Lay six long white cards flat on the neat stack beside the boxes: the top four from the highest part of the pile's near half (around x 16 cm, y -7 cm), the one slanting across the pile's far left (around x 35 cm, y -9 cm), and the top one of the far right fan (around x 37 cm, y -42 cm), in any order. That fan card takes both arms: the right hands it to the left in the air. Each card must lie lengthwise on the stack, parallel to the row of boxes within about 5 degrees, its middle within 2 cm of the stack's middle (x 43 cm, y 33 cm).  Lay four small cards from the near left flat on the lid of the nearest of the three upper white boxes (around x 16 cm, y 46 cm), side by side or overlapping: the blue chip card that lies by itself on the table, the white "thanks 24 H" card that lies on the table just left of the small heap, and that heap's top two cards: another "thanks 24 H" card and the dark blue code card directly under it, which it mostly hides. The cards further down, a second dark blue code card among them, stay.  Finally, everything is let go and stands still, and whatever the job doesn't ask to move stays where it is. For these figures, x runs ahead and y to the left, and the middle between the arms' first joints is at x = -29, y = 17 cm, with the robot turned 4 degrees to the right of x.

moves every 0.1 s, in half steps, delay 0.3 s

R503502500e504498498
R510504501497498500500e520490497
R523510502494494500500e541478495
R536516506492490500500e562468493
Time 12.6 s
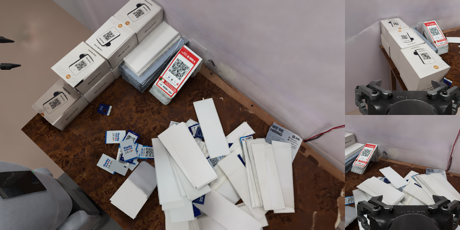C573 R526686217529557577594500465103e427663115 L365696368573560531540498408103e270661264

R544522509487488502500e579460495
R553528514484486502500e595454501
R560532521484484502500e608448508
R565538531482482502500e619446522
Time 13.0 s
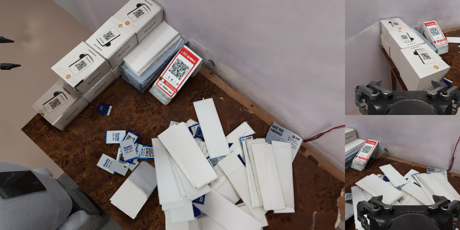C573 R531688218525560576595498470103e436659114 L365696368573560531540498408103e270661264

R568546542480480503500e628446536
R565552556480478503500e636450551
R563562565480478503500e635456567
R557568576480476503500e633462584
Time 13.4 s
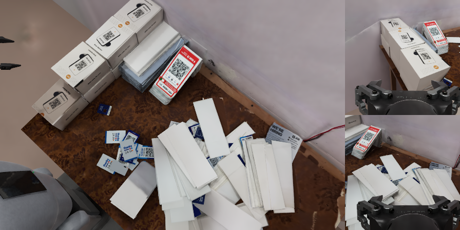C573 R543694225515569571598496483103e458649117 L365696368573560531540498408103e270661264

R548574586480474503500e629472600
R538580597482474502500e619484613
R526586604482474502500e607496623
R512590607483474503500e593504629
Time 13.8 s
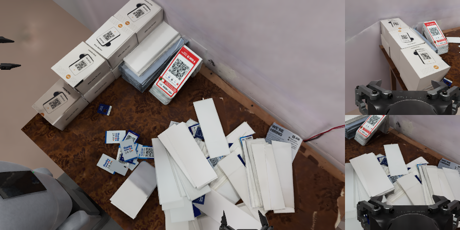C573 R554706240502578563600496502103e485640132 L365696368573560531540498408103e270661264

R500588610484474502500e579514635
R487594604486476503500e562524630
R475590600487478505500e546530626
R469584591489480503500e533532616
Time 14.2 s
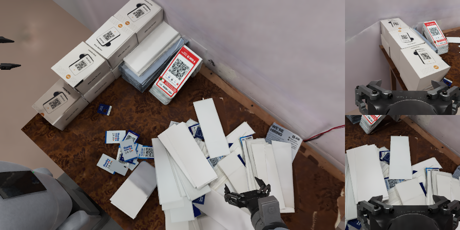C573 R557723263490584553598499522103e506640157 L365696368573560531540498408103e270661264

R464574582492482503500e523532604
R464566568492484503500e512530589
R468554552493486502500e506526572
R476540540496490502500e503520552
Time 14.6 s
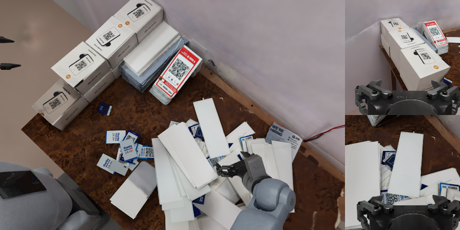C573 R551739284480588543593503537103e515645181 L365696368573560531540498408103e270661264

R486524520e501512528
R496512504e499504510
R501504499
hold
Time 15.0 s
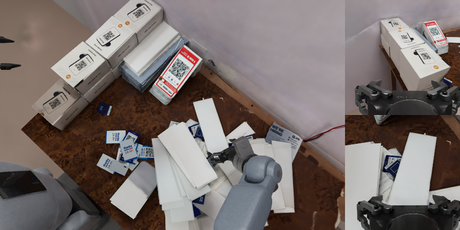C573 R544749294475589538589506545103e517649195 L365696368573560531540498408103e270661264

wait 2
R503512500
R503522500
R501528499
R500522497e502492516
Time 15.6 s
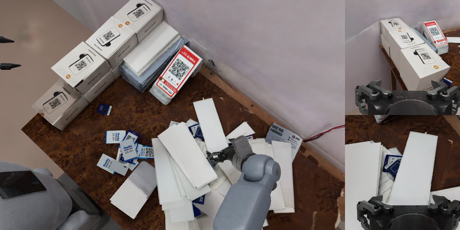C573 R544750295475589538589506545103e517650196 L365696368573560531540498408103e270661264

R501514499e502486516
R506508497
R504502501500500500475
R500500500500500500475
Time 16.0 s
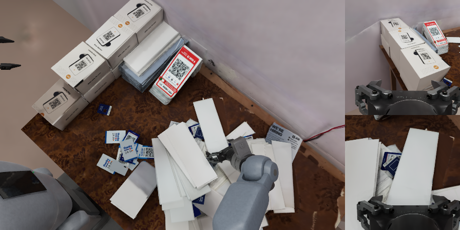C573 R544754295474589538589506545103e517651198 L365696368573560531540498408103e270661264

R499500499500500500481
R499500499500500500486
R500500497500500500486
R500500497500500500486
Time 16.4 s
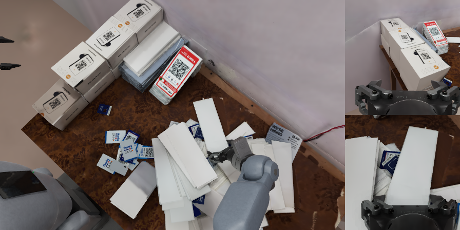C573 R545754295475589538589506545094e517650199 L365696368573560531540498408103e270661264

R500488500
R500478503
R500468506
R499468504e501468501
R499466504e503466503
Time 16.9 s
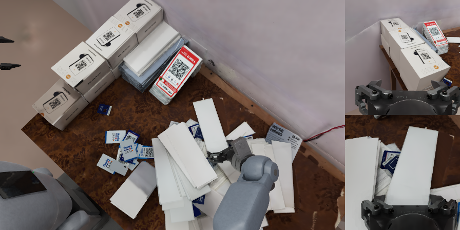C573 R545753294475589538589506545094e517649198 L365696368573560531540498408103e270661264

R502468504
R499480504
R499494501
hold
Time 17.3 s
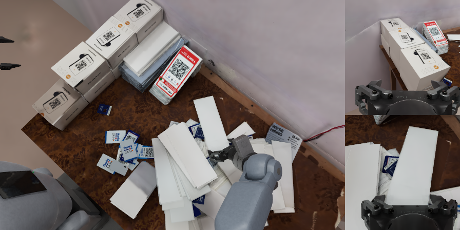C573 R545747295475589538589506545094e517644198 L365696368573560531540498408103e270661264

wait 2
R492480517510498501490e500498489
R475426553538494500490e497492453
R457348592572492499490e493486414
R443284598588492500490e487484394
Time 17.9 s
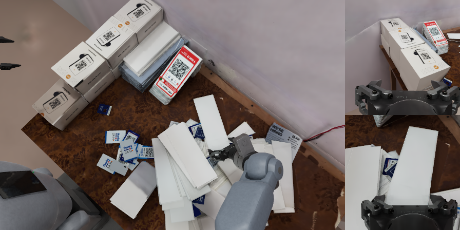C573 R544746296474589539589506546094e517643196 L365696368573560531540498408103e270661264

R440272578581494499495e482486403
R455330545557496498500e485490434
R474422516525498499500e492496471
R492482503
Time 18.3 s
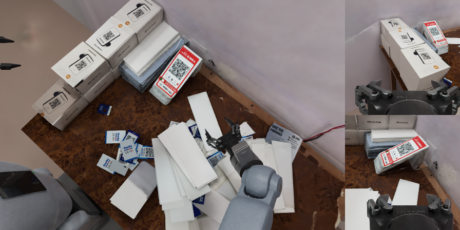C573 R537713312473560575587482546079e516641182 L365696368573560531540498408103e270661264

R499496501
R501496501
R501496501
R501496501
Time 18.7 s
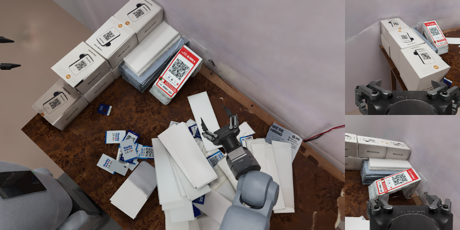C573 R532698315472546584586474543079e514640175 L365696368573560531540498408103e270661264

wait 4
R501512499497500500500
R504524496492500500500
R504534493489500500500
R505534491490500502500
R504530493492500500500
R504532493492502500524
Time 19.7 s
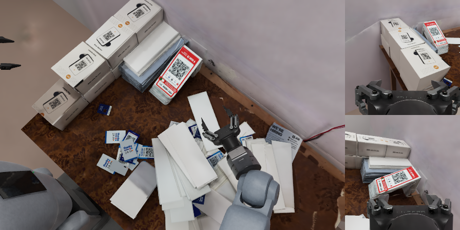C573 R533700315472548583587475543079e514640176 L365696368573560531540498408103e270661264

R503534491490500502524
R504538490489500500518
R505538491489500500505
R505536491489500500500
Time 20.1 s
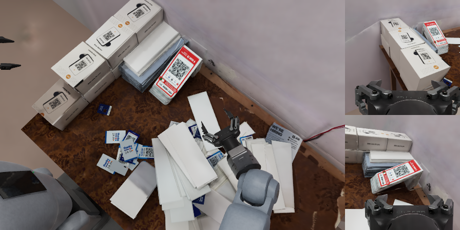C573 R534705314472553580587478544092e515640177 L365696368573560531540498408103e270661264

R505536491489500500500
R504536490490502499500
R501526493494500500500
R501526493493500502500
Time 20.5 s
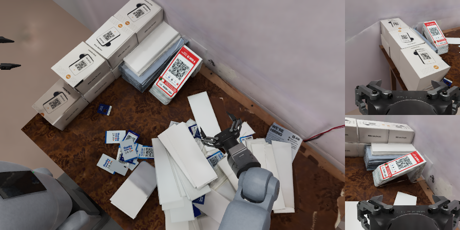C573 R535711312472558577587481545103e515640179 L365696368573560531540498408103e270661264

R504532493490500502500
R504536490489500500500
R504538490489500500500e503492517
R504536490489500500500e503492520
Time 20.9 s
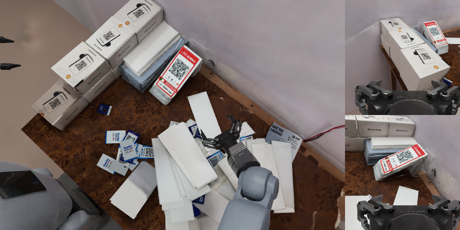C573 R536716311473562574587484546103e516641181 L365696368573560531540498408103e270661264

R505530491489500500500
R507530493489502500500
R505522494494500500500
R504524493494500500500
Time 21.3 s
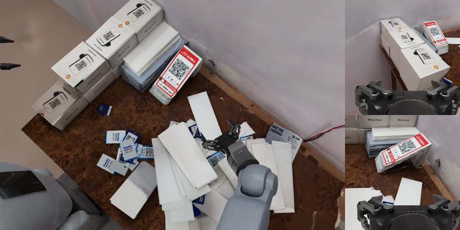C573 R536722310473567569588487547103e516640184 L365696368573560531540498408103e270661264

R505532489489500500500
R502536489489500500500
R504534490489500500500
R505538489489502500500
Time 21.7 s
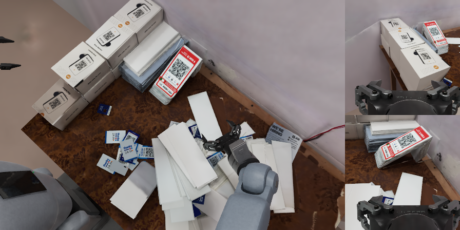C573 R538726309473570566588490547103e517640186 L365696368573560531540498408103e270661264

R504534490489500500500
R505536489489500500500
R504524493492500500500
R503526491492500500500
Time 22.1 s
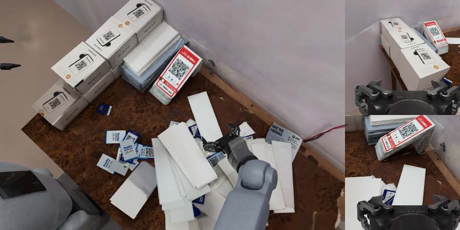C573 R538732307473574561588493547103e517641190 L365696368573560531540498408103e270661264

R504530490490500499500
R502534489489502500500
R502530489490502502500
R503528491492500500500e502494524
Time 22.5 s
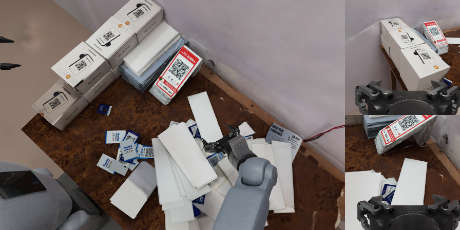C573 R539737306473578557588496547103e517642193 L365696368573560531540498408103e270661264

R503526491492500500500e501494525
R505520494493500499500
R507514496494500500500
R503516494494500500500
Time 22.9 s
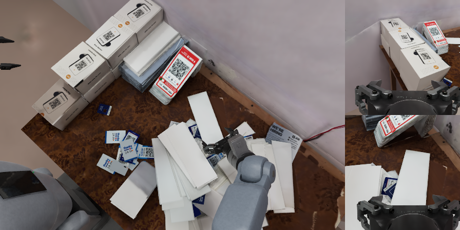C573 R539742305473581553589499546103e517642196 L365696368573560531540498408103e270661264

R501518493494500500500
R501518493494500500500
R500514494
R500514494
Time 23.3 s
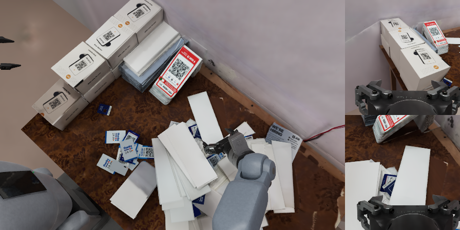C573 R540745305473582550589501546103e518642199 L365696368573560531540498408103e270661264

R501514493494500500500
R501516493494500500500e500496517
R501514496
R504512496496500499500
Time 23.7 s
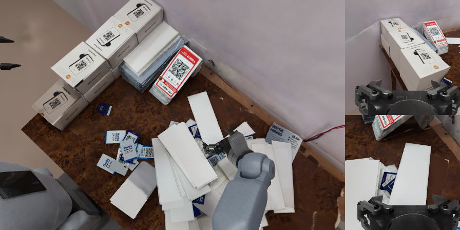C573 R540746304473583548589502546103e518642200 L365696368573560531540498408103e270661264

R506510497
R501512496494500500500
R501514493
R500514494496500502500
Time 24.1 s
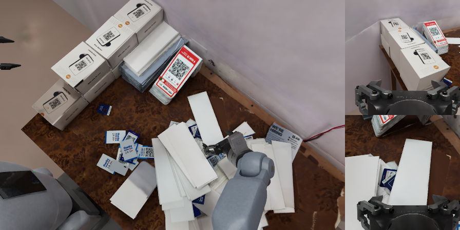C573 R541749303473584546589503546103e517642202 L365696368573560531540498408103e270661264

R501514493
R501510496
R498506496e499494510
R497504497e500494508
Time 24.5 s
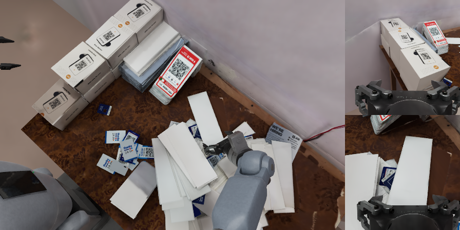C573 R541750303473585545589504545103e517642204 L365696368573560531540498408103e270661264

hold
hold
hold
hold
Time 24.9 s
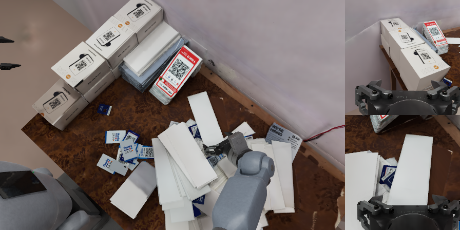C573 R541751302473586544589505545103e517642205 L365696368573560531540498408103e270661264

hold
hold
hold
hold
hold
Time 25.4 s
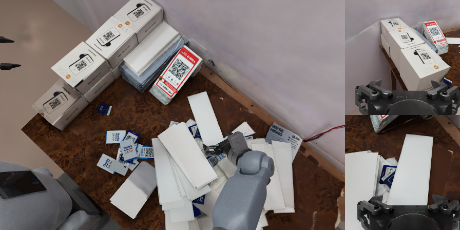C573 R541751302473586544589505545103e517642205 L365696368573560531540498408103e270661264

R501510501
R501520501
R501528499499502499500
R503522497
R500514497
R500510497
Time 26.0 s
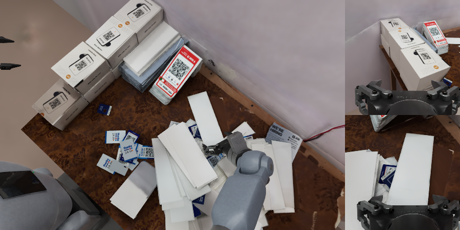C573 R541754303473586544589504546103e517643206 L365696368573560531540498408103e270661264

R501506499500500500474
R501504499500500500474e500496508
R500504497499500501480
R501504496497500500486
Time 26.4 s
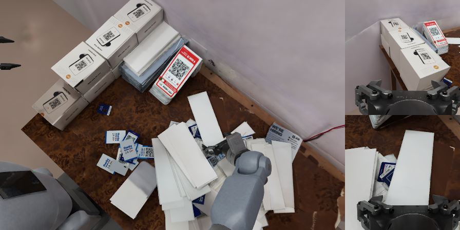C573 R541756303474586544589504545100e517644206 L365696368573560531540498408103e270661264

R501504496499500499486
R501504496499500499486
R500492497
R500480497
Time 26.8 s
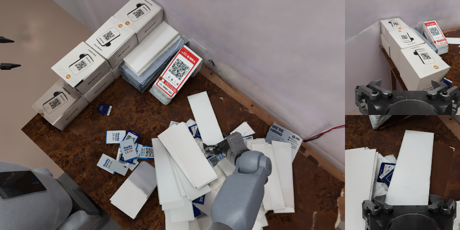C573 R541756303473586544589504545092e517643207 L365696368573560531540498408103e270661264

R500470500
R502464504
R500464503
R500466503
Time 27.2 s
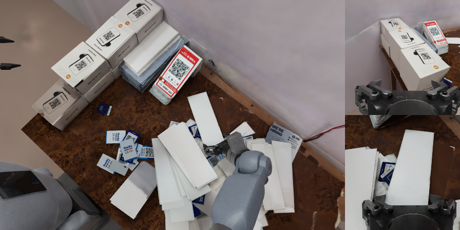C573 R541754302474586543589505545092e517642206 L365696368573560531540498408103e270661264

R500478503
R500490503
R499496501
R500496500
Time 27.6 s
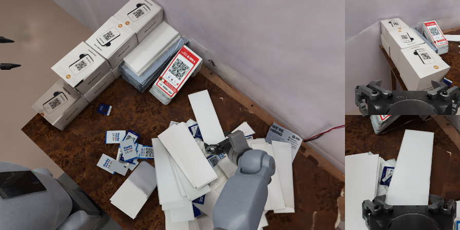C573 R541748302474586543589504545092e517639205 L365696368573560531540498408103e270661264

R501496501
R503494503
R500494503
R500496503
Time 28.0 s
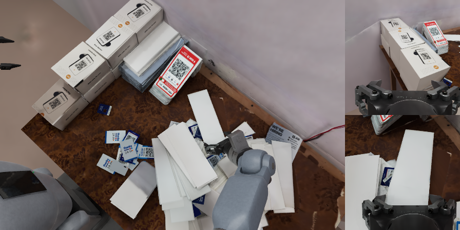C573 R541748302474586543589505545092e517639204 L365696368573560531540498408103e270661264

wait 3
R514484497507506498490e501498476
R542444487523516497490e501494421
R566404480534524493490e495492377
R556408481529522492490e490494394
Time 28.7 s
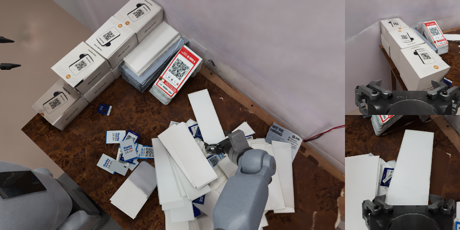C573 R541747302474586544589504545092e517638202 L365696368573560531540498408103e270661264

R517452497514508497490e494496451
R493488504
R493498504
hold
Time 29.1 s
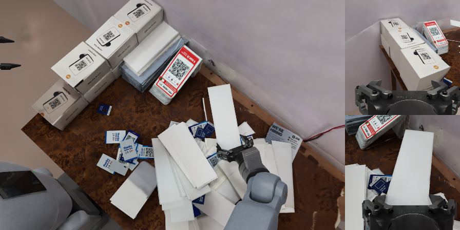C573 R553733299485577562595493531092e516637186 L365696368573560531540498408103e270661264

hold
hold
R495498509503500500490e500500500
R480492536507500501490e502500510
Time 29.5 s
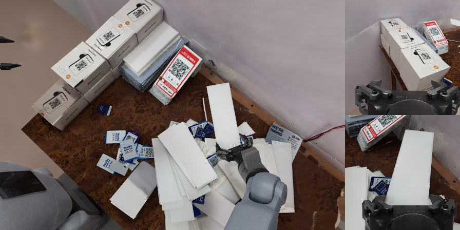C573 R552732299485577562595493532092e516637185 L365696368573560531540498408103e270661264

R454484572514500502490e502500521
R425478605518500504490e504500534
R399474625521500506490e504500542
R378468635524502509490e504500551
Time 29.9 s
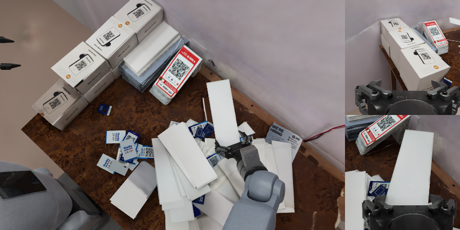C573 R550730304486574565595492531092e517637186 L365696368573560531540498408103e270661264

R361464636526504513490e504500556
R345468626523506516490e502502562
R339472612519510521490e499502565
R334482591513512524490e498502567
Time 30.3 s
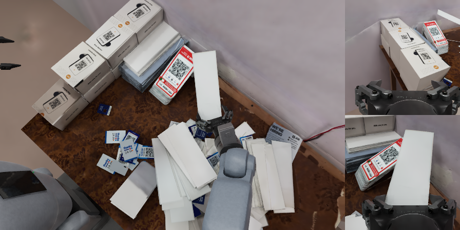C573 R531723330485561578596491526092e517637195 L365696368573560531540498408103e270661264

R338492567506514525490e493500565
R341506543499516524490e492502564
R351516521494516521490e489502561
R361526501489514520490e488502557
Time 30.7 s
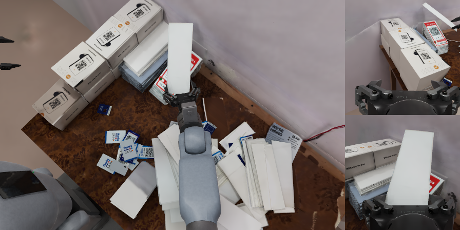C573 R502716353486548587599502515092e517637208 L365696368573560531540498408103e270661264

R379534485486514517490e487502551
R396538473485512513490e487502546
R416536470485508510490e490502537
R438528472487506507490e492500526
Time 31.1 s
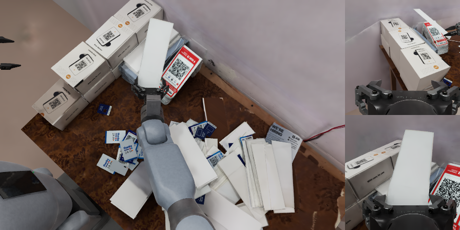C573 R475719357490550586598517501092e515637220 L365696368573560531540498408103e270661264

R464518480492504503490e495500514
R483510489e497500506
R496506496
R499504499
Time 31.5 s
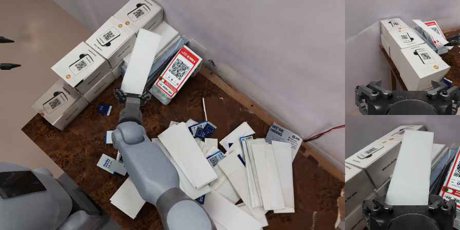C573 R461724353492557582597523493092e513637226 L365696368573560531540498408103e270661264

R499504499
hold
R507504510499504501490e499504507
R524512539494512500490e490510531
R541514579492522500490e476516560
R546510606489530503490e463522583
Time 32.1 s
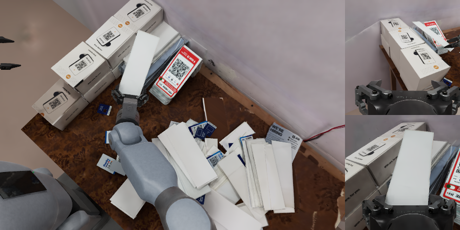C573 R460725352493558581597524492092e512638229 L365696368573560531540498408103e270661264

R540510615487534507490e452528592
R523506610486536512490e445530591
R504506592486532515490e443530581
R492502570489524514490e451524564
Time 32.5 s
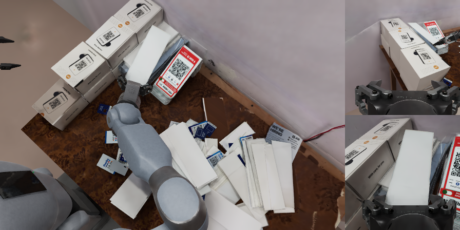C573 R466730367504565576593524474092e507641240 L365696368573560531540498408103e270661264

R497502541492516509490e467516538
R503498520497508503490e486506515
R504498507
hold
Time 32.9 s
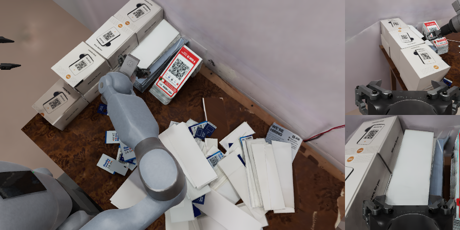C573 R466732382511573567584529454092e497646255 L365696368573560531540498408103e270661264

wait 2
R501502501
R500508500
R499508501
R499504501500498500514
R500502500500498500513
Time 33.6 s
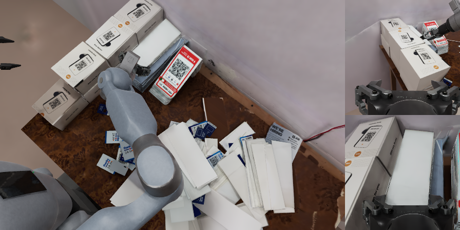C573 R466732384512574567583529452091e496647256 L365696368573560531540498408103e270661264

R503500500500500500510
R504500498
R504500498
hold
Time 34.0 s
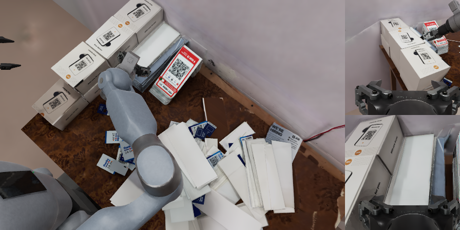C573 R466733384512574567583530452101e495648257 L365696368573560531540498408103e270661264

hold
R500488500
R500476500
R499470501
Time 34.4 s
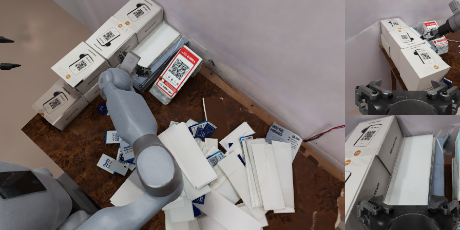C573 R466733384512574567583530452103e496647256 L365696368573560531540498408103e270661264

R497480503
R499492501
R499496501
R499496501
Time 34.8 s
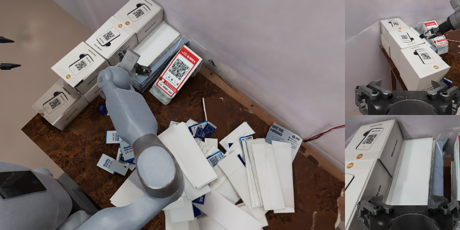C573 R466729384512574567583530452103e496646256 L365696368573560531540498408103e270661264

R499496501
R499496501
R499496501
hold
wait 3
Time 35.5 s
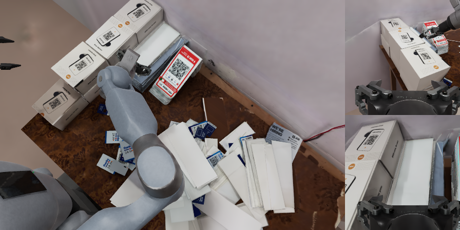C573 R466729384512574567583530452103e497645255 L365696368573560531540498408103e270661264

R535484489500494494500e519478480
R609450454500480486500e556430429
R667424416497472480500e576394382
R643436412495480485500e558410392
R554472455497490494500e523458450
R500500486
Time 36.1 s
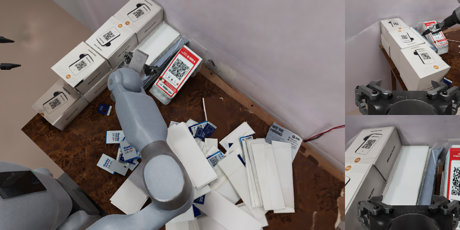C573 R479723378509574567589525461103e502638249 L365696368573560531540498408103e270661264

R493506499
R499504499
hold
hold
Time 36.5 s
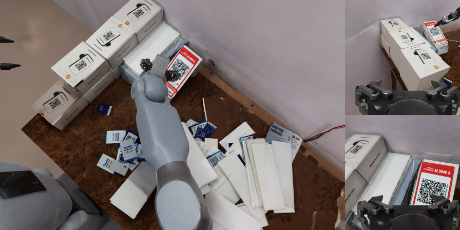C573 R491716370508574567592520466103e508628237 L365696368573560531540498408103e270661264

hold
R538510492500504497500e505502491
R640534465498516496500e519508463
R779566408498532493500e533518421
R717554422497528494500e525514438
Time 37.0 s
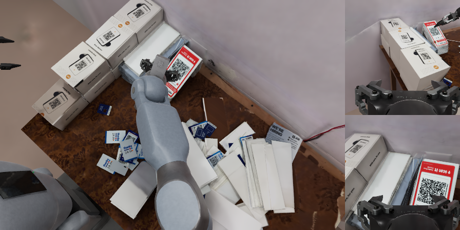C573 R492717369508574566592520466103e509629235 L365696368573560531540498408103e270661264

R758568364494532492500e525518424
R826584274491534489500e529522390
R787574292488536489500e523518406
R752568248486534489500e514518409
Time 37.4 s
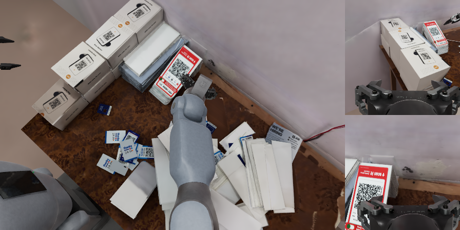C573 R532726356521574564587516453103e513631224 L365696368573560531540498408103e270661264

R744566183483528489500e508518392
R714558212481532488500e506516406
R644542237481524493500e499514425
R603526262484514496500e495510432
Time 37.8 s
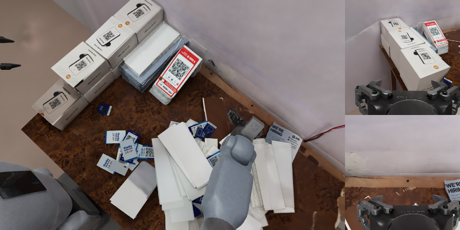C573 R586740311538576553576507436103e517634207 L365696368573560531540498408103e270661264

R596524282484520493500e495510441
R539514389491510497500e496506472
R508500480e498502496
R511500474
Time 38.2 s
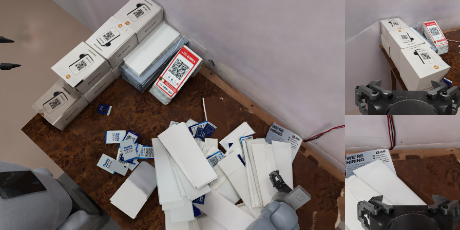C573 R617749255550580534564493423103e517637189 L365696368573560531540498408103e270661264

R503502494
hold
hold
hold
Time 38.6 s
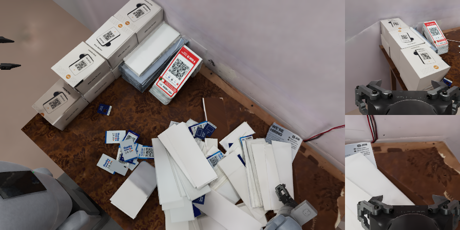C573 R620750247551580532562492422103e517637187 L365696368573560531540498408103e270661264

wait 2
R501512501
R503524503
R503530503
R504522501
R494508500
R480504495
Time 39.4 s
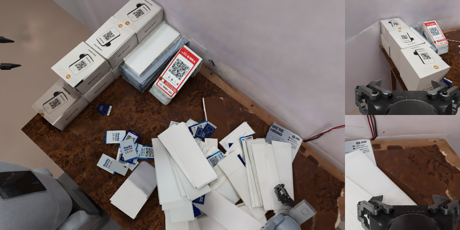C573 R620753247551580532562491422103e517639188 L365696368573560531540498408103e270661264

R472502495
R476504496
R477504498
R479504496
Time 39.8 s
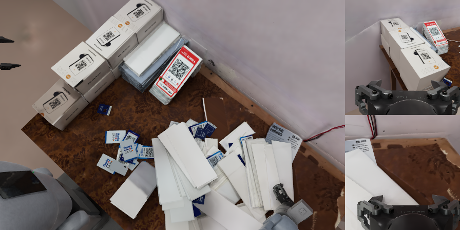C573 R620754247552580532562491422103e517640188 L365696368573560531540498408103e270661264

R477504495
R479504496
R479506496
R482506496
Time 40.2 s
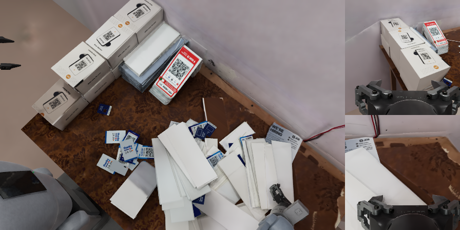C573 R616753247552579532562491422103e516638185 L365696368573560531540498408103e270661264

R487494496
R491484495
R496474496
R501476499
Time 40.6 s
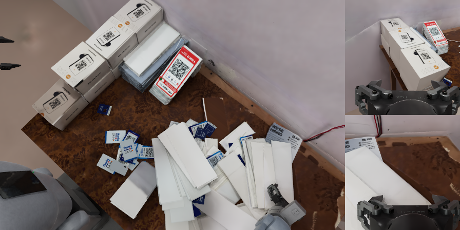C573 R614753247551580532562492422103e516636183 L365696368573560531540498408103e270661264

R500488500
hold
R501500496
R503498497
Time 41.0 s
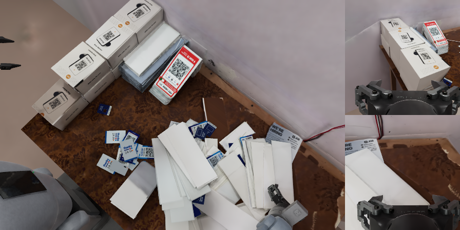C573 R613749247551580532562492422103e515634181 L365696368573560531540498408103e270661264

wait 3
R506500511e503502514
R517504552499500501500e510510556
R523508610496498504500e515522610
R519508661499496504500e510534644
R505506684503496503500e497542649
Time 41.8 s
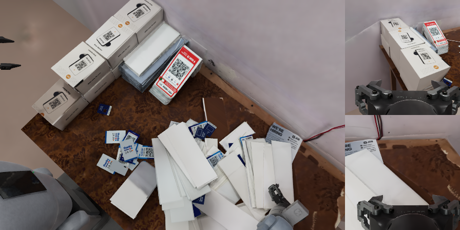C573 R614749248551580531562491422103e516634184 L365696368573560531540498408103e270661264

R486510666504496504500e488542626
R483508614506496503500e487532581
R497502547e493516534
R504502504
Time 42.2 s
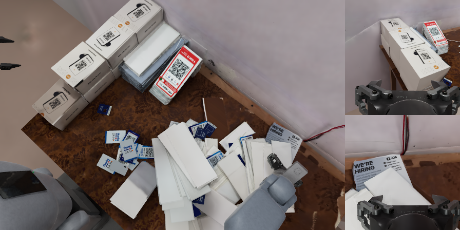C573 R615751280547582532564494424103e517640208 L365696368573560531540498408103e270661264

hold
R496504502
R496504502
R496504502
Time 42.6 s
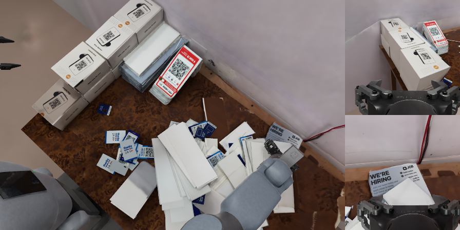C573 R614751290546582535565495424103e516643217 L365696368573560531540498408103e270661264

R497504500
hold
hold
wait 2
R510506501
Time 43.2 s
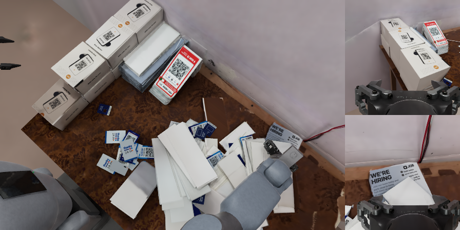C573 R614752290546582535565496424103e515644217 L365696368573560531540498408103e270661264

R518512501
R521512498
R516514498
R508522500
R501518501
R513508495503506497500
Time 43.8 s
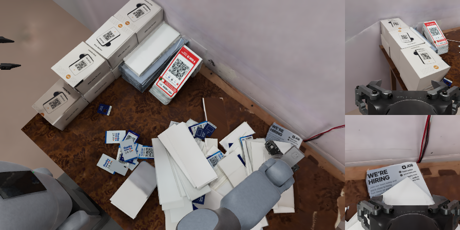C573 R616754290545582535565496424103e515648220 L365696368573560531540498408103e270661264

R522506491504510493500
R522508488504510493500
R522508488505510494500
R525510485505512494500
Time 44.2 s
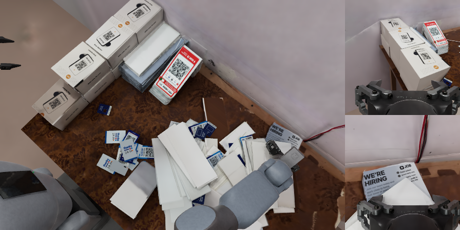C573 R619756290548580535563496423103e514652221 L365696368573560531540498408103e270661264

R524510487504512493500e493518513
R522508485503512491500e495512509
R522508480501512490500
R515508481503510494500
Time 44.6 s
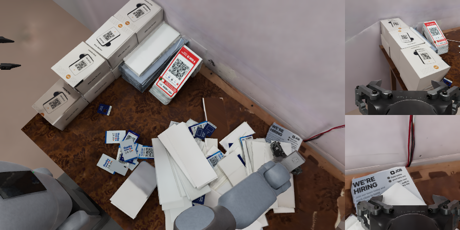C573 R624757288555576535557497418103e513655221 L365696368573560531540498408103e270661264

R515508481504510493500
R521508478505514491500
R514510483504510496500
R512508484503510494500
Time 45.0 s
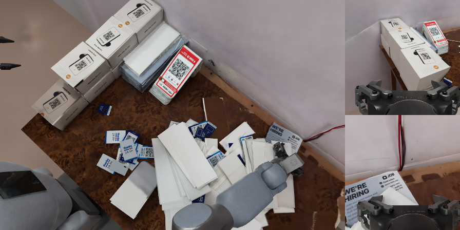C573 R628757286562571533550496414103e512658222 L365696368573560531540498408103e270661264

R514506483501510493500
R511506486501510493500
R507506490501506496500
R505506491503506497500
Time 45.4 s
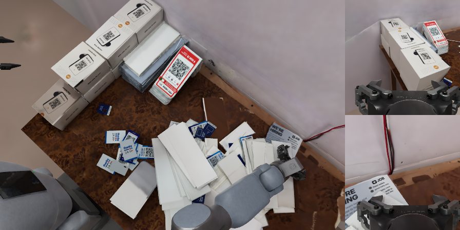C573 R632757283568567530543496410103e512660222 L365696368573560531540498408103e270661264

R508506488501508496500
R508504488501508496500
R507504490501506496500
R508502491501506496500
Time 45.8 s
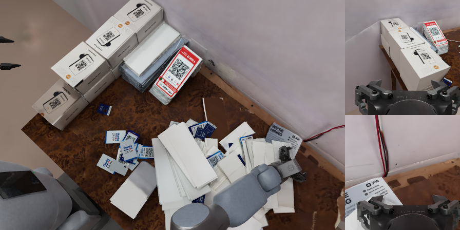C573 R634757281572563527538496408103e511663222 L365696368573560531540498408103e270661264

R504490496
R501476499
R503466500
R503472500
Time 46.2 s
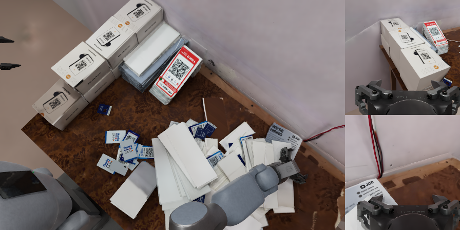C573 R636758279575561525534495406103e511664223 L365696368573560531540498408103e270661264

R500488503
hold
hold
hold
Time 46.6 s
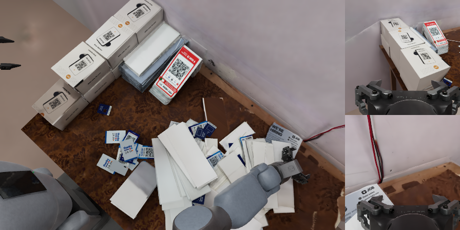C573 R636753279575561525534496406103e513659221 L365696368573560531540498408103e270661264

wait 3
R501496499500496500500e503496494
R504492493499488501500e507492481
R507488481497480503500e512486467
R502486472497472506500e513480454
R492488462496466510500e514476444
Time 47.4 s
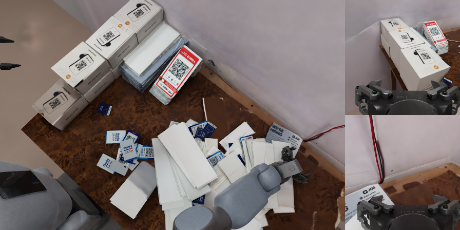C573 R636753279575561526537495407103e513658219 L365696368573560531540498408103e270661264

R480494445493464516500e514474436
R467498433493464519500e511474433
R457500426494468521500e508474436
R448506421492472523500e505476439
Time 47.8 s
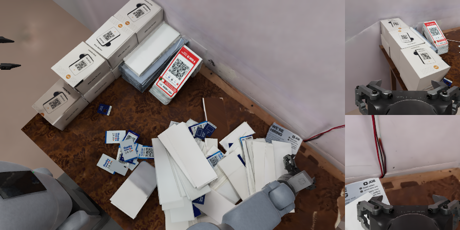C573 R634751273564566539556495418103e515654210 L365696368573560531540498408103e270661264

R448504427492478520500e503478445
R456502442496484516500e502482458
R468500470500490511500e499490475
R485502486500496506500e500498492
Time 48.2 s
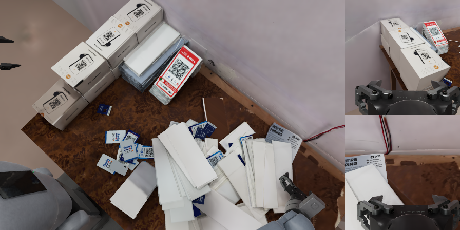C573 R625752258543577547574500433103e517650199 L365696368573560531540498408103e270661264

R496500499
hold
hold
R496502502
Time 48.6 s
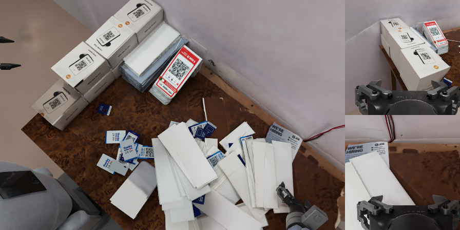C573 R620752252535580548577504437103e517648193 L365696368573560531540498408103e270661264

R496502502
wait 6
R502500521499502499500e502498513
R501500575499508499500e503492547
R491500640497514497500e501484586
R475500672493516496500e496476612
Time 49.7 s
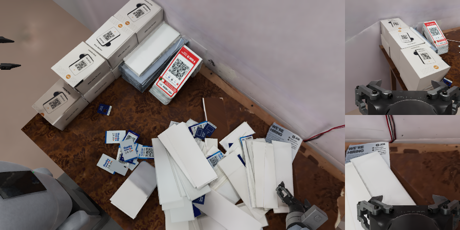C573 R620752252535580548577504437103e517648195 L365696368573560531540498408103e270661264

R461500658490516496500e488472615
R460498621487514496500e484472598
R469498570489508498500e486482564
R487496526e494492524
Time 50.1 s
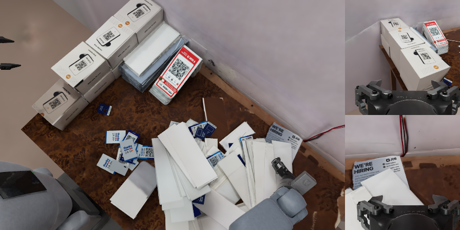C573 R618752278543580541569501428103e517645210 L365696368573560531540498408103e270661264

hold
R503498497
hold
hold
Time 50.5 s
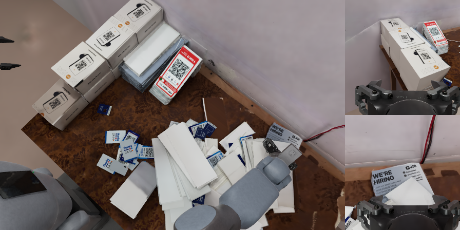C573 R613752291546582535565496424103e514642222 L365696368573560531540498408103e270661264

R503510500
R501522501
R499534501
R497522503
R511508500504504498500
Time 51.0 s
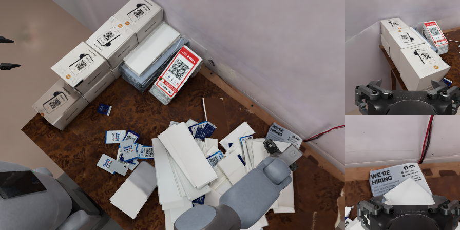C573 R614753290546582534565495424103e514642222 L365696368573560531540498408103e270661264

R523502497507508496500
R528508491505510494500
R528508491504510493500
R522506494503508494500
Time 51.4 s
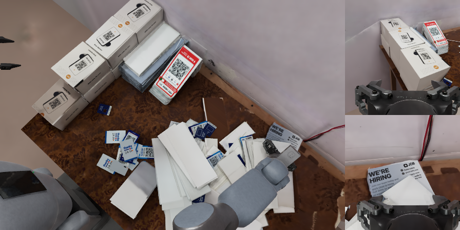C573 R615756290547581535564496423103e514647223 L365696368573560531540498408103e270661264

R520506494505508494500
R525504491507510493500
R525508485507512493500
R524506487504512493500
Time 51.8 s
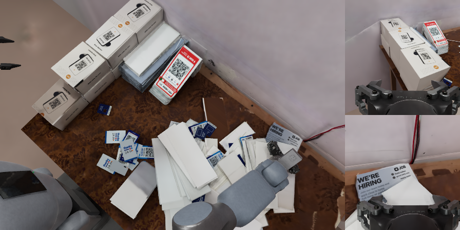C573 R621757289553578534559495419103e513651223 L365696368573560531540498408103e270661264

R521506487504512493500
R521504489505510491500
R519506485505510491500
R518506484505510494500
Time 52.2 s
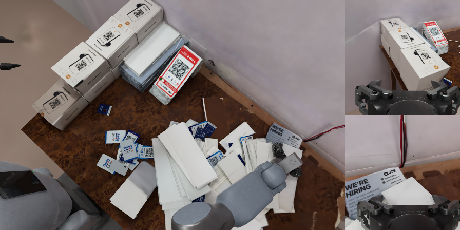C573 R626758286560573532551495414103e513655223 L365696368573560531540498408103e270661264

R510506493503506497500
R510502493501506496500
R510502493503508494500
R511504488504508496500
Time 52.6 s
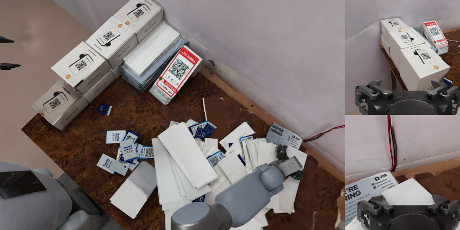C573 R630758283566569530546496411103e512658223 L365696368573560531540498408103e270661264

R510506490504506496500
R511502491503506494500
R507504493501506496500
R507504496503506497500
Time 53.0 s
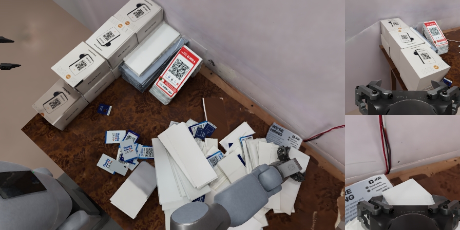C573 R633758281570566528541496409103e512660223 L365696368573560531540498408103e270661264

R504492496
R500480497
R500470500
R499478501
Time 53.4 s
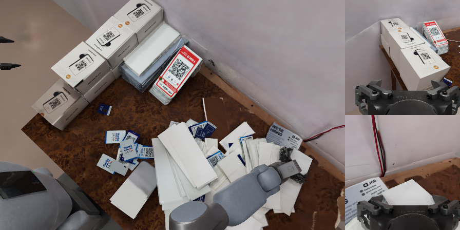C573 R635758280573563526537496407103e511662223 L365696368573560531540498408103e270661264

R497492500
hold
hold
hold
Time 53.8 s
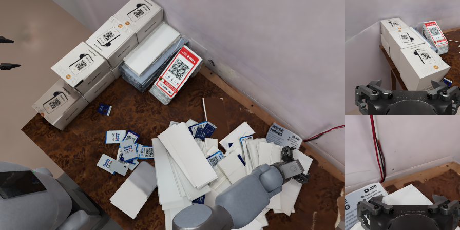C573 R635753280573563526537496407103e513657222 L365696368573560531540498408103e270661264

R501498499499496501500e501498496
R500496494496486504500e507492484
R498490484495476509500e510484469
R492488468493468513500e514476453
R479492450492466520500e515472446
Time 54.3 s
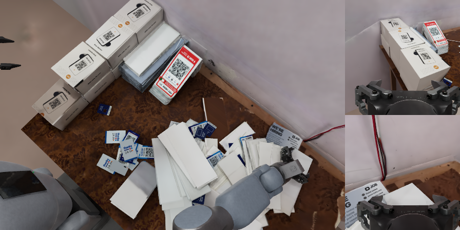C573 R634753280571564528540496408103e513656220 L365696368573560531540498408103e270661264

R464500433491468524500e512472443
R457500423489470526500e510474443
R452502422489476526500e507478449
R461498436494486521500e505482460
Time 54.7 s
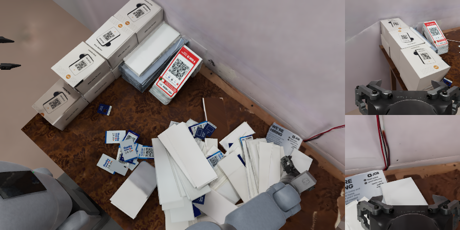C573 R630752272556573539560496420103e516652212 L365696368573560531540498408103e270661264

R472496463498492514500e502490474
R486500489499496507500e501496490
R493500502
R497500503
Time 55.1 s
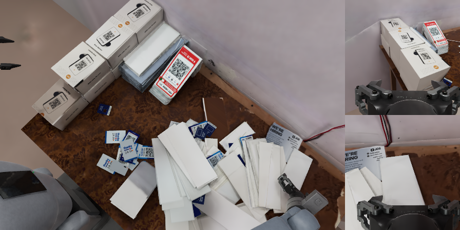C573 R622753258537583541571502430103e517647202 L365696368573560531540498408103e270661264

R496502502
R496502502
R496502502
R496502502
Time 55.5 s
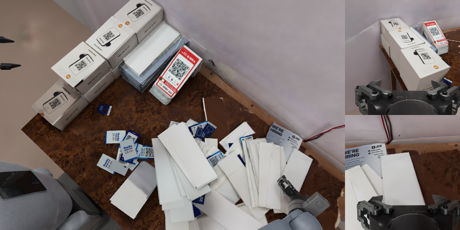C573 R621752257535584541572503431103e517647201 L365696368573560531540498408103e270661264

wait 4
R505500510498508493500
R509500520497516486500
R500500535498516484500
R498502534495514485500
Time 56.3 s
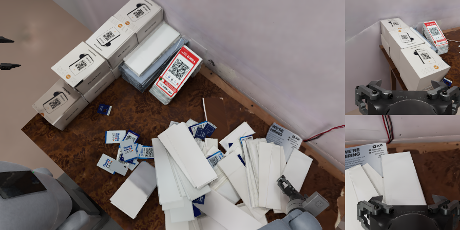C573 R622753257537584540571502430103e517646201 L365696368573560531540498408103e270661264

R495514520497508492500
R492524514
R497524500
R493510499
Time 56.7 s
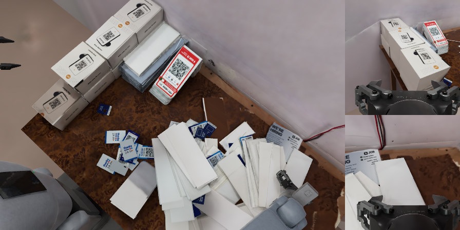C573 R623753261550580532563492423103e517643201 L365696368573560531540498408103e270661264

R485498505
R479498505
R486500503
R489500500
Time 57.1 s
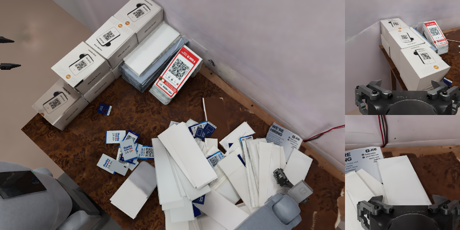C573 R622756262550580532562492422103e517644201 L365696368573560531540498408103e270661264

R487498499
R486498500
R486500500e500484500
R489500500e500486503
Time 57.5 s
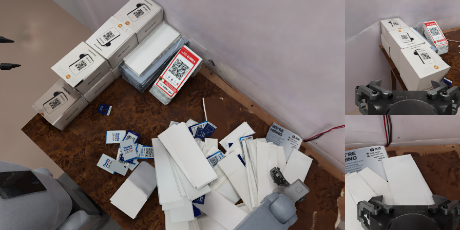C573 R619755263550580532562492422103e518642199 L365696368573560531540498408103e270661264

R493488499
R496478502
R501470499
R501478499
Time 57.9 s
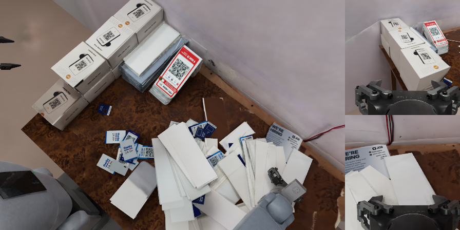C573 R617754263550580532563492422103e518639198 L365696368573560531540498408103e270661264

R501490499
hold
R500502494
R501500496
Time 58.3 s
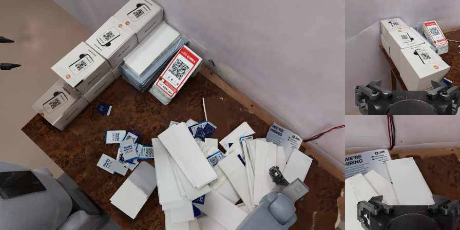C573 R616750263550580533563492422103e517636197 L365696368573560531540498408103e270661264

hold
hold
R504500498e500502500
R508504494503496503500e500510503
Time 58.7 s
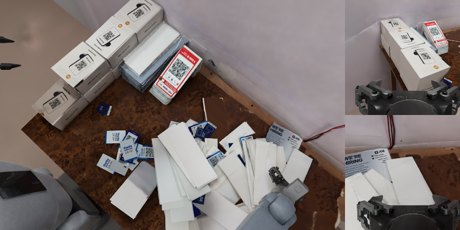C573 R616750263550580532563492422103e517636197 L365696368573560531540498408103e270661264

R511510491504490507500e502518504
R516514480502486507500e502526507
R516510474502484507500e500530508
R512508470503482508500e499532507
R509506467502482510500e499534507
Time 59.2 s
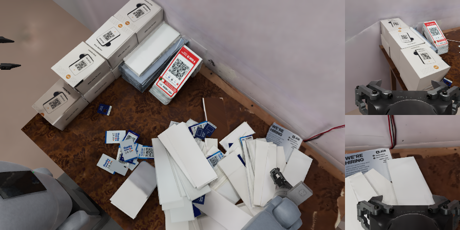C573 R617751262545581537567496426103e518638197 L365696368573560531540498408103e270661264

R506504467500486508500e499530507
R505498474500490506500e499522504
R500500483499494504500e499512501
R500502492e500504500
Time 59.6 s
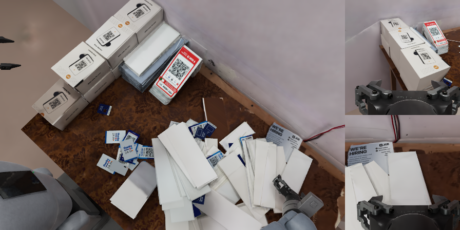C573 R618752258534583544576503435103e517644199 L365696368573560531540498408103e270661264

hold
R497502503
R497502503
R497502503
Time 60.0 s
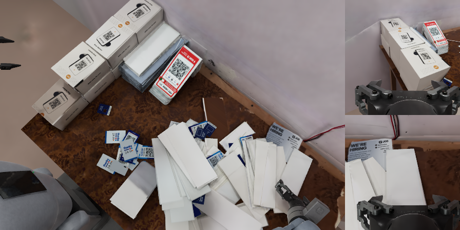C573 R618752254531584545578504438103e517647199 L365696368573560531540498408103e270661264

hold
hold
hold
hold
R497512497
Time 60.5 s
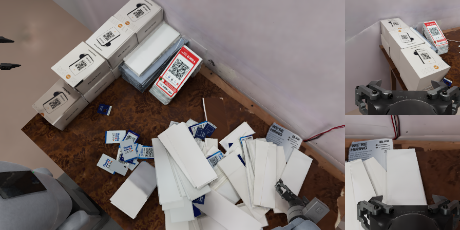C573 R618752255530584545578505438103e517647199 L365696368573560531540498408103e270661264

R496524493
R496526493
R500514497
R501506501
R500504500500500500472
R497504500500500500472
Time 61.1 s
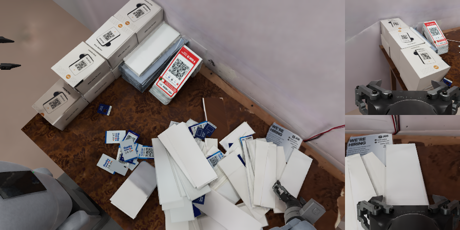C573 R617756254530584545578505438103e517649200 L365696368573560531540498408103e270661264

R497506497500500500478
R494510495499500501489
R494510495499500501489
R494510495499500501489
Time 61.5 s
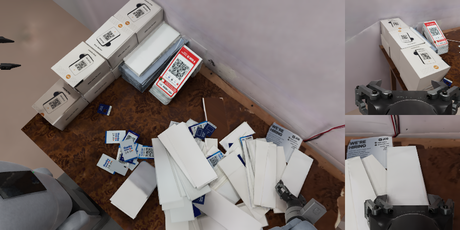C573 R618755255531583546578505438086e517650200 L365696368573560531540498408103e270661264

R497496494497500489490
R500484494495500479490
R490482499497498483490
R495478506498498479490
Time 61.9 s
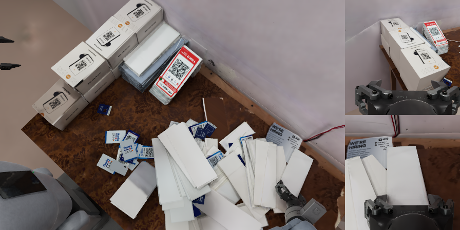C573 R618755254533583545578503438086e517649199 L365696368573560531540498408103e270661264

R504472504498500470490
R510478498499500480490
R515488495501498493490e500496506
R525488491e502502513
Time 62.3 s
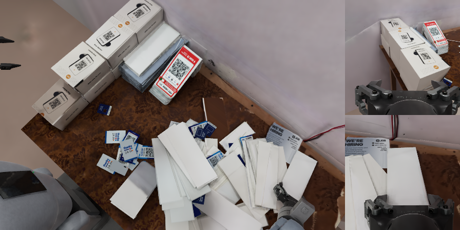C573 R619752252546578542578487438086e517640193 L365696368573560531540498408103e270661264

R531488485
R534486485500502494490
R532486486500502494490
R520476497
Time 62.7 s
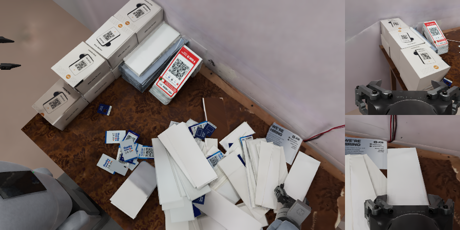C573 R621752251550576542578483439086e517638192 L365696368573560531540498408103e270661264

R510464504
R506456505
R503456506
R504470504
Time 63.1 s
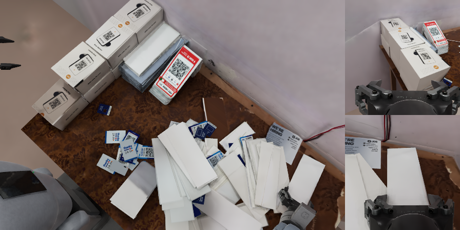C573 R624750248551575541577481439086e517639192 L365696368573560531540498408103e270661264

R503470506501494499490
R500466506501490499490
R502456507501488499490
R499458507503488500490
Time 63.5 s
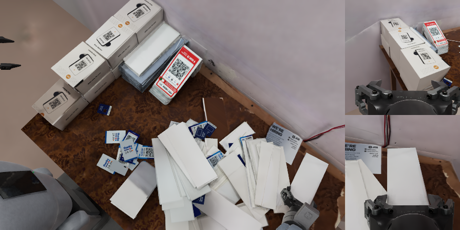C573 R623745249551576541578481440086e517635190 L365696368573560531540498408103e270661264

R500456506503488500490
R502456504501488499490
R506462505500492497490
R509474505
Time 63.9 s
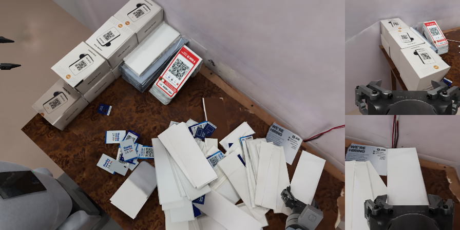C573 R621740250546576546583482447086e517632189 L365696368573560531540498408103e270661264

R509486503
R506488503
R506488503
R506490503
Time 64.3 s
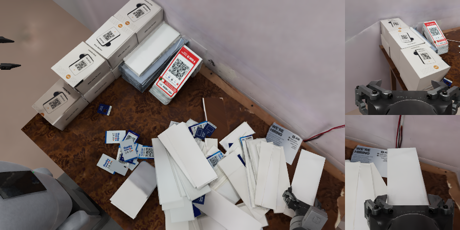C573 R621736250544576547585481451086e516630188 L365696368573560531540498408103e270661264

R504494501
R503496500
hold
hold
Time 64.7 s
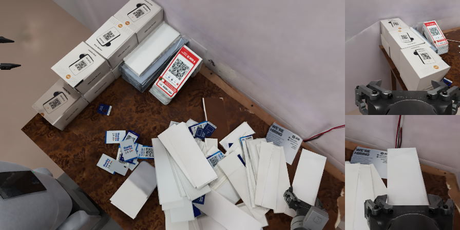C573 R621735250544576548585481451086e516630188 L365696368573560531540498408103e270661264

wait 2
R476494543504490501490e500494508
R408474650510458504490e501478534
R300446770514416508490e498456569
R349458695509440505490e497466552
R282444696509424505490e492452561
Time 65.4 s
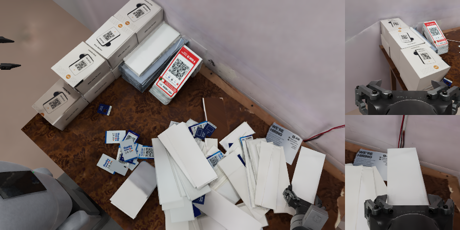C573 R617734257541575552588483457086e516628189 L365696368573560531540498408103e270661264

R154430701504384507490e480426583
R226438659504412507490e482440571
R224448577497412506490e472438564
R168458503487382502490e458424573
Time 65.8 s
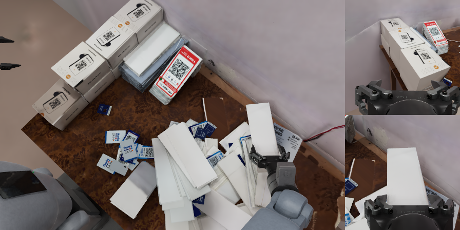C573 R574723300501572569599488512086e515620201 L365696368573560531540498408103e270661264

R250458511493414502490e465440560
R316474456489430500490e464450543
R328488412483422498490e462448544
R355482435487436499490e463454542
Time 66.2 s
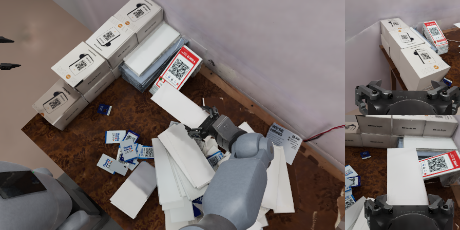C573 R512711315452573550566492575086e509606217 L365696368573560531540498408103e270661264

R447494466494476500490e485482513
R488502489
hold
hold
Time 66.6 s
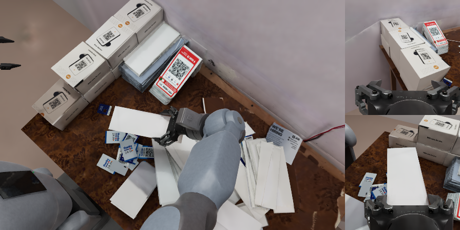C573 R483708303438576519528499596086e502597224 L365696368573560531540498408103e270661264

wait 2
L508498500e500500506
L531490502501506496500e498500523
L565480501503512491500e497502547
L593472500502516489500e498502569
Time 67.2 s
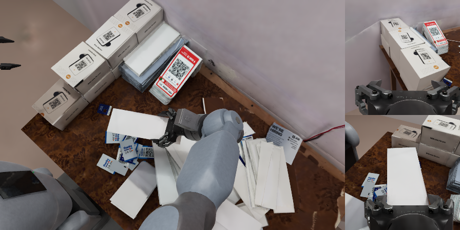C573 R483708302438576518527499596086e502597224 L365696368573560531540498408103e270661265

L620464492502522489500e501498589
L644456479504526487500e507494609
L655452464502528486500e515488618
L663452447498530487500e525478631
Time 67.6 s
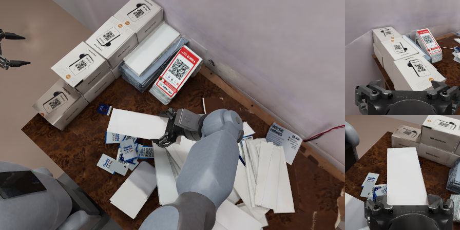C573 R483708302438576518527499596086e502597224 L380691368579555526532497405103e270661275

L664454432498532490500e538466640
L659460413497532494500e551456641
L648470398497532500500e565444638
L634482387497530506500e577430631
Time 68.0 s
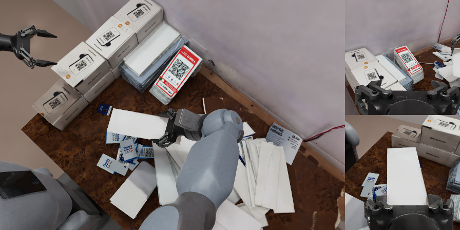C573 R483708302438576518527499596086e502597224 L412681361588547509513495401103e275657300

L618496381498528511500e588416619
L597516380498524517500e596408605
L574534383501520523500e604402588
L551546397505516527500e605392566
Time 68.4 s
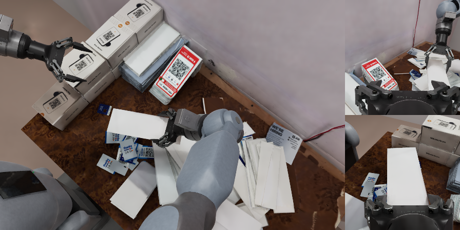C573 R483708302438576518527499596086e502597224 L441676341587548490492492401103e288645327

L533554410509514528500e608392549
L513564427511510529500e603396531
L497568445512506531500e598402516
L483566462515502531500e591410503
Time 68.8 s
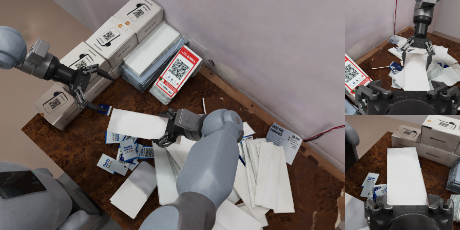C573 R483708302438576518527499596086e502597224 L456683319576562480481491402103e309625344

L477560478516500526500e582418492
L476552488516500524500e570430487
L476542496513498521500e558446486
L479530502510498515500e539462488
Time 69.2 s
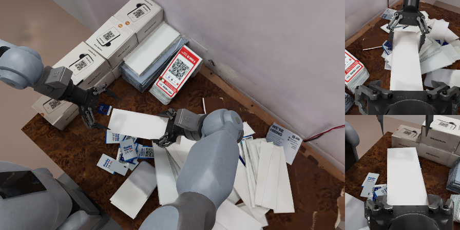C573 R483708302438576518527499596086e502597224 L455696309560578484480495402103e329606347

L484520502506500508500e522478491
L493508502e507490496
hold
hold
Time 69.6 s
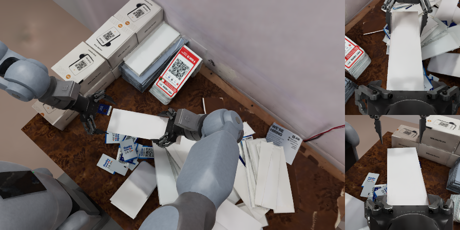C573 R483708302438576518527499596086e502597224 L451703309550586491482501402103e339595345

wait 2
L507510498
L514516500501500501500
L514518500e546472489
L514512500e541466483
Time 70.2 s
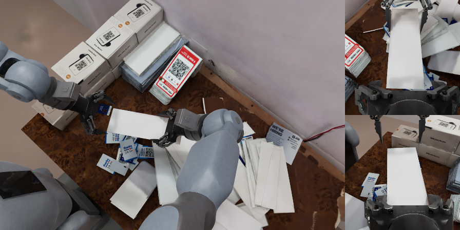C573 R483708302438576518527499596086e502597224 L451704309549587492481501402103e341594344

L507512504501498501500
L507508504
L507508501
L508508500e527484489
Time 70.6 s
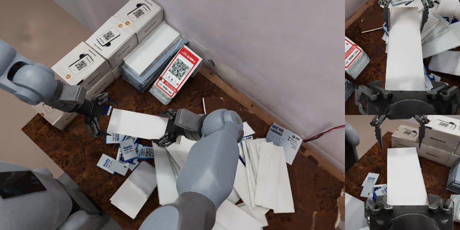C573 R483708302438576518527499596086e502597224 L453707308549587492481502402103e348590343

L508506500500500503500e526480486
L504506504
L503504503
L501504499500500500473
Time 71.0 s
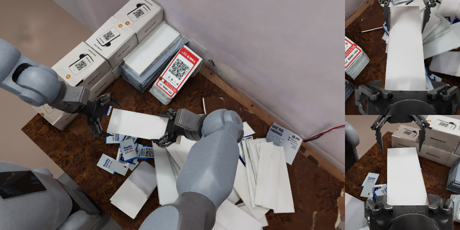C573 R483708302438576518527499596086e502597224 L454709308548587492482502402103e351588342

L501500499499500499473
L501500499499500499480
L500500500500500500492e504494496
L501500499500500500492e505492494
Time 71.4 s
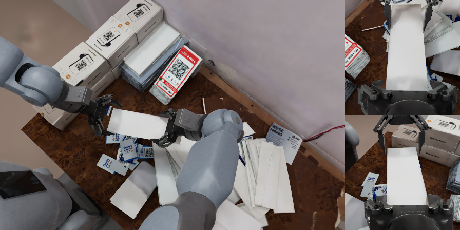C573 R483708302438576518527499596086e502597224 L455710309547588493482502402091e353587341

L500500500500500500492
hold
hold
hold
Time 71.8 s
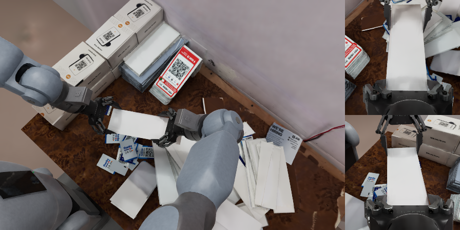C573 R483708302438576518527499596086e502597224 L455710309547588493482502402086e354587341

hold
R500498500500500500518
R500498500500500500518
R501498501500500500514
R501500501500500500505
hold
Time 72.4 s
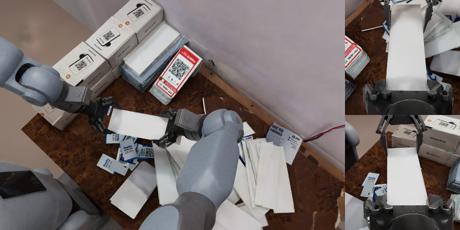C573 R483708302438576518527499596094e502597224 L455710309548588493482502402086e354587341

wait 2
R507490498
R514482497
R521476495
R523476497e515508470
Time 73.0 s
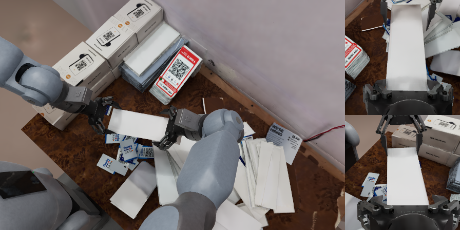C573 R483708302438576518527500596103e502597224 L455710309547588493482502402086e354587341

R523476497e516510468
R520476497
R515482495
R511488500
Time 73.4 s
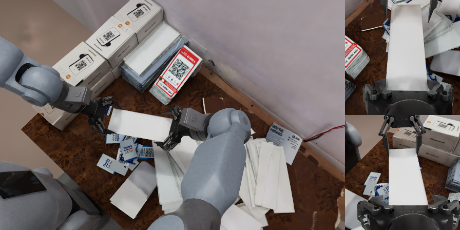C573 R486704301438576518527500596103e503597221 L455710309547588493482502402086e354587341

R504494501e505504491
Re505504491
hold
R500504497
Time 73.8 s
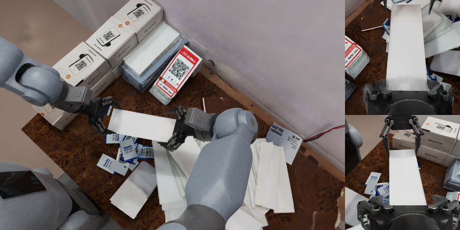C573 R489701300438576518527499596103e504598218 L455710309547588493482502402086e354587341

R500504497
hold
hold
R505500510501504501500e500502500
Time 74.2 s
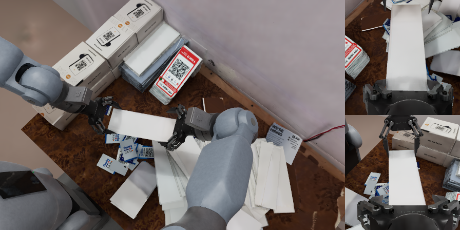C573 R489700300438576518527499596103e505598218 L455710309547588493482502402086e354587341

R521504539506518503500e506512503
R546510579510540507500e510524507
R580516608513558510500e516538509
R624524622514574511500e519550512
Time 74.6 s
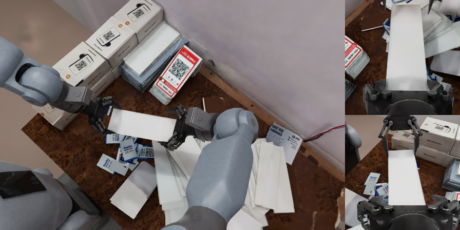C573 R490701302438575521530499595103e505599218 L455710309547588493482502402086e354587341

R672534621514586511500e522560512
R719550600510596510500e523568513
R758566562507604507500e523574511
R782580510502606504500e520578508
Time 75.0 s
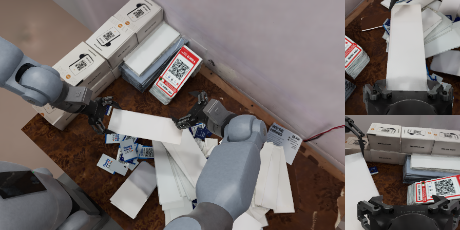C573 R509703326449567554569494572103e508607220 L455710309547588493482502402086e354587341

R787596455496606504500e517582505
R776604406492602503500e514582502
R745610363486596503500e511580500
R709606334483588503500e507576498
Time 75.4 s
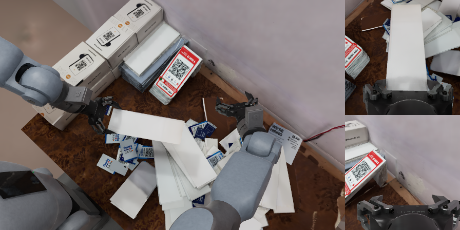C573 R562717337498563578600497505103e512621222 L455710309547588493482502402086e354587341

R665596325483576503500e504568496
R625582329484564502500e503560494
R588566352486552503500e501548493
R556548388489538503500e500536494
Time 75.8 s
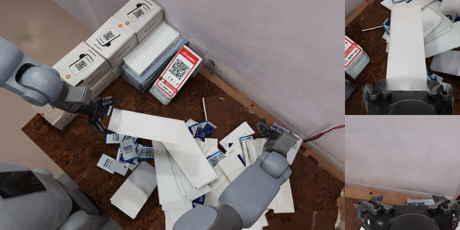C573 R609738309543570557581498441103e514636222 L455710309547588493482502402086e354587341

R532524434493522502500e500522497
R512506476497508500500e499506499
R504498496
hold
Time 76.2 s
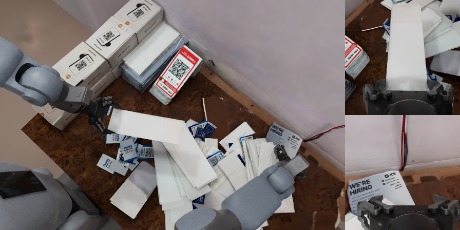C573 R625751283556576533557493418103e515645221 L455710309547588493482502402086e354587341

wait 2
L504504528503490500490
L507506556506480500490
L511502570507474501490
L511500573507472501490
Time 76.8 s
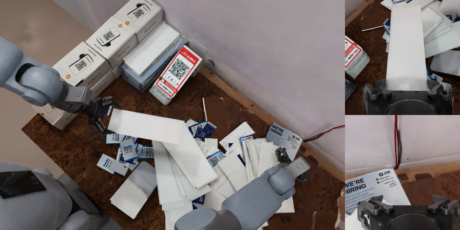C573 R626752281557576532556493417103e515646221 L455710309547588494483502401086e354587341

L510498568507476501490
L510494568507474501490e517486488
L509492572509472503490e519484488
L510490568507476501490
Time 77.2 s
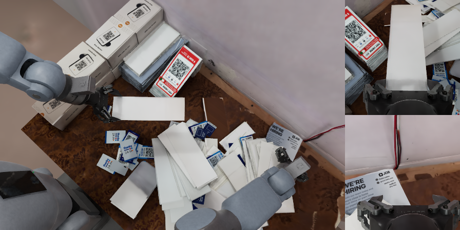C573 R626752281557576531556492417103e515646221 L456710323547588506501507400086e355586340

L510492568507476501490
L509494572507472501490
L510496562507476501490
L510500565507476501490
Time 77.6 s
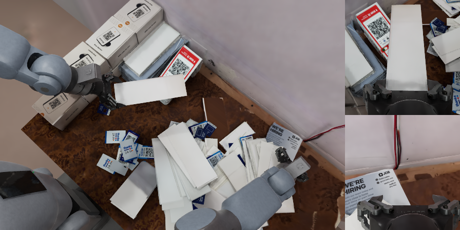C573 R626752281557576531556492417103e515646221 L457709336543588519519512403086e358584338

L511502570507474501490
L509502563507476501490
L509510563507476501490
L509518566507474501490e534530519
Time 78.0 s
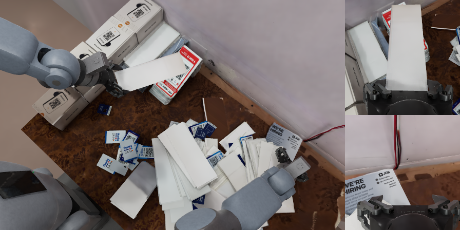C573 R626752281557576531556492417103e515646221 L459708349537588531536517408086e363584338

L509518563507476501490e528538523
L513528553506476500490
L513538556506476500490
L511542555507478501490e538556527
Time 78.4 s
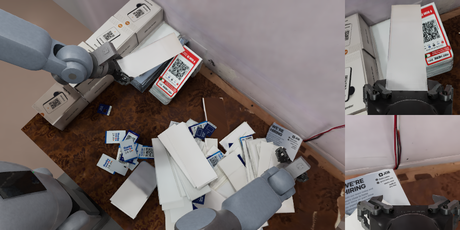C573 R626752281557576531556492417103e515646221 L459711362529586542552523417085e370587339

L510548551507480501490e529568533
L511558538503482500490
L509554531503486500490
L509534522501492499490e511550521
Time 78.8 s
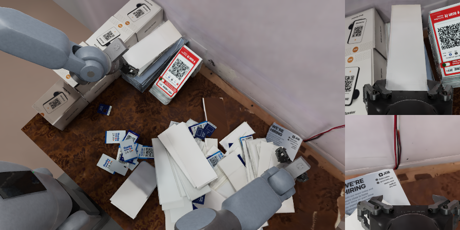C573 R626752281557576531556492417103e515646221 L461718373521584550564527428085e377596343

L505530515500494500490e498552526
L503532511500492500490
L506530508
L504516507e495534514
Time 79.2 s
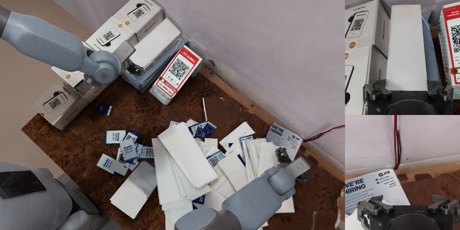C573 R626752281557576531556492417103e515646221 L462727379516583554570529434085e382606347

L503508503e485532516
L501510499
L503506497500500500519
L501502501500500500519
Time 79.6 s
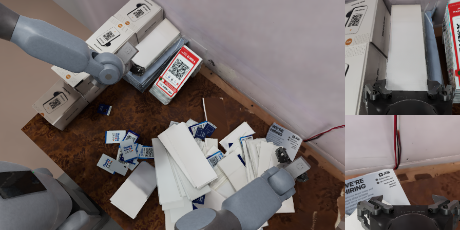C573 R626752281557576531556492417103e515646221 L463731380515582555571530436085e383613350

L503500500500500500515
L503500500499500499505
hold
hold
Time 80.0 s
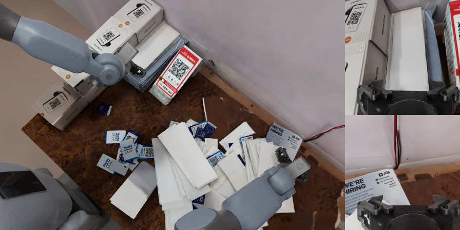C573 R626752281557576531556492417103e515646221 L463732380514583555572530437101e382615351

hold
L500484500
L500468500
L501472499e483502506
L501490499e487510507
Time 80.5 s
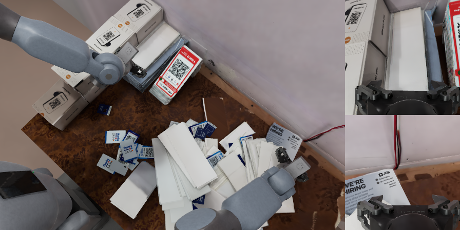C573 R626752281557576531556492417103e515646221 L463732380514583554572529436103e381615351

L497506497
L500502497
hold
hold
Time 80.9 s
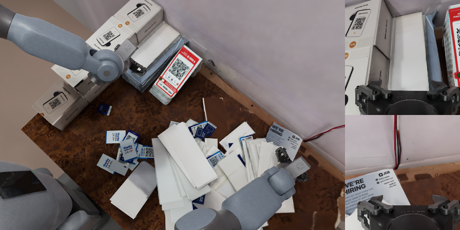C573 R626752281557576531556492417103e515646221 L463728380515583554572529437103e379614352

R500512500
R500524500
R499534501
R497526506
R499516504
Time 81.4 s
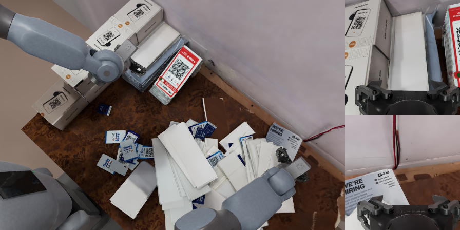C573 R627753280557576531555492417103e514647221 L463728380515583554572529437103e379614352

R499510504
R489506506
R479502508
R469502509
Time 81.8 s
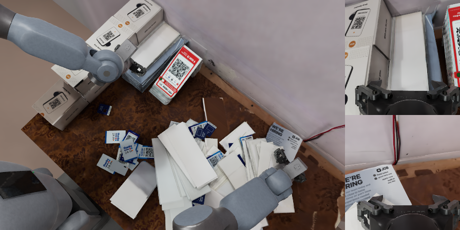C573 R627757280558576531555492417103e514651222 L463728380515583554572529437103e379614352

R466502509
R466502509
R472502509
R473504508
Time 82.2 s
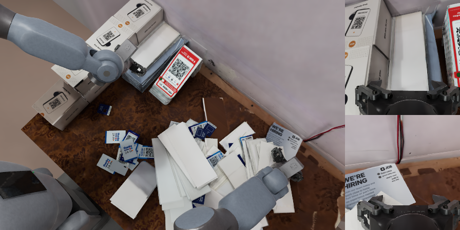C573 R624756281558575531555492417103e514648221 L463728380515583554572529436103e379614352

R475504506
R475504506
R476504505
R477504503
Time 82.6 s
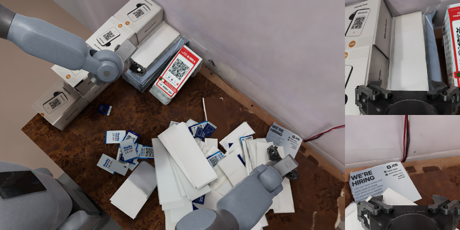C573 R619756283558575531555492417103e515643220 L463728380515583554572529436103e379614352

R482504502
R487494502
R494482500
R497472500
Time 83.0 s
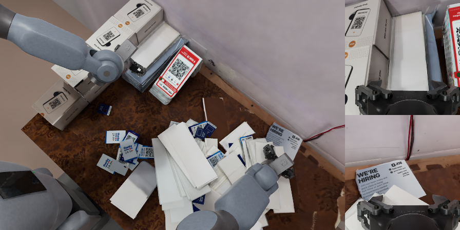C573 R616755284558575532555493417103e515640219 L463728380515583554572529436103e379614352

R500468500
R497482500
R499494501
hold
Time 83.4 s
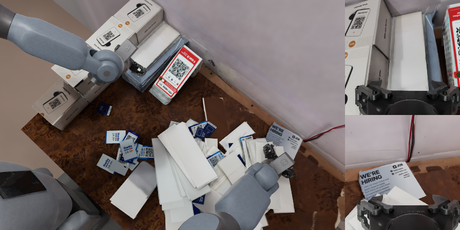C573 R615751284557576532555493417103e515637218 L463728380515583554572529436103e379614352

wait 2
R500494506500496497500e500496500
R498476523503488494500e499486499
R492450550504476493500e499470499
R484424570505462489500e497456497
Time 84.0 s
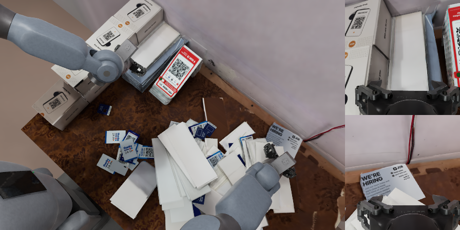C573 R615749284557576532556492417103e515634217 L463728380515583554572529436103e379614352

R468404580507452487500e494444495
R446398581504444487500e491434492
R424396572501436487500e487428488
R400402554495430490500e484422485
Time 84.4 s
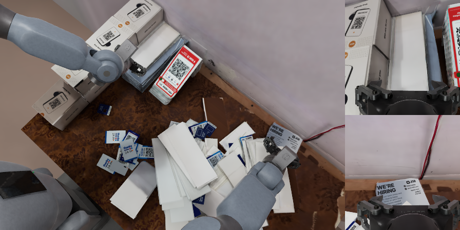C573 R612738295554571546571490431103e515628217 L463728380515583554572529436103e379614352

R382414526490428493500e480420481
R366426497486424495500e475420477
R359442460480426498500e471422473
R359456425475430501500e468424470
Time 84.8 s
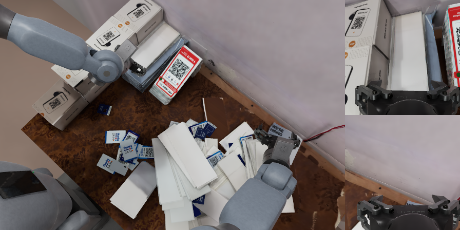C573 R593718308532568566595483472103e512613214 L463728380515583554572529436103e379614352

R368466398470434502500e467430468
R382472378469440504500e467436468
R399476369469448504500e467444468
R417478369470456505500e469452471
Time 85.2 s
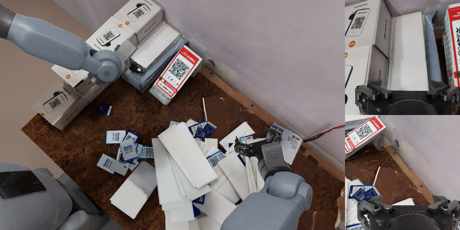C573 R564708297497579562594482528103e506598209 L463728380515583554572529436103e379614352

R434480386473466505500e474464475
R456486412480476503500e481474482
R473490450490486502500e488484489
R489496479496494502500e496494496
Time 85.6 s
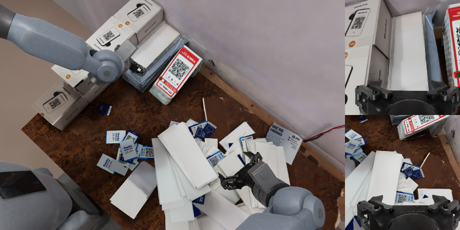C573 R545704270476589538578495562103e501588203 L463728380515583554572529436103e379614352

R496498496
hold
hold
hold
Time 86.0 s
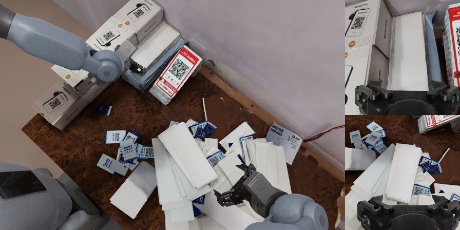C573 R540702261472591529573501569103e498585200 L463728380515583554572529436103e379614352

L505502489499510499500
L512504478496520499500
L513508468494528500500
L517510464493534499500
L519512460493536499500
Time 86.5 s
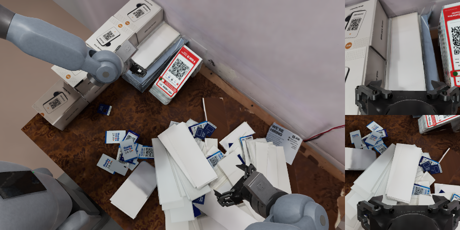C573 R540702261471591529573501569103e498585201 L465728378518583552568528432103e378614352

L517510461493534499500
L520510458493536499500
L519510463493536496500
L519512463491534497500
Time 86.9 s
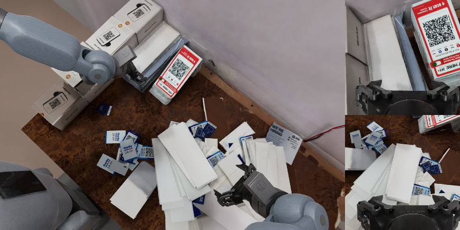C573 R540702261471591529573501569103e498585201 L470730371531585542550523416103e374613353

L517512461493534499500
L522510463494534497500
L519512466493534499500
L520512467493534499500e515490492
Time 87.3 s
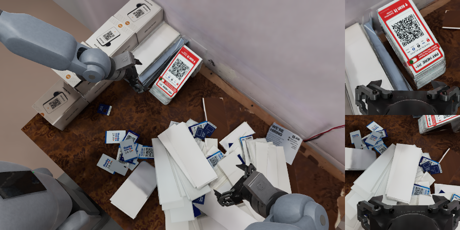C573 R540702261471591529573501569103e498585201 L475732361543586527526517405103e371613353

L523512467493534499500e524488492
L526510467494536497500
L527510468494534497500
L526514464494534497500
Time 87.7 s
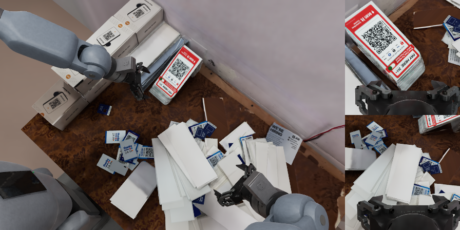C573 R540702261471591529573501569103e498585201 L480734352549587510500511401103e373613353

L527514462494534497500
L527516462493534499500
L530516462493534499500
L533516462494534497500
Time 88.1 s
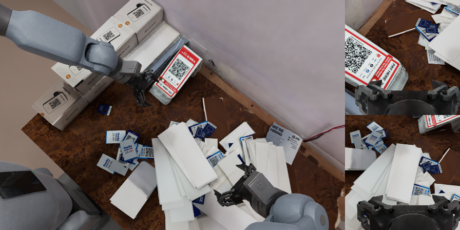C573 R540702261471591529573501569103e498585201 L486736342551586492473507404103e378614352

L531516461494534497500
L533518457493536496500
L537518455493536496500
L540520452494534497500
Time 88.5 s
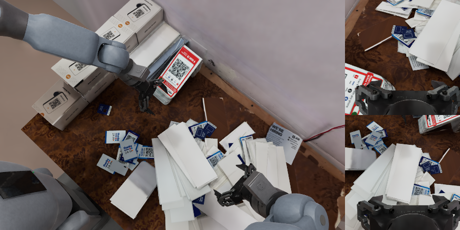C573 R540702261471591529573501569103e498585201 L492739332547584474449502414103e387618350

L541518451496532496500
L528512474497520497500
L522512480497514497500e518540495
L522512477497516497500e518546495
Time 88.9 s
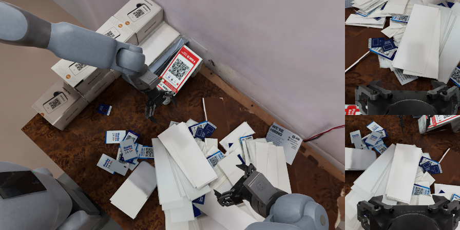C573 R540702261471591529573501569103e498585201 L499742320539582457428499431103e398625346

L522514465496516499500
L519510477497512497500
L517508488499508499500
L511508491499506499500
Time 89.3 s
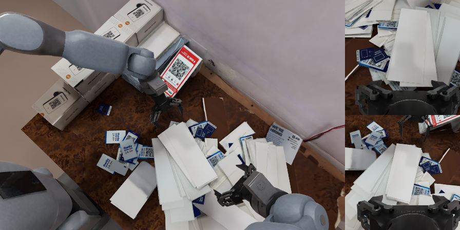C573 R540702261471591529573501569103e498585201 L503745313534580450419498441103e403632344

L511506488499506499500e501532501
L507506493500506500500e496532504
L508504494
L507504498499502499500
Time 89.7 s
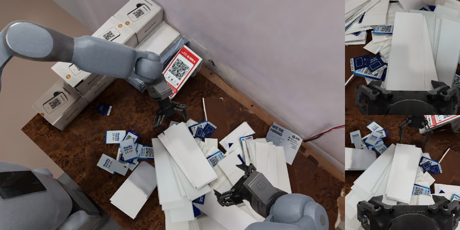C573 R540702261471591529573501569103e498585201 L506746309531579447415498447103e407636342

L505506494
L504506496500504500500
L504504496e499522501
L504502498e494520503
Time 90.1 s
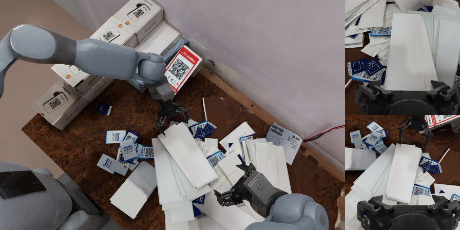C573 R540702261471591529573501569103e498585201 L507747307530578446414498449103e408640342

hold
L499502507
L499502507
L500502506
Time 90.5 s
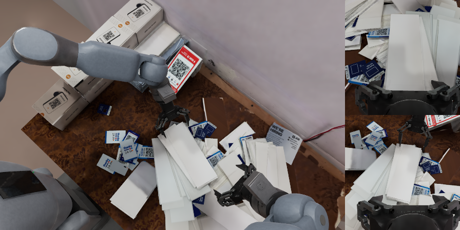C573 R540702261471591529573501569103e498585201 L508747306529578445413498451103e408643341

hold
hold
hold
hold
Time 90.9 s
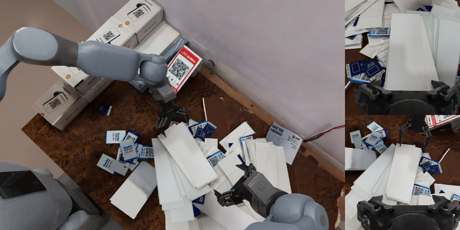C573 R540702261471591529573501569103e498585201 L508748306529579445413498450103e408643341

L501514499
L506526497
L503524497
L500514500
L500506503500500500474
L499504501500502500474e496510502
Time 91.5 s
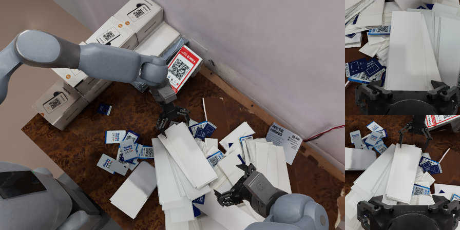C573 R540702261471591529573501569103e498585201 L508750306529578445413497451103e409645341

L499502501500502500480
L496506499500500500491
L496506502501498501491
L497506500501500501491
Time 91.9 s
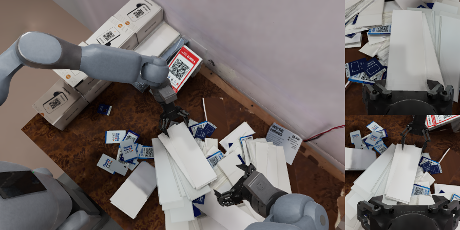C573 R540702261471591529573501569103e498585201 L509751306529578445413498451087e409647340

L497478500
L497448500
L501452501
L506474500
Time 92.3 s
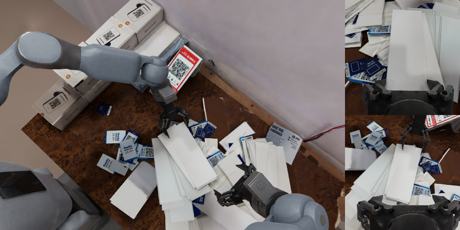C573 R540702261471591529573501569103e498585201 L509751306529578445413498451087e408646341

L501494496
L501496499
L501496499
L501494499
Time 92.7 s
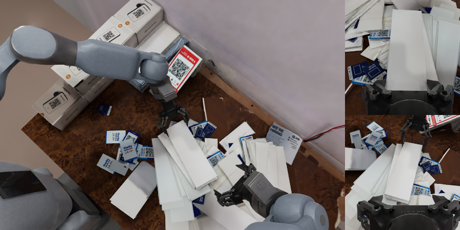C573 R540702261471591529573501569103e498585201 L508745306528579446413498451087e407643342

L503494497
L504496498
L503496500
hold
hold
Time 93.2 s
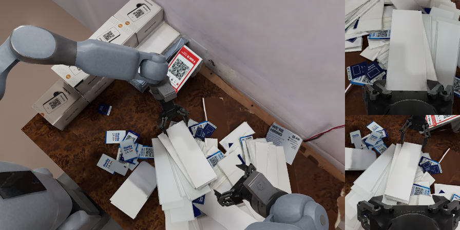C573 R540702261471591529573501569103e498585201 L508745306528579445413498451087e407643342

hold
hold
L496492521500488500490
L491482541503478500490
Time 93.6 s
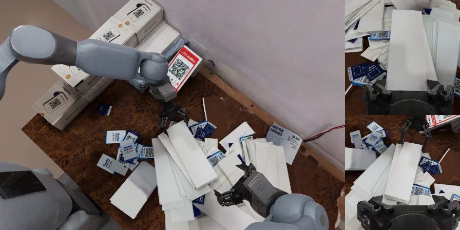C573 R540702261471591529573501569103e498585201 L508745306529579445413498451087e406642343

L480472559504472501490
L476466552504468501490
L480478530504478501490
L475476526504478501490
L471468539504470501490e433478527
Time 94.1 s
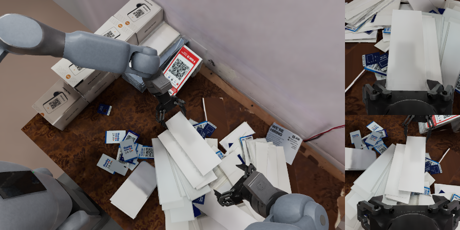C573 R540702261471591529573501569103e498585201 L507741316538580453423499436087e399638347

L465460555506464500490
L464458543506464500490
L461460535504466501490
L461460538504466501490
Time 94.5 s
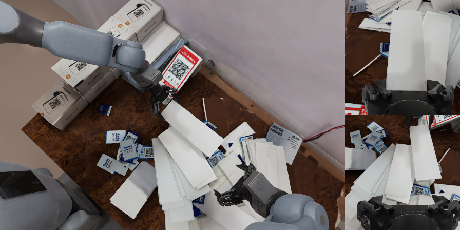C573 R540702261471591529573501569103e498585201 L501735327546582466439502421087e386632353

L460464539506464503490e451452503
L460464537507464501490e460442495
L459466541509466503490
L456470541506464503490
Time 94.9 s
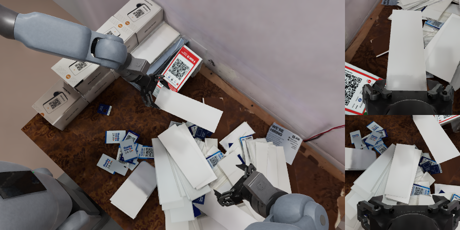C573 R540702261471591529573501569103e498585201 L494727337553583483463504407087e372627356

L457470539506464500490e469458492
L460468537506464500490e480444486
L460474542509464503490
L462478541509464503490
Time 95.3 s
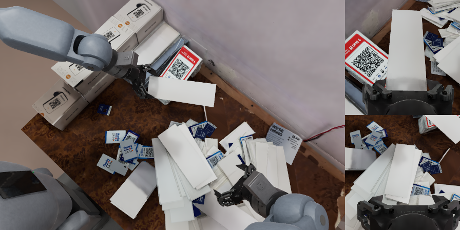C573 R540702261471591529573501569103e498585201 L486720346554584502490509401087e364620356

L460482542507464501490e493462487
L463480539506464500490e501456484
L462486544507464501490
L463494542507462501490
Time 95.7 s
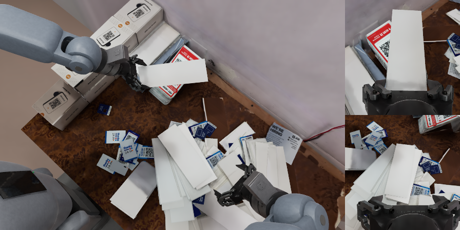C573 R540702261471591529573501569103e498585201 L477714355550584521518514403087e360612354

L464504543507462501490
L469508545507464501490
L470526549506464503490e535504498
L473540552506462503490e545514502
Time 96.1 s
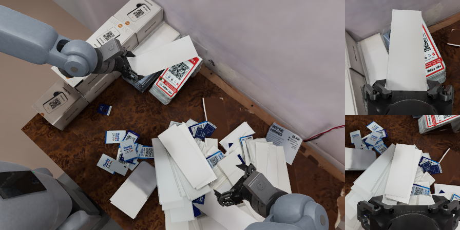C573 R540702261471591529573501569103e498585201 L469711364541583538544518412087e361607352

L482556549506468503490
L493562540504476501490
L495558534504482501490
L496540524501488501490
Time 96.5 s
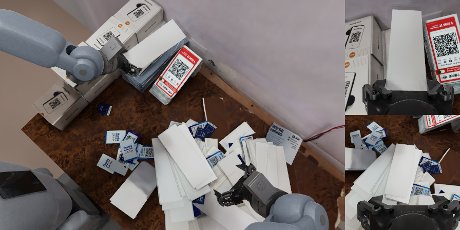C573 R540702261471591529573501569103e498585201 L464716373529581550565522427087e367608352

L499534518501492501490
L503530517503494500490
L502530513e511530505
L499518510e503524506
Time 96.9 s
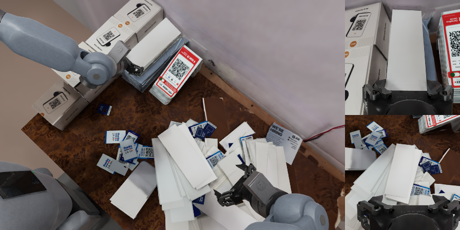C573 R540702261471591529573501569103e498585201 L463726378523581555573523435087e374614353

L500512506
L502508504
L500506503500498500518
L501502501500498500518
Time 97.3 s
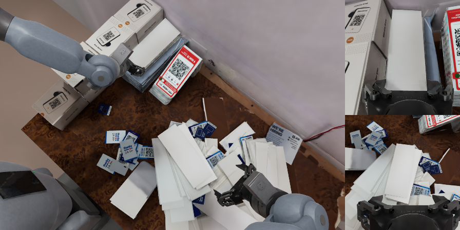C573 R540702261471591529573501569103e498585201 L463731380521580556574524437087e375618354

L501500501500500500514
L501502501500500500505
hold
hold
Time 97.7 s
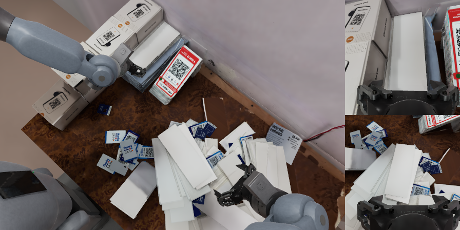C573 R540702261471591529573501569103e498585201 L463731380521580556574524437101e376619354

hold
L500484500
L500468500
L503472500
L501490499
hold
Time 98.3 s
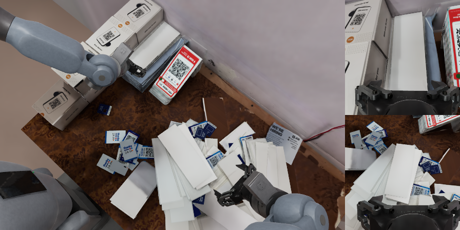C573 R540702261471591529573501569103e498585201 L463730380521580556574524437103e376618354

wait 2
L505504483497510500500
L515506467496522499500
L523510450496532499500
L525514438494536500500
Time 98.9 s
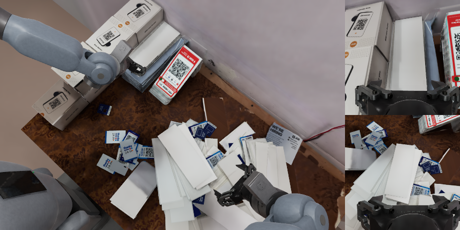C573 R540702261471591529573501569103e498585201 L464728380522580555573524436103e375617354

L514510459496522502500
L516508460497520500500
L525512447496528499500
L518514451496524499500
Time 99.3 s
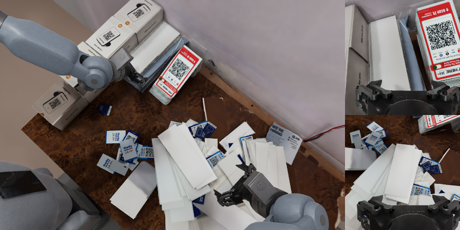C573 R540702261471591529573501569103e498585201 L469730370533582547559521422103e373616354

L518514451496522499500
L524518440494526500500
L521518443496524502500
L522518444496526502500
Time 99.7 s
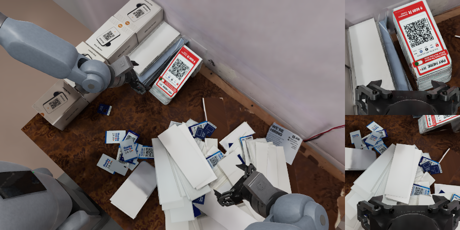C573 R540702261471591529573501569103e498585201 L474731362541583539545518413103e373616354

L525520438494528500500
L522518444496524499500
L521518446497526500500
L525520438494530500500
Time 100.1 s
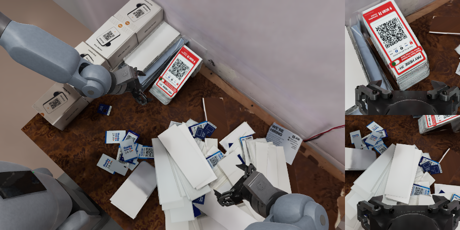C573 R540702261471591529573501569103e498585201 L479734350548584527528515405103e375617353

L521518451496524502500
L520518456497524500500
L527518445496532499500
L516516463496522499500
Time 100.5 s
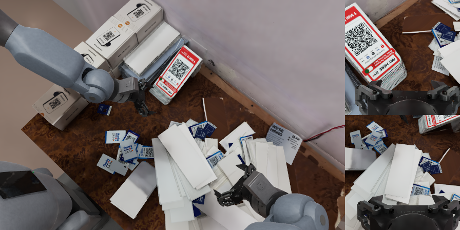C573 R540702261471591529573501569103e498585201 L484738337552584514509511401103e379618353

L516514468497522500500
L521516454494532500500
L524518451494536500500
L523518461496536499500
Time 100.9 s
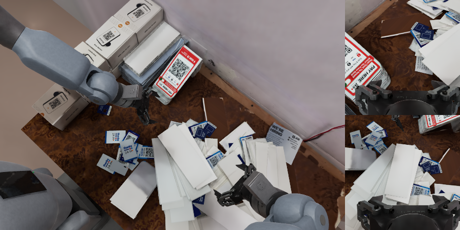C573 R540702261471591529573501569103e498585201 L489740328554584502490508401103e383620352

L523514464494536497500
L520514467494536497500
L519514474494536497500
L519512474494536500500
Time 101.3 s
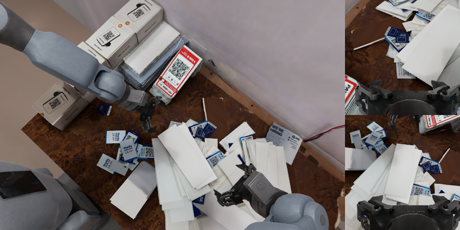C573 R540702261471591529573501569103e498585201 L493743317553583483464504407103e388621350

L513508493497520500500
L514506494499520499500e513522498
L509508484496526499500e516530498
L517504485497520497500
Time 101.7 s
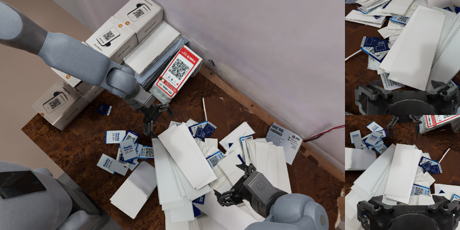C573 R540702261471591529573501569103e498585201 L497746310547582466442500419103e395624348

L514502491497518497500
L510502490496520499500
L510504495499516499500
L510504498499512499500e506526500
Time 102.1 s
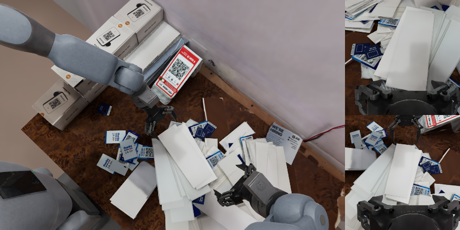C573 R540702261471591529573501569103e498585201 L498747307542580457430499429103e398628347

L505504494499512499500e500530503
L507502496499510499500
L508500494499512499500
L508500494499512499500
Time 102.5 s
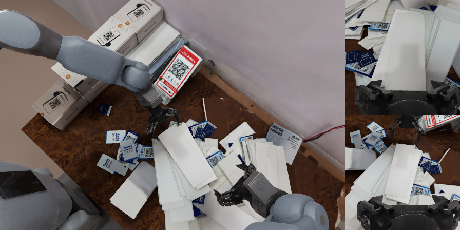C573 R540702261471591529573501569103e498585201 L499748304536579451422498438103e401632346

L507500498
L506500503e496512504
Le493512504
hold
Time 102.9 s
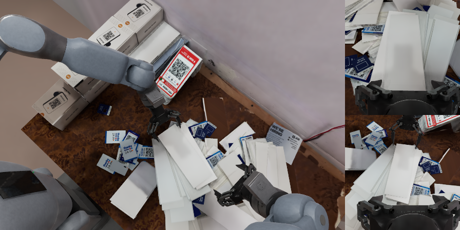C573 R540702261471591529573501569103e498585201 L500748303533578448417497444103e402635345

hold
hold
hold
hold
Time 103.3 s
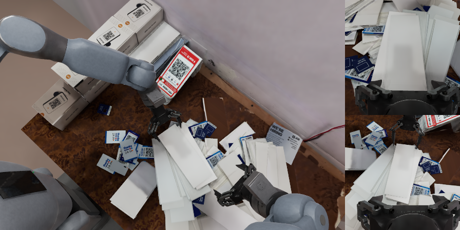C573 R540702261471591529573501569103e498585201 L501748303533578447417498444103e402636345

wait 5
L500514500
L500530500501498499500
L500526497
L497516494
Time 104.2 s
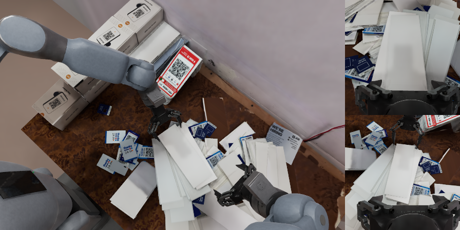C573 R540702261471591529573501569103e498585201 L501748303533578448417498444103e402637345

L500504494500500500476e493516504
L500504497500500500476e492514506
L498500496497500500482
L494506495499502501490
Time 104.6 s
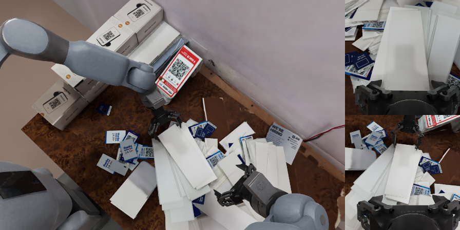C573 R540702261471591529573501569103e498585201 L501752303534579448418499443101e402639345

L494506495500500500490
L496506496500500500490
L494476495
L496448496
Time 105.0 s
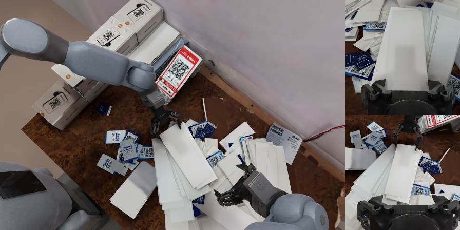C573 R540702261471591529573501569103e498585201 L502752304535578448418499443089e401640346

L503454500
L509476503
L503494500
L504494501
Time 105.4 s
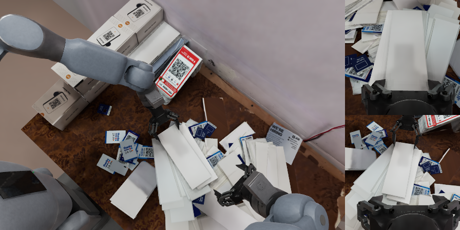C573 R540702261471591529573501569103e498585201 L500747303534579448418498443089e400638347

L503494503
L503496503
L504496501
hold
hold
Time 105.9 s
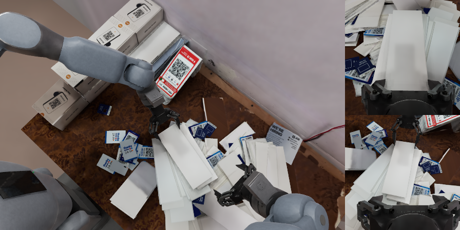C573 R540702261471591529573501569103e498585201 L501746303534578448418498443089e399636347

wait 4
L495496517501490501490
L488490533504480501490
L477482550504472501490
L472478550504468501490
L468474552504466501490
L466468545504466501490
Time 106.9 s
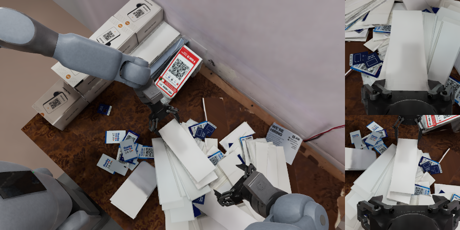C573 R540702261471591529573501569103e498585201 L500744309540579454424500435089e395634349

L466466545504466501490
L464464543504466501490
L463464545504466501490
L463462542504466501490
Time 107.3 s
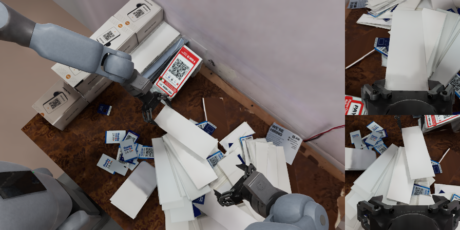C573 R540702261471591529573501569103e498585201 L495738321550581469444503417089e381629354

L463460542506466503490
L463460542506466503490e459456497
L464460543506466500490e466450493
L462464546507466501490
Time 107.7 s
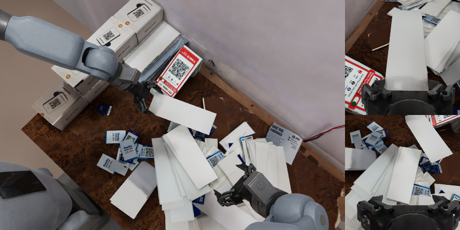C573 R540702261471591529573501569103e498585201 L488731333555583487468506405089e369624356

L459468546506466503490
L462466544504466501490
L466464545506466500490e483456486
L464468543507466501490e494448483
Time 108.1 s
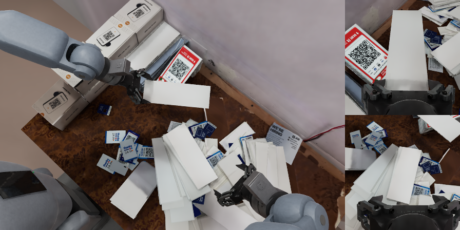C573 R540702261471591529573501569103e498585201 L481722344555583505494510401089e362616355

L465472546509466503490
L465478546506466503490
L467486546504466501490
L470488549506464500490e508480491
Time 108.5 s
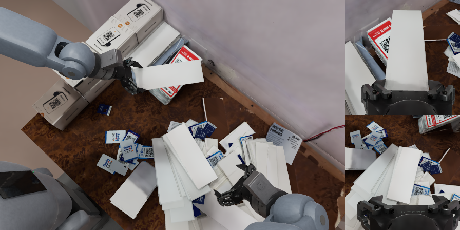C573 R540702261471591529573501569103e498585201 L474715354551583523520514403089e358610354

L473498549506464500490e520484494
L475506550507466501490
L476528554506464503490
L482546554506464503490
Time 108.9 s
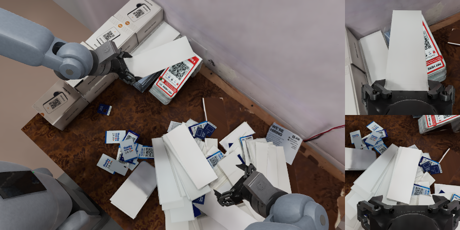C573 R540702261471591529573501569103e498585201 L467712364542582538545518412089e358607352

L491562547506470503490
L497564538504476501490
L497558530501482501490
L496538521501490501490
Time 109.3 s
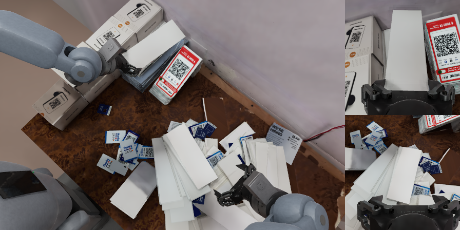C573 R540702261471591529573501569103e498585201 L464717374531580551565522427089e366609352

L498532517501492501490
L499532513501494501490
L499532510501494501490
L497520509
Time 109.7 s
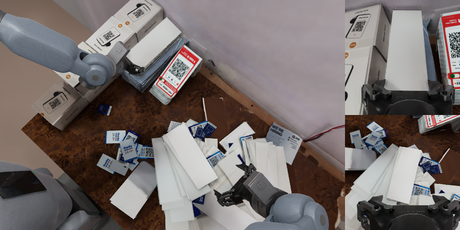C573 R540702261471591529573501569103e498585201 L464726379525580555572523435089e373615353

L496512504
L497510503
L496510502499500501515
L496508502499500501515e496510504
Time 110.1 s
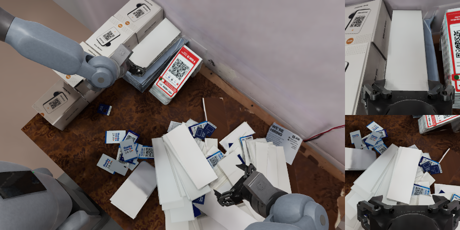C573 R540702261471591529573501569103e498585201 L464730380523579557574524437089e376617353

L496504502500500500512e494510503
L497504500
L497504497
L497504497
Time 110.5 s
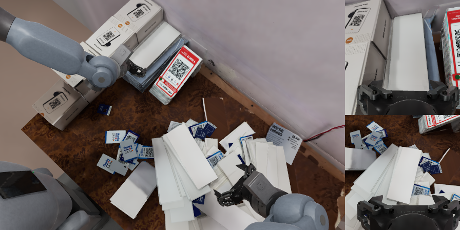C573 R540702261471591529573501569103e498585201 L464731380522579557574524437101e376618354

L497504500
L497486500
L499470499
L503472500
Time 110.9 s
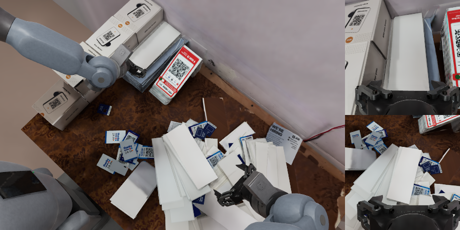C573 R540702261471591529573501569103e498585201 L464731380523579557574524437103e376618354

L503488500
hold
hold
L507502490499510501500
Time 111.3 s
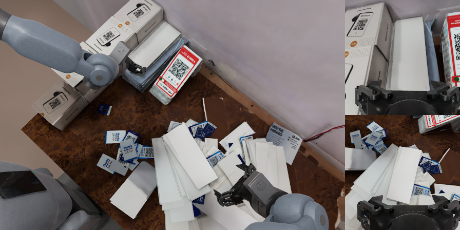C573 R540702261471591529573501569103e498585201 L464728380523579557574524437103e374617354

L515504478497520500500
L520506467494530500500
L521508460494534500500
L523508458494536500500
L524510454494538500500
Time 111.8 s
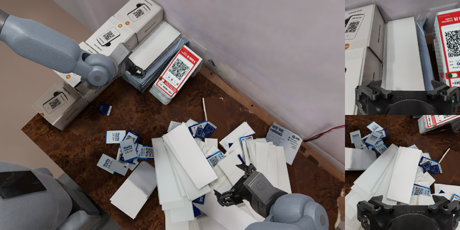C573 R540702261471591529573501569103e498585201 L466728377528580553567522430103e373616354

L524510454494536500500
L524512451494536500500
L527512451494536500500
L527512451494536500500
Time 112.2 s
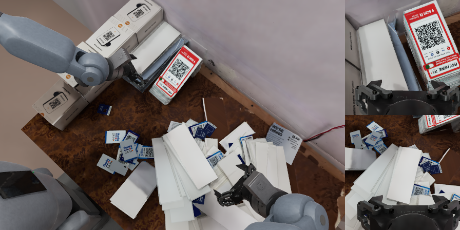C573 R540702261471591529573501569103e498585201 L472730368541582540546519413103e370615354

L530512451496536499500
L531514450494536500500
L531518447494536500500
L532516448494536500500
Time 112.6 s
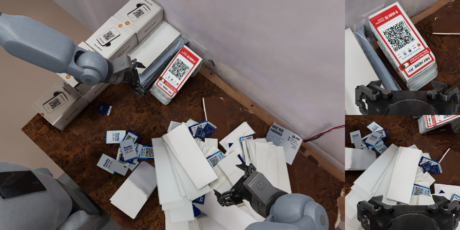C573 R540702261471591529573501569103e498585201 L478732357550583524521515403103e370615354

L532518445494536500500
L534518447496536499500
L535520445496536499500
L535520445494536500500
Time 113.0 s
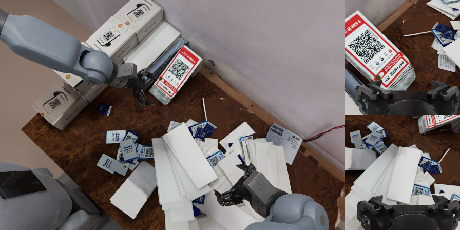C573 R540702261471591529573501569103e498585201 L485735345555584505494510401103e374616353

L537518447494536500500
L535520451496534499500
L535522451496534499500
L534522450496536499500
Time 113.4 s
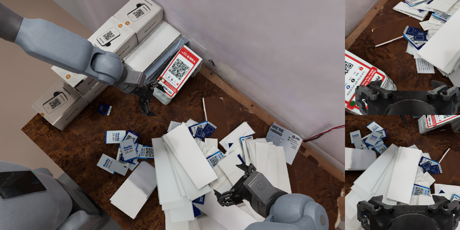C573 R540702261471591529573501569103e498585201 L493738332554583486467506406103e383618352

L535520454496536499500
L534520458496536499500
L531518464496534499500
L529516469496530499500e538548486
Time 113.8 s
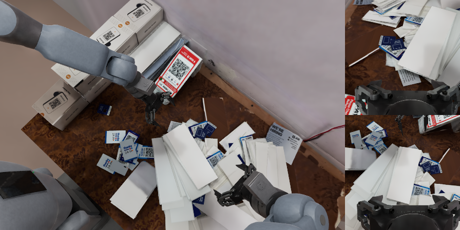C573 R540702261471591529573501569103e498585201 L499742320548582469443502418103e393623348

L522512482499520499500e522544494
L521508484497516497500
L518506481497518500500
L516508483497516500500
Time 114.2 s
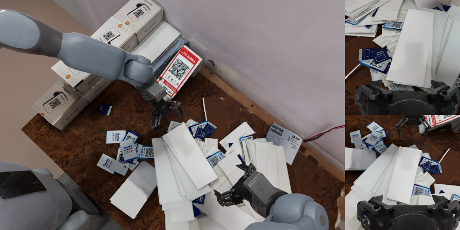C573 R540702261471591529573501569103e498585201 L504746311539580456425500433103e403630344

L515504490499512499500e511534494
L511504494499508499500e503534500
L510502493499504499500
L507504496500506500500
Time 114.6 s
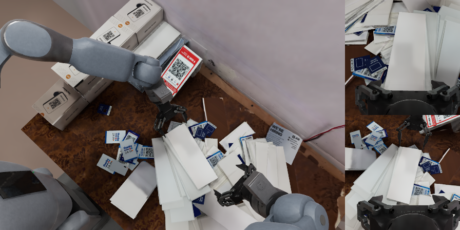C573 R540702261471591529573501569103e498585201 L507747307534579449418499443103e407635342

L507502490499508499500
L508504491499508499500e503526497
L507504493499508499500e501530499
L508500494
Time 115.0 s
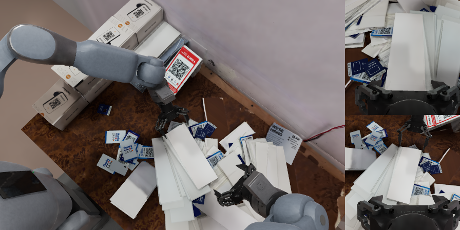C573 R540702261471591529573501569103e498585201 L508748305531579447415498447103e408640341

L506500500
L503500497
hold
hold
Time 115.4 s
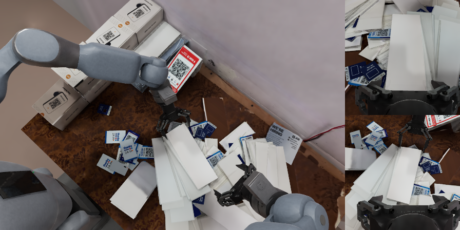C573 R540702261471591529573501569103e498585201 L509748304530578445413498450103e409643341

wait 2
L501514499
L501528499
L499526499
L497516503
L500506506501500501475
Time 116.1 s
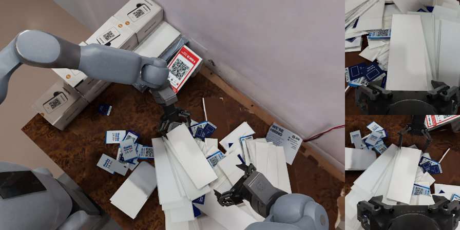C573 R540702261471591529573501569103e498585201 L510750304530578445413499451103e409644340

L499504504501500501475
L499502501501500501482e494508503
L497506503503500500491e493508504
L496506502500500500490
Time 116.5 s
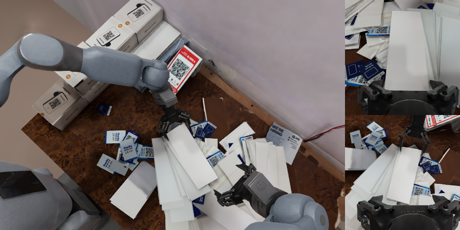C573 R540702261471591529573501569103e498585201 L510752303530578445413498451093e410646340

L496506502500500500490
L496476502
L496448502
L503452500
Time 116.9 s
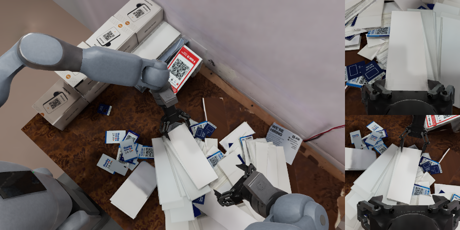C573 R540702261471591529573501569103e498585201 L510752304530578445413499451089e409646340

L508474497
L501494496
L503494497
L503492497
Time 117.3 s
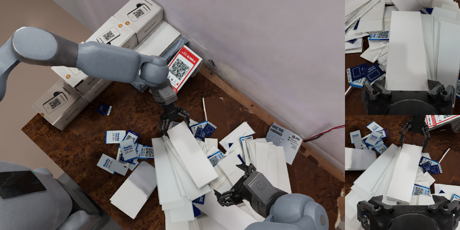C573 R540702261471591529573501569103e498585201 L509746304530579446413499451089e408643341

L504494498
L503496500
hold
hold
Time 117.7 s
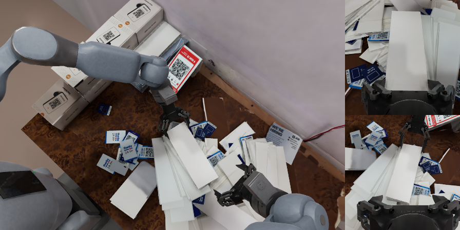C573 R540702261471591529573501569103e498585201 L509746304530578445413499451089e408643342

hold
L495490520501490501490
L490482537504478501490
L479468552506470500490
L470460546506468500490
L466458545504466501490
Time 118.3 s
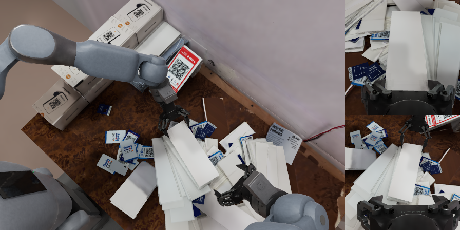C573 R540702261471591529573501569103e498585201 L509745307532579448416499446089e405641343

L464456541504466501490e420468535
L462456541506466500490
L461454538506464500490
L459456535506466500490
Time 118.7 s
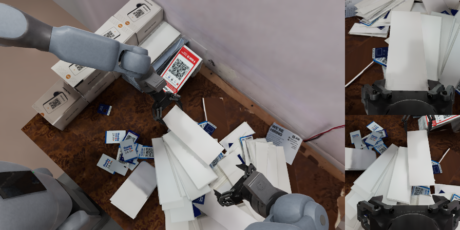C573 R540702261471591529573501569103e498585201 L504737320544582462433502426089e391633351

L460456534506466500490e444454507
L459458538506466503490e452446501
L456462541509466503490
L456466544507464501490
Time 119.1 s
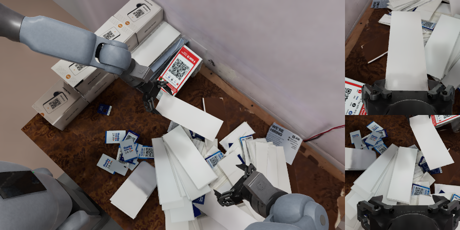C573 R540702261471591529573501569103e498585201 L496728331552583480456506410089e375628356

L457466537504464501490e464452491
L461462538506466500490e476438485
L459466546510466501490
L457474545507464501490
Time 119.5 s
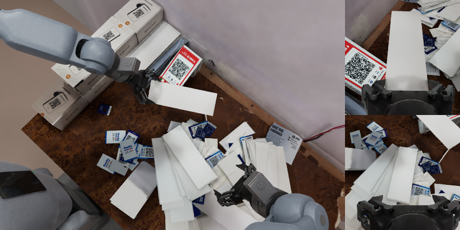C573 R540702261471591529573501569103e498585201 L487721341554584498482509402089e365621356

L457478542507464501490e490456485
L463478542507464501490e499448480
L463480545509464503490
L463490548507464501490
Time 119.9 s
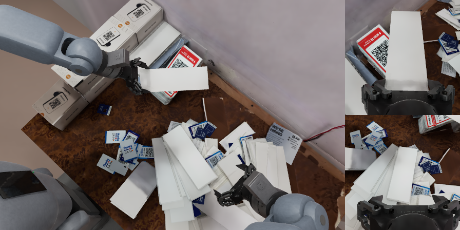C573 R540702261471591529573501569103e498585201 L479714351552584517509514401089e360612354

L465496546507464501490
L466506548507464501490e520484491
L469512548507464501490e528488491
L472526553509464503490
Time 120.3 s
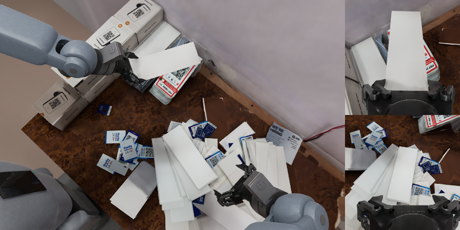C573 R540702261471591529573501569103e498585201 L471710361544583535536519409089e361606352

L476540557507462501490
L484534534504478501490
L492540529503484503490
L497548533504482501490
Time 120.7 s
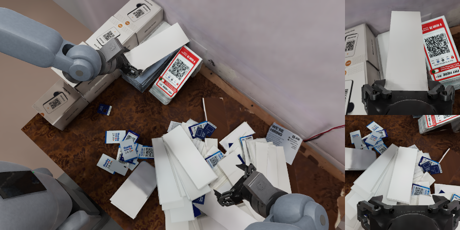C573 R540702261471591529573501569103e498585201 L466713371533581549558524422089e366605351

L495558531504480501490
L495540523501486501490
L499532516501492501490
L500528517503494500490
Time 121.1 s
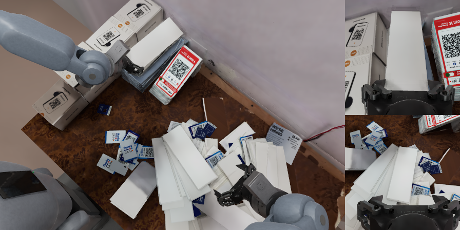C573 R540702261471591529573501569103e498585201 L464722377525580555568526432089e373610352

L499532513501494501490e511530505
L497520509e503524506
L500510503
L500506503
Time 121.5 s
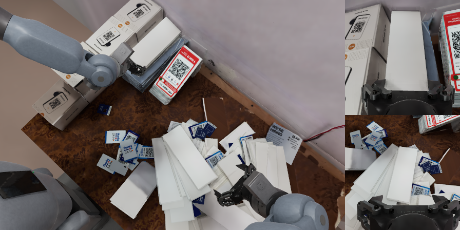C573 R540702261471591529573501569103e498585201 L464728380521579557572527436089e377615352

L499506501500500500516
L500504500500500500516
L500502500500500500512
hold
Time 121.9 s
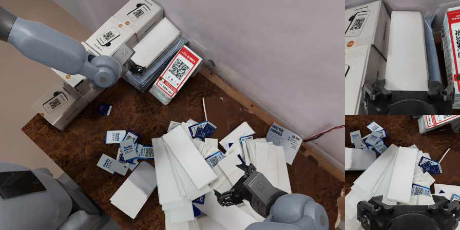C573 R540702261471591529573501569103e498585201 L464730381520579558573527437090e378618353

hold
hold
hold
L500484500
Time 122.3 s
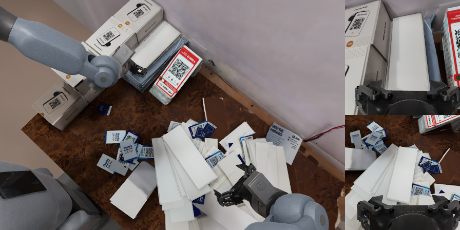C573 R540702261471591529573501569103e498585201 L464730381521579558573527437103e378617353

L500468500
L500472500
L500490497
L497500497
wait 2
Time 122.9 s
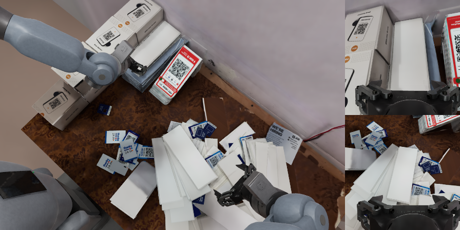C573 R540702261471591529573501569103e498585201 L465726381521579558573527437103e376616353

L505502486497510500500
L512506473496520499500
L516508463494530500500
L518512454493536502500
L523510453493538499500
L523512450493538499500
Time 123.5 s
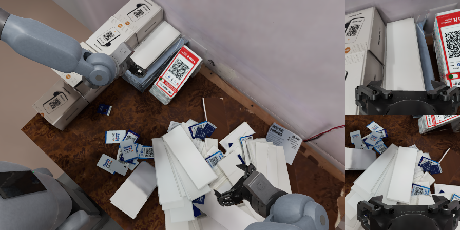C573 R540702261471591529573501569103e498585201 L467727378527580554566525429103e374615353

L520512450493538502500
L524512448494538500500
L524512451493538499500
L523514447492538500500
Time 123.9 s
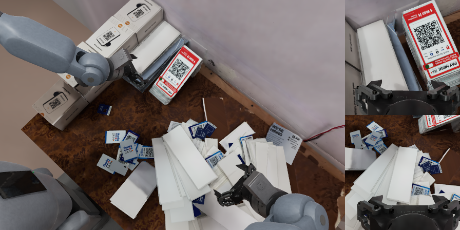C573 R540702261471591529573501569103e498585201 L472729368541582540544521413103e370614354

L523514450494536500500
L527512451494536500500
L525516447492538500500
L527516451493536499500
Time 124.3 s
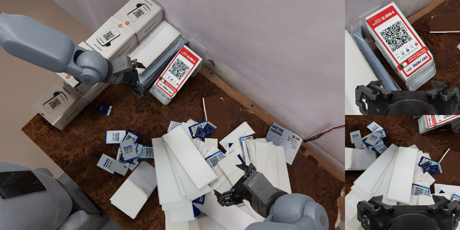C573 R540702261471591529573501569103e498585201 L478731357550583522517516403103e370614354

L527518451494536500500
L530518448494538500500
L530518451493536499500
L530520451493536499500
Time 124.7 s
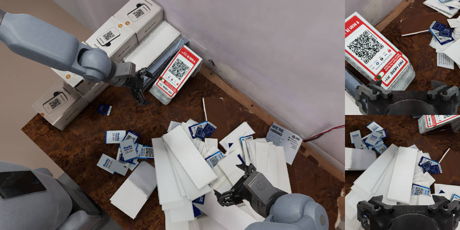C573 R540702261471591529573501569103e498585201 L484734345554584503490510401103e373615353

L528520450494536500500
L530520451496536499500
L531522452494536497500
L530526451493536499500
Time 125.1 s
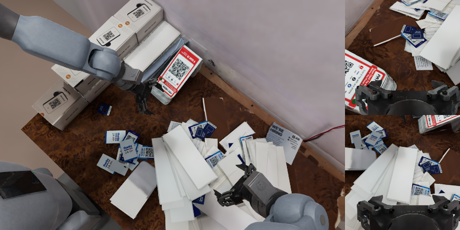C573 R540702261471591529573501569103e498585201 L490738333553583483463505407103e381618352

L530528454494536500500
L527526460496534499500
L521516478499522499500
L517514485499516499500
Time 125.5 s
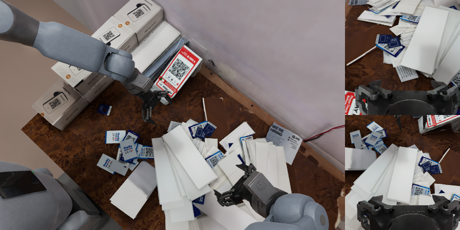C573 R540702261471591529573501569103e498585201 L496742321547581465439501421103e391622349

L515514481497518500500e518538495
L512518478497516500500e517542497
L515510484496510499500
L514506485499510499500
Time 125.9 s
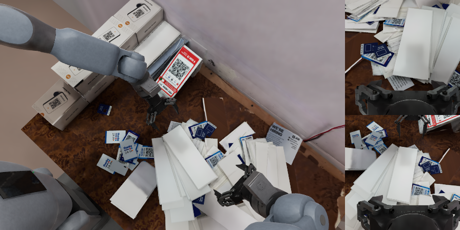C573 R540702261471591529573501569103e498585201 L500745314540580455426500433103e399627346

L510504493499506499500
L507504493499506499500e501522501
L505506494500506500500e500526503
L507504493499506499500
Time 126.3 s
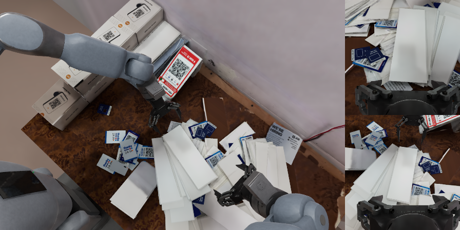C573 R540702261471591529573501569103e498585201 L502747311536579451421498439103e402633345

L505504494
L505506491499506499500
L507504490499506501500
L506502497e500518500
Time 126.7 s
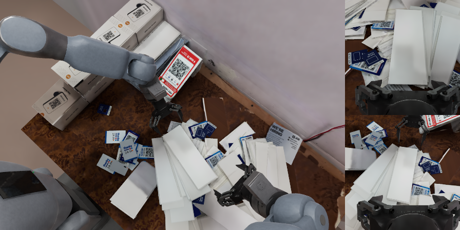C573 R540702261471591529573501569103e498585201 L502748310534579449418498443103e402637345

L504500501e493514504
hold
hold
hold
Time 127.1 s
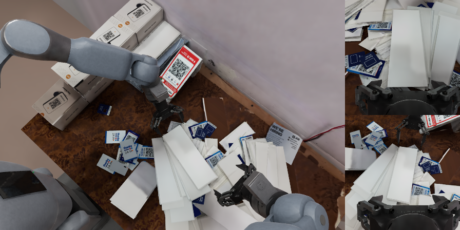C573 R540702261471591529573501569103e498585201 L503749308532579448416498445103e404639344

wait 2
L500516500500500497500
L499532499
L497526497
L500512500
L503504500
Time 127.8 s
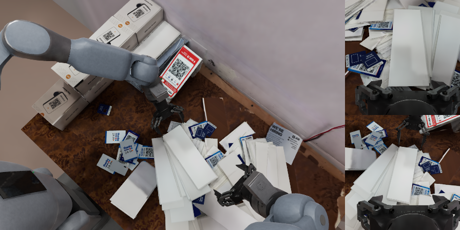C573 R540702261471591529573501569103e498585201 L503751308533578447417499445103e403641345

L500504500501500499473e493512504
L500502500500500500473e493512504
L500498497499500501480
L501500499500500500490
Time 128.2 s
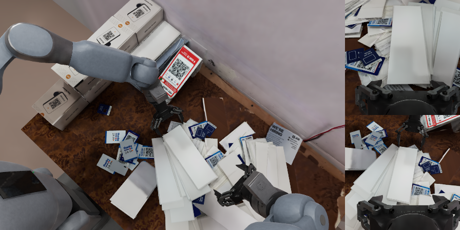C573 R540702261471591529573501569103e498585201 L503754308534578448417499445100e403643345

L501500499500500500490
L499500499500500500490
L499472499
L500444500
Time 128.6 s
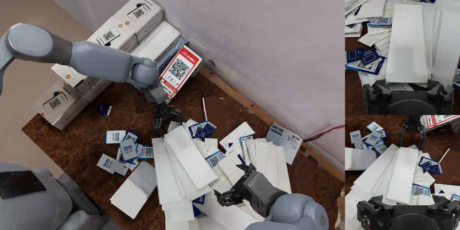C573 R540702261471591529573501569103e498585201 L503754308534578448417499445087e403644345

L504452501
L503482497
L496502496
hold
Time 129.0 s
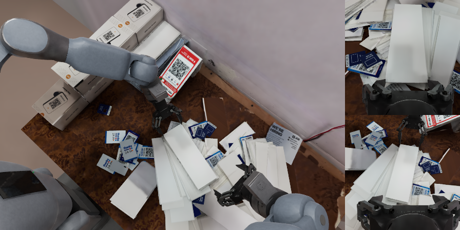C573 R540702261471591529573501569103e498585201 L503748309534579448417499445087e401641346

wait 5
L495492511503490500490
L488484524503480500490
L478468535503472500490
L474464536506468500490
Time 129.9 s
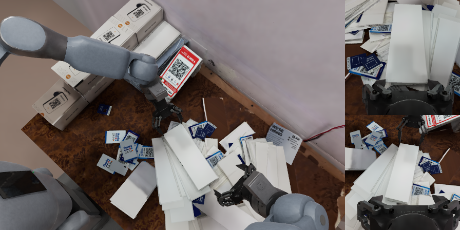C573 R540702261471591529573501569103e498585201 L503747309534579449418499443087e400639347

L470458535507466501490
L468458531506466500490
L467456532506466500490
L464458532506466500490
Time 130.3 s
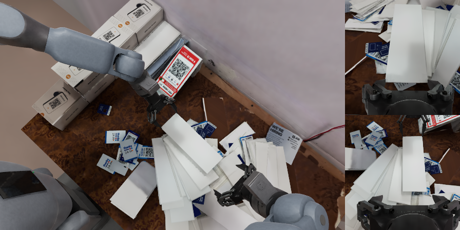C573 R540702261471591529573501569103e498585201 L499742318544581461433501426087e389633352

L466454531506468500490
L464454532506468500490
L464454535506466500490
L463454534506466500490e460448495
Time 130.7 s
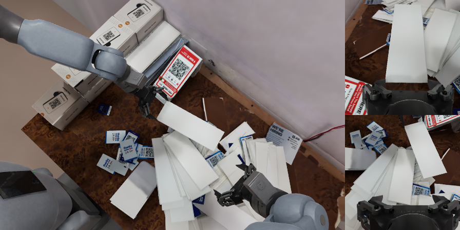C573 R540702261471591529573501569103e498585201 L492734327552582478455505411087e375627356

L463456534506466500490e469440490
L462456541508466500490
L457462542507466501490
L460462539507466501490e477456487
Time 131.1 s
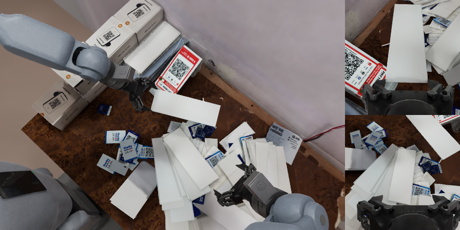C573 R540702261471591529573501569103e498585201 L484725336555583496480508402087e364621356

L463460539507466501490e487446482
L463464542508466500490
L462472544507464501490
L462476544507464501490
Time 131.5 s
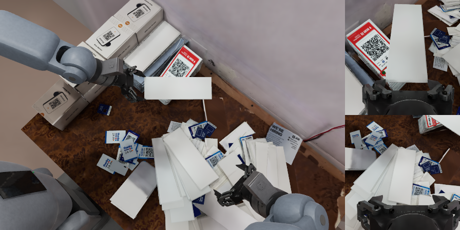C573 R540702261471591529573501569103e498585201 L475718345553584514506513401087e358614355

L467480546508466500490e504470487
L469484545507466498490e508472488
L469496550507464501490
L472506550507464501490
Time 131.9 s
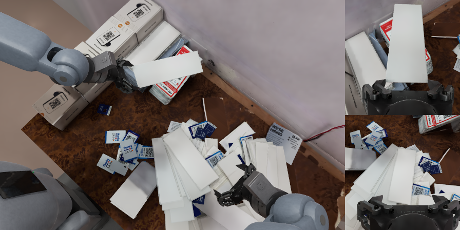C573 R540702261471591529573501569103e498585201 L467713354546583532532518407087e356608353

L477526553507464501490
L482542554507462501490
L490556548507468501490
L498562542506476500490
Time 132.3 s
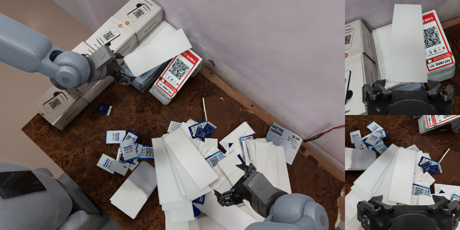C573 R540702261471591529573501569103e498585201 L460712364535581547554523419087e360606352

L498558537504480501490
L502550530501484501490
L506540522503488500490
L505524515503492500490
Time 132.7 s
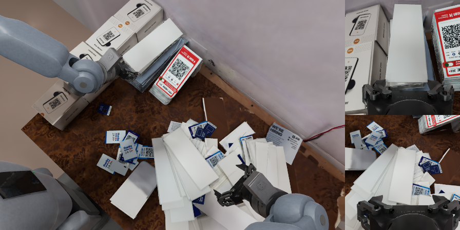C573 R540702261471591529573501569103e498585201 L458723372524579556570526433087e370612353

L502512507
L502504507
L502504504500500500517
L502500504500500500517
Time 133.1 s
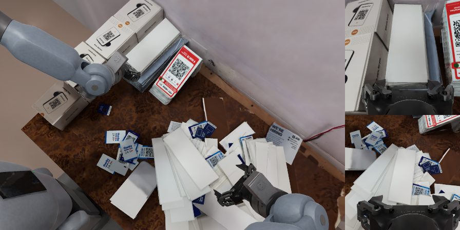C573 R540702261471591529573501569103e498585201 L459730375520579558574527438087e375617353

L500500503500500500514
L500500503501500499505
hold
hold
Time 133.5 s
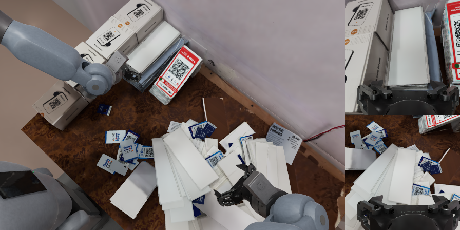C573 R540702261471591529573501569103e498585201 L459731375520579558574527438101e376617354

hold
L500484500
L500468500
L503460500500500500460
L504464498500500500460
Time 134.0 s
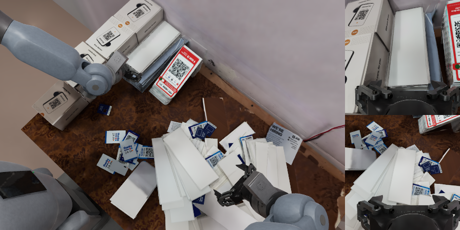C573 R540702261471591529573501569103e498585201 L459731376520579559574527438103e375617353

L503478500500500500465e489500503
L503490500501500499484e490506505
L501498499500500500494
L503500497
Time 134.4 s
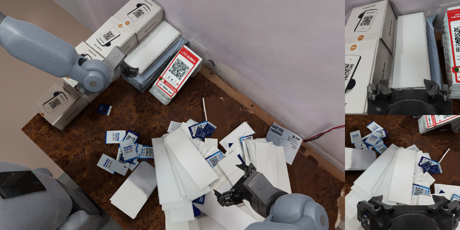C573 R540702261471591529573501569103e498585201 L459725376519579558574527439070e373614353

L504498498
L504496501
hold
hold
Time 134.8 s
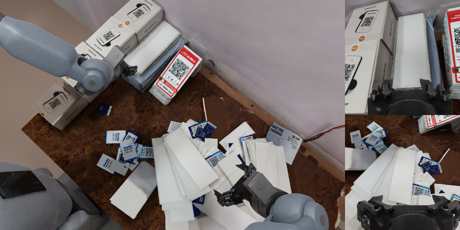C573 R540702261471591529573501569103e498585201 L458724376519579558574527439059e372615353

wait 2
L506498497500508500500e496492499
L514496488497526503500e491474492
L511498477496544510500e484450485
L492502468493550516500e480436478
L466508460488548522500e477434475
L451510462488538524500e478444477
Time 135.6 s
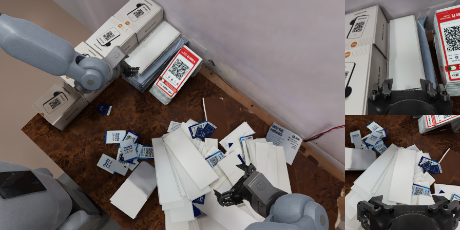C573 R540702261471591529573501569103e498585201 L462724374526580554565527429059e371611352

L457506479492522517500e484464485
L479504491496510507500e493484493
L491502497
L496502499
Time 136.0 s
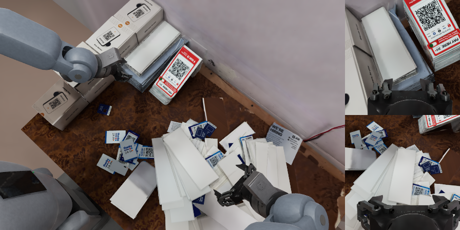C573 R540702261471591529573501569103e498585201 L456725367529587539536528411059e368600348

L496502499
L496502499
L496502499
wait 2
L498508493499502501500e504500498
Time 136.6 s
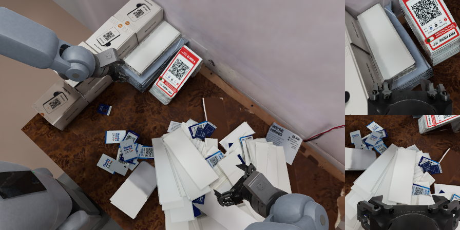C573 R540702261471591529573501569103e498585201 L455725366528588538533528410059e367598347

L498528473495514506500e517500497
L490556444489528514500e534500493
L472580422485538522500e548502490
L452588411480542527500e556502487
L428590407477542533500e559502484
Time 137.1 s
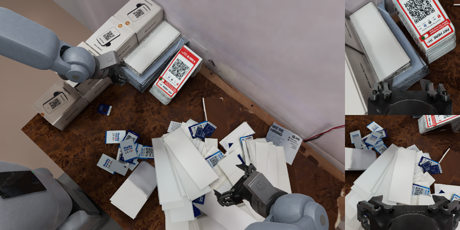C573 R540702261471591529573501569103e498585201 L455729362528590533526526407059e369598347

L413580415478538535500e558506483
L407564429481532534500e550506484
L419544449485524527500e539506488
L448526470492514517500e525504491
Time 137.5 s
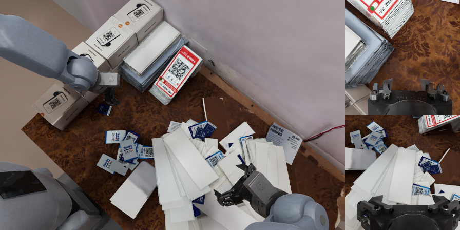C573 R540702261471591529573501569103e498585201 L444746344516598512492513401059e379598344

L477510489496506507500e511502497
L496504496
hold
hold
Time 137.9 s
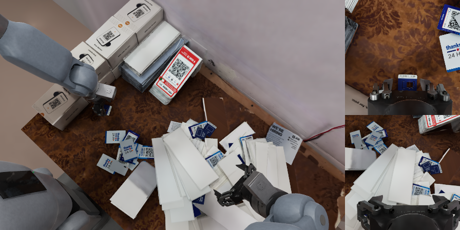C573 R540702261471591529573501569103e498585201 L431753335501600501476501403059e386599342

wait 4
L499514499
L497526500
L497522500
L499512501e520500491
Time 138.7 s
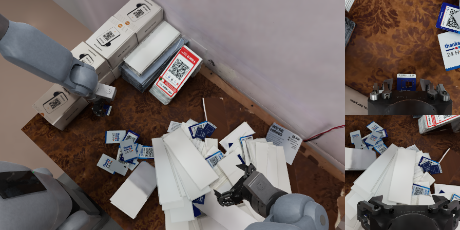C573 R540702261471591529573501569103e498585201 L431754335500600501476501403059e387600342

L501504501500500500475e518496490
L500504503500500500475
L500502506501500499481
L499502510503500500492
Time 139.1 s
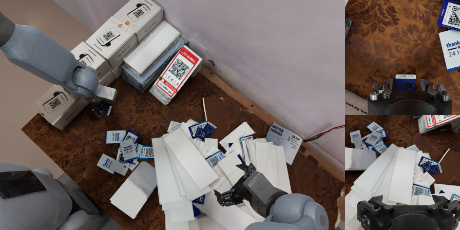C573 R540702261471591529573501569103e498585201 L430757334500600500476500403056e389601342

L497500509503500500492
L499502507503498500492
L497476506
L497450503
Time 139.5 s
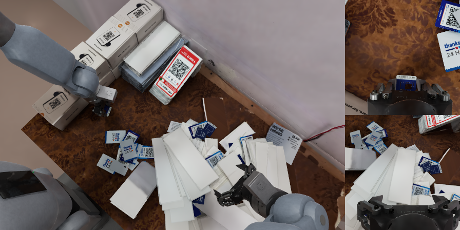C573 R540702261471591529573501569103e498585201 L430757333500600500475500403043e390600341

L499418501501484501490
L499402499500468503490e473420453
L504394498501478501490e474414440
L499396504503492500490
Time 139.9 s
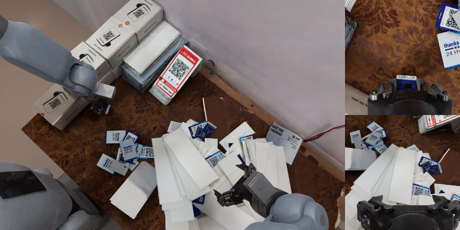C573 R540702261471591529573501569103e498585201 L430750335499600501479501402043e387595339

L497400500
L497398500e465428432
L501398499e475428419
L500396506
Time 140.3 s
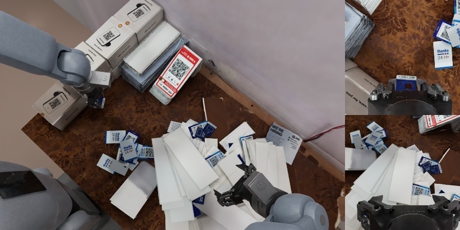C573 R540702261471591529573501569103e498585201 L430730335498600501491501400043e380580329

L499440504
L503480503e498488482
Le508496491
hold
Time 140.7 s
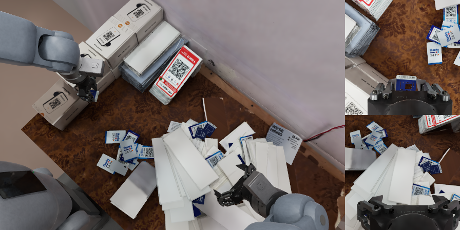C573 R540702261471591529573501569103e498585201 L430711334499600501492501400043e374568317

hold
hold
L490496513e498496496
L470490549501494501490e493492487
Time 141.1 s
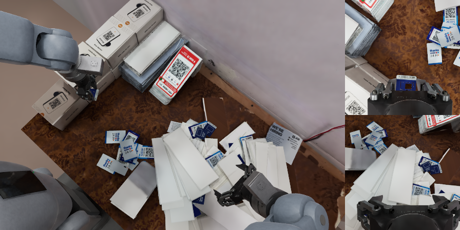C573 R540702261471591529573501569103e498585201 L430710334499600501491501400043e373567315

L442480588501488501490e488486481
L424470607503484500490e482482475
L419466597503486500490e482484475
L441474563501492501490e490490482
L475488529e498496493
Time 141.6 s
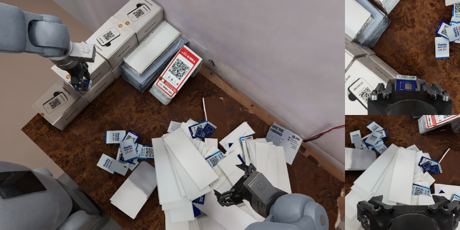C573 R540702261471591529573501569103e498585201 L422707345498600501496501400043e372565313

L497496509
hold
hold
hold
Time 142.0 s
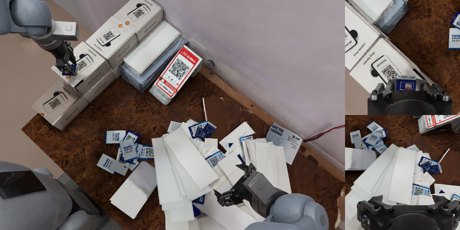C573 R540702261471591529573501569103e498585201 L412703356498600501502501400043e369563310

L493520510
L485540519
L477552522
L478550523
L488530513500498500528
L494510503500498500528
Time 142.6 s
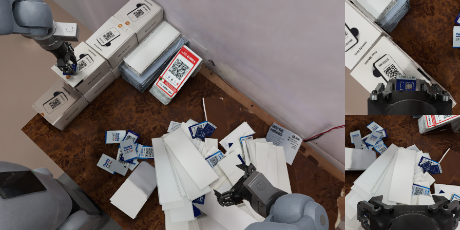C573 R540702261471591529573501569103e498585201 L410708359498600502501502400043e370565313

L500502497500500500522
L499502499500500500507
hold
hold
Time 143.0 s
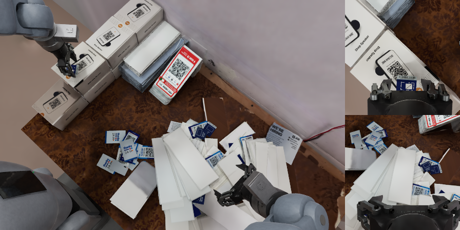C573 R540702261471591529573501569103e498585201 L408713361498600502502502400066e371568317

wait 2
L504478493
L510454487
L522432474497516497500
L533426459496534493500
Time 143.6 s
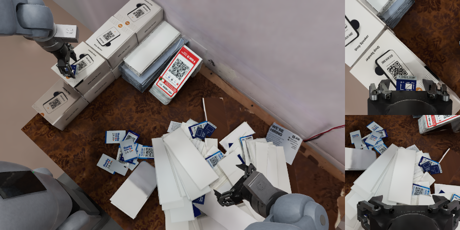C573 R540702261471591529573501569103e498585201 L408713361498600502502502400070e370567316

L540428452497540492500
L542432446497538492500
L526460467497522494500
L508486491499506499500e483498500
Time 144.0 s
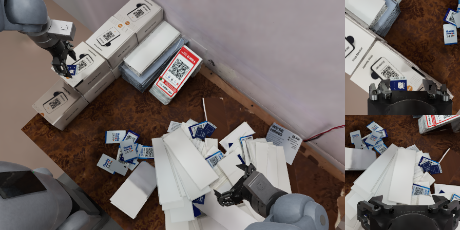C573 R540702261471591529573501569103e498585201 L412700355500600499487499401070e366562310

Le490502507
hold
hold
hold
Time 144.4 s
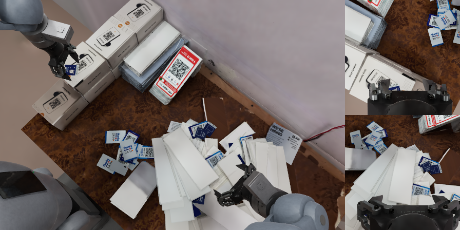C573 R540702261471591529573501569103e498585201 L416693349503600497474498403070e362560305

L504508498501506501500e506502505
L513532495503516506500e523512522
L529566486503532508500e548528545
L546598472500546508500e568544565
L561620450497556506500e580564578
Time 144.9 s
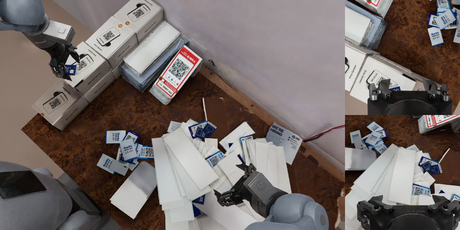C573 R540702261471591529573501569103e498585201 L417695349502600498471499404070e363561308

L573636426493562502500e587582585
L583642397487564496500e589598584
L587638373483562489500e583610578
L586626353480558484500e573616569
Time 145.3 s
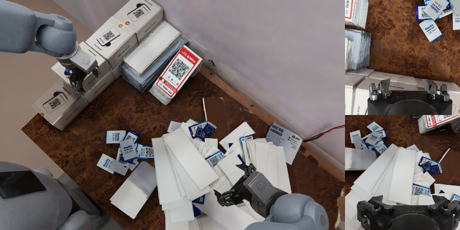C573 R540702261471591529573501569103e498585201 L428715343497600500440498420070e376571320

L578604345477550481500e560614556
L565578355477538481500e546602541
L549552384480526484500e532580527
L529528428487516490500e517548516
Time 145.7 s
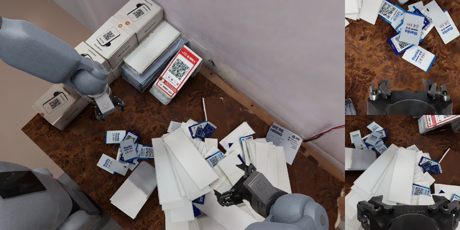C573 R540702261471591529573501569103e498585201 L445742317503599489412498453070e391592335

L512510473496506496500e507520507
L505500494
hold
hold
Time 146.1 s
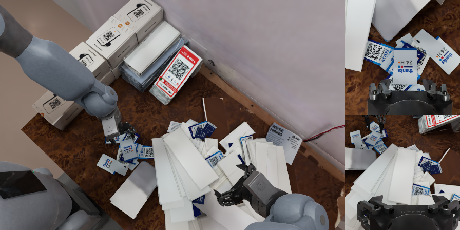C573 R540702261471591529573501569103e498585201 L454751298509597476405502469070e397606340

hold
L500512500
L500526500
L500524500e494538521
L500514503e484536526
L503502500499498501475
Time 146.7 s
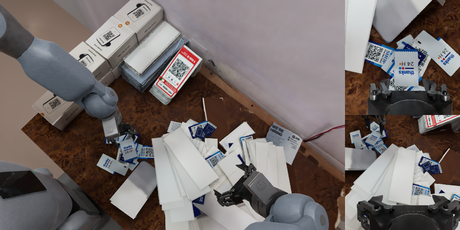C573 R540702261471591529573501569103e498585201 L454752297510597476405502469070e397608341

L500500500499498501475
L503500503500500500482
L500502503500500500492
L500502503500500500492
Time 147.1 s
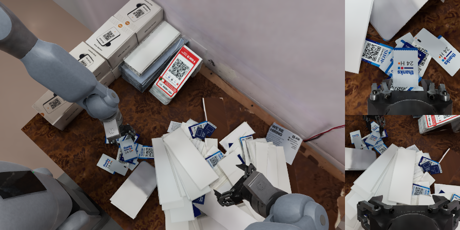C573 R540702261471591529573501569103e498585201 L454755297509597476405502469059e396612344

L499502501500500500492
L497478503
L497452506
L497424509501482501490
L496410510502466504490e437454509
L493404513501478501490e434446503
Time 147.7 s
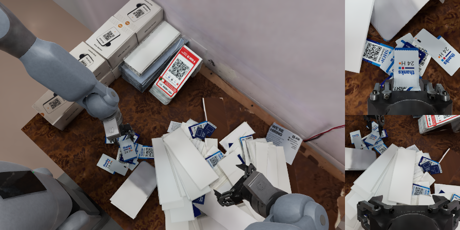C573 R540702261471591529573501569103e498585201 L454752297509597476405501469054e394611344

L492406514499494499490
L491406519
L491408521
L491408524e447434469
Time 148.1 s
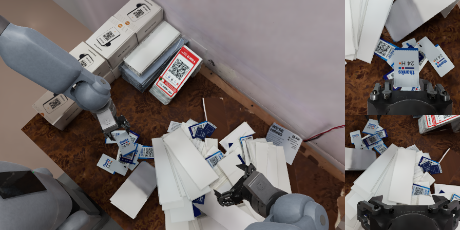C573 R540702261471591529573501569103e498585201 L452735301511597478411499454054e384601344

L489408526e447436466
L492446520
L499482507
hold
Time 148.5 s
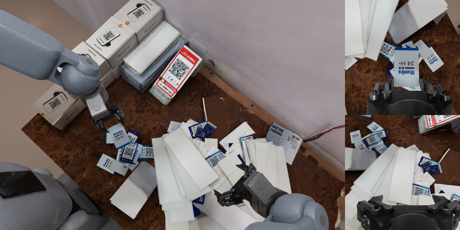C573 R540702261471591529573501569103e498585201 L450717305511597477411499454054e373590341

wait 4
L504492528500498497490e485504505
L510476611498494490490e445518523
L492464724497490486490e398540541
L428472806501484490490e367560545
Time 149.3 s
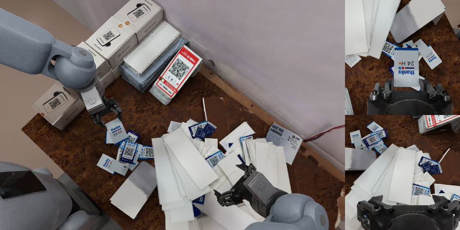C573 R540702261471591529573501569103e498585201 L449712307511597478411500455054e367587339

L435490706504486496490e416540525
L384508687504486504490e418544517
L327518689502494513490e410552514
L333526677505484513490e418550511
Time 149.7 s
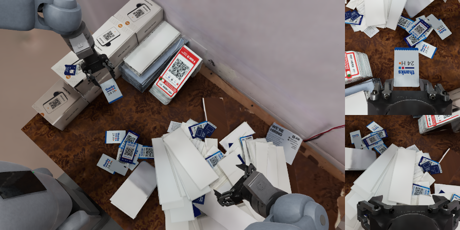C573 R540702261471591529573501569103e498585201 L441708348518596477413505450054e350594345

L431510570503492506490e470518502
L492498514
L503496503
L503496503
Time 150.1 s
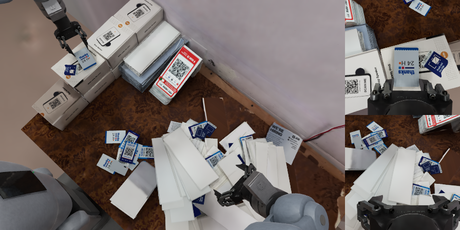C573 R540702261471591529573501569103e498585201 L413712379512597480416499446054e335603348

L503496503
L501498501
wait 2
L501504501
L501510501
L500508500500500500516
L499504499500500500516
L500502500500500500513
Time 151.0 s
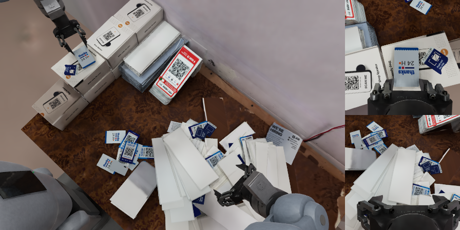C573 R540702261471591529573501569103e498585201 L413712380513597480416500445054e335603348

L500502500500500500505
hold
hold
hold
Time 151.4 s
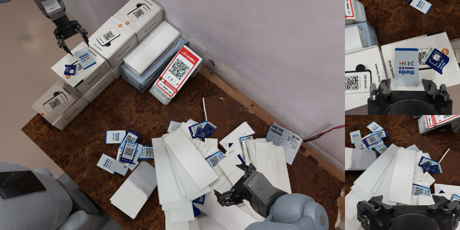C573 R540702261471591529573501569103e498585201 L413712380513597480416500445068e335603348

hold
L499480499
L499460499
L501468501
L501488501e504488496
Le507492498
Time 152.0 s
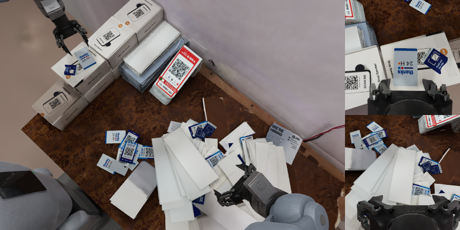C573 R540702261471591529573501569103e498585201 L412710380512597480416499445069e335603348

hold
hold
hold
L532494478499510501500e527496503
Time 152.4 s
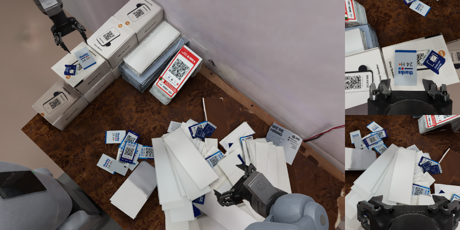C573 R540702261471591529573501569103e498585201 L413708380513597480416500445069e335601347

L601492419499530504500e580490512
L651494357497548506500e621494515
L626502355496542504500e605500511
L553508423496520502500e548504504
L508504483
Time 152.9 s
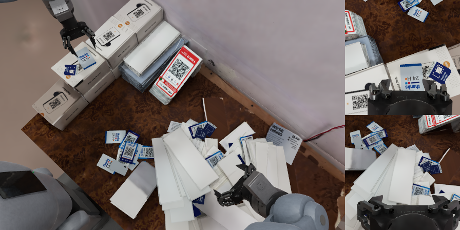C573 R540702261471591529573501569103e498585201 L426706370508597479410498457069e343600348

hold
hold
hold
L507516487500502503500e514504502
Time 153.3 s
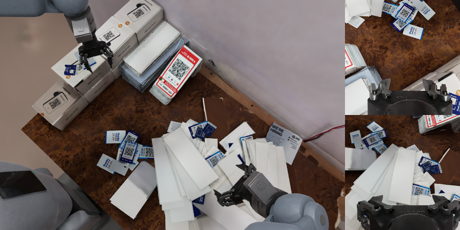C573 R540702261471591529573501569103e498585201 L437707356504597476405496470069e355600349

L525558450506514508500e554516507
L549610392513530512500e601536510
L560646326513544512500e636560507
L556660275509554505500e650584498
L546648241503558494500e647600487
L532618233495554487500e629606476
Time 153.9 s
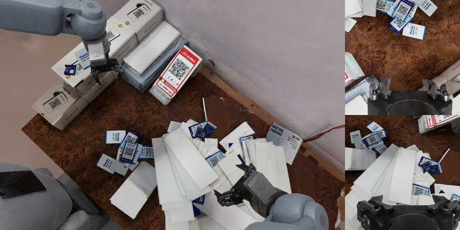C573 R540702261471591529573501569103e498585201 L445721344496599484402493481069e368605350

L517578263491546486500e601594472
L505538343491528489500e560564480
L499512431496510496500e522526491
L500502483
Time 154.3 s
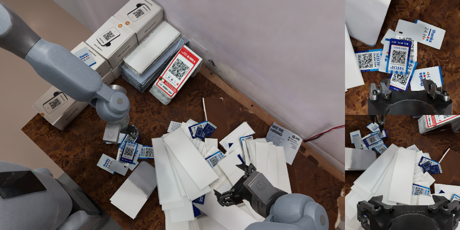C573 R540702261471591529573501569103e498585201 L455748296497599489402499518069e394622348

L501498496
hold
hold
hold
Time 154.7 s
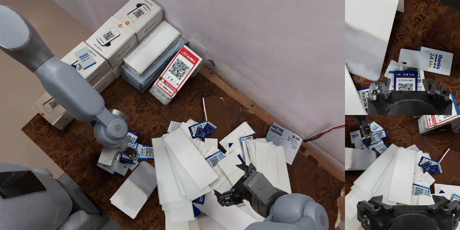C573 R540702261471591529573501569103e498585201 L456751282499599486404503526069e401629345

hold
L500516500500500503500
L500530500499500504500
L500526503
L500514506e495528506
L503506503500502500475e493522507
L500502500500500500475
L499502501500500500481
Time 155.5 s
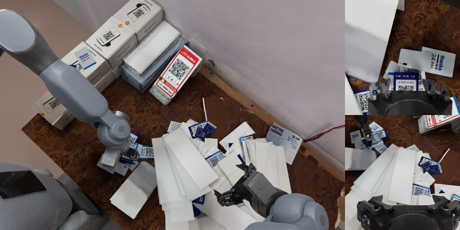C573 R540702261471591529573501569103e498585201 L456755281497599486404501526069e403632345

L494504503501500501491
L496504502501500501491
L496504502501500501491
L493476507
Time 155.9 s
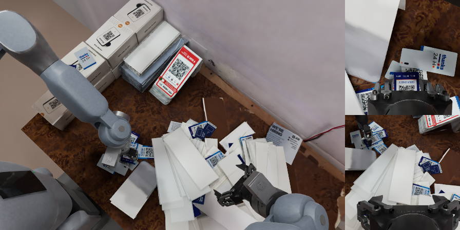C573 R540702261471591529573501569103e498585201 L457755281498599486404502527053e402634345

L489450512
L489420526500484500490
L487406534501468501490e436456527
L482406546503476500490
L479410543500492497490
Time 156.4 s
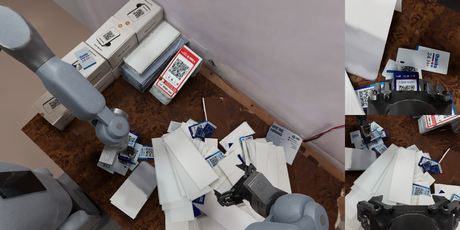C573 R540702261471591529573501569103e498585201 L454749283496599486403500524053e398630347

L473412552
L472414556
L472418559e422444504
L471420560e421446499
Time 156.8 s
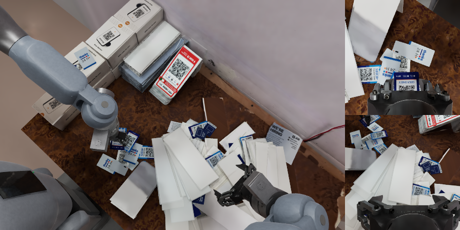C573 R540702261471591529573501569103e498585201 L449732293497599486401498511053e384621351

L468424566
L465428566
L480458539
L496484513e486484495
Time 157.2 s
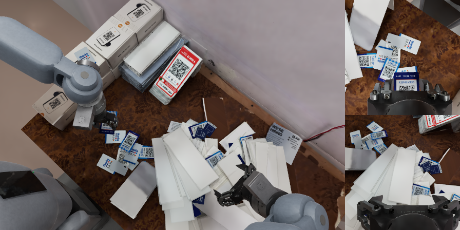C573 R540702261471591529573501569103e498585201 L442715305497599486401499511053e369611353

Le504488496
hold
hold
hold
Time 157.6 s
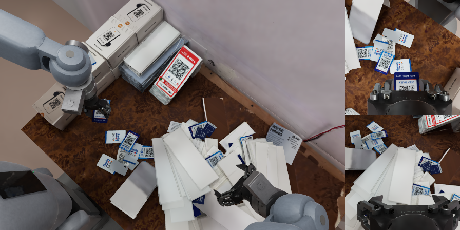C573 R540702261471591529573501569103e498585201 L439709311498599486401499511053e359607352

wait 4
L496500524e489498500
L479502590503494500490e452494499
L450502667506486500490e408496496
L414504708504484498490e379502491
L386508703501484501490e376510485
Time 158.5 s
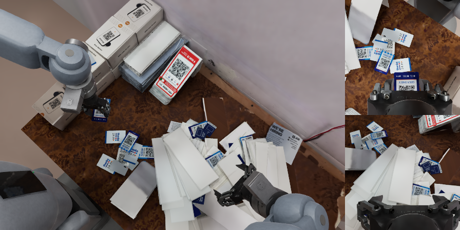C573 R540702261471591529573501569103e498585201 L438708315498599486401499512053e356606352

L380512665499486501490e395516483
L415510601499490501490e433514486
L462506544500494500490e470506494
L492500512
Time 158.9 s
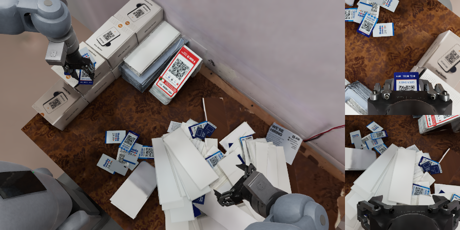C573 R540702261471591529573501569103e498585201 L419710352498599488400499504053e337607350

L499500504
hold
hold
L499506501
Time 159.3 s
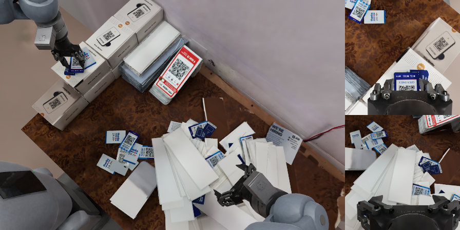C573 R540702261471591529573501569103e498585201 L412711361499599487400499501053e329608349

L499510501
L497510500500500500517
L497506500500500500517e508488497
L499502499499500501513e508486497
hold
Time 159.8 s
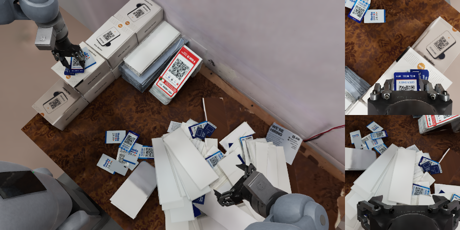C573 R540702261471591529573501569103e498585201 L412712361499599487400499501054e329608349

hold
hold
hold
L501480501
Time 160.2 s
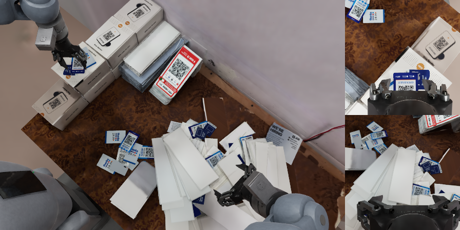C573 R540702261471591529573501569103e498585201 L411712361498599487400499501069e330607349

L500460500
L506466503
L504488501e503482491
L500500500e504486496
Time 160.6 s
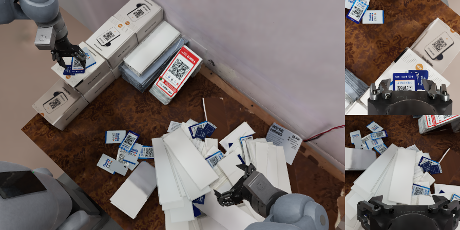C573 R540702261471591529573501569103e498585201 L411710360498599486400498501069e330606348

hold
hold
hold
L510498495506508500500e510490498
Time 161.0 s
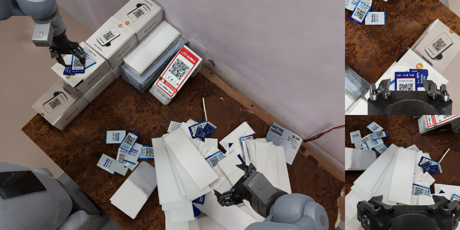C573 R540702261471591529573501569103e498585201 L412707361499599487400499501069e331604347

L538494483521530501500e535470495
L571492457537558499500e566448491
L591490427542580499500e587436483
L586494406540586499500e593436475
L568500402531576499500e581446472
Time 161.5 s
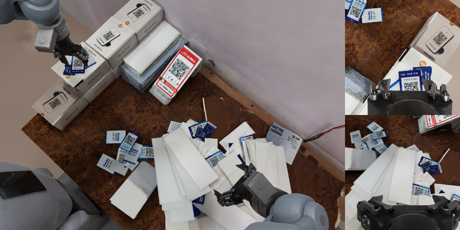C573 R540702261471591529573501569103e498585201 L417707360497600498401498515069e335600346

L536504427518550501500e552468480
L512504464507522501500e524488492
L503502491
hold
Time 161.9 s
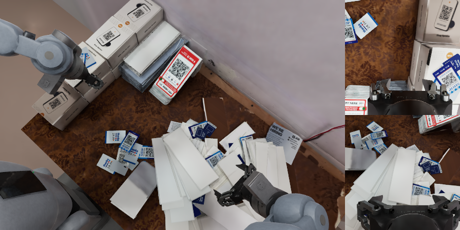C573 R540702261471591529573501569103e498585201 L433706344505597524422489562069e351589342

hold
hold
hold
hold
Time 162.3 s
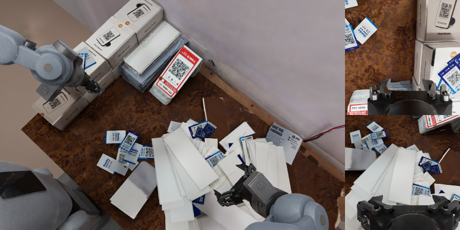C573 R540702261471591529573501569103e498585201 L434706341506597525426487566069e354588342

L504508498500502500500e508500500
L515528495503510500500e527502501
L525558491503520500500e552506503
L532584475503532500500e574512504
L531604458501542501500e591522503
L528618433496548504500e600530501
L517624412490554505500e606538498
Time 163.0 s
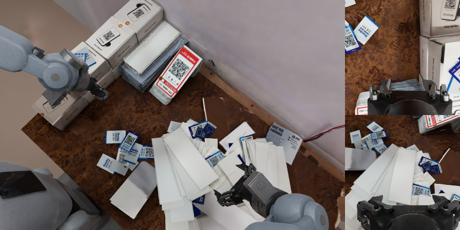C573 R540702261471591529573501569103e498585201 L439713339511596527434487574069e361589342

L505620395487556505500e600544493
L487610389485552508500e592546490
L476594389482548508500e579544489
L471570412486536506500e556536490
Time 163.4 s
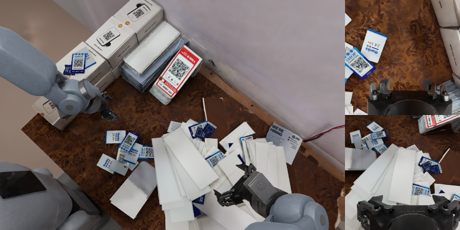C573 R540702261471591529573501569103e498585201 L446736324520596518466490593069e380594341

L477542445490522505500e534522493
L487518476494508503500e514510497
L496504499
hold
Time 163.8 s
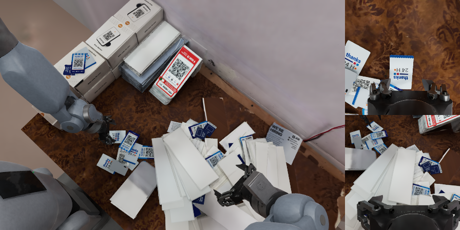C573 R540702261471591529573501569103e498585201 L442752304519598501496499600069e394602339

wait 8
L500514500
L500526500
L500522500e485542530
L501510501e473540535
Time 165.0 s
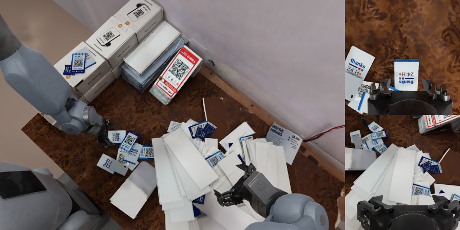C573 R540702261471591529573501569103e498585201 L441754303518598500498501600069e396603340

L503502497497500500476
L503502497497500500475
L500500494497500500481
L498498490497500500492
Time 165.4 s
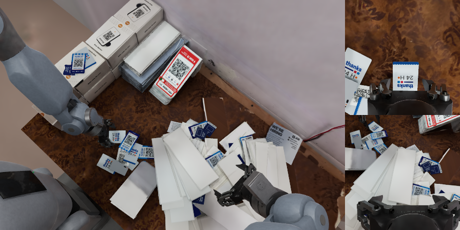C573 R540702261471591529573501569103e498585201 L441757303518598500498500600066e394609343

L498498493497500500492
L498498493497500500492
L499472499
L497444503
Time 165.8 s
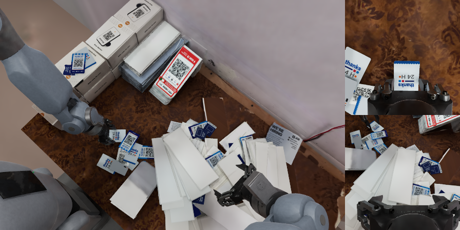C573 R540702261471591529573501569103e498585201 L441757304518598500497500600053e393609344

L498416514501484499490
L491404521501468499490e426440499
L488398527501464499490e416440495
L487400532500464500490
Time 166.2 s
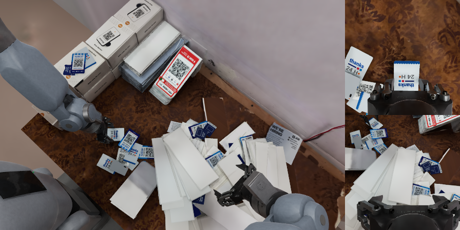C573 R540702261471591529573501569103e498585201 L440750305517599500494501600053e388603343

L486404539500478500490
L486406544501490499490
L480408550
L479410552
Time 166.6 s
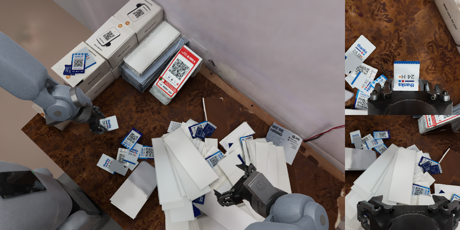C573 R540702261471591529573501569103e498585201 L437731311515599504470500595053e372592342

L477414553
L479414557
L490448537e451480476
L502480516e490484482
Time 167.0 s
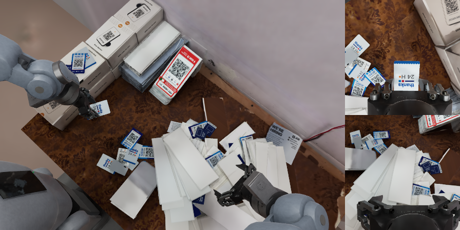C573 R540702261471591529573501569103e498585201 L432713321515599505467500594053e353583338

hold
hold
hold
hold
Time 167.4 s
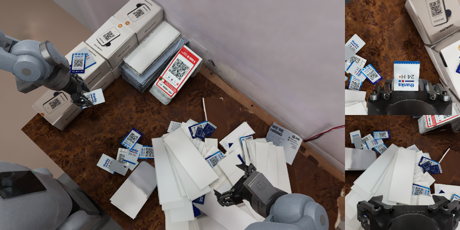C573 R540702261471591529573501569103e498585201 L430704327515599505467500594053e344580334

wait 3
L499504510500498500490e504496496
L493516537496490502490e510488490
L484524575493480502490e515478481
L473522604494474500490e515474476
L468514604499476499490e512476476
L474506577499484499490e508484483
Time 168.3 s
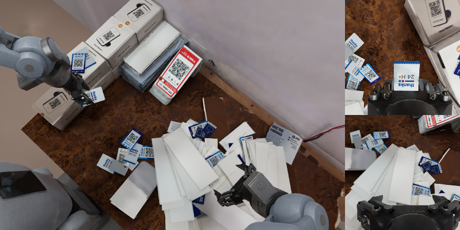C573 R540702261471591529573501569103e498585201 L429706331515599503463502593053e345579333

L488500536500492500490e504492493
L498498511
hold
hold
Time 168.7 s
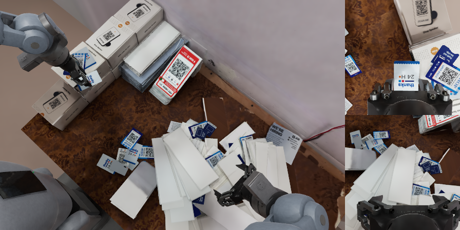C573 R540702261471591529573501569103e498585201 L424709348515599503451505587053e347575329

hold
L491502524503498500490e503496497
L463510577506496500490e511488488
L434510622510494501490e518482481
L434504608510494504490e516486483
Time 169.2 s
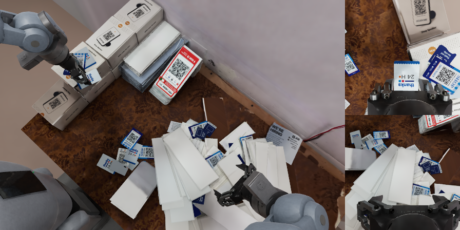C573 R540702261471591529573501569103e498585201 L424709349515599504450504587053e348574328

L466498553506496503490e508494491
L492500514
hold
hold
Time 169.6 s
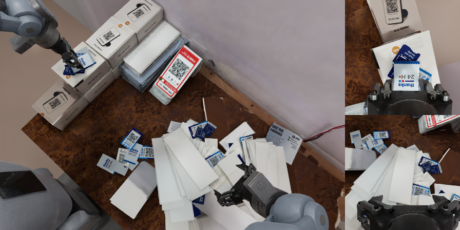C573 R540702261471591529573501569103e498585201 L414711366513599509448499586053e350572326

hold
L500506503
L499510501
L497508500500500500517e522494494
L497504500500500500517e520492491
L496504499500500503514
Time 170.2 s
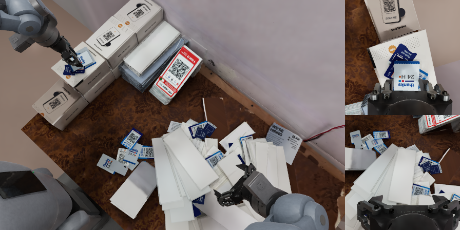C573 R540702261471591529573501569103e498585201 L414711367514599509448499586053e351572325

L497504497499500501505
hold
hold
hold
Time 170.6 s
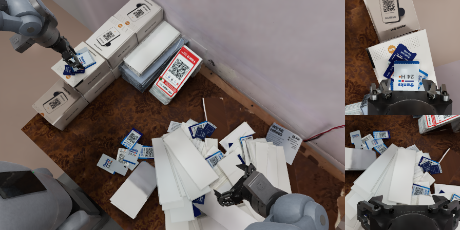C573 R540702261471591529573501569103e498585201 L413712368513599510448499585068e353571324

hold
L500456500
L500410500
L506428508e498464446
L503474508e513482471
L496500502
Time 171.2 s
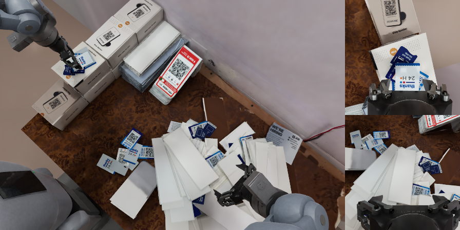C573 R540702261471591529573501569103e498585201 L413707366513599508448500586069e352570323

hold
hold
hold
hold
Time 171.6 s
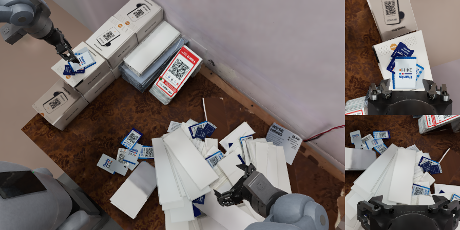C573 R540702261471591529573501569103e498585201 L413700368513599509448499586069e352566317

hold
hold
hold
hold
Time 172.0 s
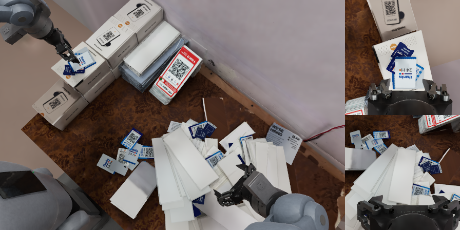C573 R540702261471591529573501569103e498585201 L413701368513599509448499586069e352566317

hold
hold
hold
hold
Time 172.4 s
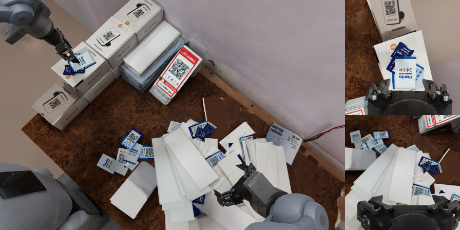C573 R540702261471591529573501569103e498585201 L413701368513599509448499586069e352566317

hold
hold
hold
hold
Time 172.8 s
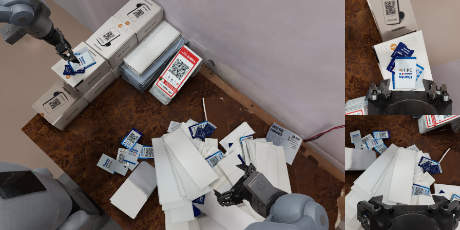C573 R540702261471591529573501569103e498585201 L413701368513599509448499586069e352566317

done
